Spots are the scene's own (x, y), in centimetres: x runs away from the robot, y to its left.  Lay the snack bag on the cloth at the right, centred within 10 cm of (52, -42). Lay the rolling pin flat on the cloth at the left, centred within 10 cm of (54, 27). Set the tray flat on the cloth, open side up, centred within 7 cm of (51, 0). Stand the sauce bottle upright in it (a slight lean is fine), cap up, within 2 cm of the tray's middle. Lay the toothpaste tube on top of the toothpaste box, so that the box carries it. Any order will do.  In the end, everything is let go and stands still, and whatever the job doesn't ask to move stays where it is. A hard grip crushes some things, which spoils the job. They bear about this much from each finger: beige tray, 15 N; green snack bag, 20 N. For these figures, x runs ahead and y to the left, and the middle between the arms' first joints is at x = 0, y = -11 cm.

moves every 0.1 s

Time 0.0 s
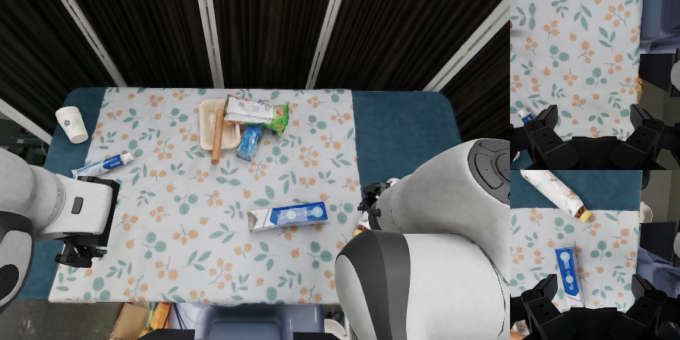C569 R554638269500600500498500400085e552553151 L431636271500600502496502400085e427554151

R496503508
R493506516
R488510526500502500500
R487512530
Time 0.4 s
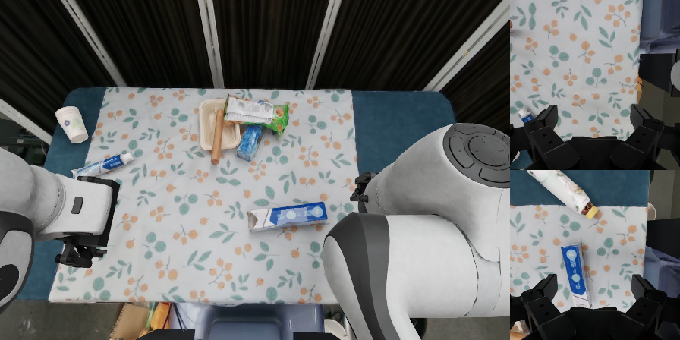C569 R551641276500600501496501400085e552551158 L431636271500600502496502400085e427554151

R486511531500502500500
R486511530
R486511530500502500500
R487512530
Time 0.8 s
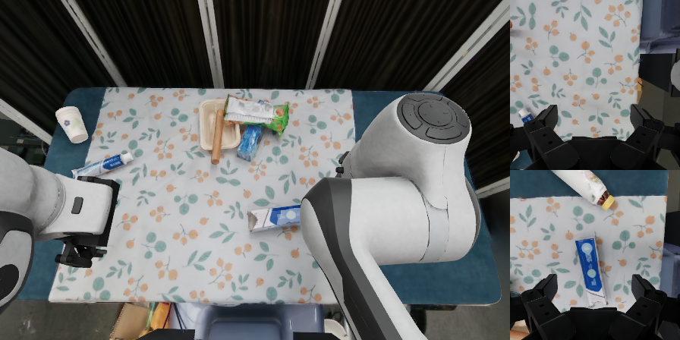C569 R545646288500600501494501400085e552547173 L431636271500600502496502400085e427554151

R487512530499502500500
R486511530
R486510531500502500500
R486511530
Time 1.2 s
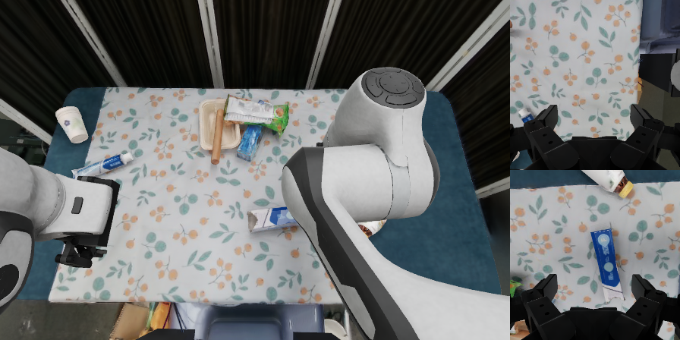C569 R540651300500600500491500400085e551546188 L431636271500600502496502400085e427554151

R488512530500502500500
R487512530
R487511531
R487511530500502500500
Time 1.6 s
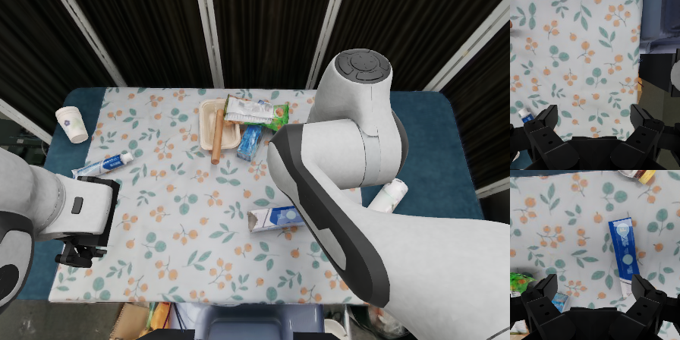C569 R534656312500600500489500401085e550548202 L431636271500600502496502400085e427554151

R487511530
R488512531500502499500
R487512531
R487511530500502500500
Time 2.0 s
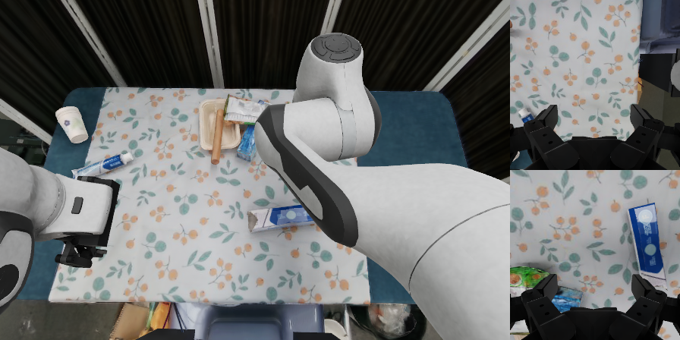C569 R529661325500600500487500401085e549552216 L431636271500600502496502400085e427554151

R488511530
R488511530500502500500
R487513530
R486513529499501499500
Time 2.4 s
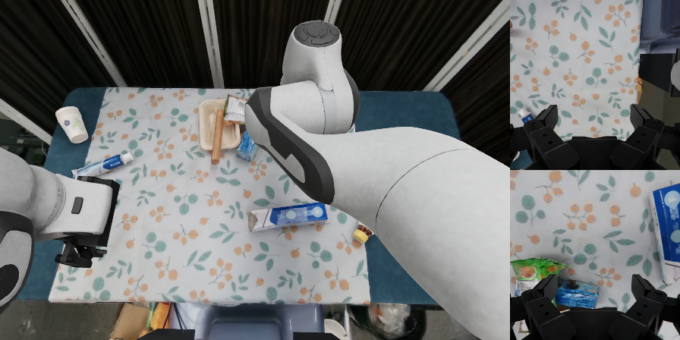C569 R523666337499600501484500401085e547558228 L431636271500600502496502400085e427554151

R488512530499502499500
R488512530
R488513530500502500500
R488513529
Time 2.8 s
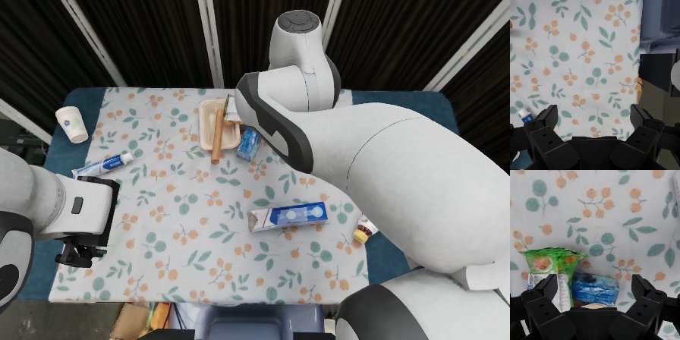C569 R518671349499600500482500402085e545567239 L431636271500600502496502400085e427555151

R489513529499502499500
R488513529
R488515530500501499500
R489516529500502500500
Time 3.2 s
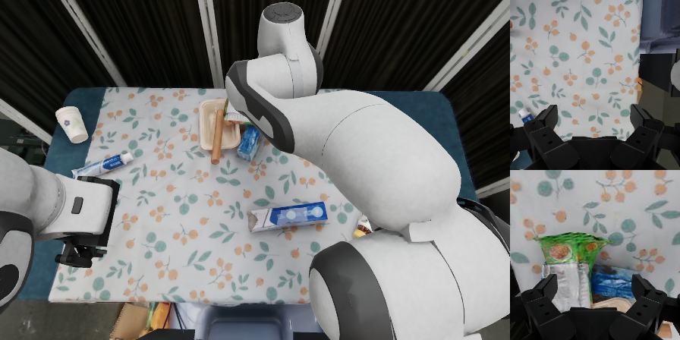C569 R513677361499600500479500402085e542578249 L431636271500600502496502400085e427555151

R495509517
R495508514
R494508513
R492512516500501499500
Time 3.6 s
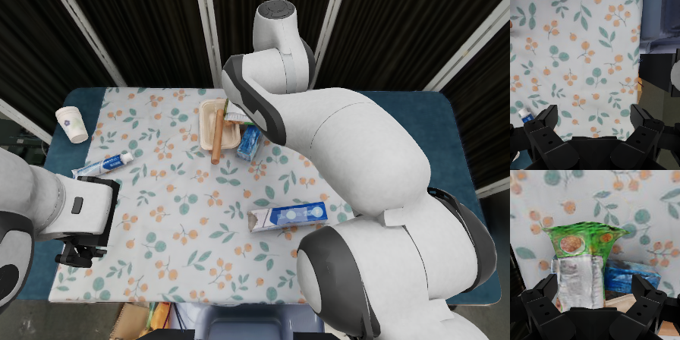C569 R510681367499600500478500402085e540586254 L431636271500600502496502400085e427555151

R496510511
R499506506
R500506503
R500510504
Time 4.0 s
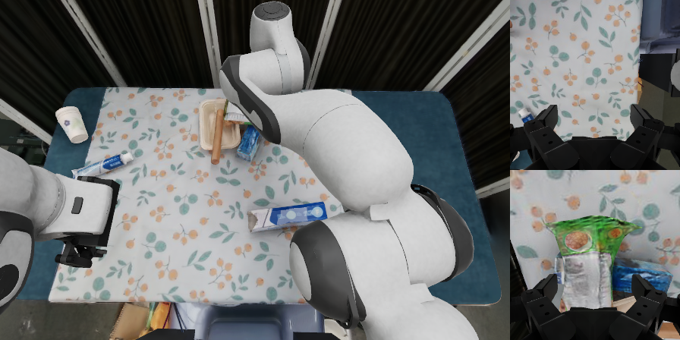C569 R509684369500600500478500403085e539591257 L431636271500600502496502400085e427555151

R499511504
R499507504
R499506503
R500507504
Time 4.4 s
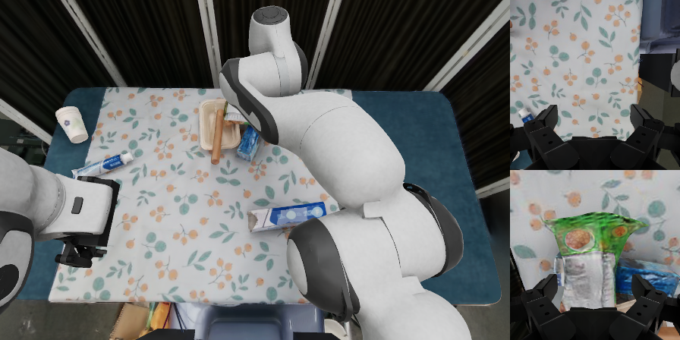C569 R509687370499600500478500403085e539594258 L431636271500600502496502400085e427555151

R500507504
R500503503
R500501501
hold
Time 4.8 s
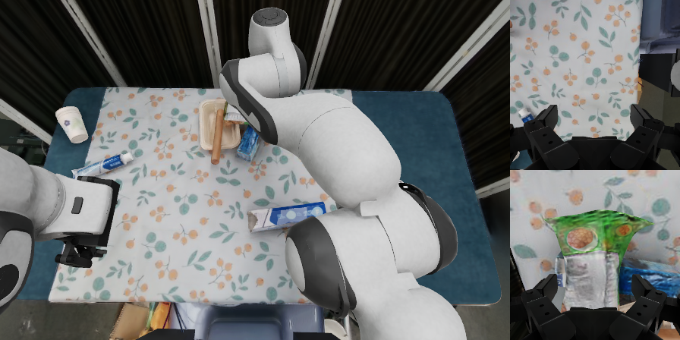C569 R509689371500600500478500403085e538596259 L431636271500600502496502400085e427555151

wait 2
R501503500500501500500
R501505500
R500507501500501500500
R500508502500502500500
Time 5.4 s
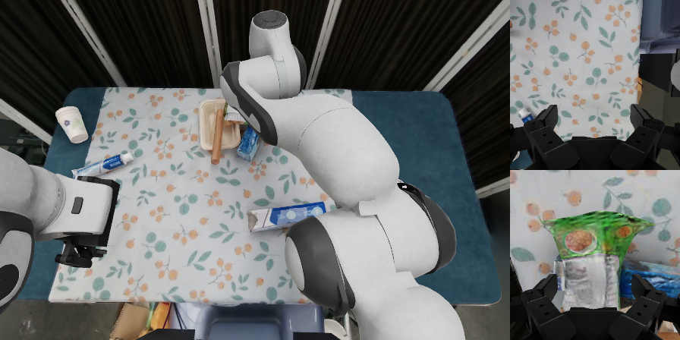C569 R509691371500600500476500403085e538596259 L431636271500600502496502400085e427555151

R500505502
R500505502
R499506501
R500506501500501500500
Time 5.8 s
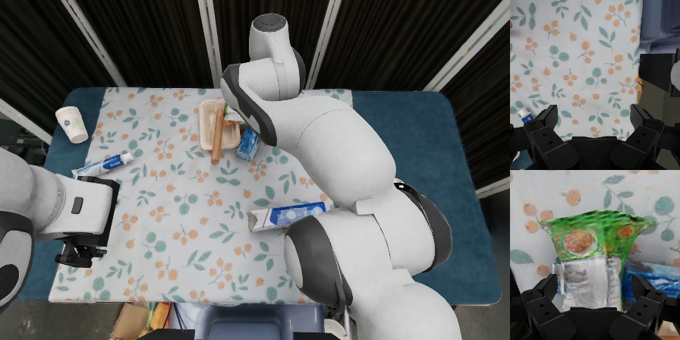C569 R509693371500600499475499403085e538598259 L431636271500600502496502400085e427555151

R500506502
R500505502
R499505501
R499507501
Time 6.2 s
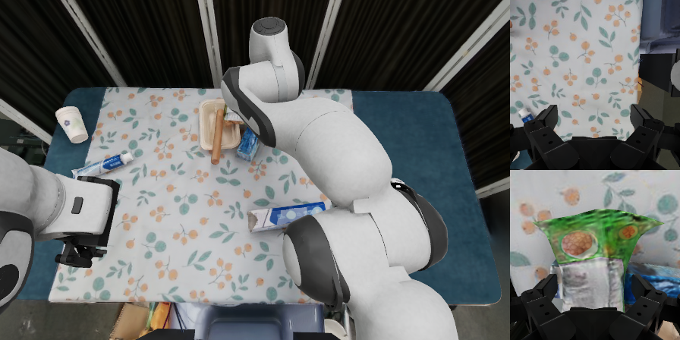C569 R509695371500600499474499403085e538599260 L431636271500600502496502400085e427555151

R500507502
R500505501
R500505501
R499505501
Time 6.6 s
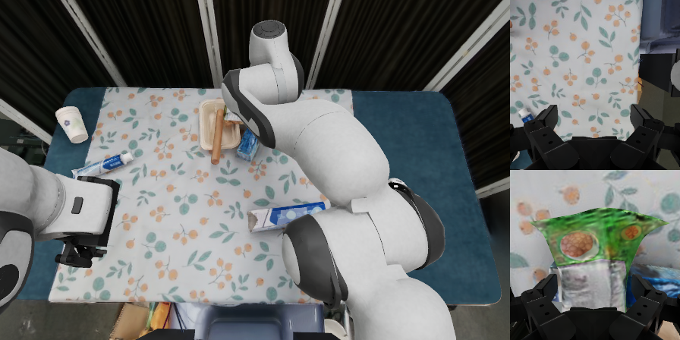C569 R509697372500600499474499403085e538600260 L431636271500600502496502400085e427555151

R499507501
R500508501
R500504501
hold
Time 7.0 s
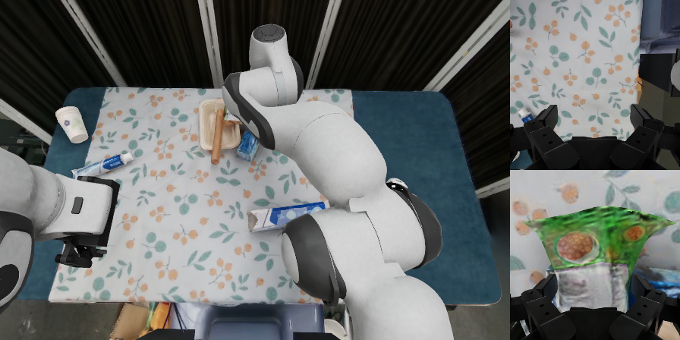C569 R509699372500600499474499403085e538601261 L431636271500600502496502400085e427555151

hold
hold
hold
R500500500500501500488
R500500500500501500488
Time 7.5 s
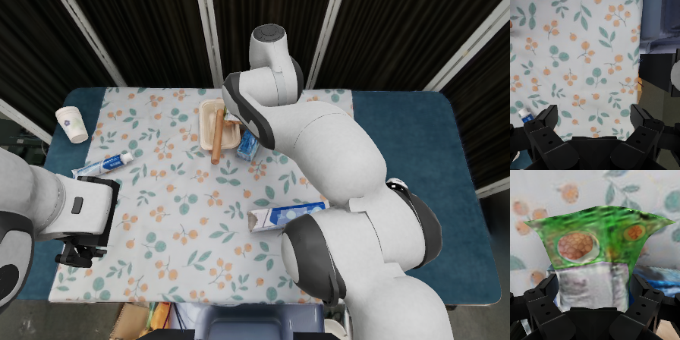C569 R509699372500600499474499404078e538601261 L431636271500600502496502400085e427555151

R500500500500500500492
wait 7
R500497500
R500493500
R500486500
R500479500
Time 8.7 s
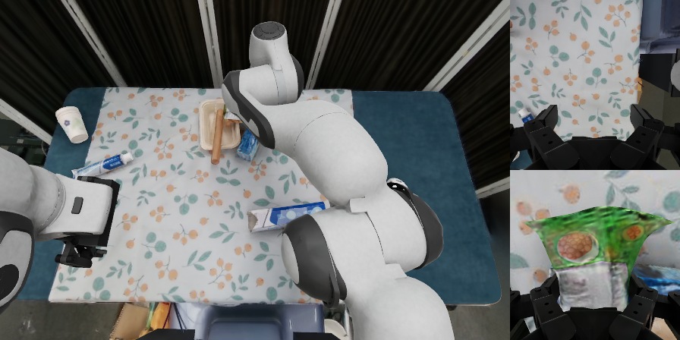C569 R509698372500600500474500403073e538601261 L431636271500600502496502400085e427555151

R500470499
R500466499
R500477499
R499491499
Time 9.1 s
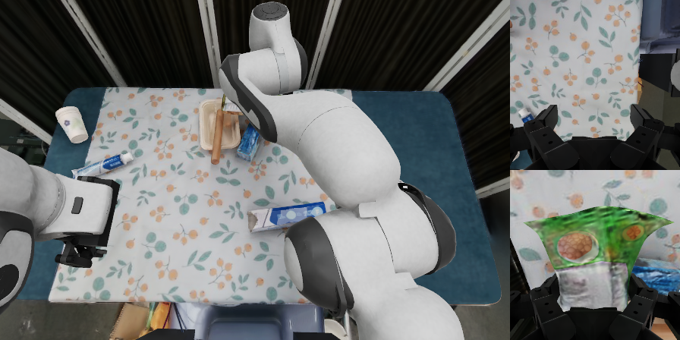C569 R509686372500600500474500404073e538596259 L431636271500600502496502400085e427555151

R499502499
hold
R500495500
R500496500
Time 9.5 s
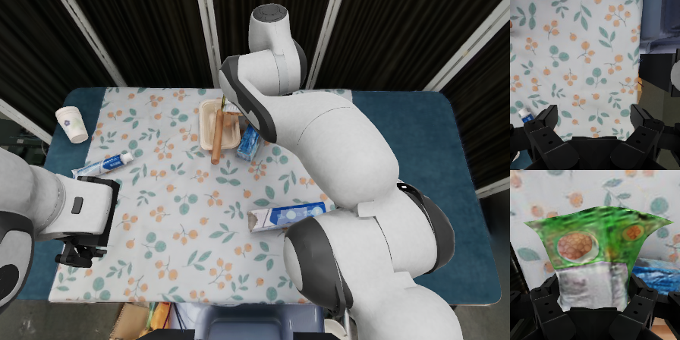C569 R509687372500600500474500403073e538596259 L431636271500600502496502400085e427555151

hold
hold
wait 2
R507500494500501500500
R515500488
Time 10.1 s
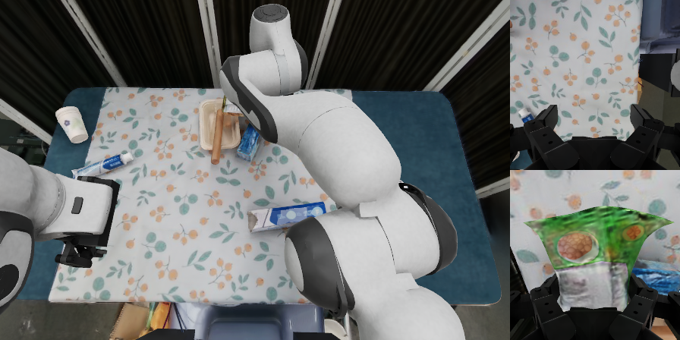C569 R511687370500600499473499404073e539594258 L431636271500600502496502400085e427555151

R524501481500502500500
R527501478500503500500
R527502476
R527502477501502500500
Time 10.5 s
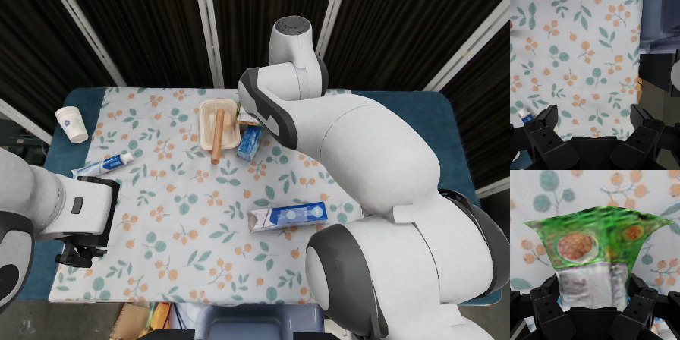C569 R522687362500600499470499405073e544583253 L431636271500600502496502400085e427555151

R526502477501503501500
R527502477
R527503477500502500500
R527502477500503500500
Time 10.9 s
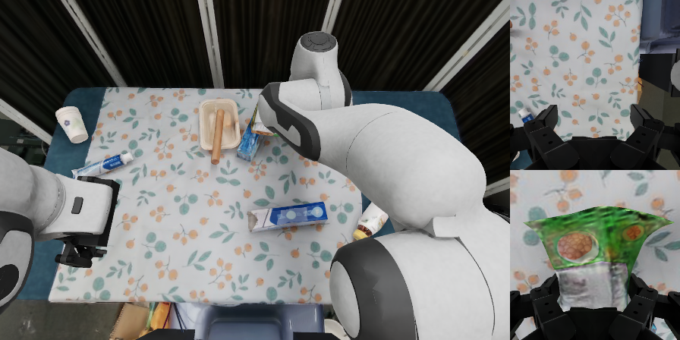C569 R533688353500600499466499406073e548574246 L431636271500600502496502400085e427555151

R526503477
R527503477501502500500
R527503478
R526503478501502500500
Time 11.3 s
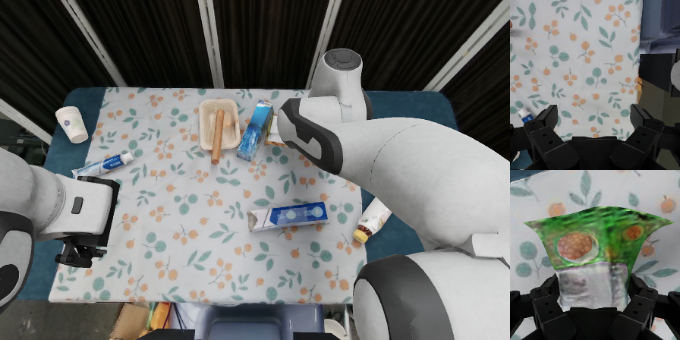C569 R545690343500600499463499407073e551568241 L431636271500600502496502400085e427555151

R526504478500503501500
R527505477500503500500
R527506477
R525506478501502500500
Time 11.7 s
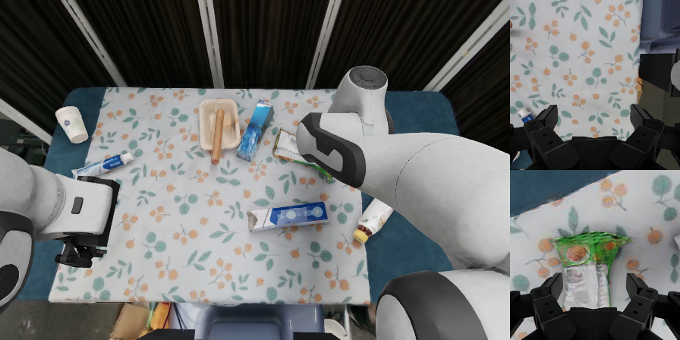C569 R556692334500600499460499408073e554564236 L431636271500600502496502400085e427555151

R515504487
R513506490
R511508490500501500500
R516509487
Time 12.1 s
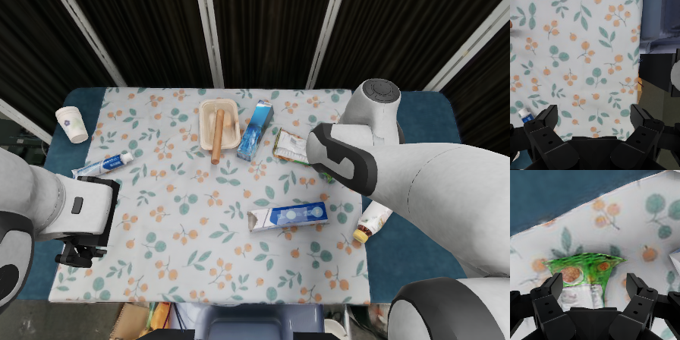C569 R562695329500600499458499409073e556563235 L431636271500600502496502400085e427555151

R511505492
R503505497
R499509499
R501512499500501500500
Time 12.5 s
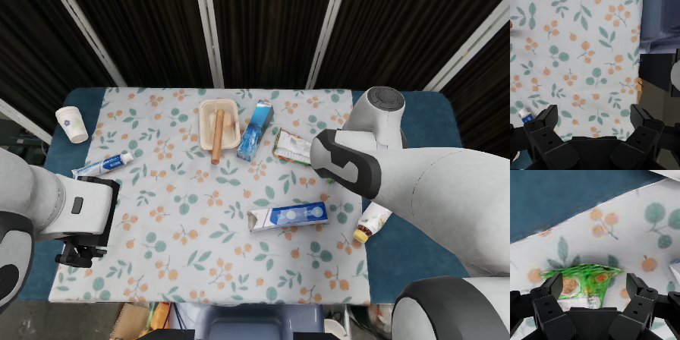C569 R564697327500600499458499409073e557563235 L431636271500600502496502400085e427555151

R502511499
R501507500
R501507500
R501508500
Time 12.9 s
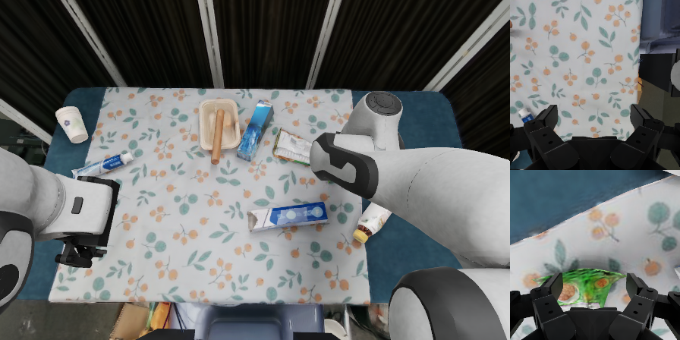C569 R564701327500600499458499409073e557564237 L431636271500600502496502400085e427555151

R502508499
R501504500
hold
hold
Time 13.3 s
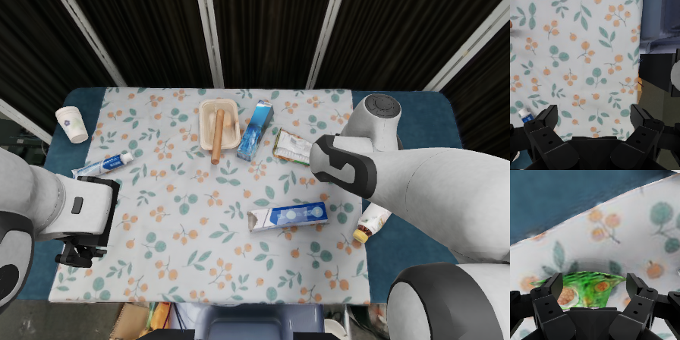C569 R564702327500600499457499409073e557565237 L431636271500600502496502400085e427555151

hold
hold
R495499505500500500512
R490498510500500500512
R484498515500499500509
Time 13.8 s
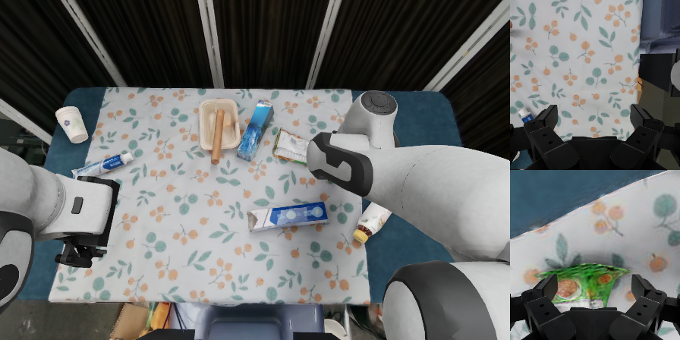C569 R561701330500600500458500409085e556566238 L431636271500600502496502400085e427555151

R482498517
R483498516
R486497514500499500500
R490498511
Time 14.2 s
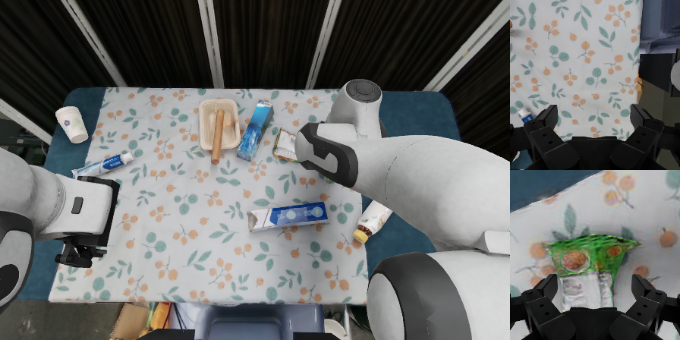C569 R555700336500600500460500409085e554568241 L431636271500600502496502400085e427555151

R495499506
R496500505
R495500505
R494499506
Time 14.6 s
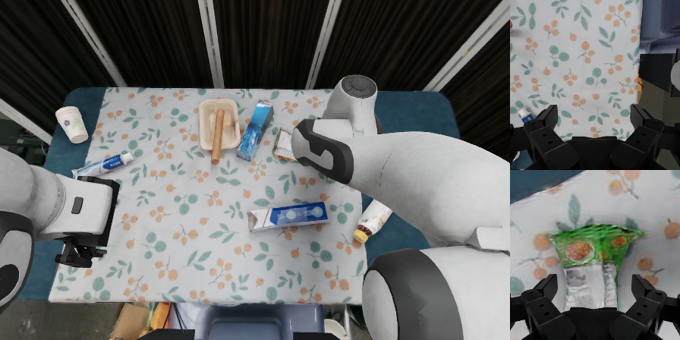C569 R552700338500600501460500409085e553569242 L431636271500600502496502400085e427555151

R495499505
R496499505500499500500
R495500505
R495500504
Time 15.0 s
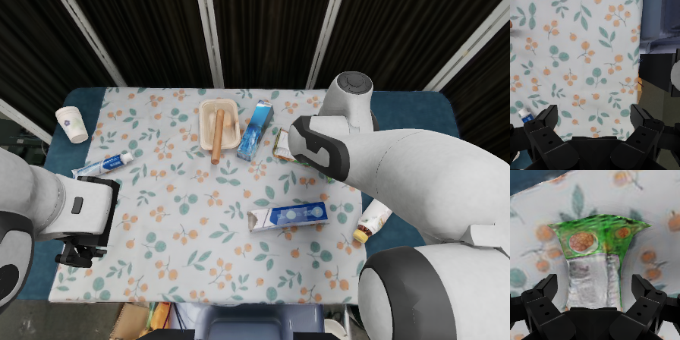C569 R550699340499600501461501408085e553570243 L431636271500600502496502400085e427555151

R498500502
hold
hold
hold
hold
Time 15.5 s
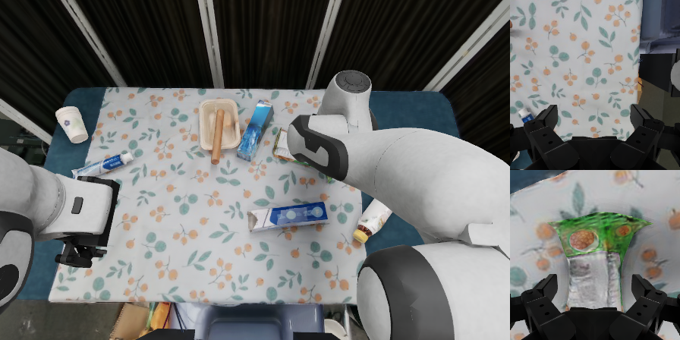C569 R550699341500600501461500408085e553570243 L431636271500600502496502400085e427555151

hold
R500503500
R499505500
R499507501
R499507502
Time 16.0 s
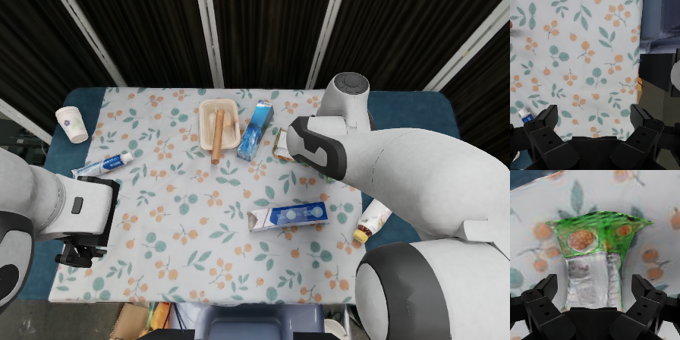C569 R550701341500600500460500408085e553571244 L431636271500600502496502400085e427555151

R500506501
R500506501499500500500
R500506501
R499506501
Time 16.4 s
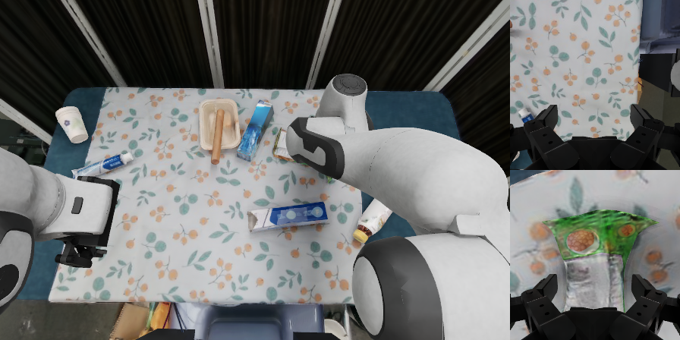C569 R550704341500600499460499408085e553573246 L431636271500600502496502400085e427555151

R499506500
R499507500
R500506500
R500507501
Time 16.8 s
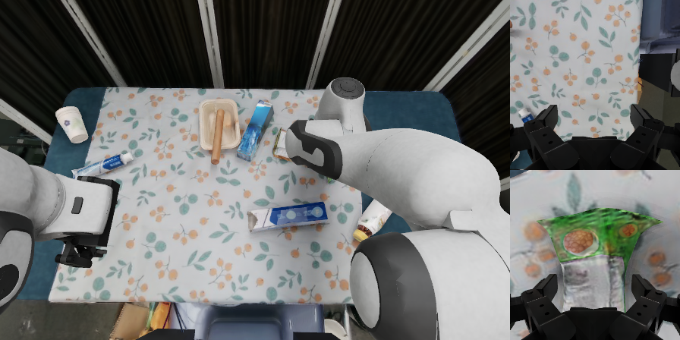C569 R550707341500600499460499408085e553574247 L431636271500600502496502400085e427555151

R500506501
R500506501
R500506500
R500506501
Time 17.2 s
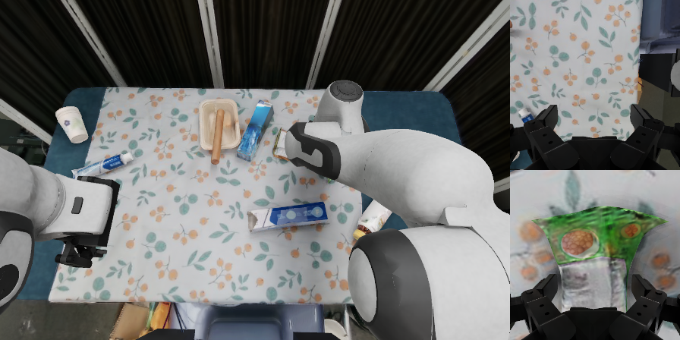C569 R549709341499600499460499408085e553575248 L431636271500600502496502400085e427555151

R500507501
R500508501
R500504500
hold
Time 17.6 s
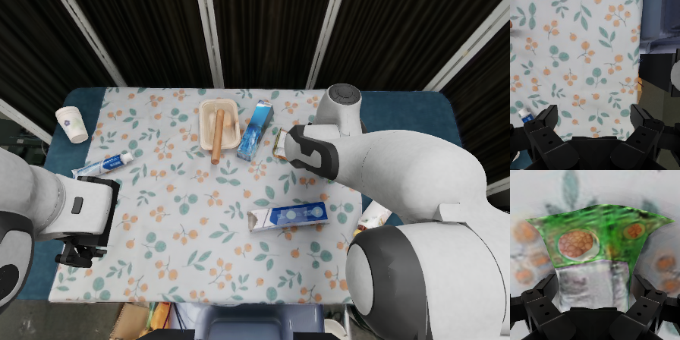C569 R549712341499600499460499408085e553577249 L431636271500600502496502400085e427555151

hold
hold
hold
hold
R501500500500501500488
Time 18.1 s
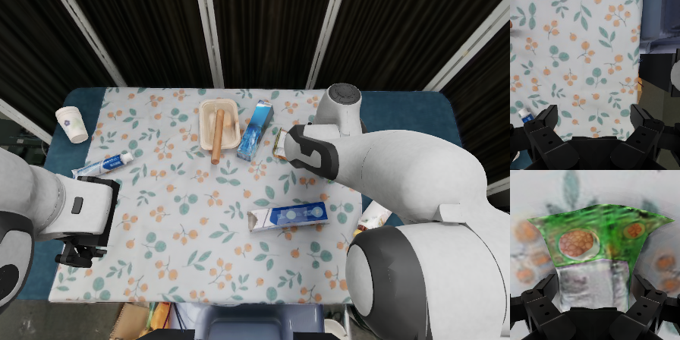C569 R549711341500600499460499408083e553577249 L431636271500600502496502400085e427555151

R501500500500501500488
R500500500500500500491
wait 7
R500497500
R500493500
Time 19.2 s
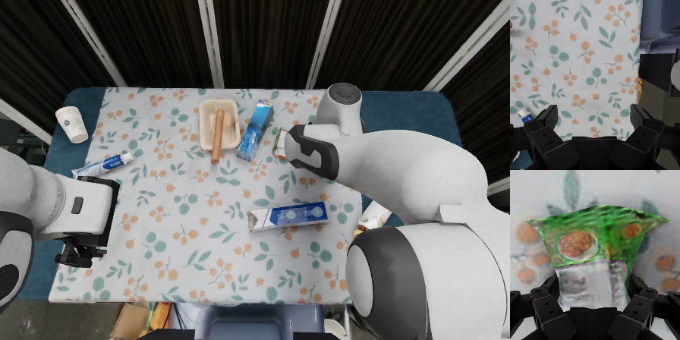C569 R550711341500600499460499408073e553576248 L431636271500600502496502400085e427555151

R501486499
R503479498
R512480492500497500500
R520486487500496500500
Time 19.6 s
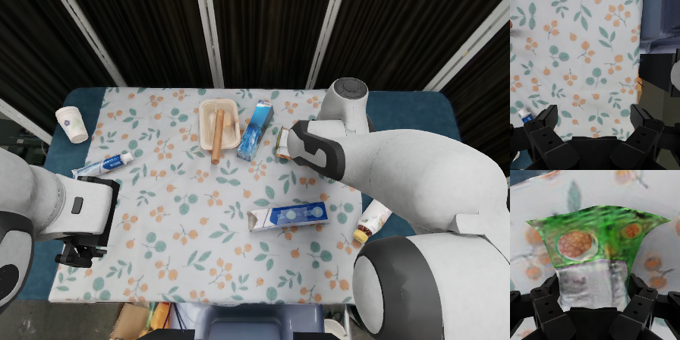C569 R552705339500600498462499407073e553572245 L431636271500600502496502400085e427555151

R523494485501496500500
R518497488501496500500
R512498490
R507498496
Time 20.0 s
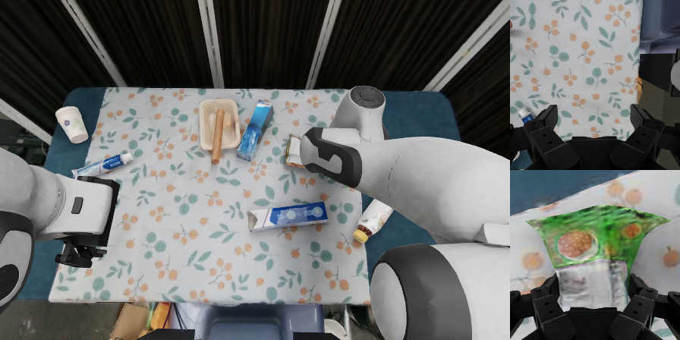C569 R559705333500600498466498406073e556570242 L431636271500600502496502400085e427555151

R508497498501499500500
R507497497501498500500
R508497496
R507497496501499500500
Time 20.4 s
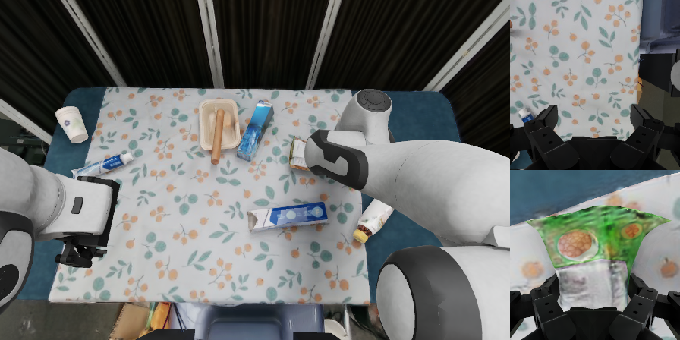C569 R562705332500600499468499405073e557569241 L431636271500600502496502400085e427555151

R506497497501498500500
R506497497
R507497497
R504497498
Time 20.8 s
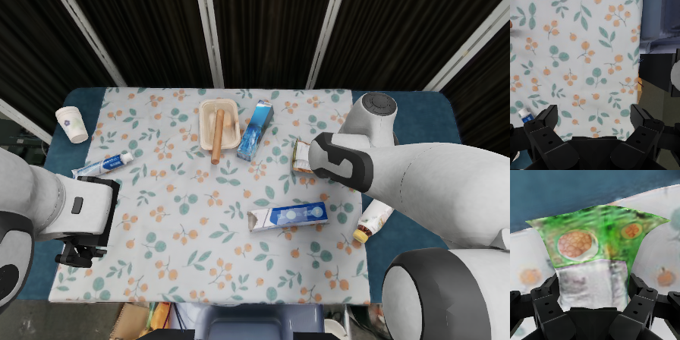C569 R564705330500600499469499405073e558568241 L431636271500600502496502400085e427555151

R501497500
R500496501
R500496501
R501496501
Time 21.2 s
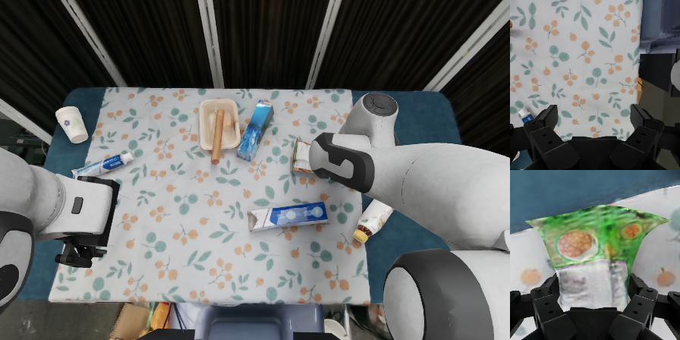C569 R564705330500600499469499405073e558568240 L431636271500600502496502400085e427555151

R501498500
hold
hold
hold
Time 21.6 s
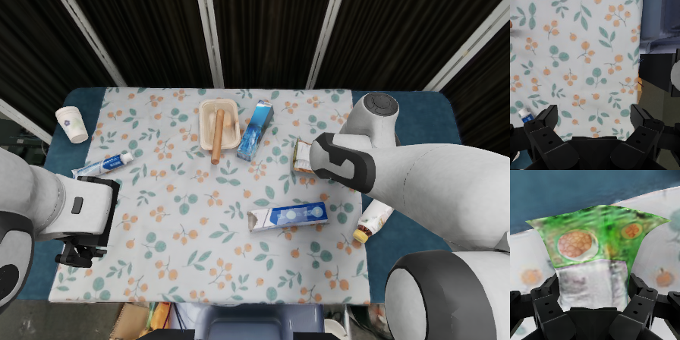C569 R565704330500600500469499405073e558568240 L431636271500600502496502400085e427555151

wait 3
R499502501
R499505501500499500500
R500507501
R500509501
R501506501
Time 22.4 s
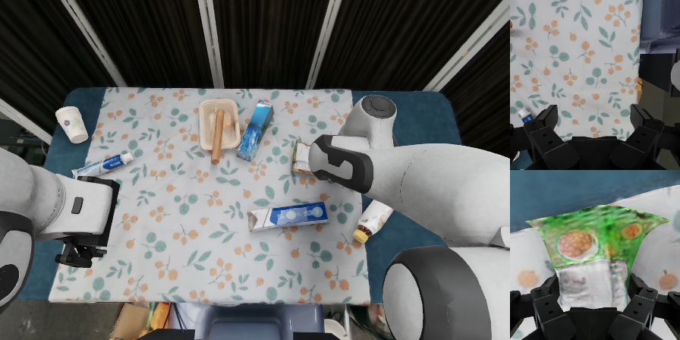C569 R564707330500600500470500405073e558569241 L431636271500600502496502400085e427555151

R500505501
R500506501499499500500
R500506501
R500507501
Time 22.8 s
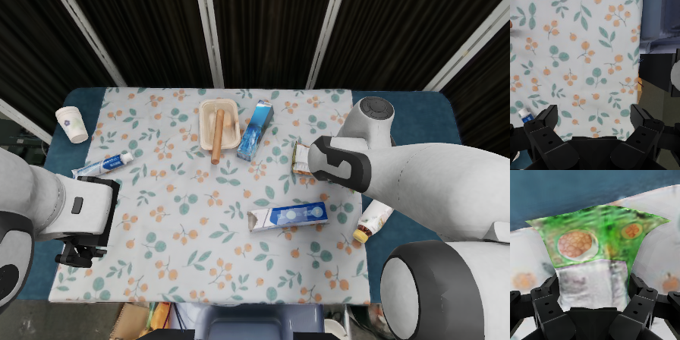C569 R564709330500600499471499404073e559570243 L431636271500600502496502400085e427555151

R500506501
R500505501
R500504501
hold
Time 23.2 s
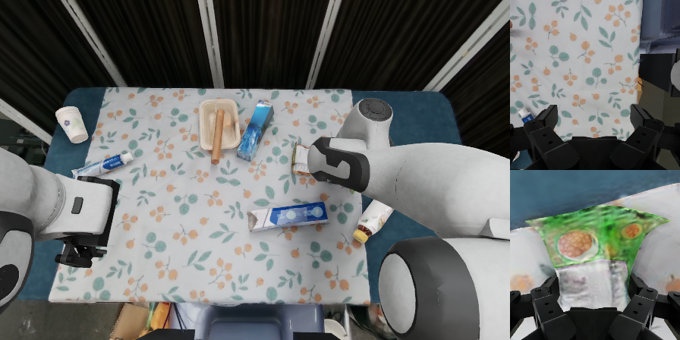C569 R564711330500600499471499404073e559571243 L431636271500600502496502400085e427555151

R500500501500499500512
R500500501500499500512
R500500501500500500509
hold
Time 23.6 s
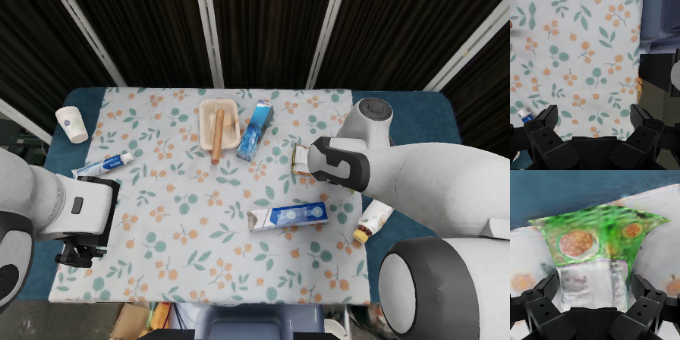C569 R564710330500600499471499404085e559571243 L431636271500600502496502400085e427554151

hold
hold
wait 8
R500486500 L495505506500499500479
R500471500 L490510513500498500479
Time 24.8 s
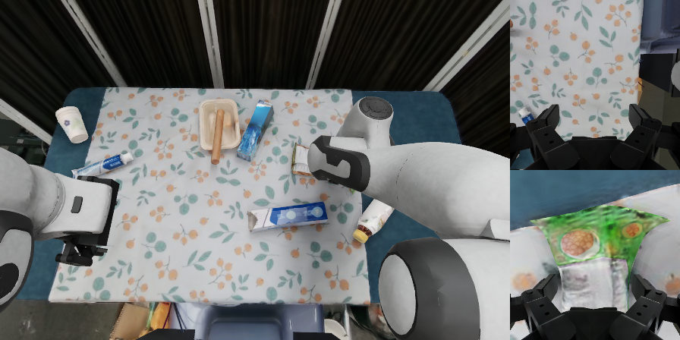C569 R564708331500600499471499404085e559570242 L430637272500600502497502400077e427554152

R505461495 L486515519500496500482
R510463490 L486515521500496500492
R511476490 L489511516
R514480490 L486513518500497500500
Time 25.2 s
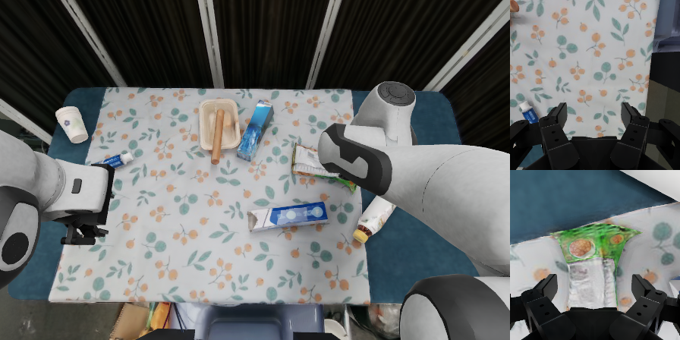C569 R568694328500600499471499404085e559562234 L425643279501600502502502400064e427550162

R515480488 L484516521499496500500
R520478484 L480519526499495500500
R521478484 L482519526500496501500
R521480484 L483517525500496501500
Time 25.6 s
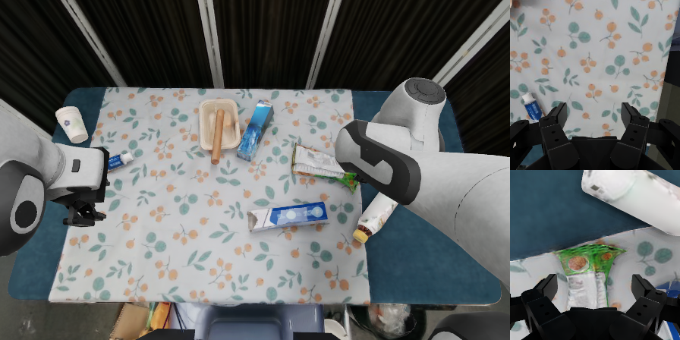C569 R576685323500600499471499404085e560557226 L418650289500600501508501400064e427547176

R521481484 L482518523500496500500
R522482483 L482518525500496500500
R521482483 L482519525500495500500
R521483484 L483518525500496500500
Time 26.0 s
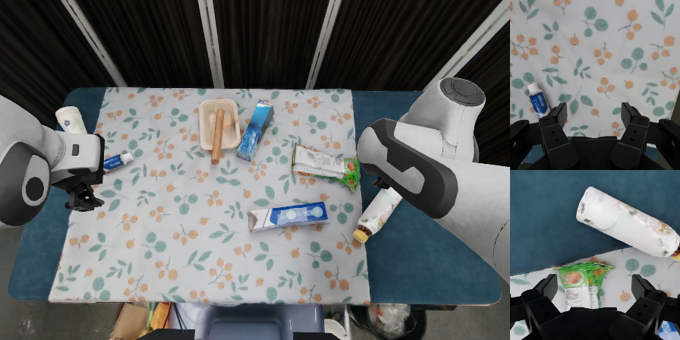C569 R586678317500600499471499404085e561554219 L410658298500600501515501401064e426546190

R522482484 L483519525500496500500
R523482483 L483519524500496500500
R523483483 L483519524500495500500
R522484483 L483519525500495499500
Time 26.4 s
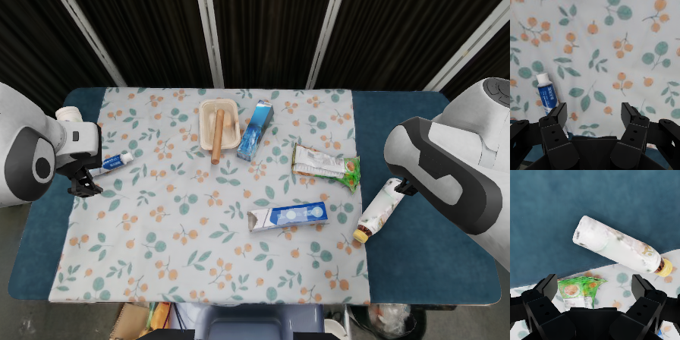C569 R595670310500600499471499404085e561551212 L403666308500600501522501402064e424548204

R522484483501500500500 L483519525500496499500
R522484483 L483520524500496500500
R522484482 L484520524500495500500
R522484483 L484520524499495500500
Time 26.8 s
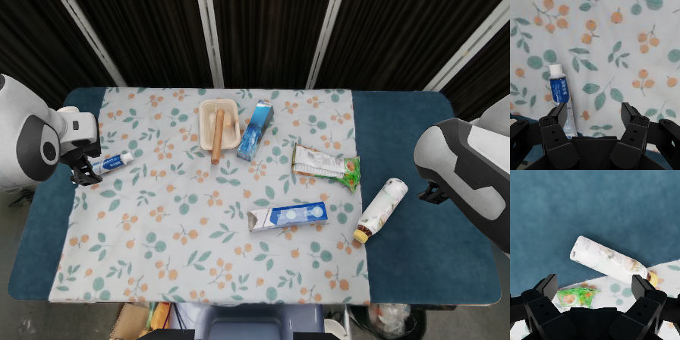C569 R605663304500600500471500404085e562549205 L396674317500600500528500404064e422552217

R523484483 L483520524500496500500
R524484483 L483521524500496500500
R524484483 L484522522500495499500
R514491490 L491513514
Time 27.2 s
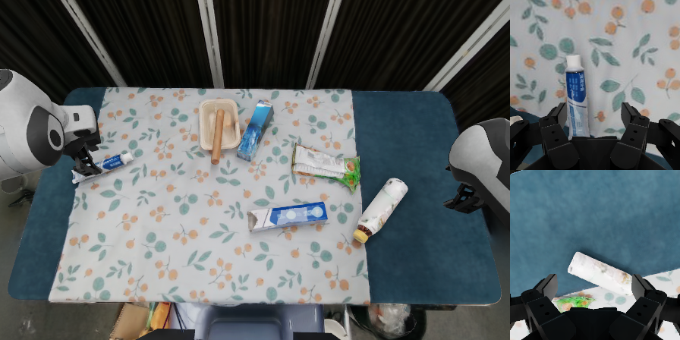C569 R614657297499600500471500404085e562548200 L389683326500600500534500406064e420558229

R511492491 L493511513500498500500
R511493491 L494511511500498500500
R516490488 L491516513500497500500
R511493492 L493512509
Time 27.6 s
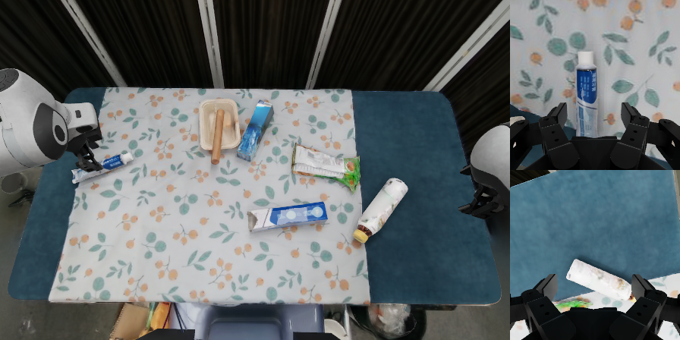C569 R619654294499600500471500404085e562547198 L386688330500600500537500407064e418562235

R502498498 L497508505
L499507503
L499511504
R502500499 L498511504500499500500
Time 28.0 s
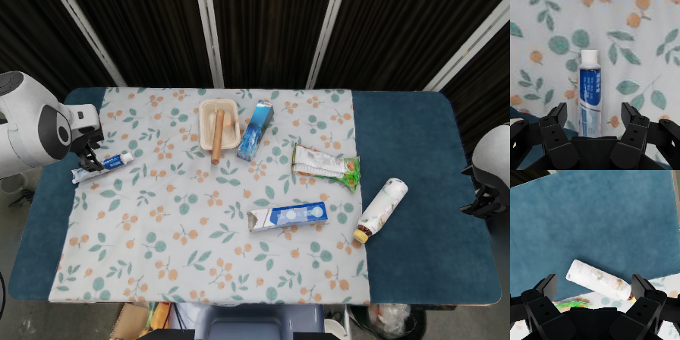C569 R619653294499600500471500404085e562547198 L386691331500600500537500407064e418564237

L498508504
L498507503
L499507503
L499507503
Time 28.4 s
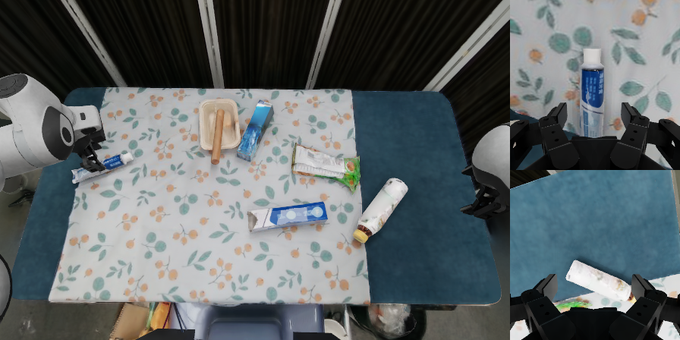C569 R619653294500600500471500404085e562547198 L385693332500600499538499407064e417565239

L499504503
L500502502
hold
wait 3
L499508500
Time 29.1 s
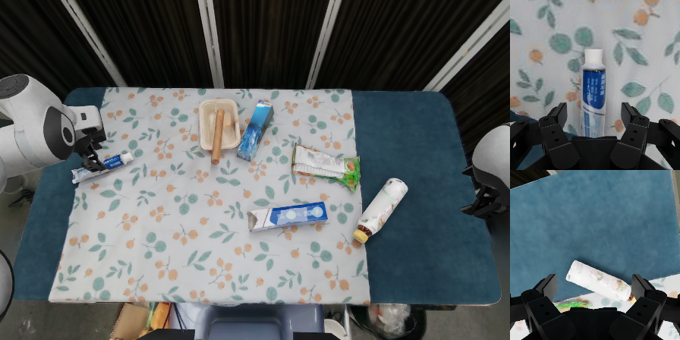C569 R619653294500600500471500404085e562547198 L385695332500600499538500407064e417566240

L498514500
L498520500
L499518501
L500514502
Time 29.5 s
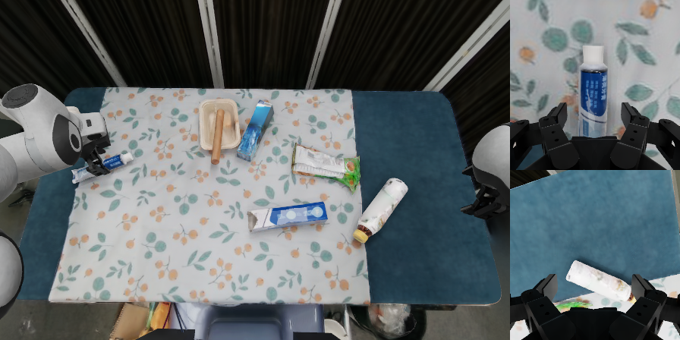C569 R619653294500600500471500404085e562547198 L384702332500600499538500407064e416569243

L500507501
L499506501
L500507501
L500509501
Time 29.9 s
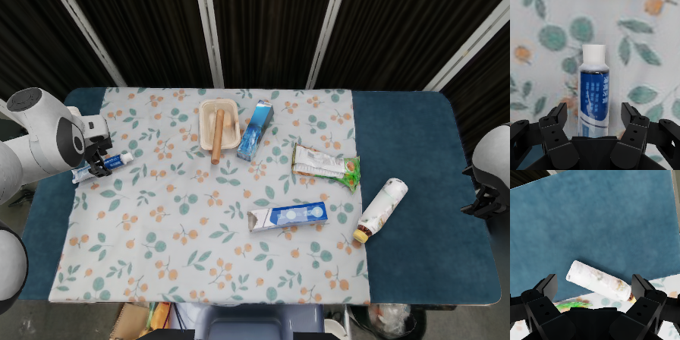C569 R619653294500600500471500404085e562547198 L384705332500600499538499407064e416571245

L500509501
L500506501
L500506501
L500506501
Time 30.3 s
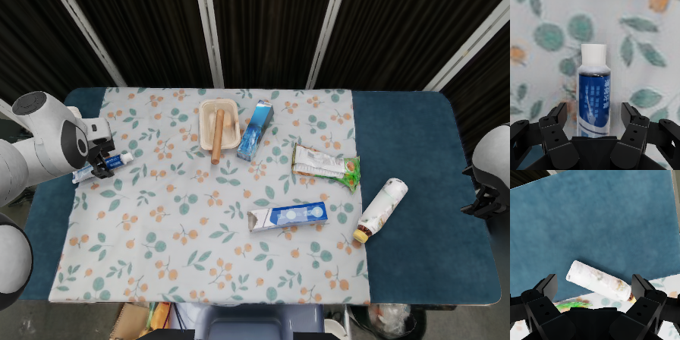C569 R619653294500600500471500404085e562547198 L384708332500600499538500407064e416572246

L500504501501500499460
L499501501501500499460
L500499500500500500460
L501499500500500500460
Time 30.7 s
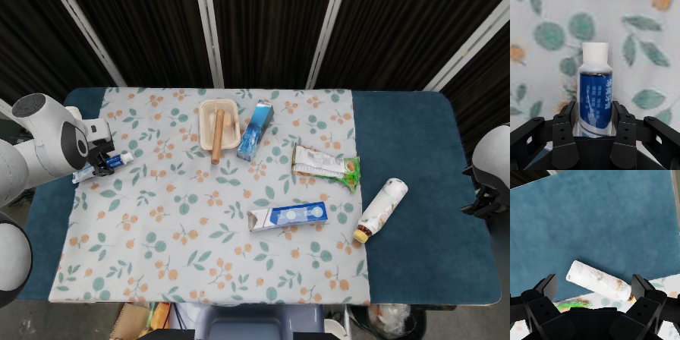C569 R619653294500600500471500404085e562547198 L384709332501600500538500407038e415573246

L501499500500500500460
L500500499500500500465
L500500499500500500468
L500500499500500500468
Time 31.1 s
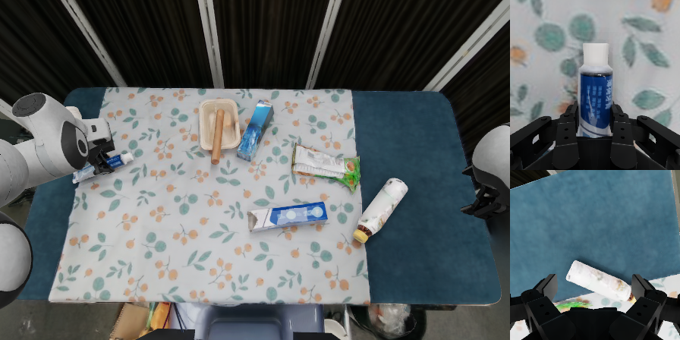C569 R619653294500600500471500404085e562547198 L384708332501600500538500407032e415572246

L500500499500500500468
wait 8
L500491500
L500483500
L512470497
L523465494499501500490
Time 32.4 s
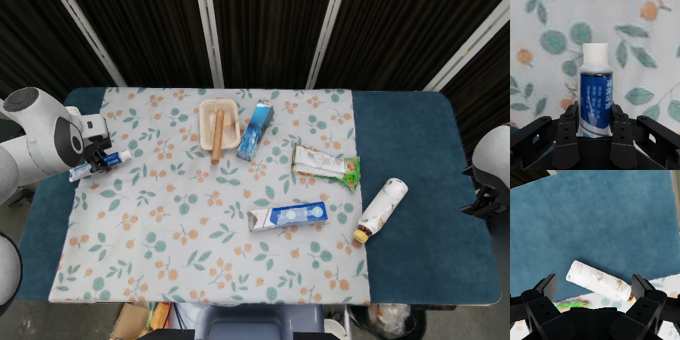C569 R619653294500600500471500404085e562547198 L387701331501600500538500407031e416568242

L533474491499502501490
L533485491
L530493491500501501490
L531492492501502500490
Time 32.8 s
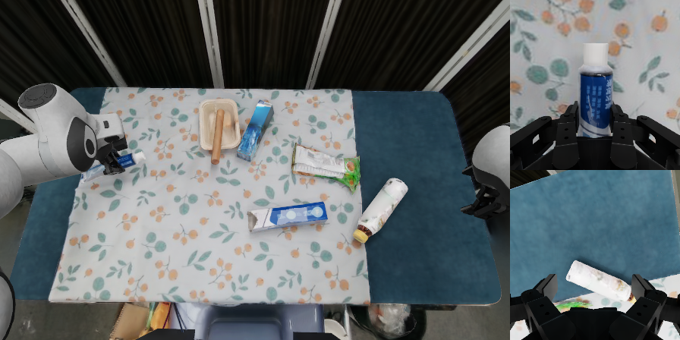C569 R619653294500600500471500404085e562547198 L401695327501600500535499406031e422562236

L532489492
L532491492501501500490
L532493492500502501490
L533494492
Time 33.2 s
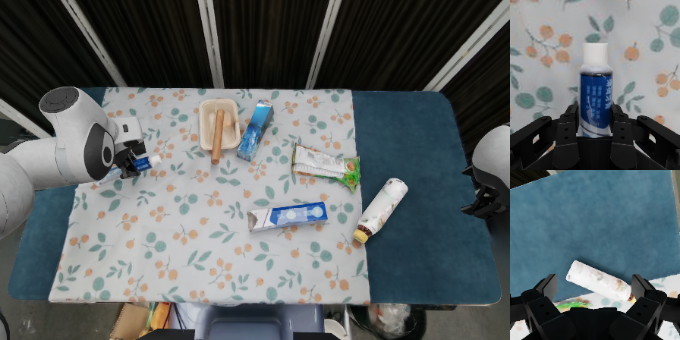C569 R619653294500600500471500404085e562547198 L415692323501600500533499405031e426558231

L533493492500501501490
L533493492501502500490
L532494492
L532495492500501500490
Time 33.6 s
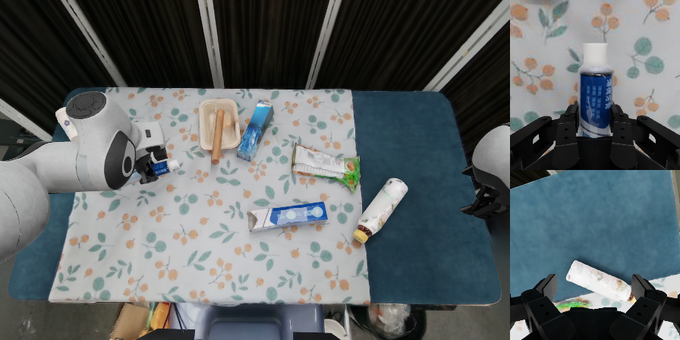C569 R619653294500600500471500404085e562547198 L429690319501600500530500405031e429556227

L533495492500502500490
L534494493
L533495491500501501490
L533495492501502501490
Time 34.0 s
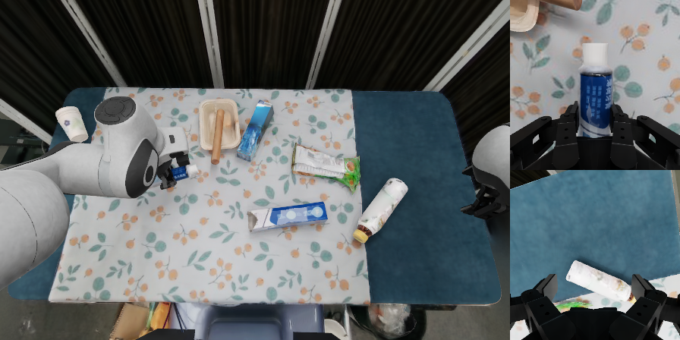C569 R619653294500600500471500404085e562547198 L443689315501600500528500404031e432554223

L533495492
L532495492500501500490
L532495492
L533495492500502500490
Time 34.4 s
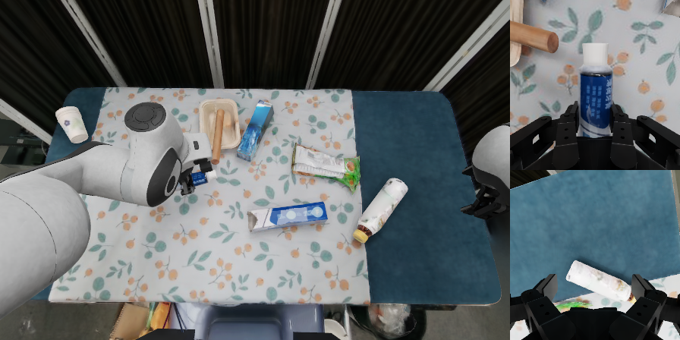C569 R619653294500600500471500404085e562547198 L457688311501600500526499403031e435553221

L534494493
L533495492
L533495492500501500490
L533495492500502500490
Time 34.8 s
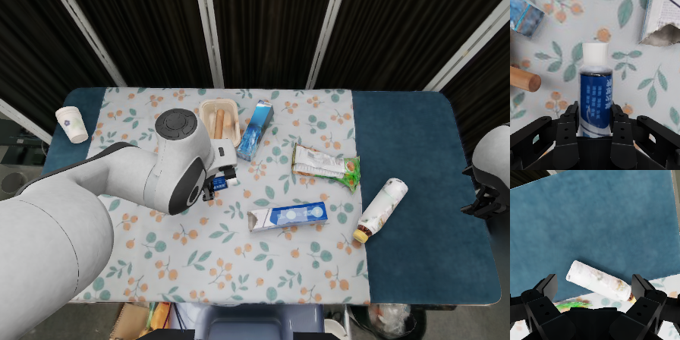C569 R619653294500600500471500404085e562547198 L471686307501600500523500403031e438553219

L533494492
L533495492500502501490
L533495493
L534496493500501500490
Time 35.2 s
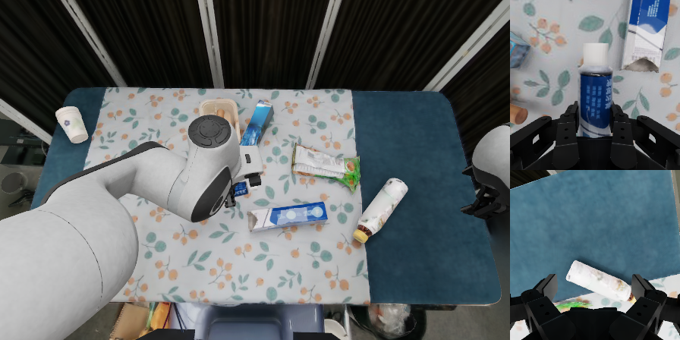C569 R619653294500600500471500404085e562547198 L485685303501600500521500402031e441553218

L534497494500501500490
L534498493500502500490
L535497493
L535497493500501500490
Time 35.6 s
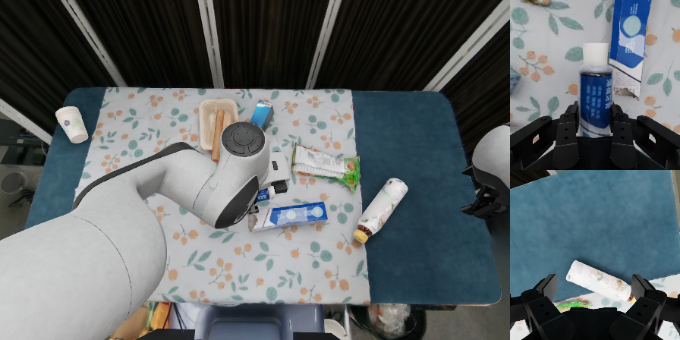C569 R619653294500600500471500404085e562547198 L499684299501600500518500402031e445554219

L533498493
L534499494500501501490
L534499494500502501490
L535499493
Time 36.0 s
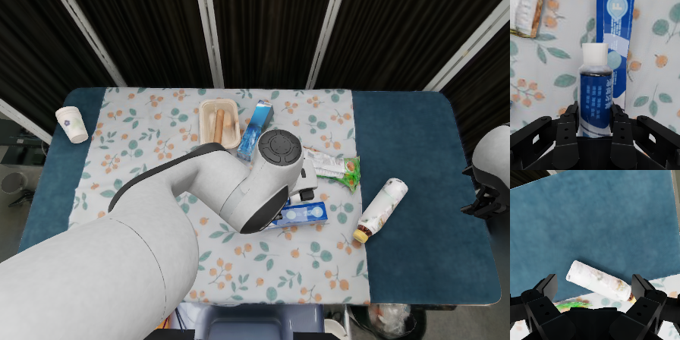C569 R619653294500600500471500404085e562547198 L513684295501600500516500401031e449556220

L535501493500501500490
L533502493500502500490
L530502495
L520501497
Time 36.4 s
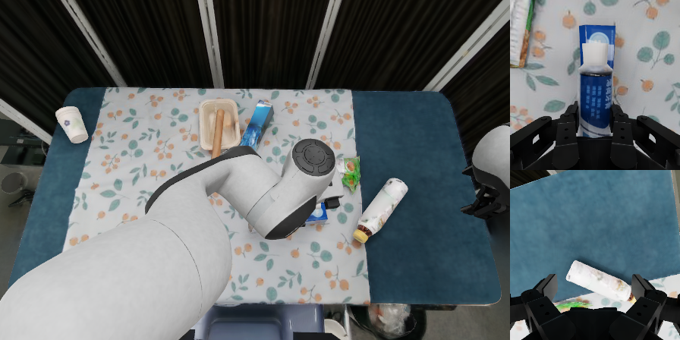C569 R619653294500600500471500404085e562547198 L525685292501600500514499401031e454559223

L512506500
L508511500
L509513500501501500490
L508509500
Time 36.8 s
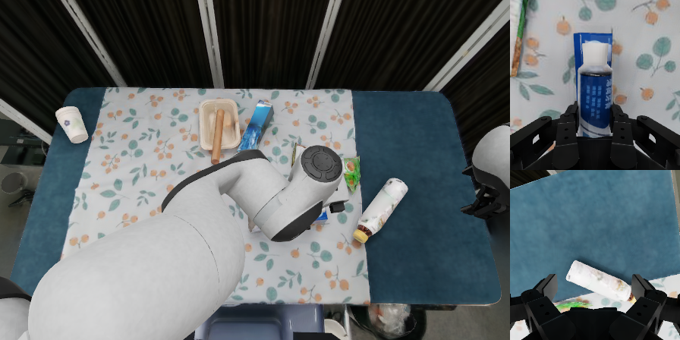C569 R619653294500600500471500404085e562547198 L529690291501600500513500401031e456561225

L506505501
L505504502
L506506502
L506506501
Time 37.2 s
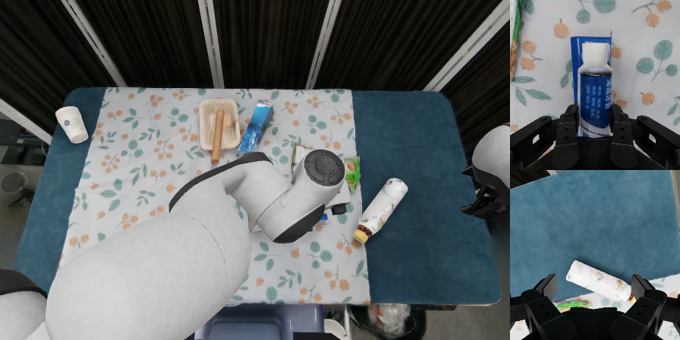C569 R619653294500600500471500404085e562547198 L530692290501600500513500401031e458562226

L505505502
L504503502
L503501502
L502499502
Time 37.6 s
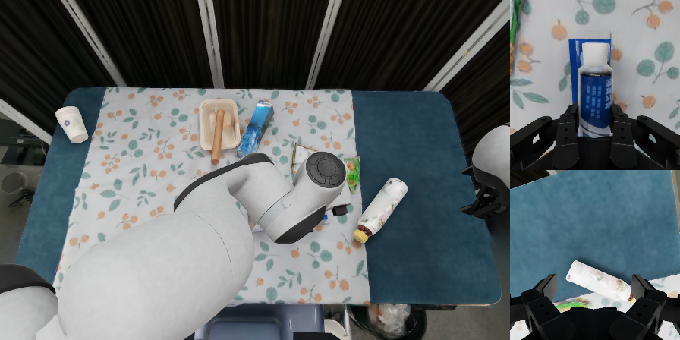C569 R619653294500600500471500404085e562547198 L531693290501600500513500401031e459563227

L502499502
L502499502
hold
hold
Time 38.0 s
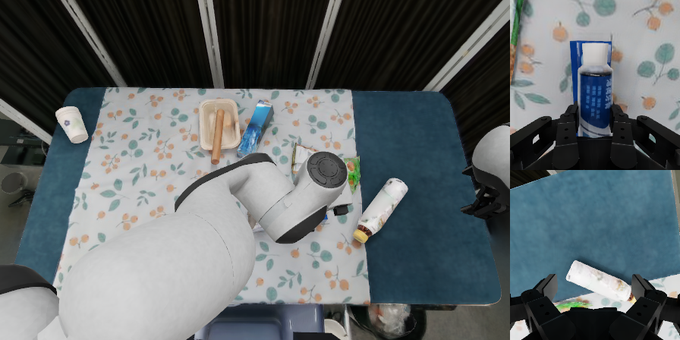C569 R619653294500600500471500404085e562547198 L531693291501600500513500401031e459563227

hold
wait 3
L500501500
L499503500
L499505500
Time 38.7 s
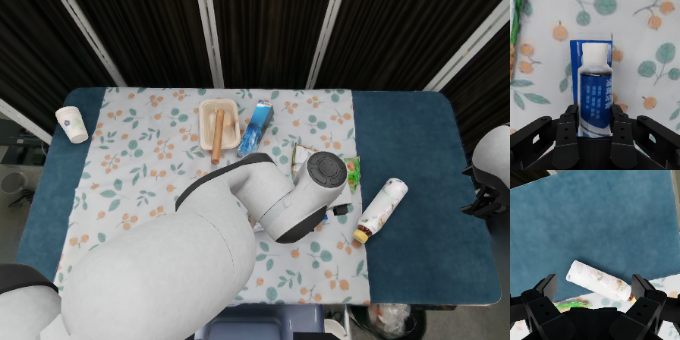C569 R619653294500600500471500404085e562547198 L531694291500600500513500401031e459563227

L500506501
L501506501
L500505501
L500505500
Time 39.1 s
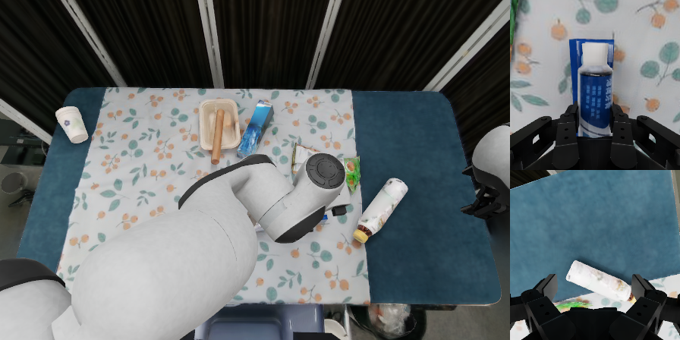C569 R619653294500600500471500404085e562547198 L531696291500600500513500401031e460564228

L500505500
L500504500500501500533
L500502500500501500533
L500501500500500500533
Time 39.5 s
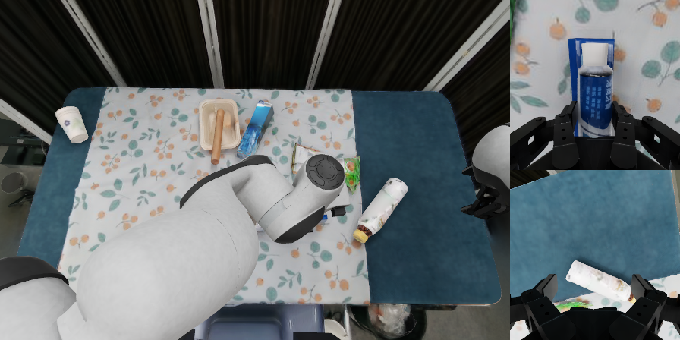C569 R619653294500600500471500404085e562547198 L531697291500600500512500401044e460565228

L500501500500500500524
L500501500500500500516
L500501500500500500507
hold
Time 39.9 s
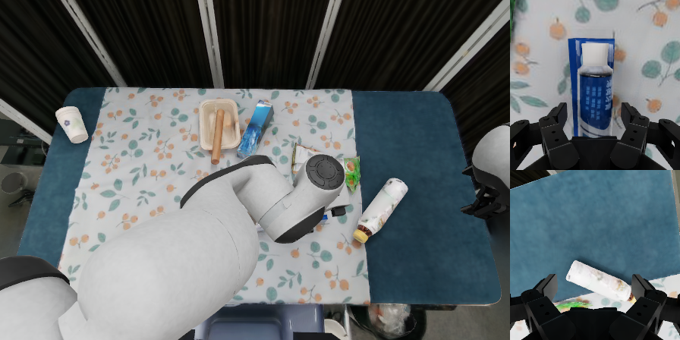C569 R619653294500600500471500404085e562547198 L531697291500600500513500401064e460564228

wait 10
L500484500
L500469500
L492460505500506500482
L485465511499512500482
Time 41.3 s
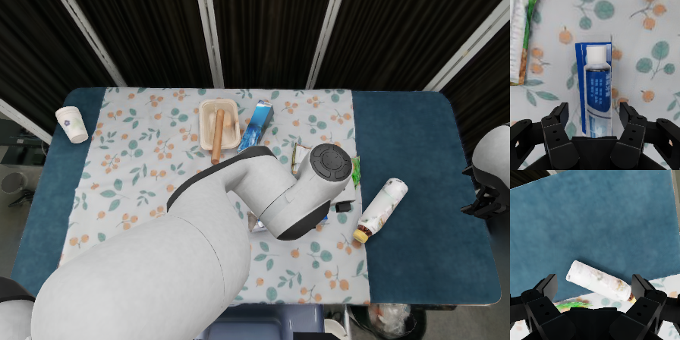C569 R619653294500600500471500404085e562547198 L530685293500600501506501400056e456561224

L477482520499515500486
L477489522499517500495
L478492522499518500500
L478492522499518500500
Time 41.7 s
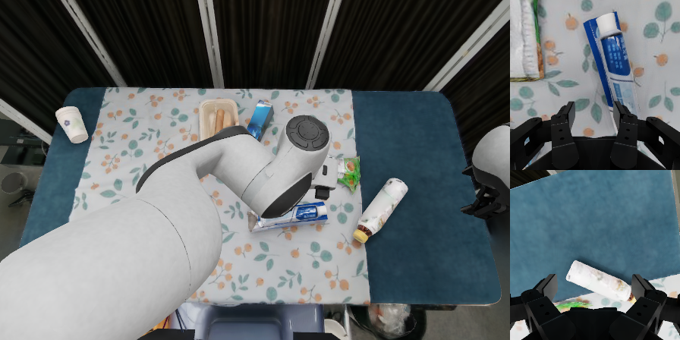C569 R619653294500600500471500404085e562547198 L520681303500600501480501402046e452559226

L476493523499518500500
L477495522499519500500
L478496523499519500500
L478496524500518500500
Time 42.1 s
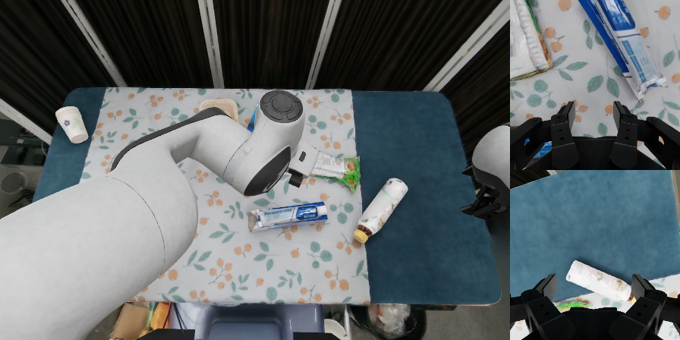C569 R619653294500600500471500404085e562547198 L510679313500600500454500411046e448560228

L477497524500518500500
L477497523500518500500
L477498524499518500500
L476498525499518501500
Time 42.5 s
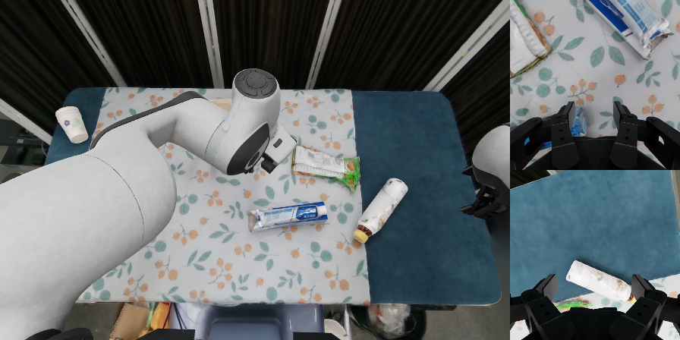C569 R619653294500600500471500404085e562547198 L500678324500600500432501427046e445561232

L477499524499519501500
L478499524500519500500
L478499524500518500500
L476499525499518500500
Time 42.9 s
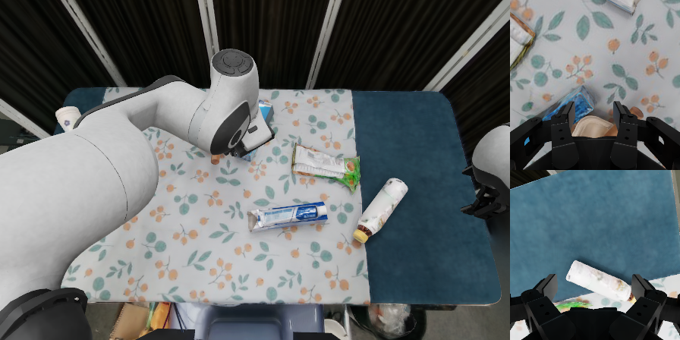C569 R619653294500600500471500404085e562547198 L490678334500600500414500449046e442564237

L477500524499518500500
L477500524499518500500
L477501524500519500500
L478502524500518500500
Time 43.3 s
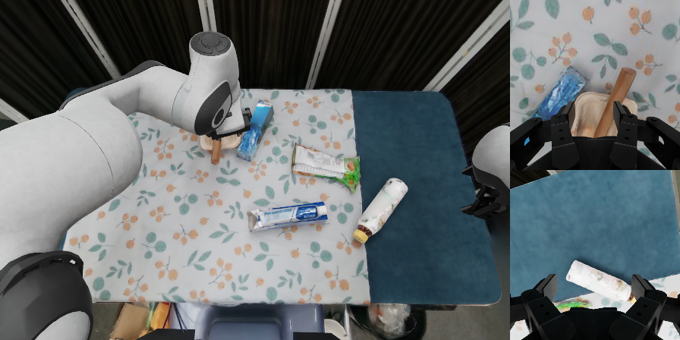C569 R619653294500600500471500404085e562547198 L481678344500600500403500475046e438568243

L487501514499510500500
L489503511499509500500
L490502512500512500500
L486504515500510500500
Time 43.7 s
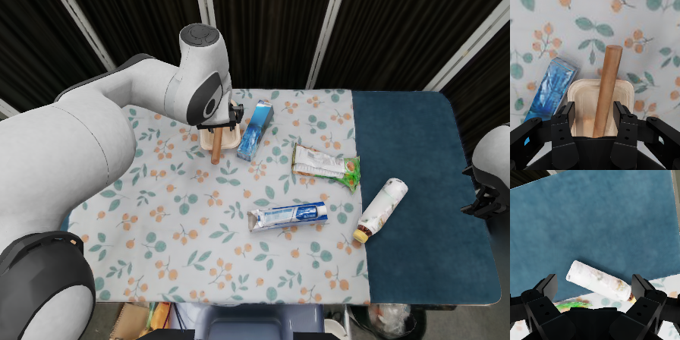C569 R619653294500600500471500404085e562547198 L475680350500600500400500490046e436571246

L489503509499506500500
L497504504499504500500
L499506502500504500500
L497509503
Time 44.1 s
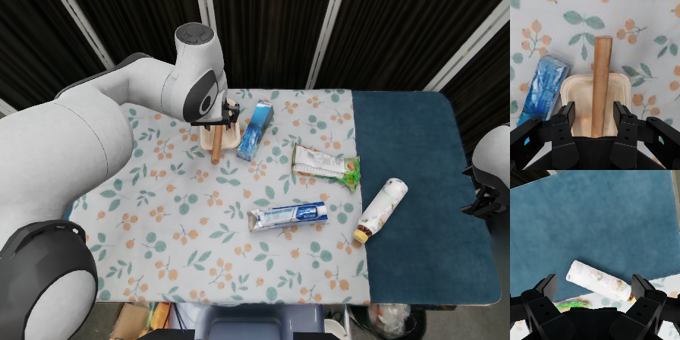C569 R619653294500600500471500404085e562547198 L473683352500600500400500497046e435574249

L496508504500502500500
L497505503
L497504503500502500500
L497505502500503500500
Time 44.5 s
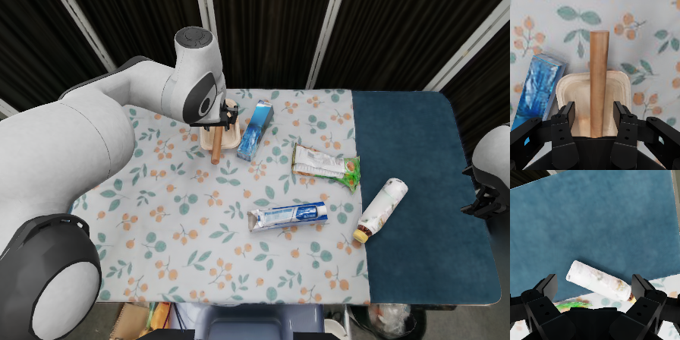C569 R619653294500600500471500404085e562547198 L472685353500600500400500500046e435575250

L497504503
L499501502
hold
hold
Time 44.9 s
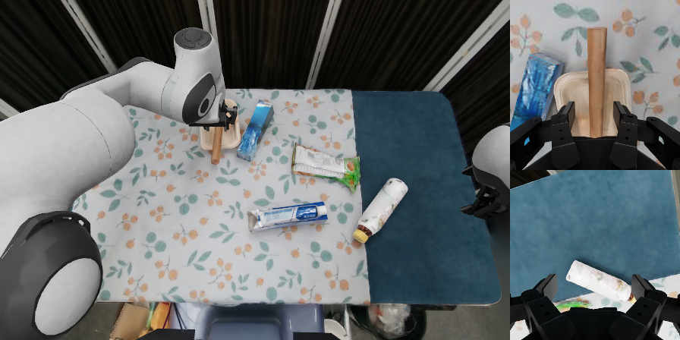C569 R619653294500600500471500404085e562547198 L472686354500600500400500501046e434576251

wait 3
L498507499
L496514499
L497522499
L498522501
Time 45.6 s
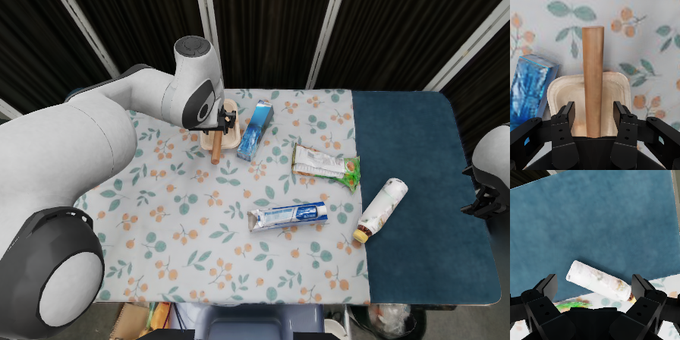C569 R619653294500600500471500404085e562547198 L471691353500600499400500501046e434578252

L500517501
L500508501
L500507501
L500508501
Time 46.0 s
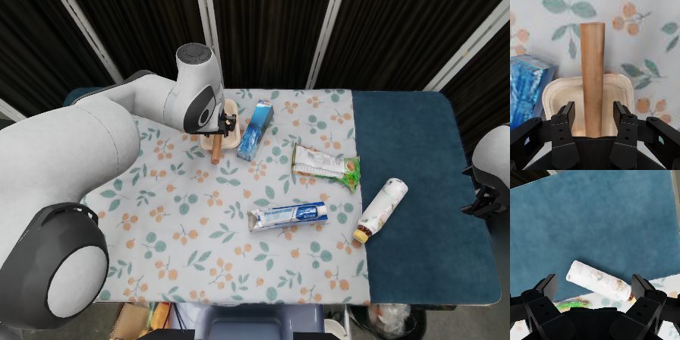C569 R619653294500600500471500404085e562547198 L471696353500600499400500501046e434580253

L500511501
L501510501
L501507501
L500507501
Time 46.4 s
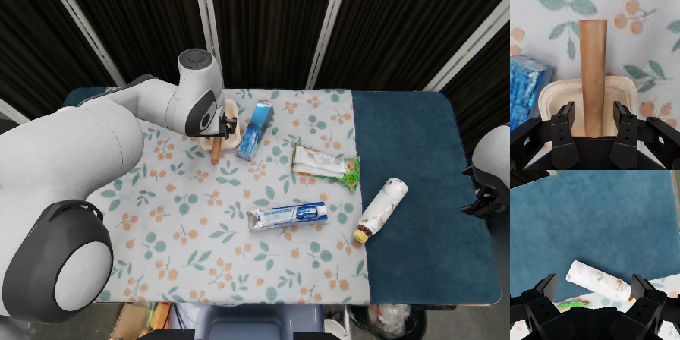C569 R619653294500600500471500404085e562547198 L471699353500600499400500501046e434581255

L500508502
L500506502500500501460
L501502501500500501460
L500499501500500500460
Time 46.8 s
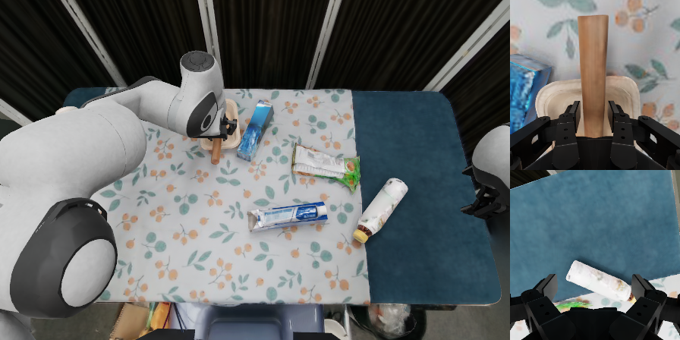C569 R619653294500600500471500404085e562547198 L471701354500600499400500501029e435582255

L499500500500500500467
L499500500500500500476
L500500500500500500476
L500500500500500500476
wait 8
L500492500
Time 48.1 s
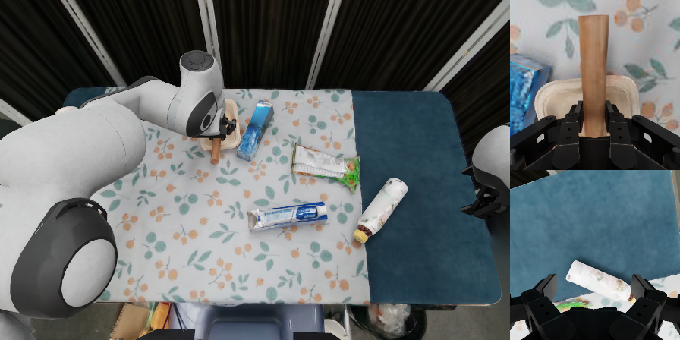C569 R619653294500600500471500404085e562547198 L471701354500600499400500501024e434582255

L500484500
L493473496
L486469492501499500490
L475479487502497500490
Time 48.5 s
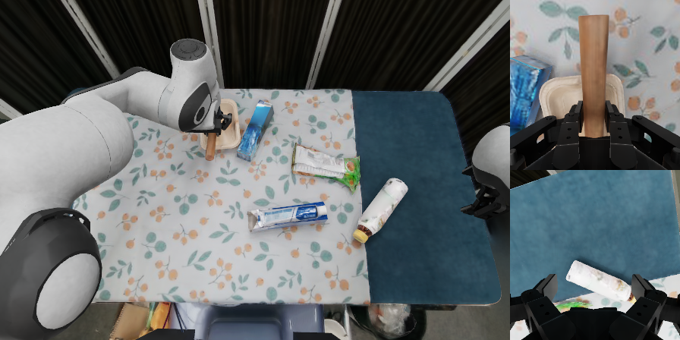C569 R619653294500600500471500404085e562547198 L466690352499600501400499500024e433576250

L470491485503497500490
L469501484503497499490
L469500485503497499490
L469498485503497500490
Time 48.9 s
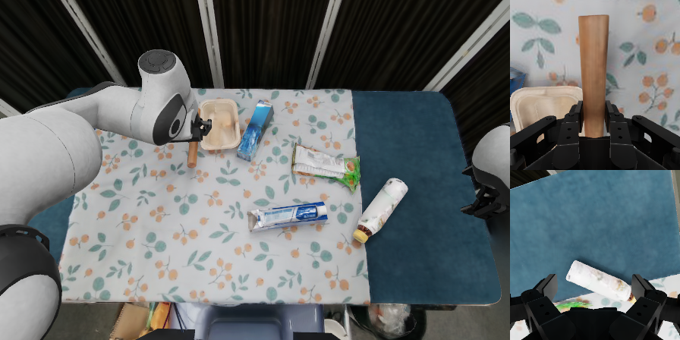C569 R619653294500600500471500404085e562547198 L453689346500600504400500495024e428568244

L470499485504497500490
L471502485504498500490
L469503485503498500490
L469502486503497500490
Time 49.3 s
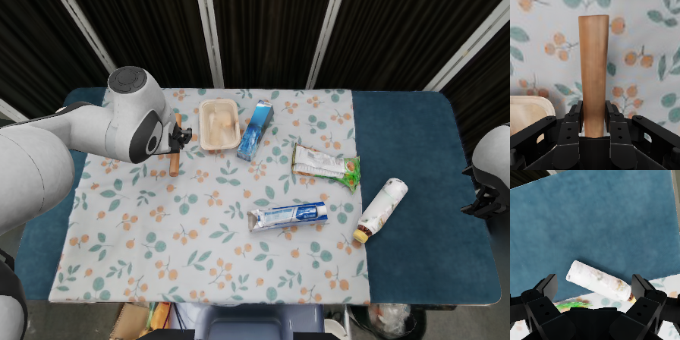C569 R619653294500600500471500404085e562547198 L441690341499600508400500491024e425564239

L470502486503497500490
L470503485503497500490
L470504485503497500490
L470504486504498500490
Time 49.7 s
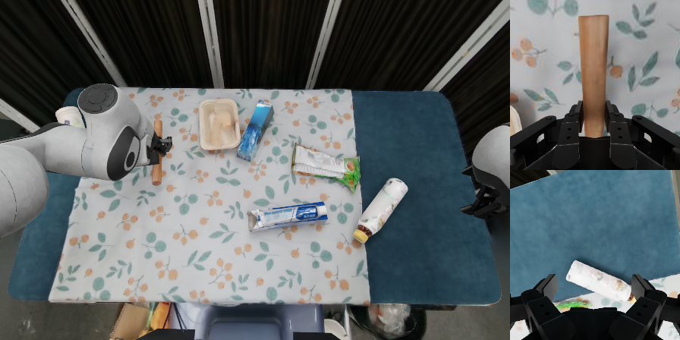C569 R619653294500600500471500404085e562547198 L427692334498599513401500486024e422560234

L471504485503498501490
L470505485503497501490
L470505487503497501490
L470506487504498501490
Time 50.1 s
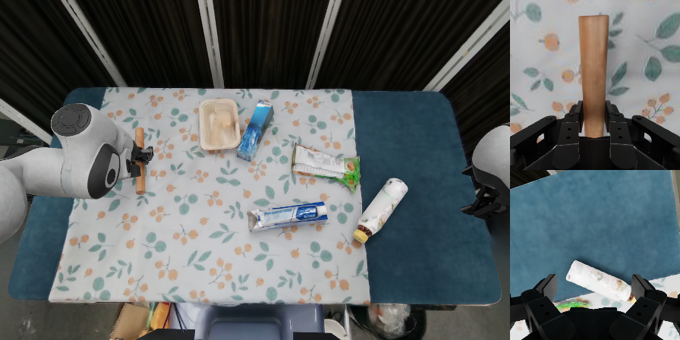C569 R619653294500600500471500404085e562547198 L414694328496598517402500481024e419559231

L470507486503498501490
L471507486503498500490
L471508487503498500490
L483505492
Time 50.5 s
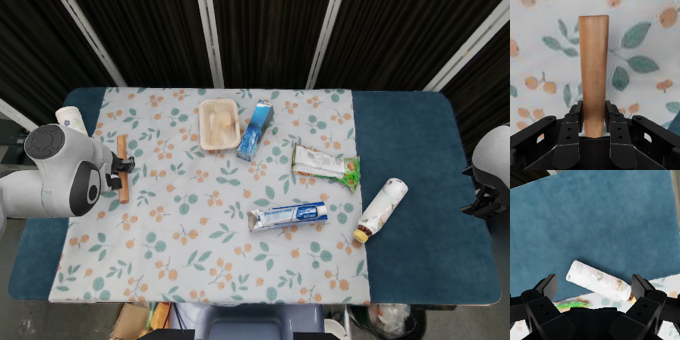C569 R619653294500600500471500404085e562547198 L401697323495598521403500477024e415559229

L488508494502499501490
L490510496502498501490
L484512493
L490508496
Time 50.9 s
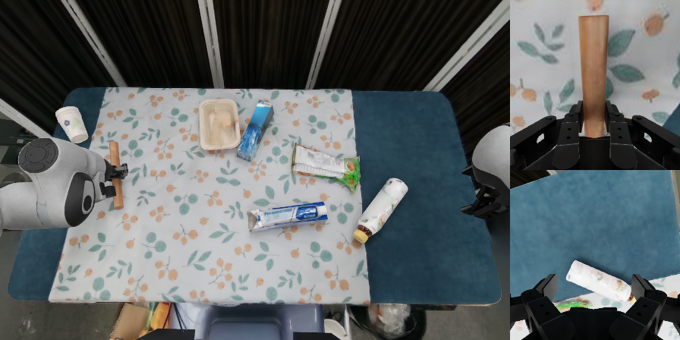C569 R619653294500600500471500404085e562547198 L395701320494597522403499475024e413560231

L498507501
L502509502
L500512501501500500490
L498510501
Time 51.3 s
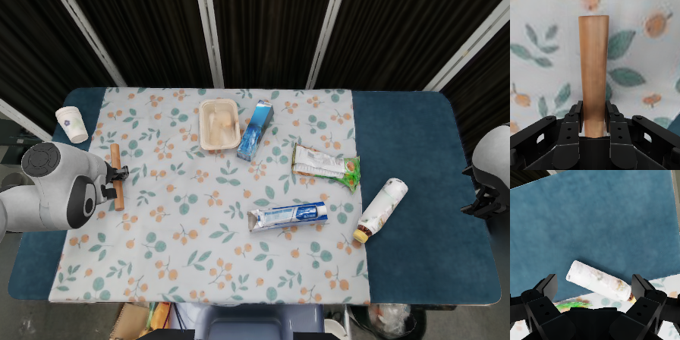C569 R619653294500600500471500404085e562547198 L395704320494597523403500475024e412561233

L500508501
L501507501
L501508502
L499507502
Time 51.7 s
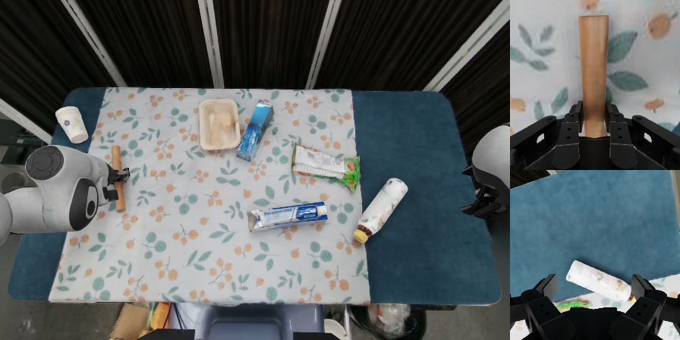C569 R619653294500600500471500404085e562547198 L395707319494597523403500475024e412563235

L500505502
L501502502
L501500501500500500522
L501500501500500500522
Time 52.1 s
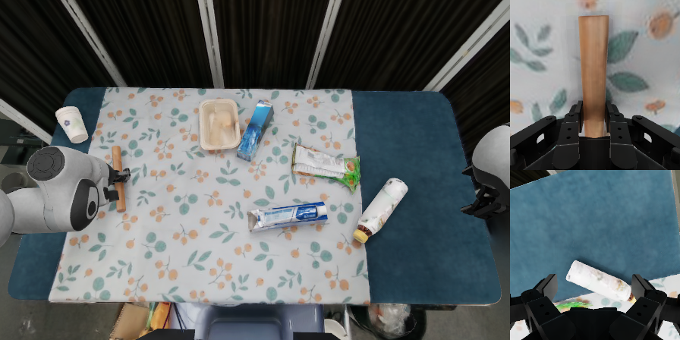C569 R619653294500600500471500404085e562547198 L395708320494597523403500475028e412564236

L501500501500500500522
L501500501500500500515
L501501500500500500506
hold
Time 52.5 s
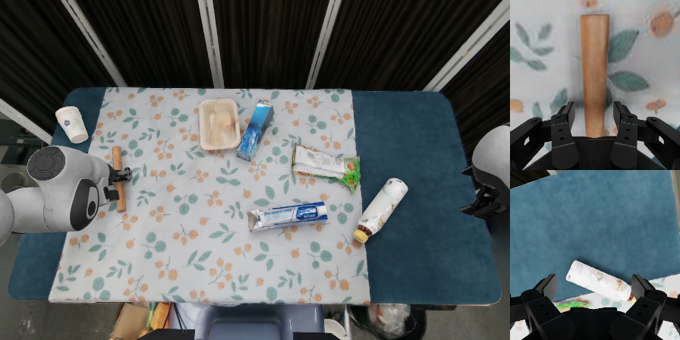C569 R619653294500600500471500404085e562547198 L395708320494597523403500475046e412563235

hold
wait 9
L500484500
L500468500
L508460505
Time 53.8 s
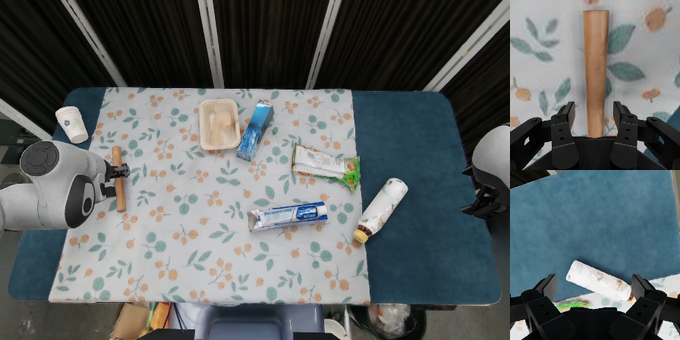C569 R619653294500600500471500404085e562547198 L395700321493597524403499475046e413561232

L516466510500501500500
L525482519502502499500
L524489521
L523492522501501500500
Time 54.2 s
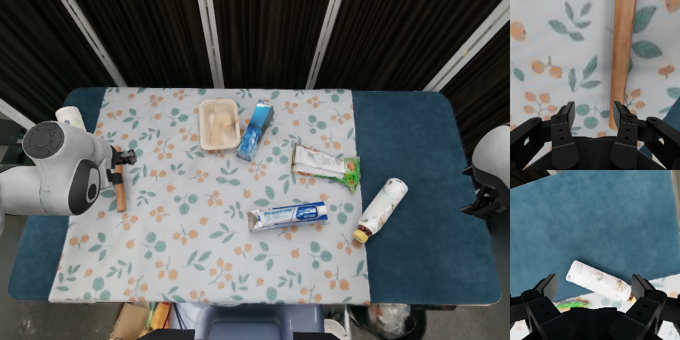C569 R619653294500600500471500404085e562547198 L404692329494596527403500477046e417558228

L525493523501502500500
L525494523502502500500
L523496522502502500500
L523496523
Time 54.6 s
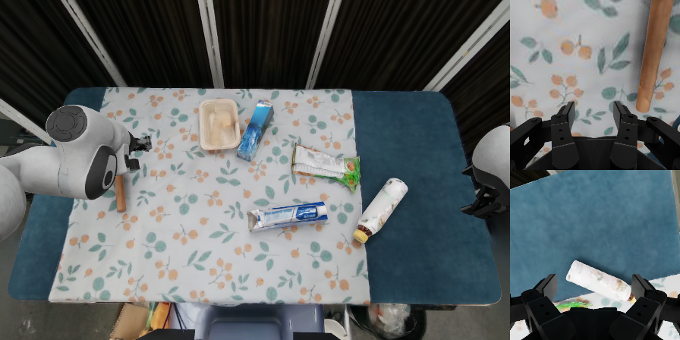C569 R619653294500600500471500404085e562547198 L415689338495595530402501480046e419560232

L525496524501501500500
L524496524502502501500
L523496523502502501500
L523498523502501501500
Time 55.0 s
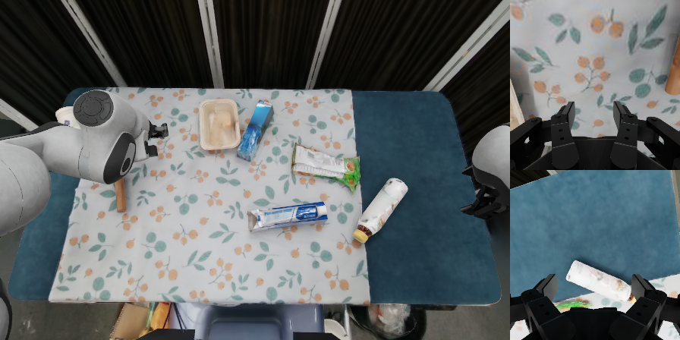C569 R619653294500600500471500404085e562547198 L426688348495594533401501483046e423563237

L524497524502502500500
L524497524
L524498523501501500500
L525497524502502501500
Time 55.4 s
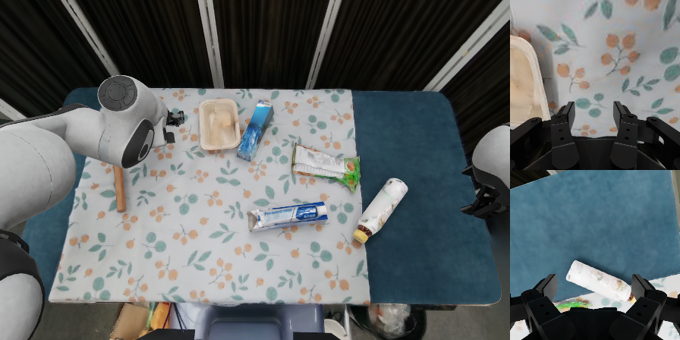C569 R619653294500600500471500404085e562547198 L436687358496593536401501486046e426567242

L525498524
L523499524501501501500
L523498526502502501500
L524499525
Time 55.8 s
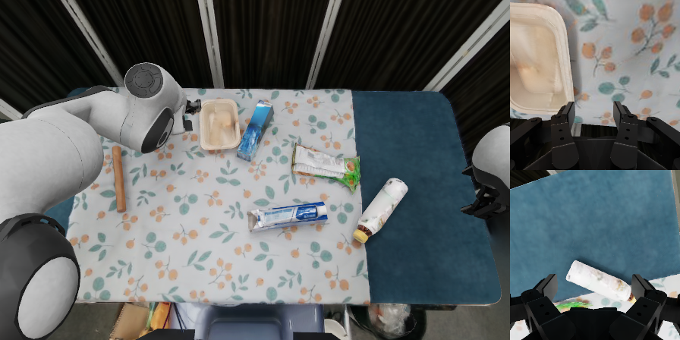C569 R619653294500600500471500404085e562547198 L447686368496592539401501489046e431572247

L523499524502501500500
L523499525502501501500
L523499525502502501500
L524501525
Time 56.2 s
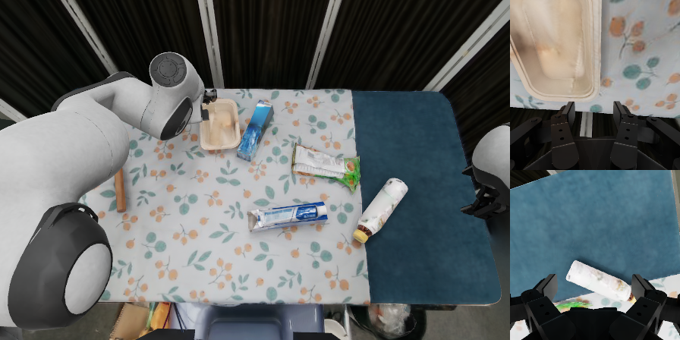C569 R619653294500600500471500404085e562547198 L458686378497591542400500491046e435579252

L522501526502501500500
L513501516
L511503513
L509502514501501501500
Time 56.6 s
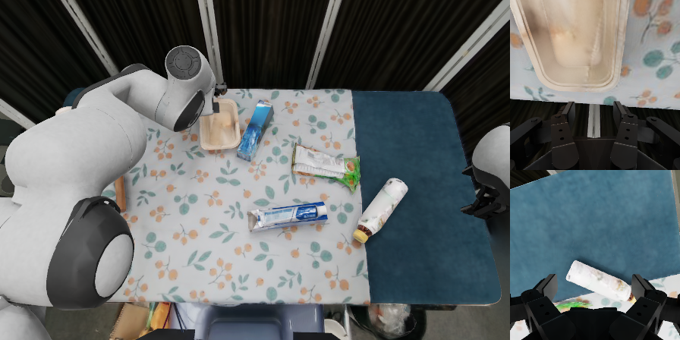C569 R619653294500600500471500404085e562547198 L464687385497590544400500492046e438585256

L513502517
L509503510
L503504507
L500504507
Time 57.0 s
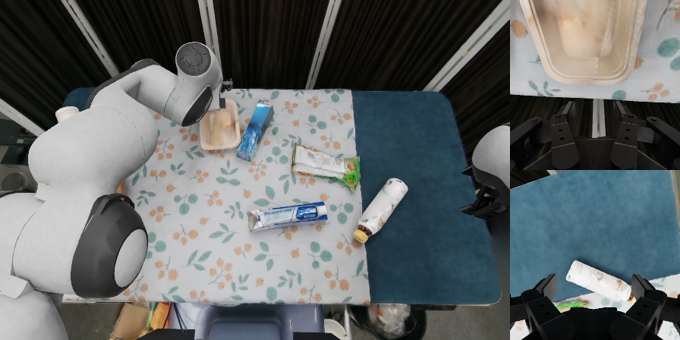C569 R619653294500600500471500404085e562547198 L467689390497589545400500493046e440590259

L502506507
L503506506
L503504505500501500500
L502503505
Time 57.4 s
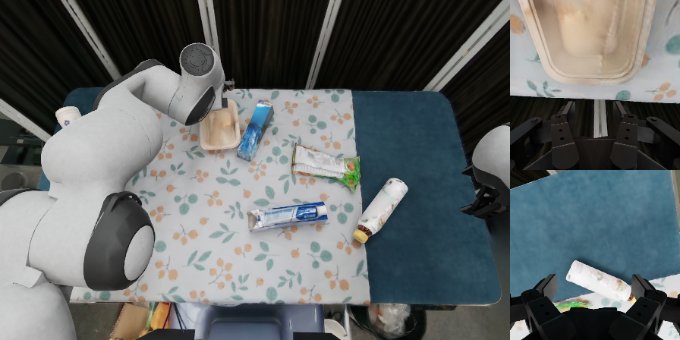C569 R619653294500600500471500404085e562547198 L468691392497589545400500494046e440594261

L502504505
L501503505
L501502503
hold
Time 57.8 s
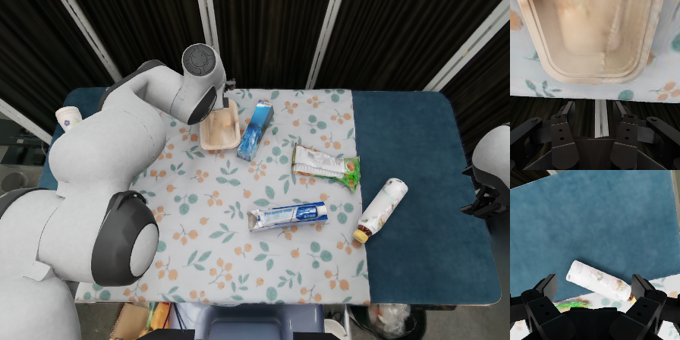C569 R619653294500600500471500404085e562547198 L469693394497589545400499494046e441596262

hold
hold
hold
hold
hold
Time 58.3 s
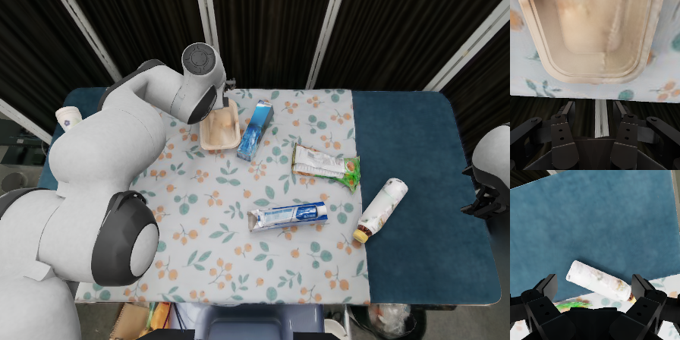C569 R619653294500600500471500404085e562547198 L469693394497589545400500494046e441597262

hold
L499505502
L498511504
L498519508
L499523512
L500522513
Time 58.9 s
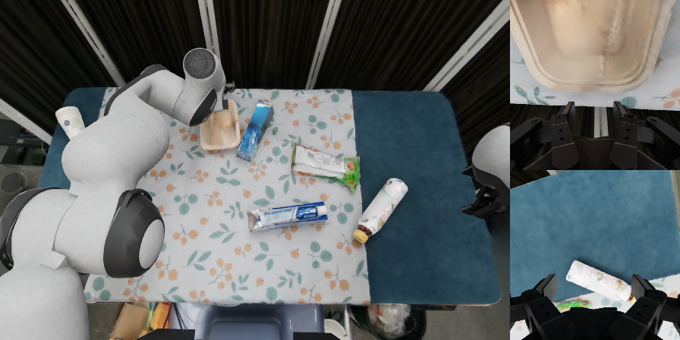C569 R619653294500600500471500404085e562547198 L468700397497590544400500494046e441603264

L500521513
L500512508
L501503504
L501497493
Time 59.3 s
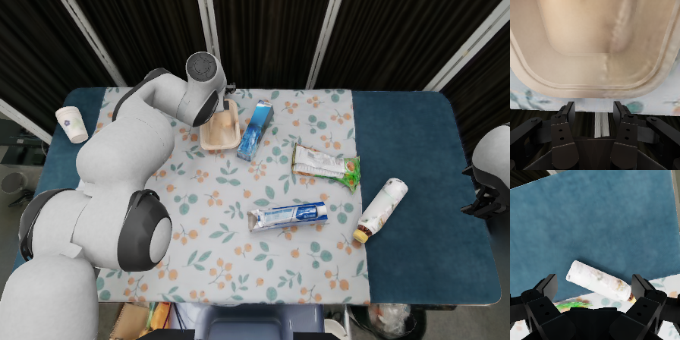C569 R619653294500600500471500404085e562547198 L468705399497589545400500494046e441609266

L501497486
L507499481501506499500
L511500482501511500500
L514501479500515499500
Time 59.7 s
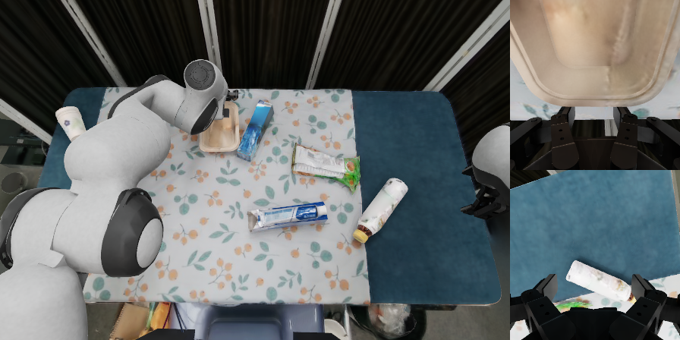C569 R619653294500600500471500404085e562547198 L471704393501589545400500502046e440603264

L514500478500516500500
L514498476500517499500
L513499474500518500500
L509499473500517499500
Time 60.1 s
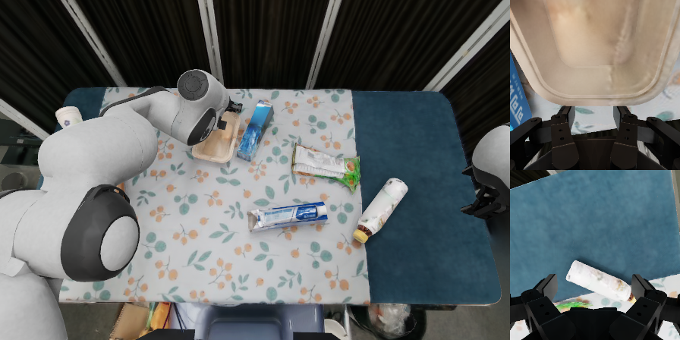C569 R619653294500600500471500404085e562547198 L478704382514590542405500530046e434595262

L506500472501515499500
L499500469501510500500
L493500467500505500500
L490499467500503500500
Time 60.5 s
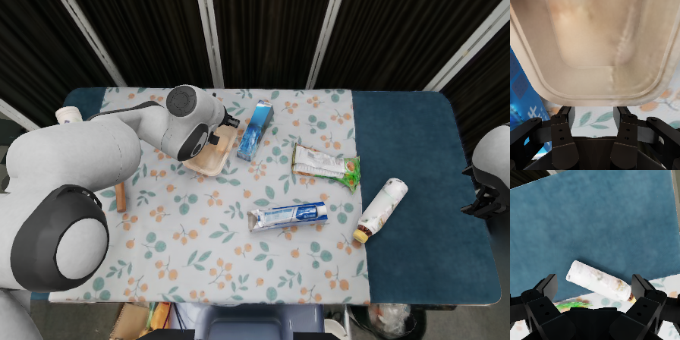C569 R619653294500600500471500404085e562547198 L477704370519589540409500542046e428588259

L489499468500503500500
L488501468
L489500467500502500500
L489499470501502499500
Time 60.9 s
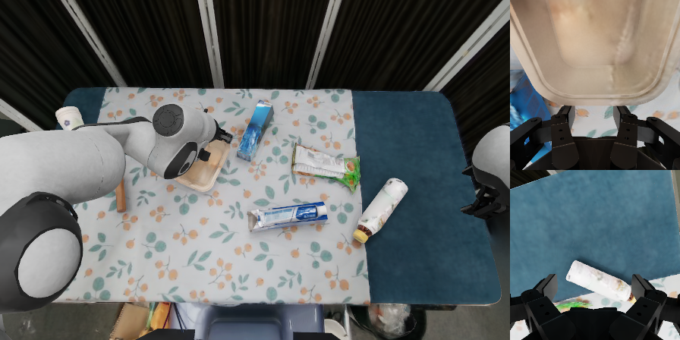C569 R619653294500600500471500404085e562547198 L472704357521589540411500546046e425581254

L490499475501502499500
L492500481
L497500489
L498499491500501500500
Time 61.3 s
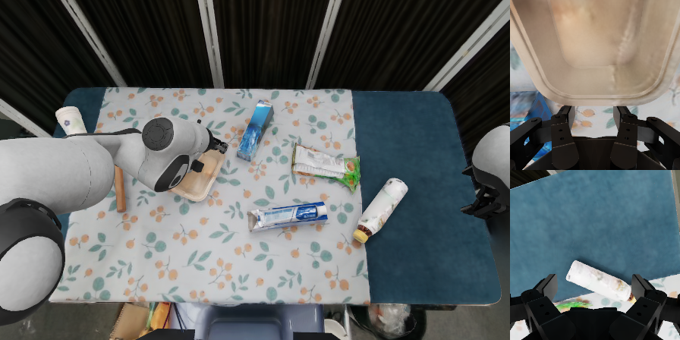C569 R619653294500600500471500404085e562547198 L470704351522589540412501547046e423577251

L496500491
L495500489
L496500490500501500500
L497500492
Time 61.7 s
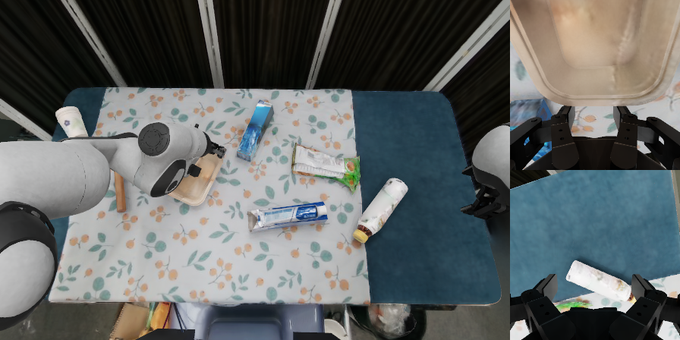C569 R619653294500600500471500404085e562547198 L468704347522589539412501548046e422575250

L497500493
L497500493
L498500493
L498500496
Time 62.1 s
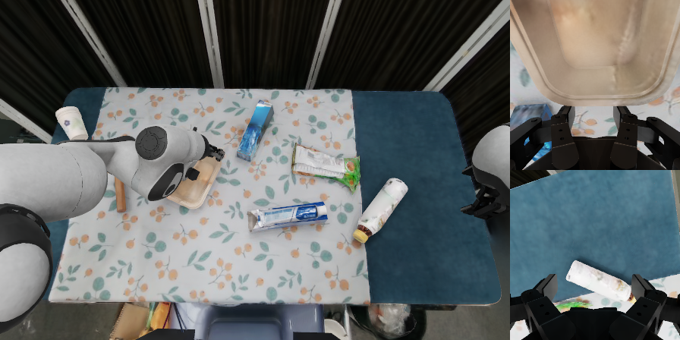C569 R619653294500600500471500404085e562547198 L467704345522589539412501548046e422574249

L499500498
hold
hold
R494505499500495500500 L502485504
R489509498501490500500 L504471508
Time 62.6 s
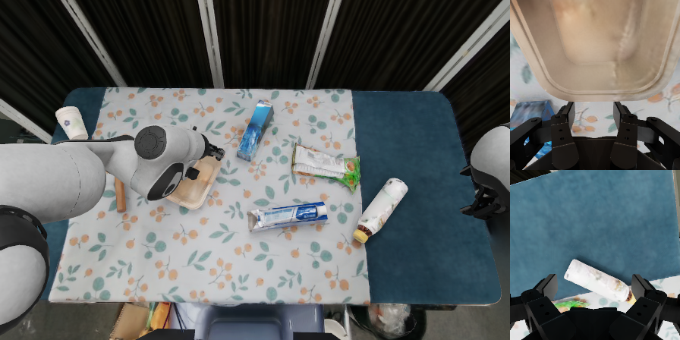C569 R618655294500600499476499403085e562547198 L468700346523589540412501548046e421573248

R491508499501493500500 L503476506
R491508499501491500500 L493480500498501501500
R488511499500486500500 L488480496497501501500
R487512499501489499500 L485476499
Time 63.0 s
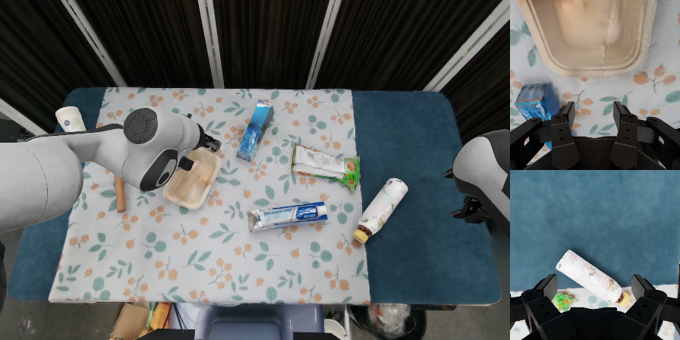C569 R613659293499600500492500400085e561547197 L464690347521590538413500549046e416569243

R486513499501488499500 L482480493496500503500
R485513498501483499500 L483488487494500502500
R481518497501481499500 L471486487494500502500
R481519498501482499500 L468483488494500503500
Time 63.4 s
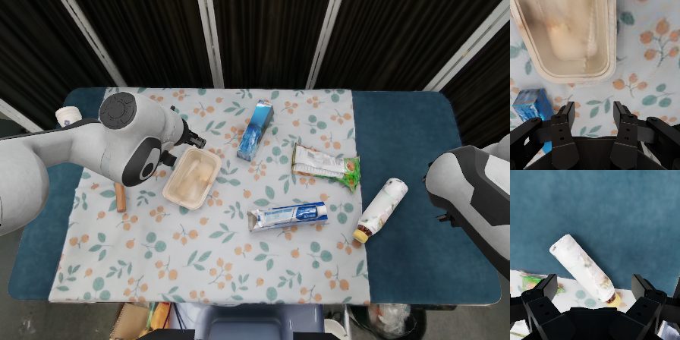C569 R606665292500600501517501401085e560547197 L454683343517593531413500549046e412563235

R483518497501482499500 L473487485493500503500
R483516498501482498500 L475487486494500503500
R482518498501482498500 L472488486495500503500
R482519498500481499500 L471490485494501503500
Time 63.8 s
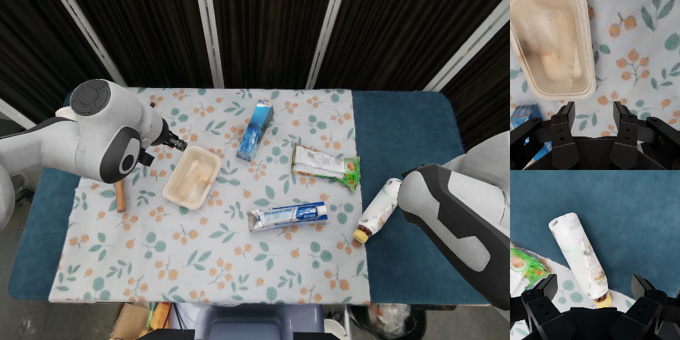C569 R598672291501600502543501410085e559547197 L443679337512597523413500549046e410559227

R484519499500481499500 L471490486494501502500
R485520500501482499500 L472489486494500502500
R485522499501482498500 L471489485494500503500e493494485
R486522498501482498500 L472490485494500503500e492495486
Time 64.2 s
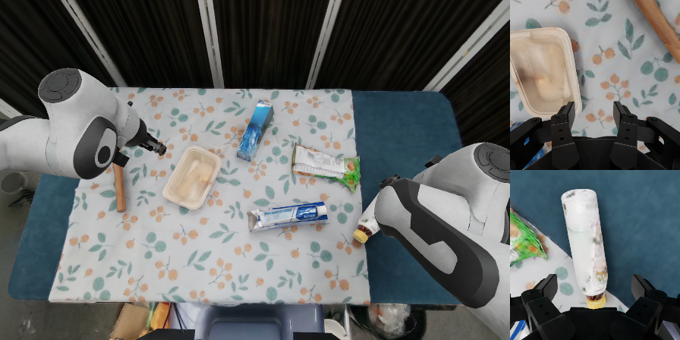C569 R591681290502600503567501425085e559548201 L430674331508599514413501549046e410555221

R491525500500486499500 L471491486495500503500
R495528502500490499500 L471491486495500503500
R499519502500495500500 L486494491497500502500
R499506502 L487494493497500502500e493500494
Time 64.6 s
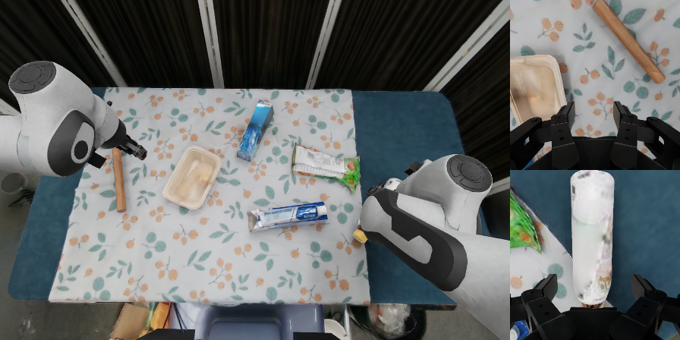C569 R589690290503600503575500434085e560549207 L421671327504600508413500549046e409554217

R500496501 L485496492496500501500e488501495
R500498500 L478495492496499502500
L489497497
L497498496499501501500
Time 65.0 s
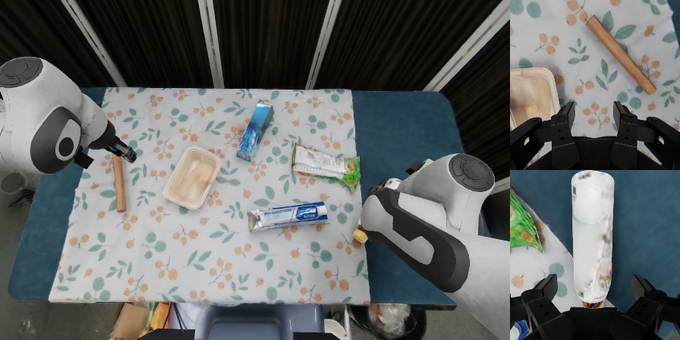C569 R589689290503600503575500434085e560549207 L415670324503600504413500549046e406554216

L493497496498500501500e489502496
L489497495e483503495
L491497498499500500500
L494499497
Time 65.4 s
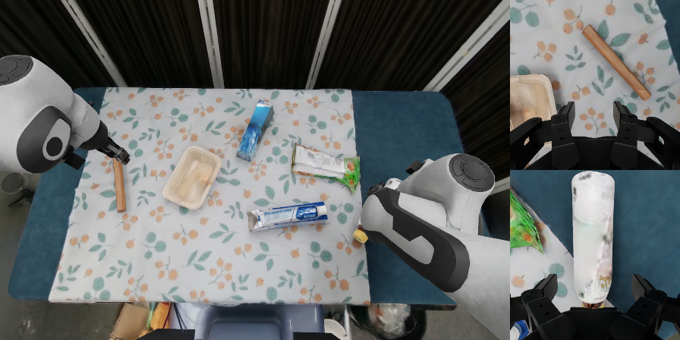C569 R589689291503600503575500434085e560549207 L411669323502600502413501549046e402555214

L496498497498500501500
L495497497e486504497
L494497498499500501500e481506497
L496499500
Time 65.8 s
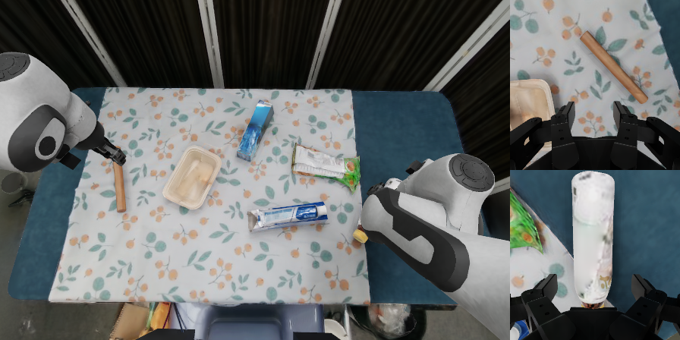C569 R589689291503600503575500434085e560549207 L409668322501600500413500549046e399555213

hold
L502500500
hold
hold
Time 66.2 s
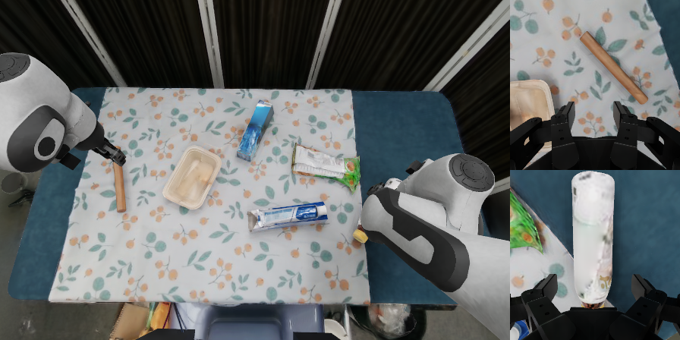C569 R589689291503600503575500434085e560549207 L409668321500600500413500549046e398556213

hold
R499508502
R499517503
R500525504501500499500
R501523503
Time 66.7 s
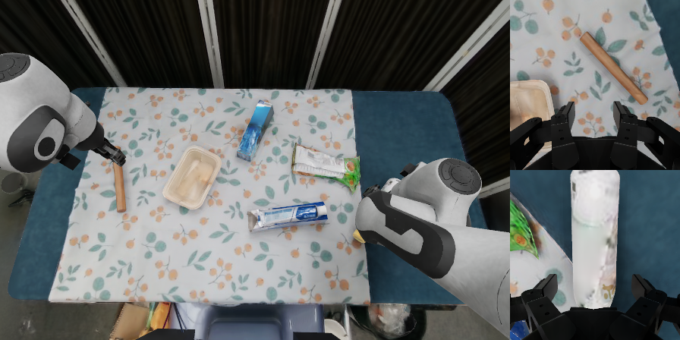C569 R589696292503600504575500434085e561551213 L409668321500600500413500549046e398556213

R500518501
R499509500
R500507501
R500507501
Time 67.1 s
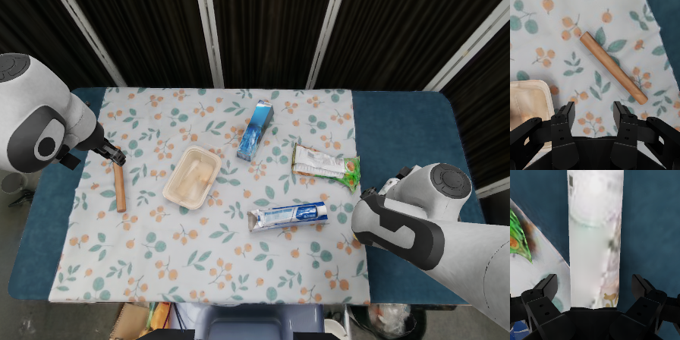C569 R589701292503600504575500434085e562553218 L409668321500600500413500549046e398556213

R500510501
R500509501
R501507501
R501506500
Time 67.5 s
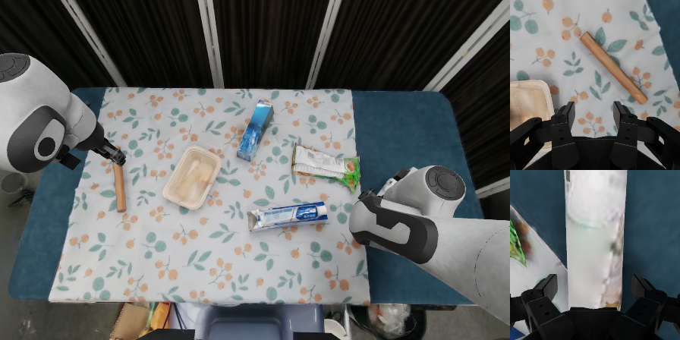C569 R589704292503600504575500434085e563555221 L409668321500600500413500549046e398556213

R500507500
R500506501
R500502501500500500460
R501500500500500500460
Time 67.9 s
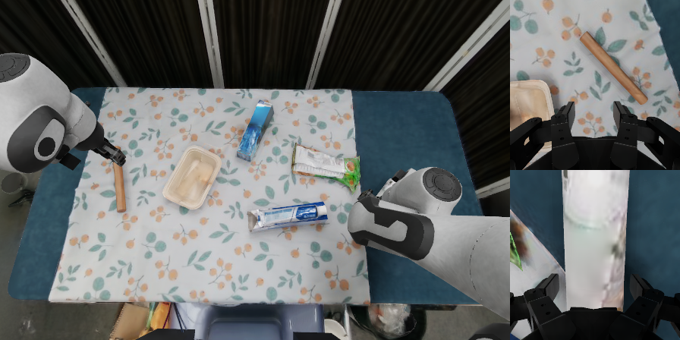C569 R590706292503600504575500434077e564556223 L409668321500600500413500549046e398556213

R500499500500500500460
R499499499500500500460
R499499499500500500460
R500499499500500500460
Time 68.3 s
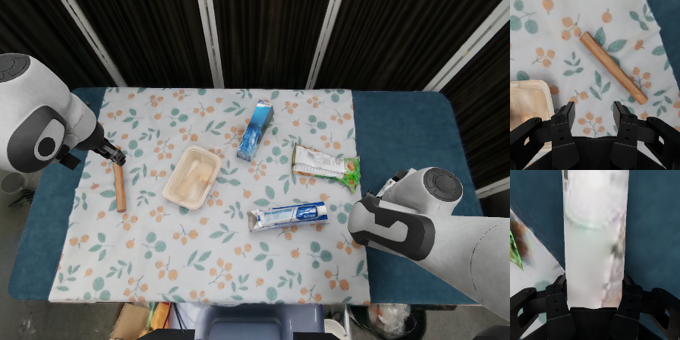C569 R590706292503600504575500434051e564556222 L409668321500600500413500549046e398556213

R500500499500500500460
R500500500500500500460
R500500500500500500460
R500500499
R500500500
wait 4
R500500500
hold
R500492500
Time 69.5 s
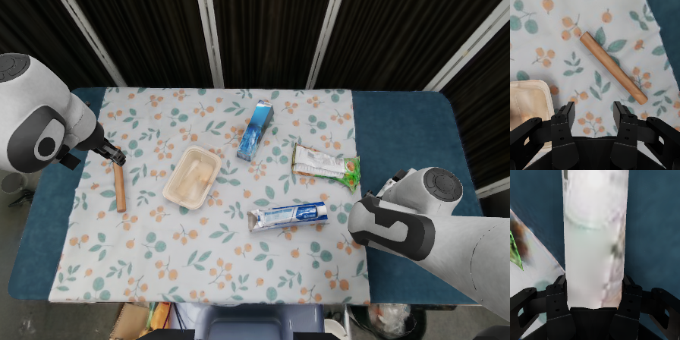C569 R590706292503600504575500434051e563555221 L409668321500600500413500549046e398556213

R500484500
R496464501497502502490
R492450503495504504490
R479448506491506508490
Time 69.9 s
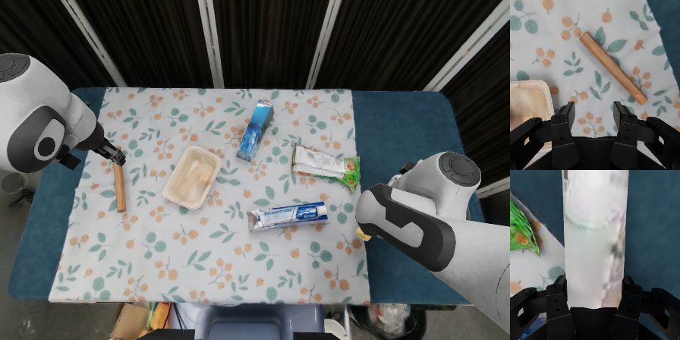C569 R587692292499600498572500431051e561551213 L409668321500600500413500549046e398556213

R469456508490507511490
R460467510489508512490
R459470512490508512490
R462476510491507511490
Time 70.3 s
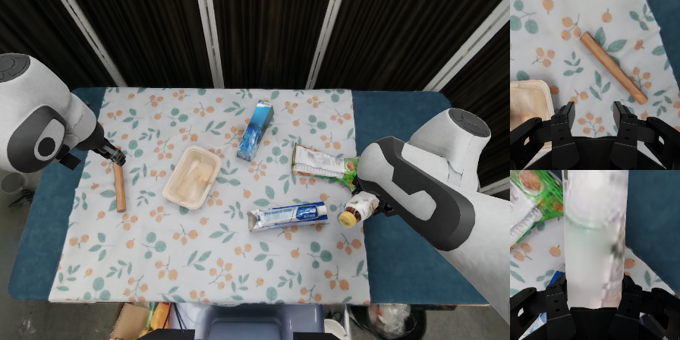C569 R570679295481597484564500423051e558550209 L409668321500600500413500549046e398556213

R467482509492506509490
R472487508494505507490
R469486508494505508490
R467485510494506509490
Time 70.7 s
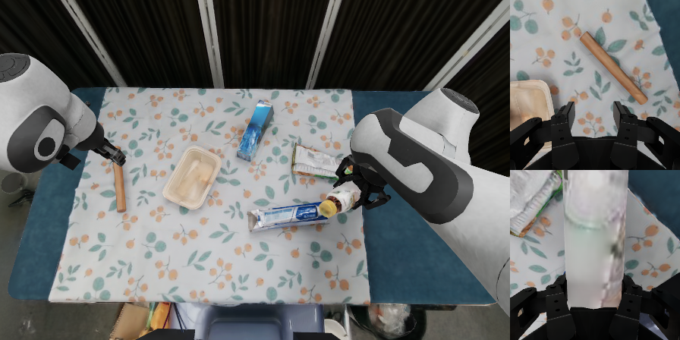C569 R556674297467592477558500418051e558551213 L409668321500600500413500549046e398556213

R469486509494505509490
R469489510494505509490
R467489508494506509490
R467489509495505508490
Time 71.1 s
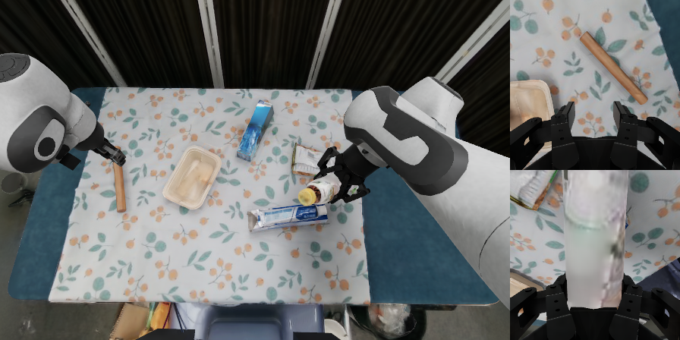C569 R542670300454584472551500414051e557553217 L409668321500600500413500549046e398556213

R468489509495505508490
R467489509495506509490
R468490509495505510490
R468491509495505510490
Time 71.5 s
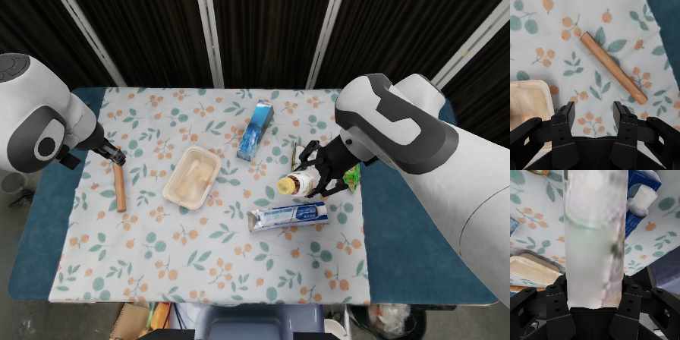C569 R530668303442576471545500411051e557554221 L409668321500600500413500549046e398556213

R466491509495505510490
R467491510496505509490
R467491509496505509490
R467490509496506510490
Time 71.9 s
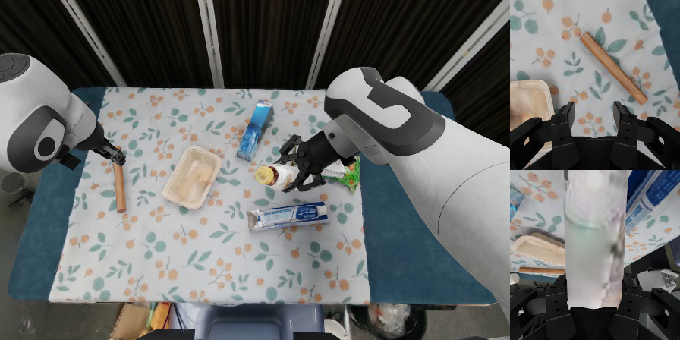C569 R514665307429564471537500407051e556557226 L409668321500600500413500549046e398556213

R468490508496506510490
R467491508496505510490
R465491509497505510490
R466491510497505510490
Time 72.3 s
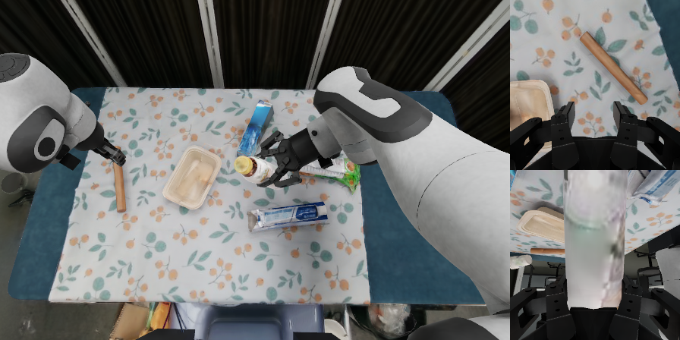C569 R500663309418551474530500405051e555559229 L409668321500600500413500549046e398556213

R467492510497505510490
R467491510497506511490
R467492510498506511490
R467493509498505510490
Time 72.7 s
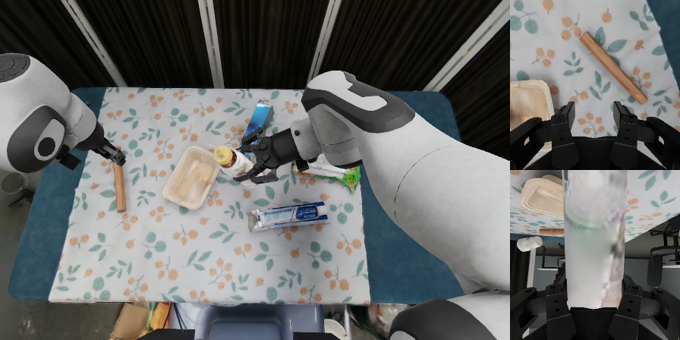C569 R486661313409537479522500402051e554562233 L409668321500600500413500549046e398556213

R466493509498505510490
R466492509498505510490
R467494510499506511490
R466494510499506511490
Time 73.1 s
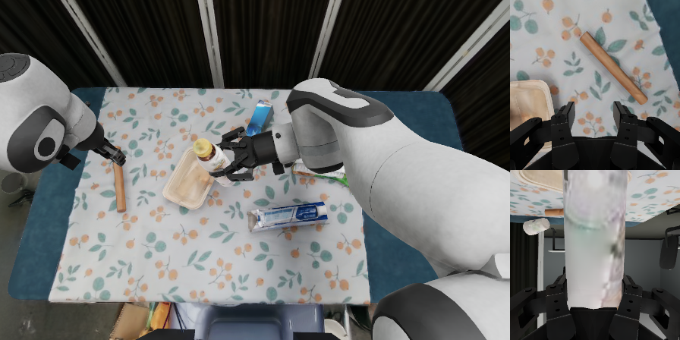C569 R472659316404522486514500401051e552565237 L409668321500600500413500549046e398556213

R467495510499505511490
R466498510499504510490
R468499510499505509490
R471500509500504508490
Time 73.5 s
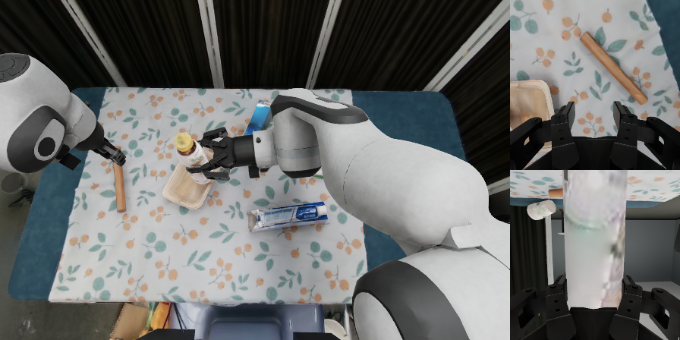C569 R458660319401509492508499400051e550570243 L409668321500600500413500549046e398556213

R480498506500503505490
R489502506
R495507505
R495509503
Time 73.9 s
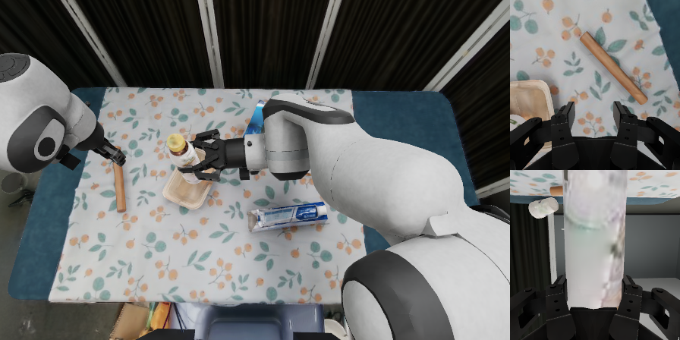C569 R454664320400506494506499400051e549573246 L409668321500600500413500549046e398556213

R494507503
R495503503
R496501503
R497502503
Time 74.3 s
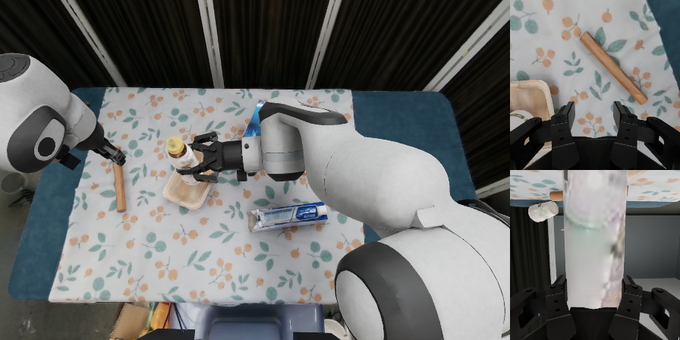C569 R452667320400506494506499400051e548576248 L409668321500600500413500549046e398556213

R497503503
R496502503
R497500503
R498497503
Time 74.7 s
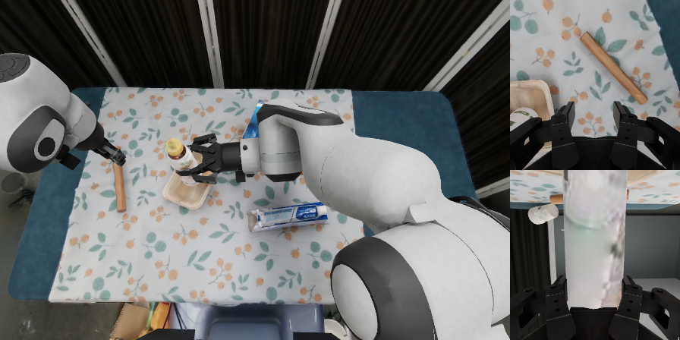C569 R451669320400506494506499400051e548578249 L409668321500600500413500549046e398556213

R500495502
R500495502
R500496501
R500496501
R500498500
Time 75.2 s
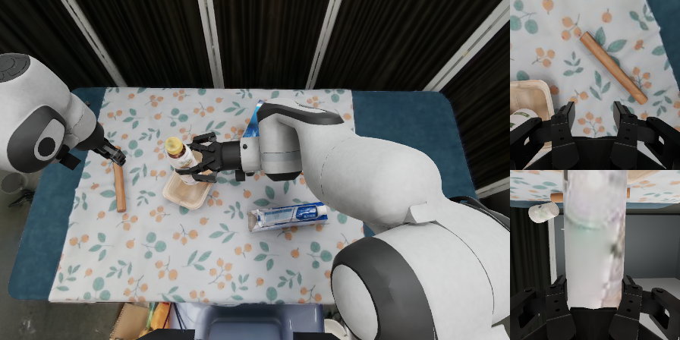C569 R451669321400506494506500400051e548578249 L409668321500600500413500549046e398556213

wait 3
R500502500
R500505500
R500507500
R500509501
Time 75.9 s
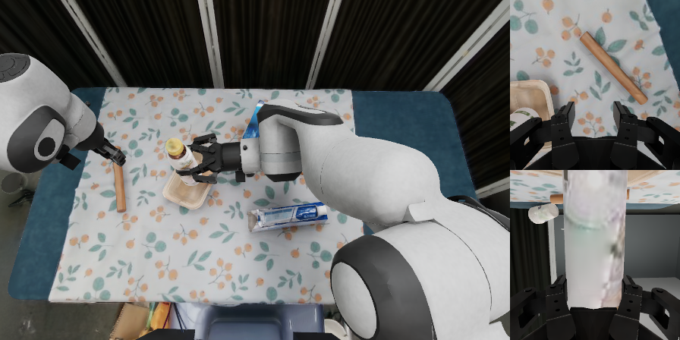C569 R451670321400506494506499400051e548578250 L409668321500600500413500549046e398556213

R500507502
R500507501
R500508500501499500490
R500507500
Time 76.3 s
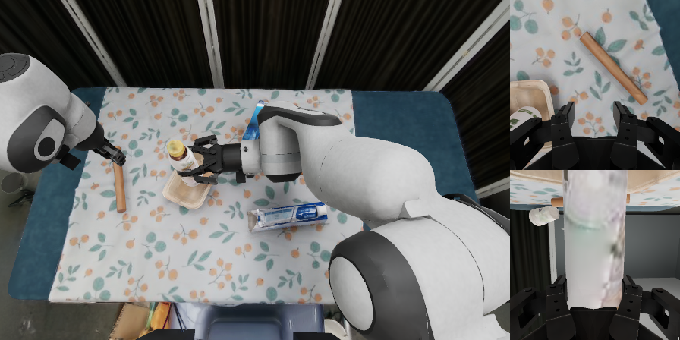C569 R451673321400505494506500400051e548580251 L409668321500600500413500549046e398556213

R500508501
R500507500
R499507499
R499507500
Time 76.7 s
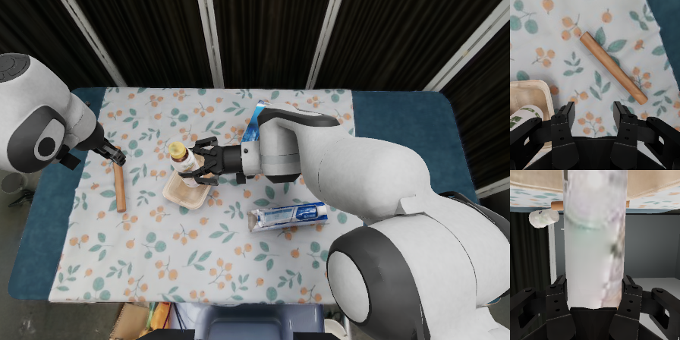C569 R451675321400505494506500400051e548582253 L409668321500600500413500549046e398556213

R500507501
R500508500
R500508499
R499507500
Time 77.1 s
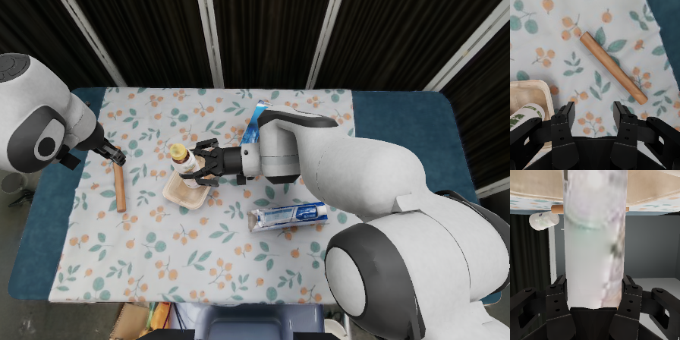C569 R451677321400505494506500400051e548584254 L409668321500600500413500549046e398556213

R500507501
R500508500
R500508499
R499507500
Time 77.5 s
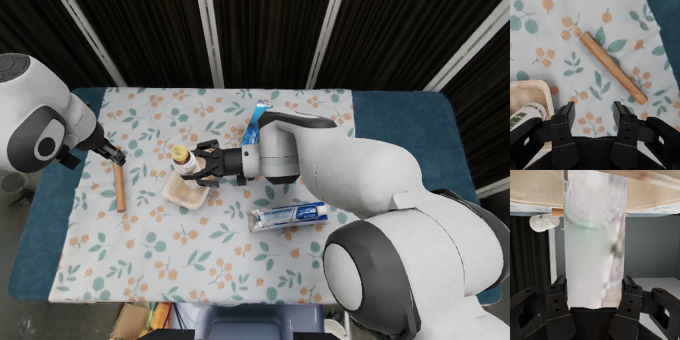C569 R451679321400505494506500400051e548585254 L409668321500600500413500549046e398556213

R499508500
R500500500
R500500500500500500490
hold
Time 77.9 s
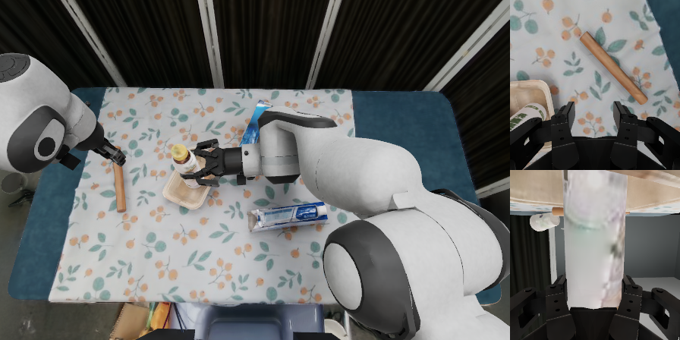C569 R451679321400505494506500400051e548585255 L409668321500600500413500549046e398556213

hold
R500501499500500500534
R500501500500500500534
R500501500500500500534
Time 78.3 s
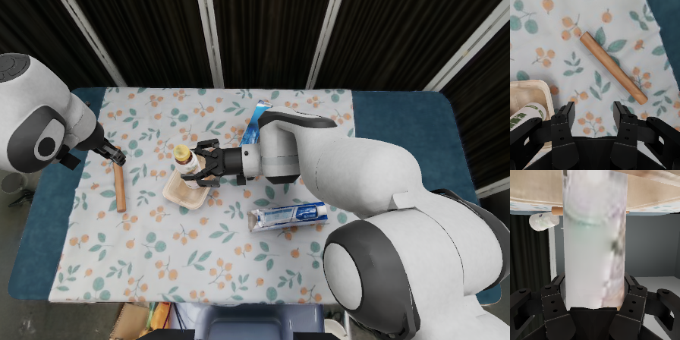C569 R451679321400504494506500400063e548585255 L409668321500600500413500549046e398556213

R500502500500500500526
R500503499500500499518
R500503500500500499509
hold
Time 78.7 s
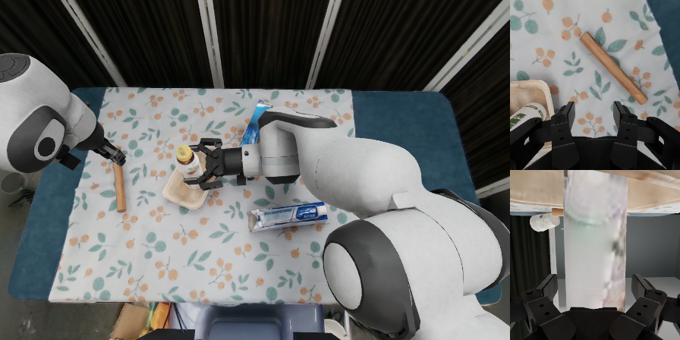C569 R451679321400505494506500400085e548585255 L409668321500600500413500549046e398556213

hold
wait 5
R508499500
R516499501
R527497501
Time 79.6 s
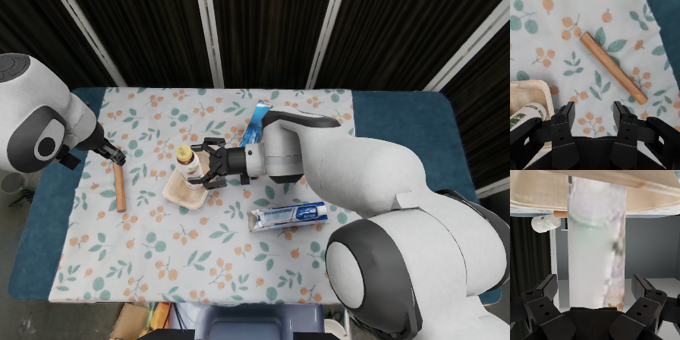C569 R455679322400505494506500400085e549585254 L409668321500600500413500549046e398556213

R531497500
R533495500
R532494500
R531487500
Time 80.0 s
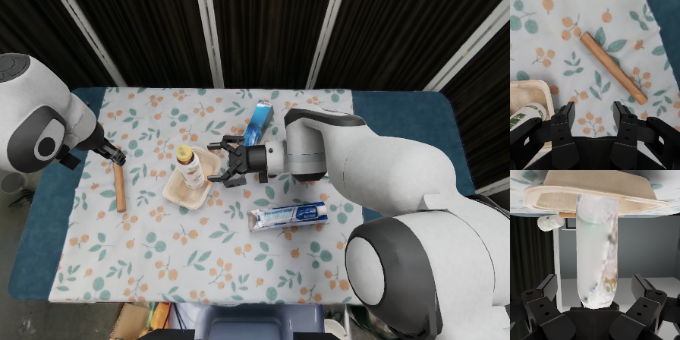C569 R467678323400505494506500400085e554583253 L409668321500600500413500549046e398556213

R528481499
R524464499
R521452499
R512467498
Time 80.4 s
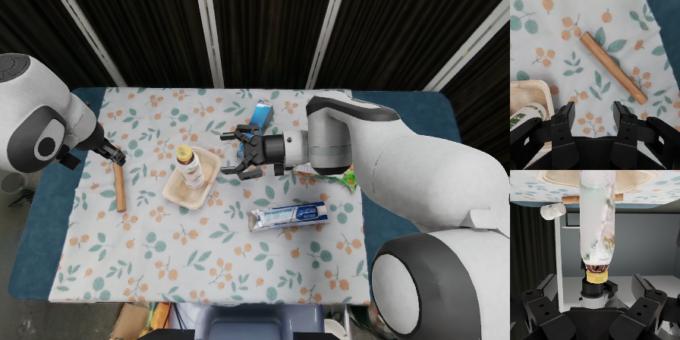C569 R478663324400505494506500400085e558574247 L409668321500600500413500549046e398556213

R504491497
R498508497
R499504500
R501495502
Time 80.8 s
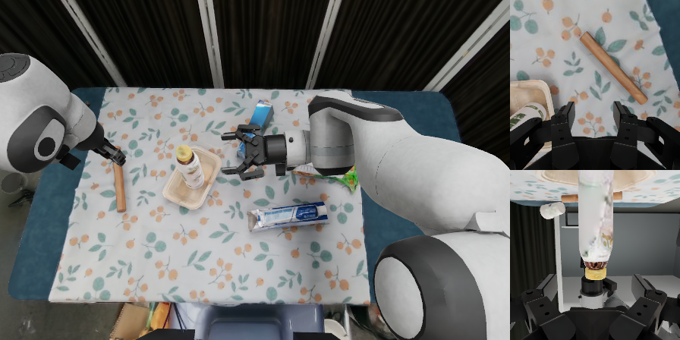C569 R478663323400505494506500400085e558573246 L409668321500600500413500549046e398556213

R501496500
R500502498
R500503499
hold
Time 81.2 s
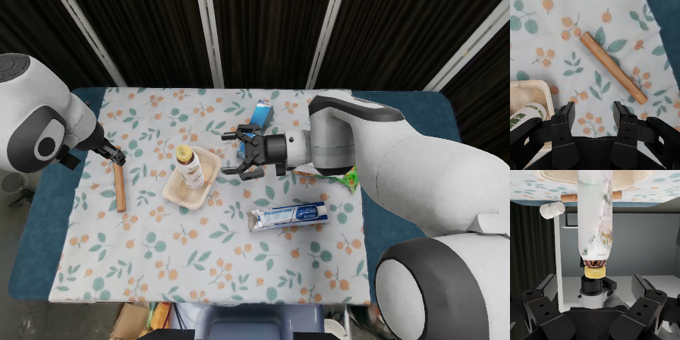C569 R478663323400505494506500400085e558573245 L409668321500600500413500549046e398556213

hold
hold
hold
hold
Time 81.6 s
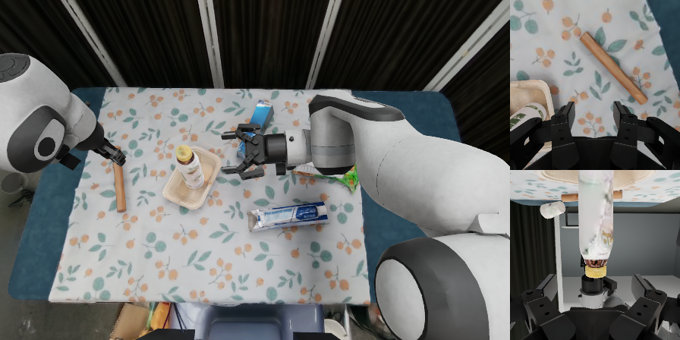C569 R478663323400505494506500400085e558573245 L409668321500600500413500549046e398556213

hold
hold
hold
hold
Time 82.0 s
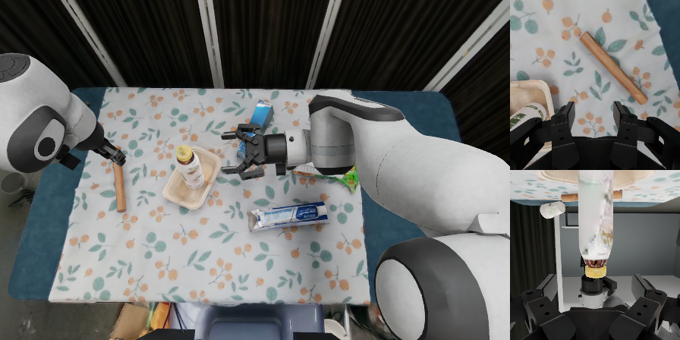C569 R478663323400505494506500400085e558573245 L409668321500600500413500549046e398556213

hold
hold
hold
hold
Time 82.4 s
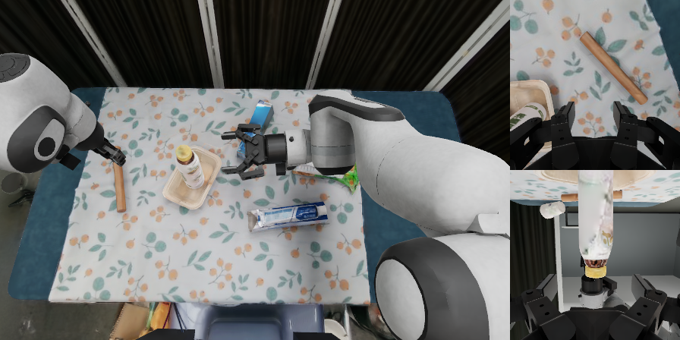C569 R478663323400505494506500400085e558573245 L409668321500600500413500549046e398556213

done
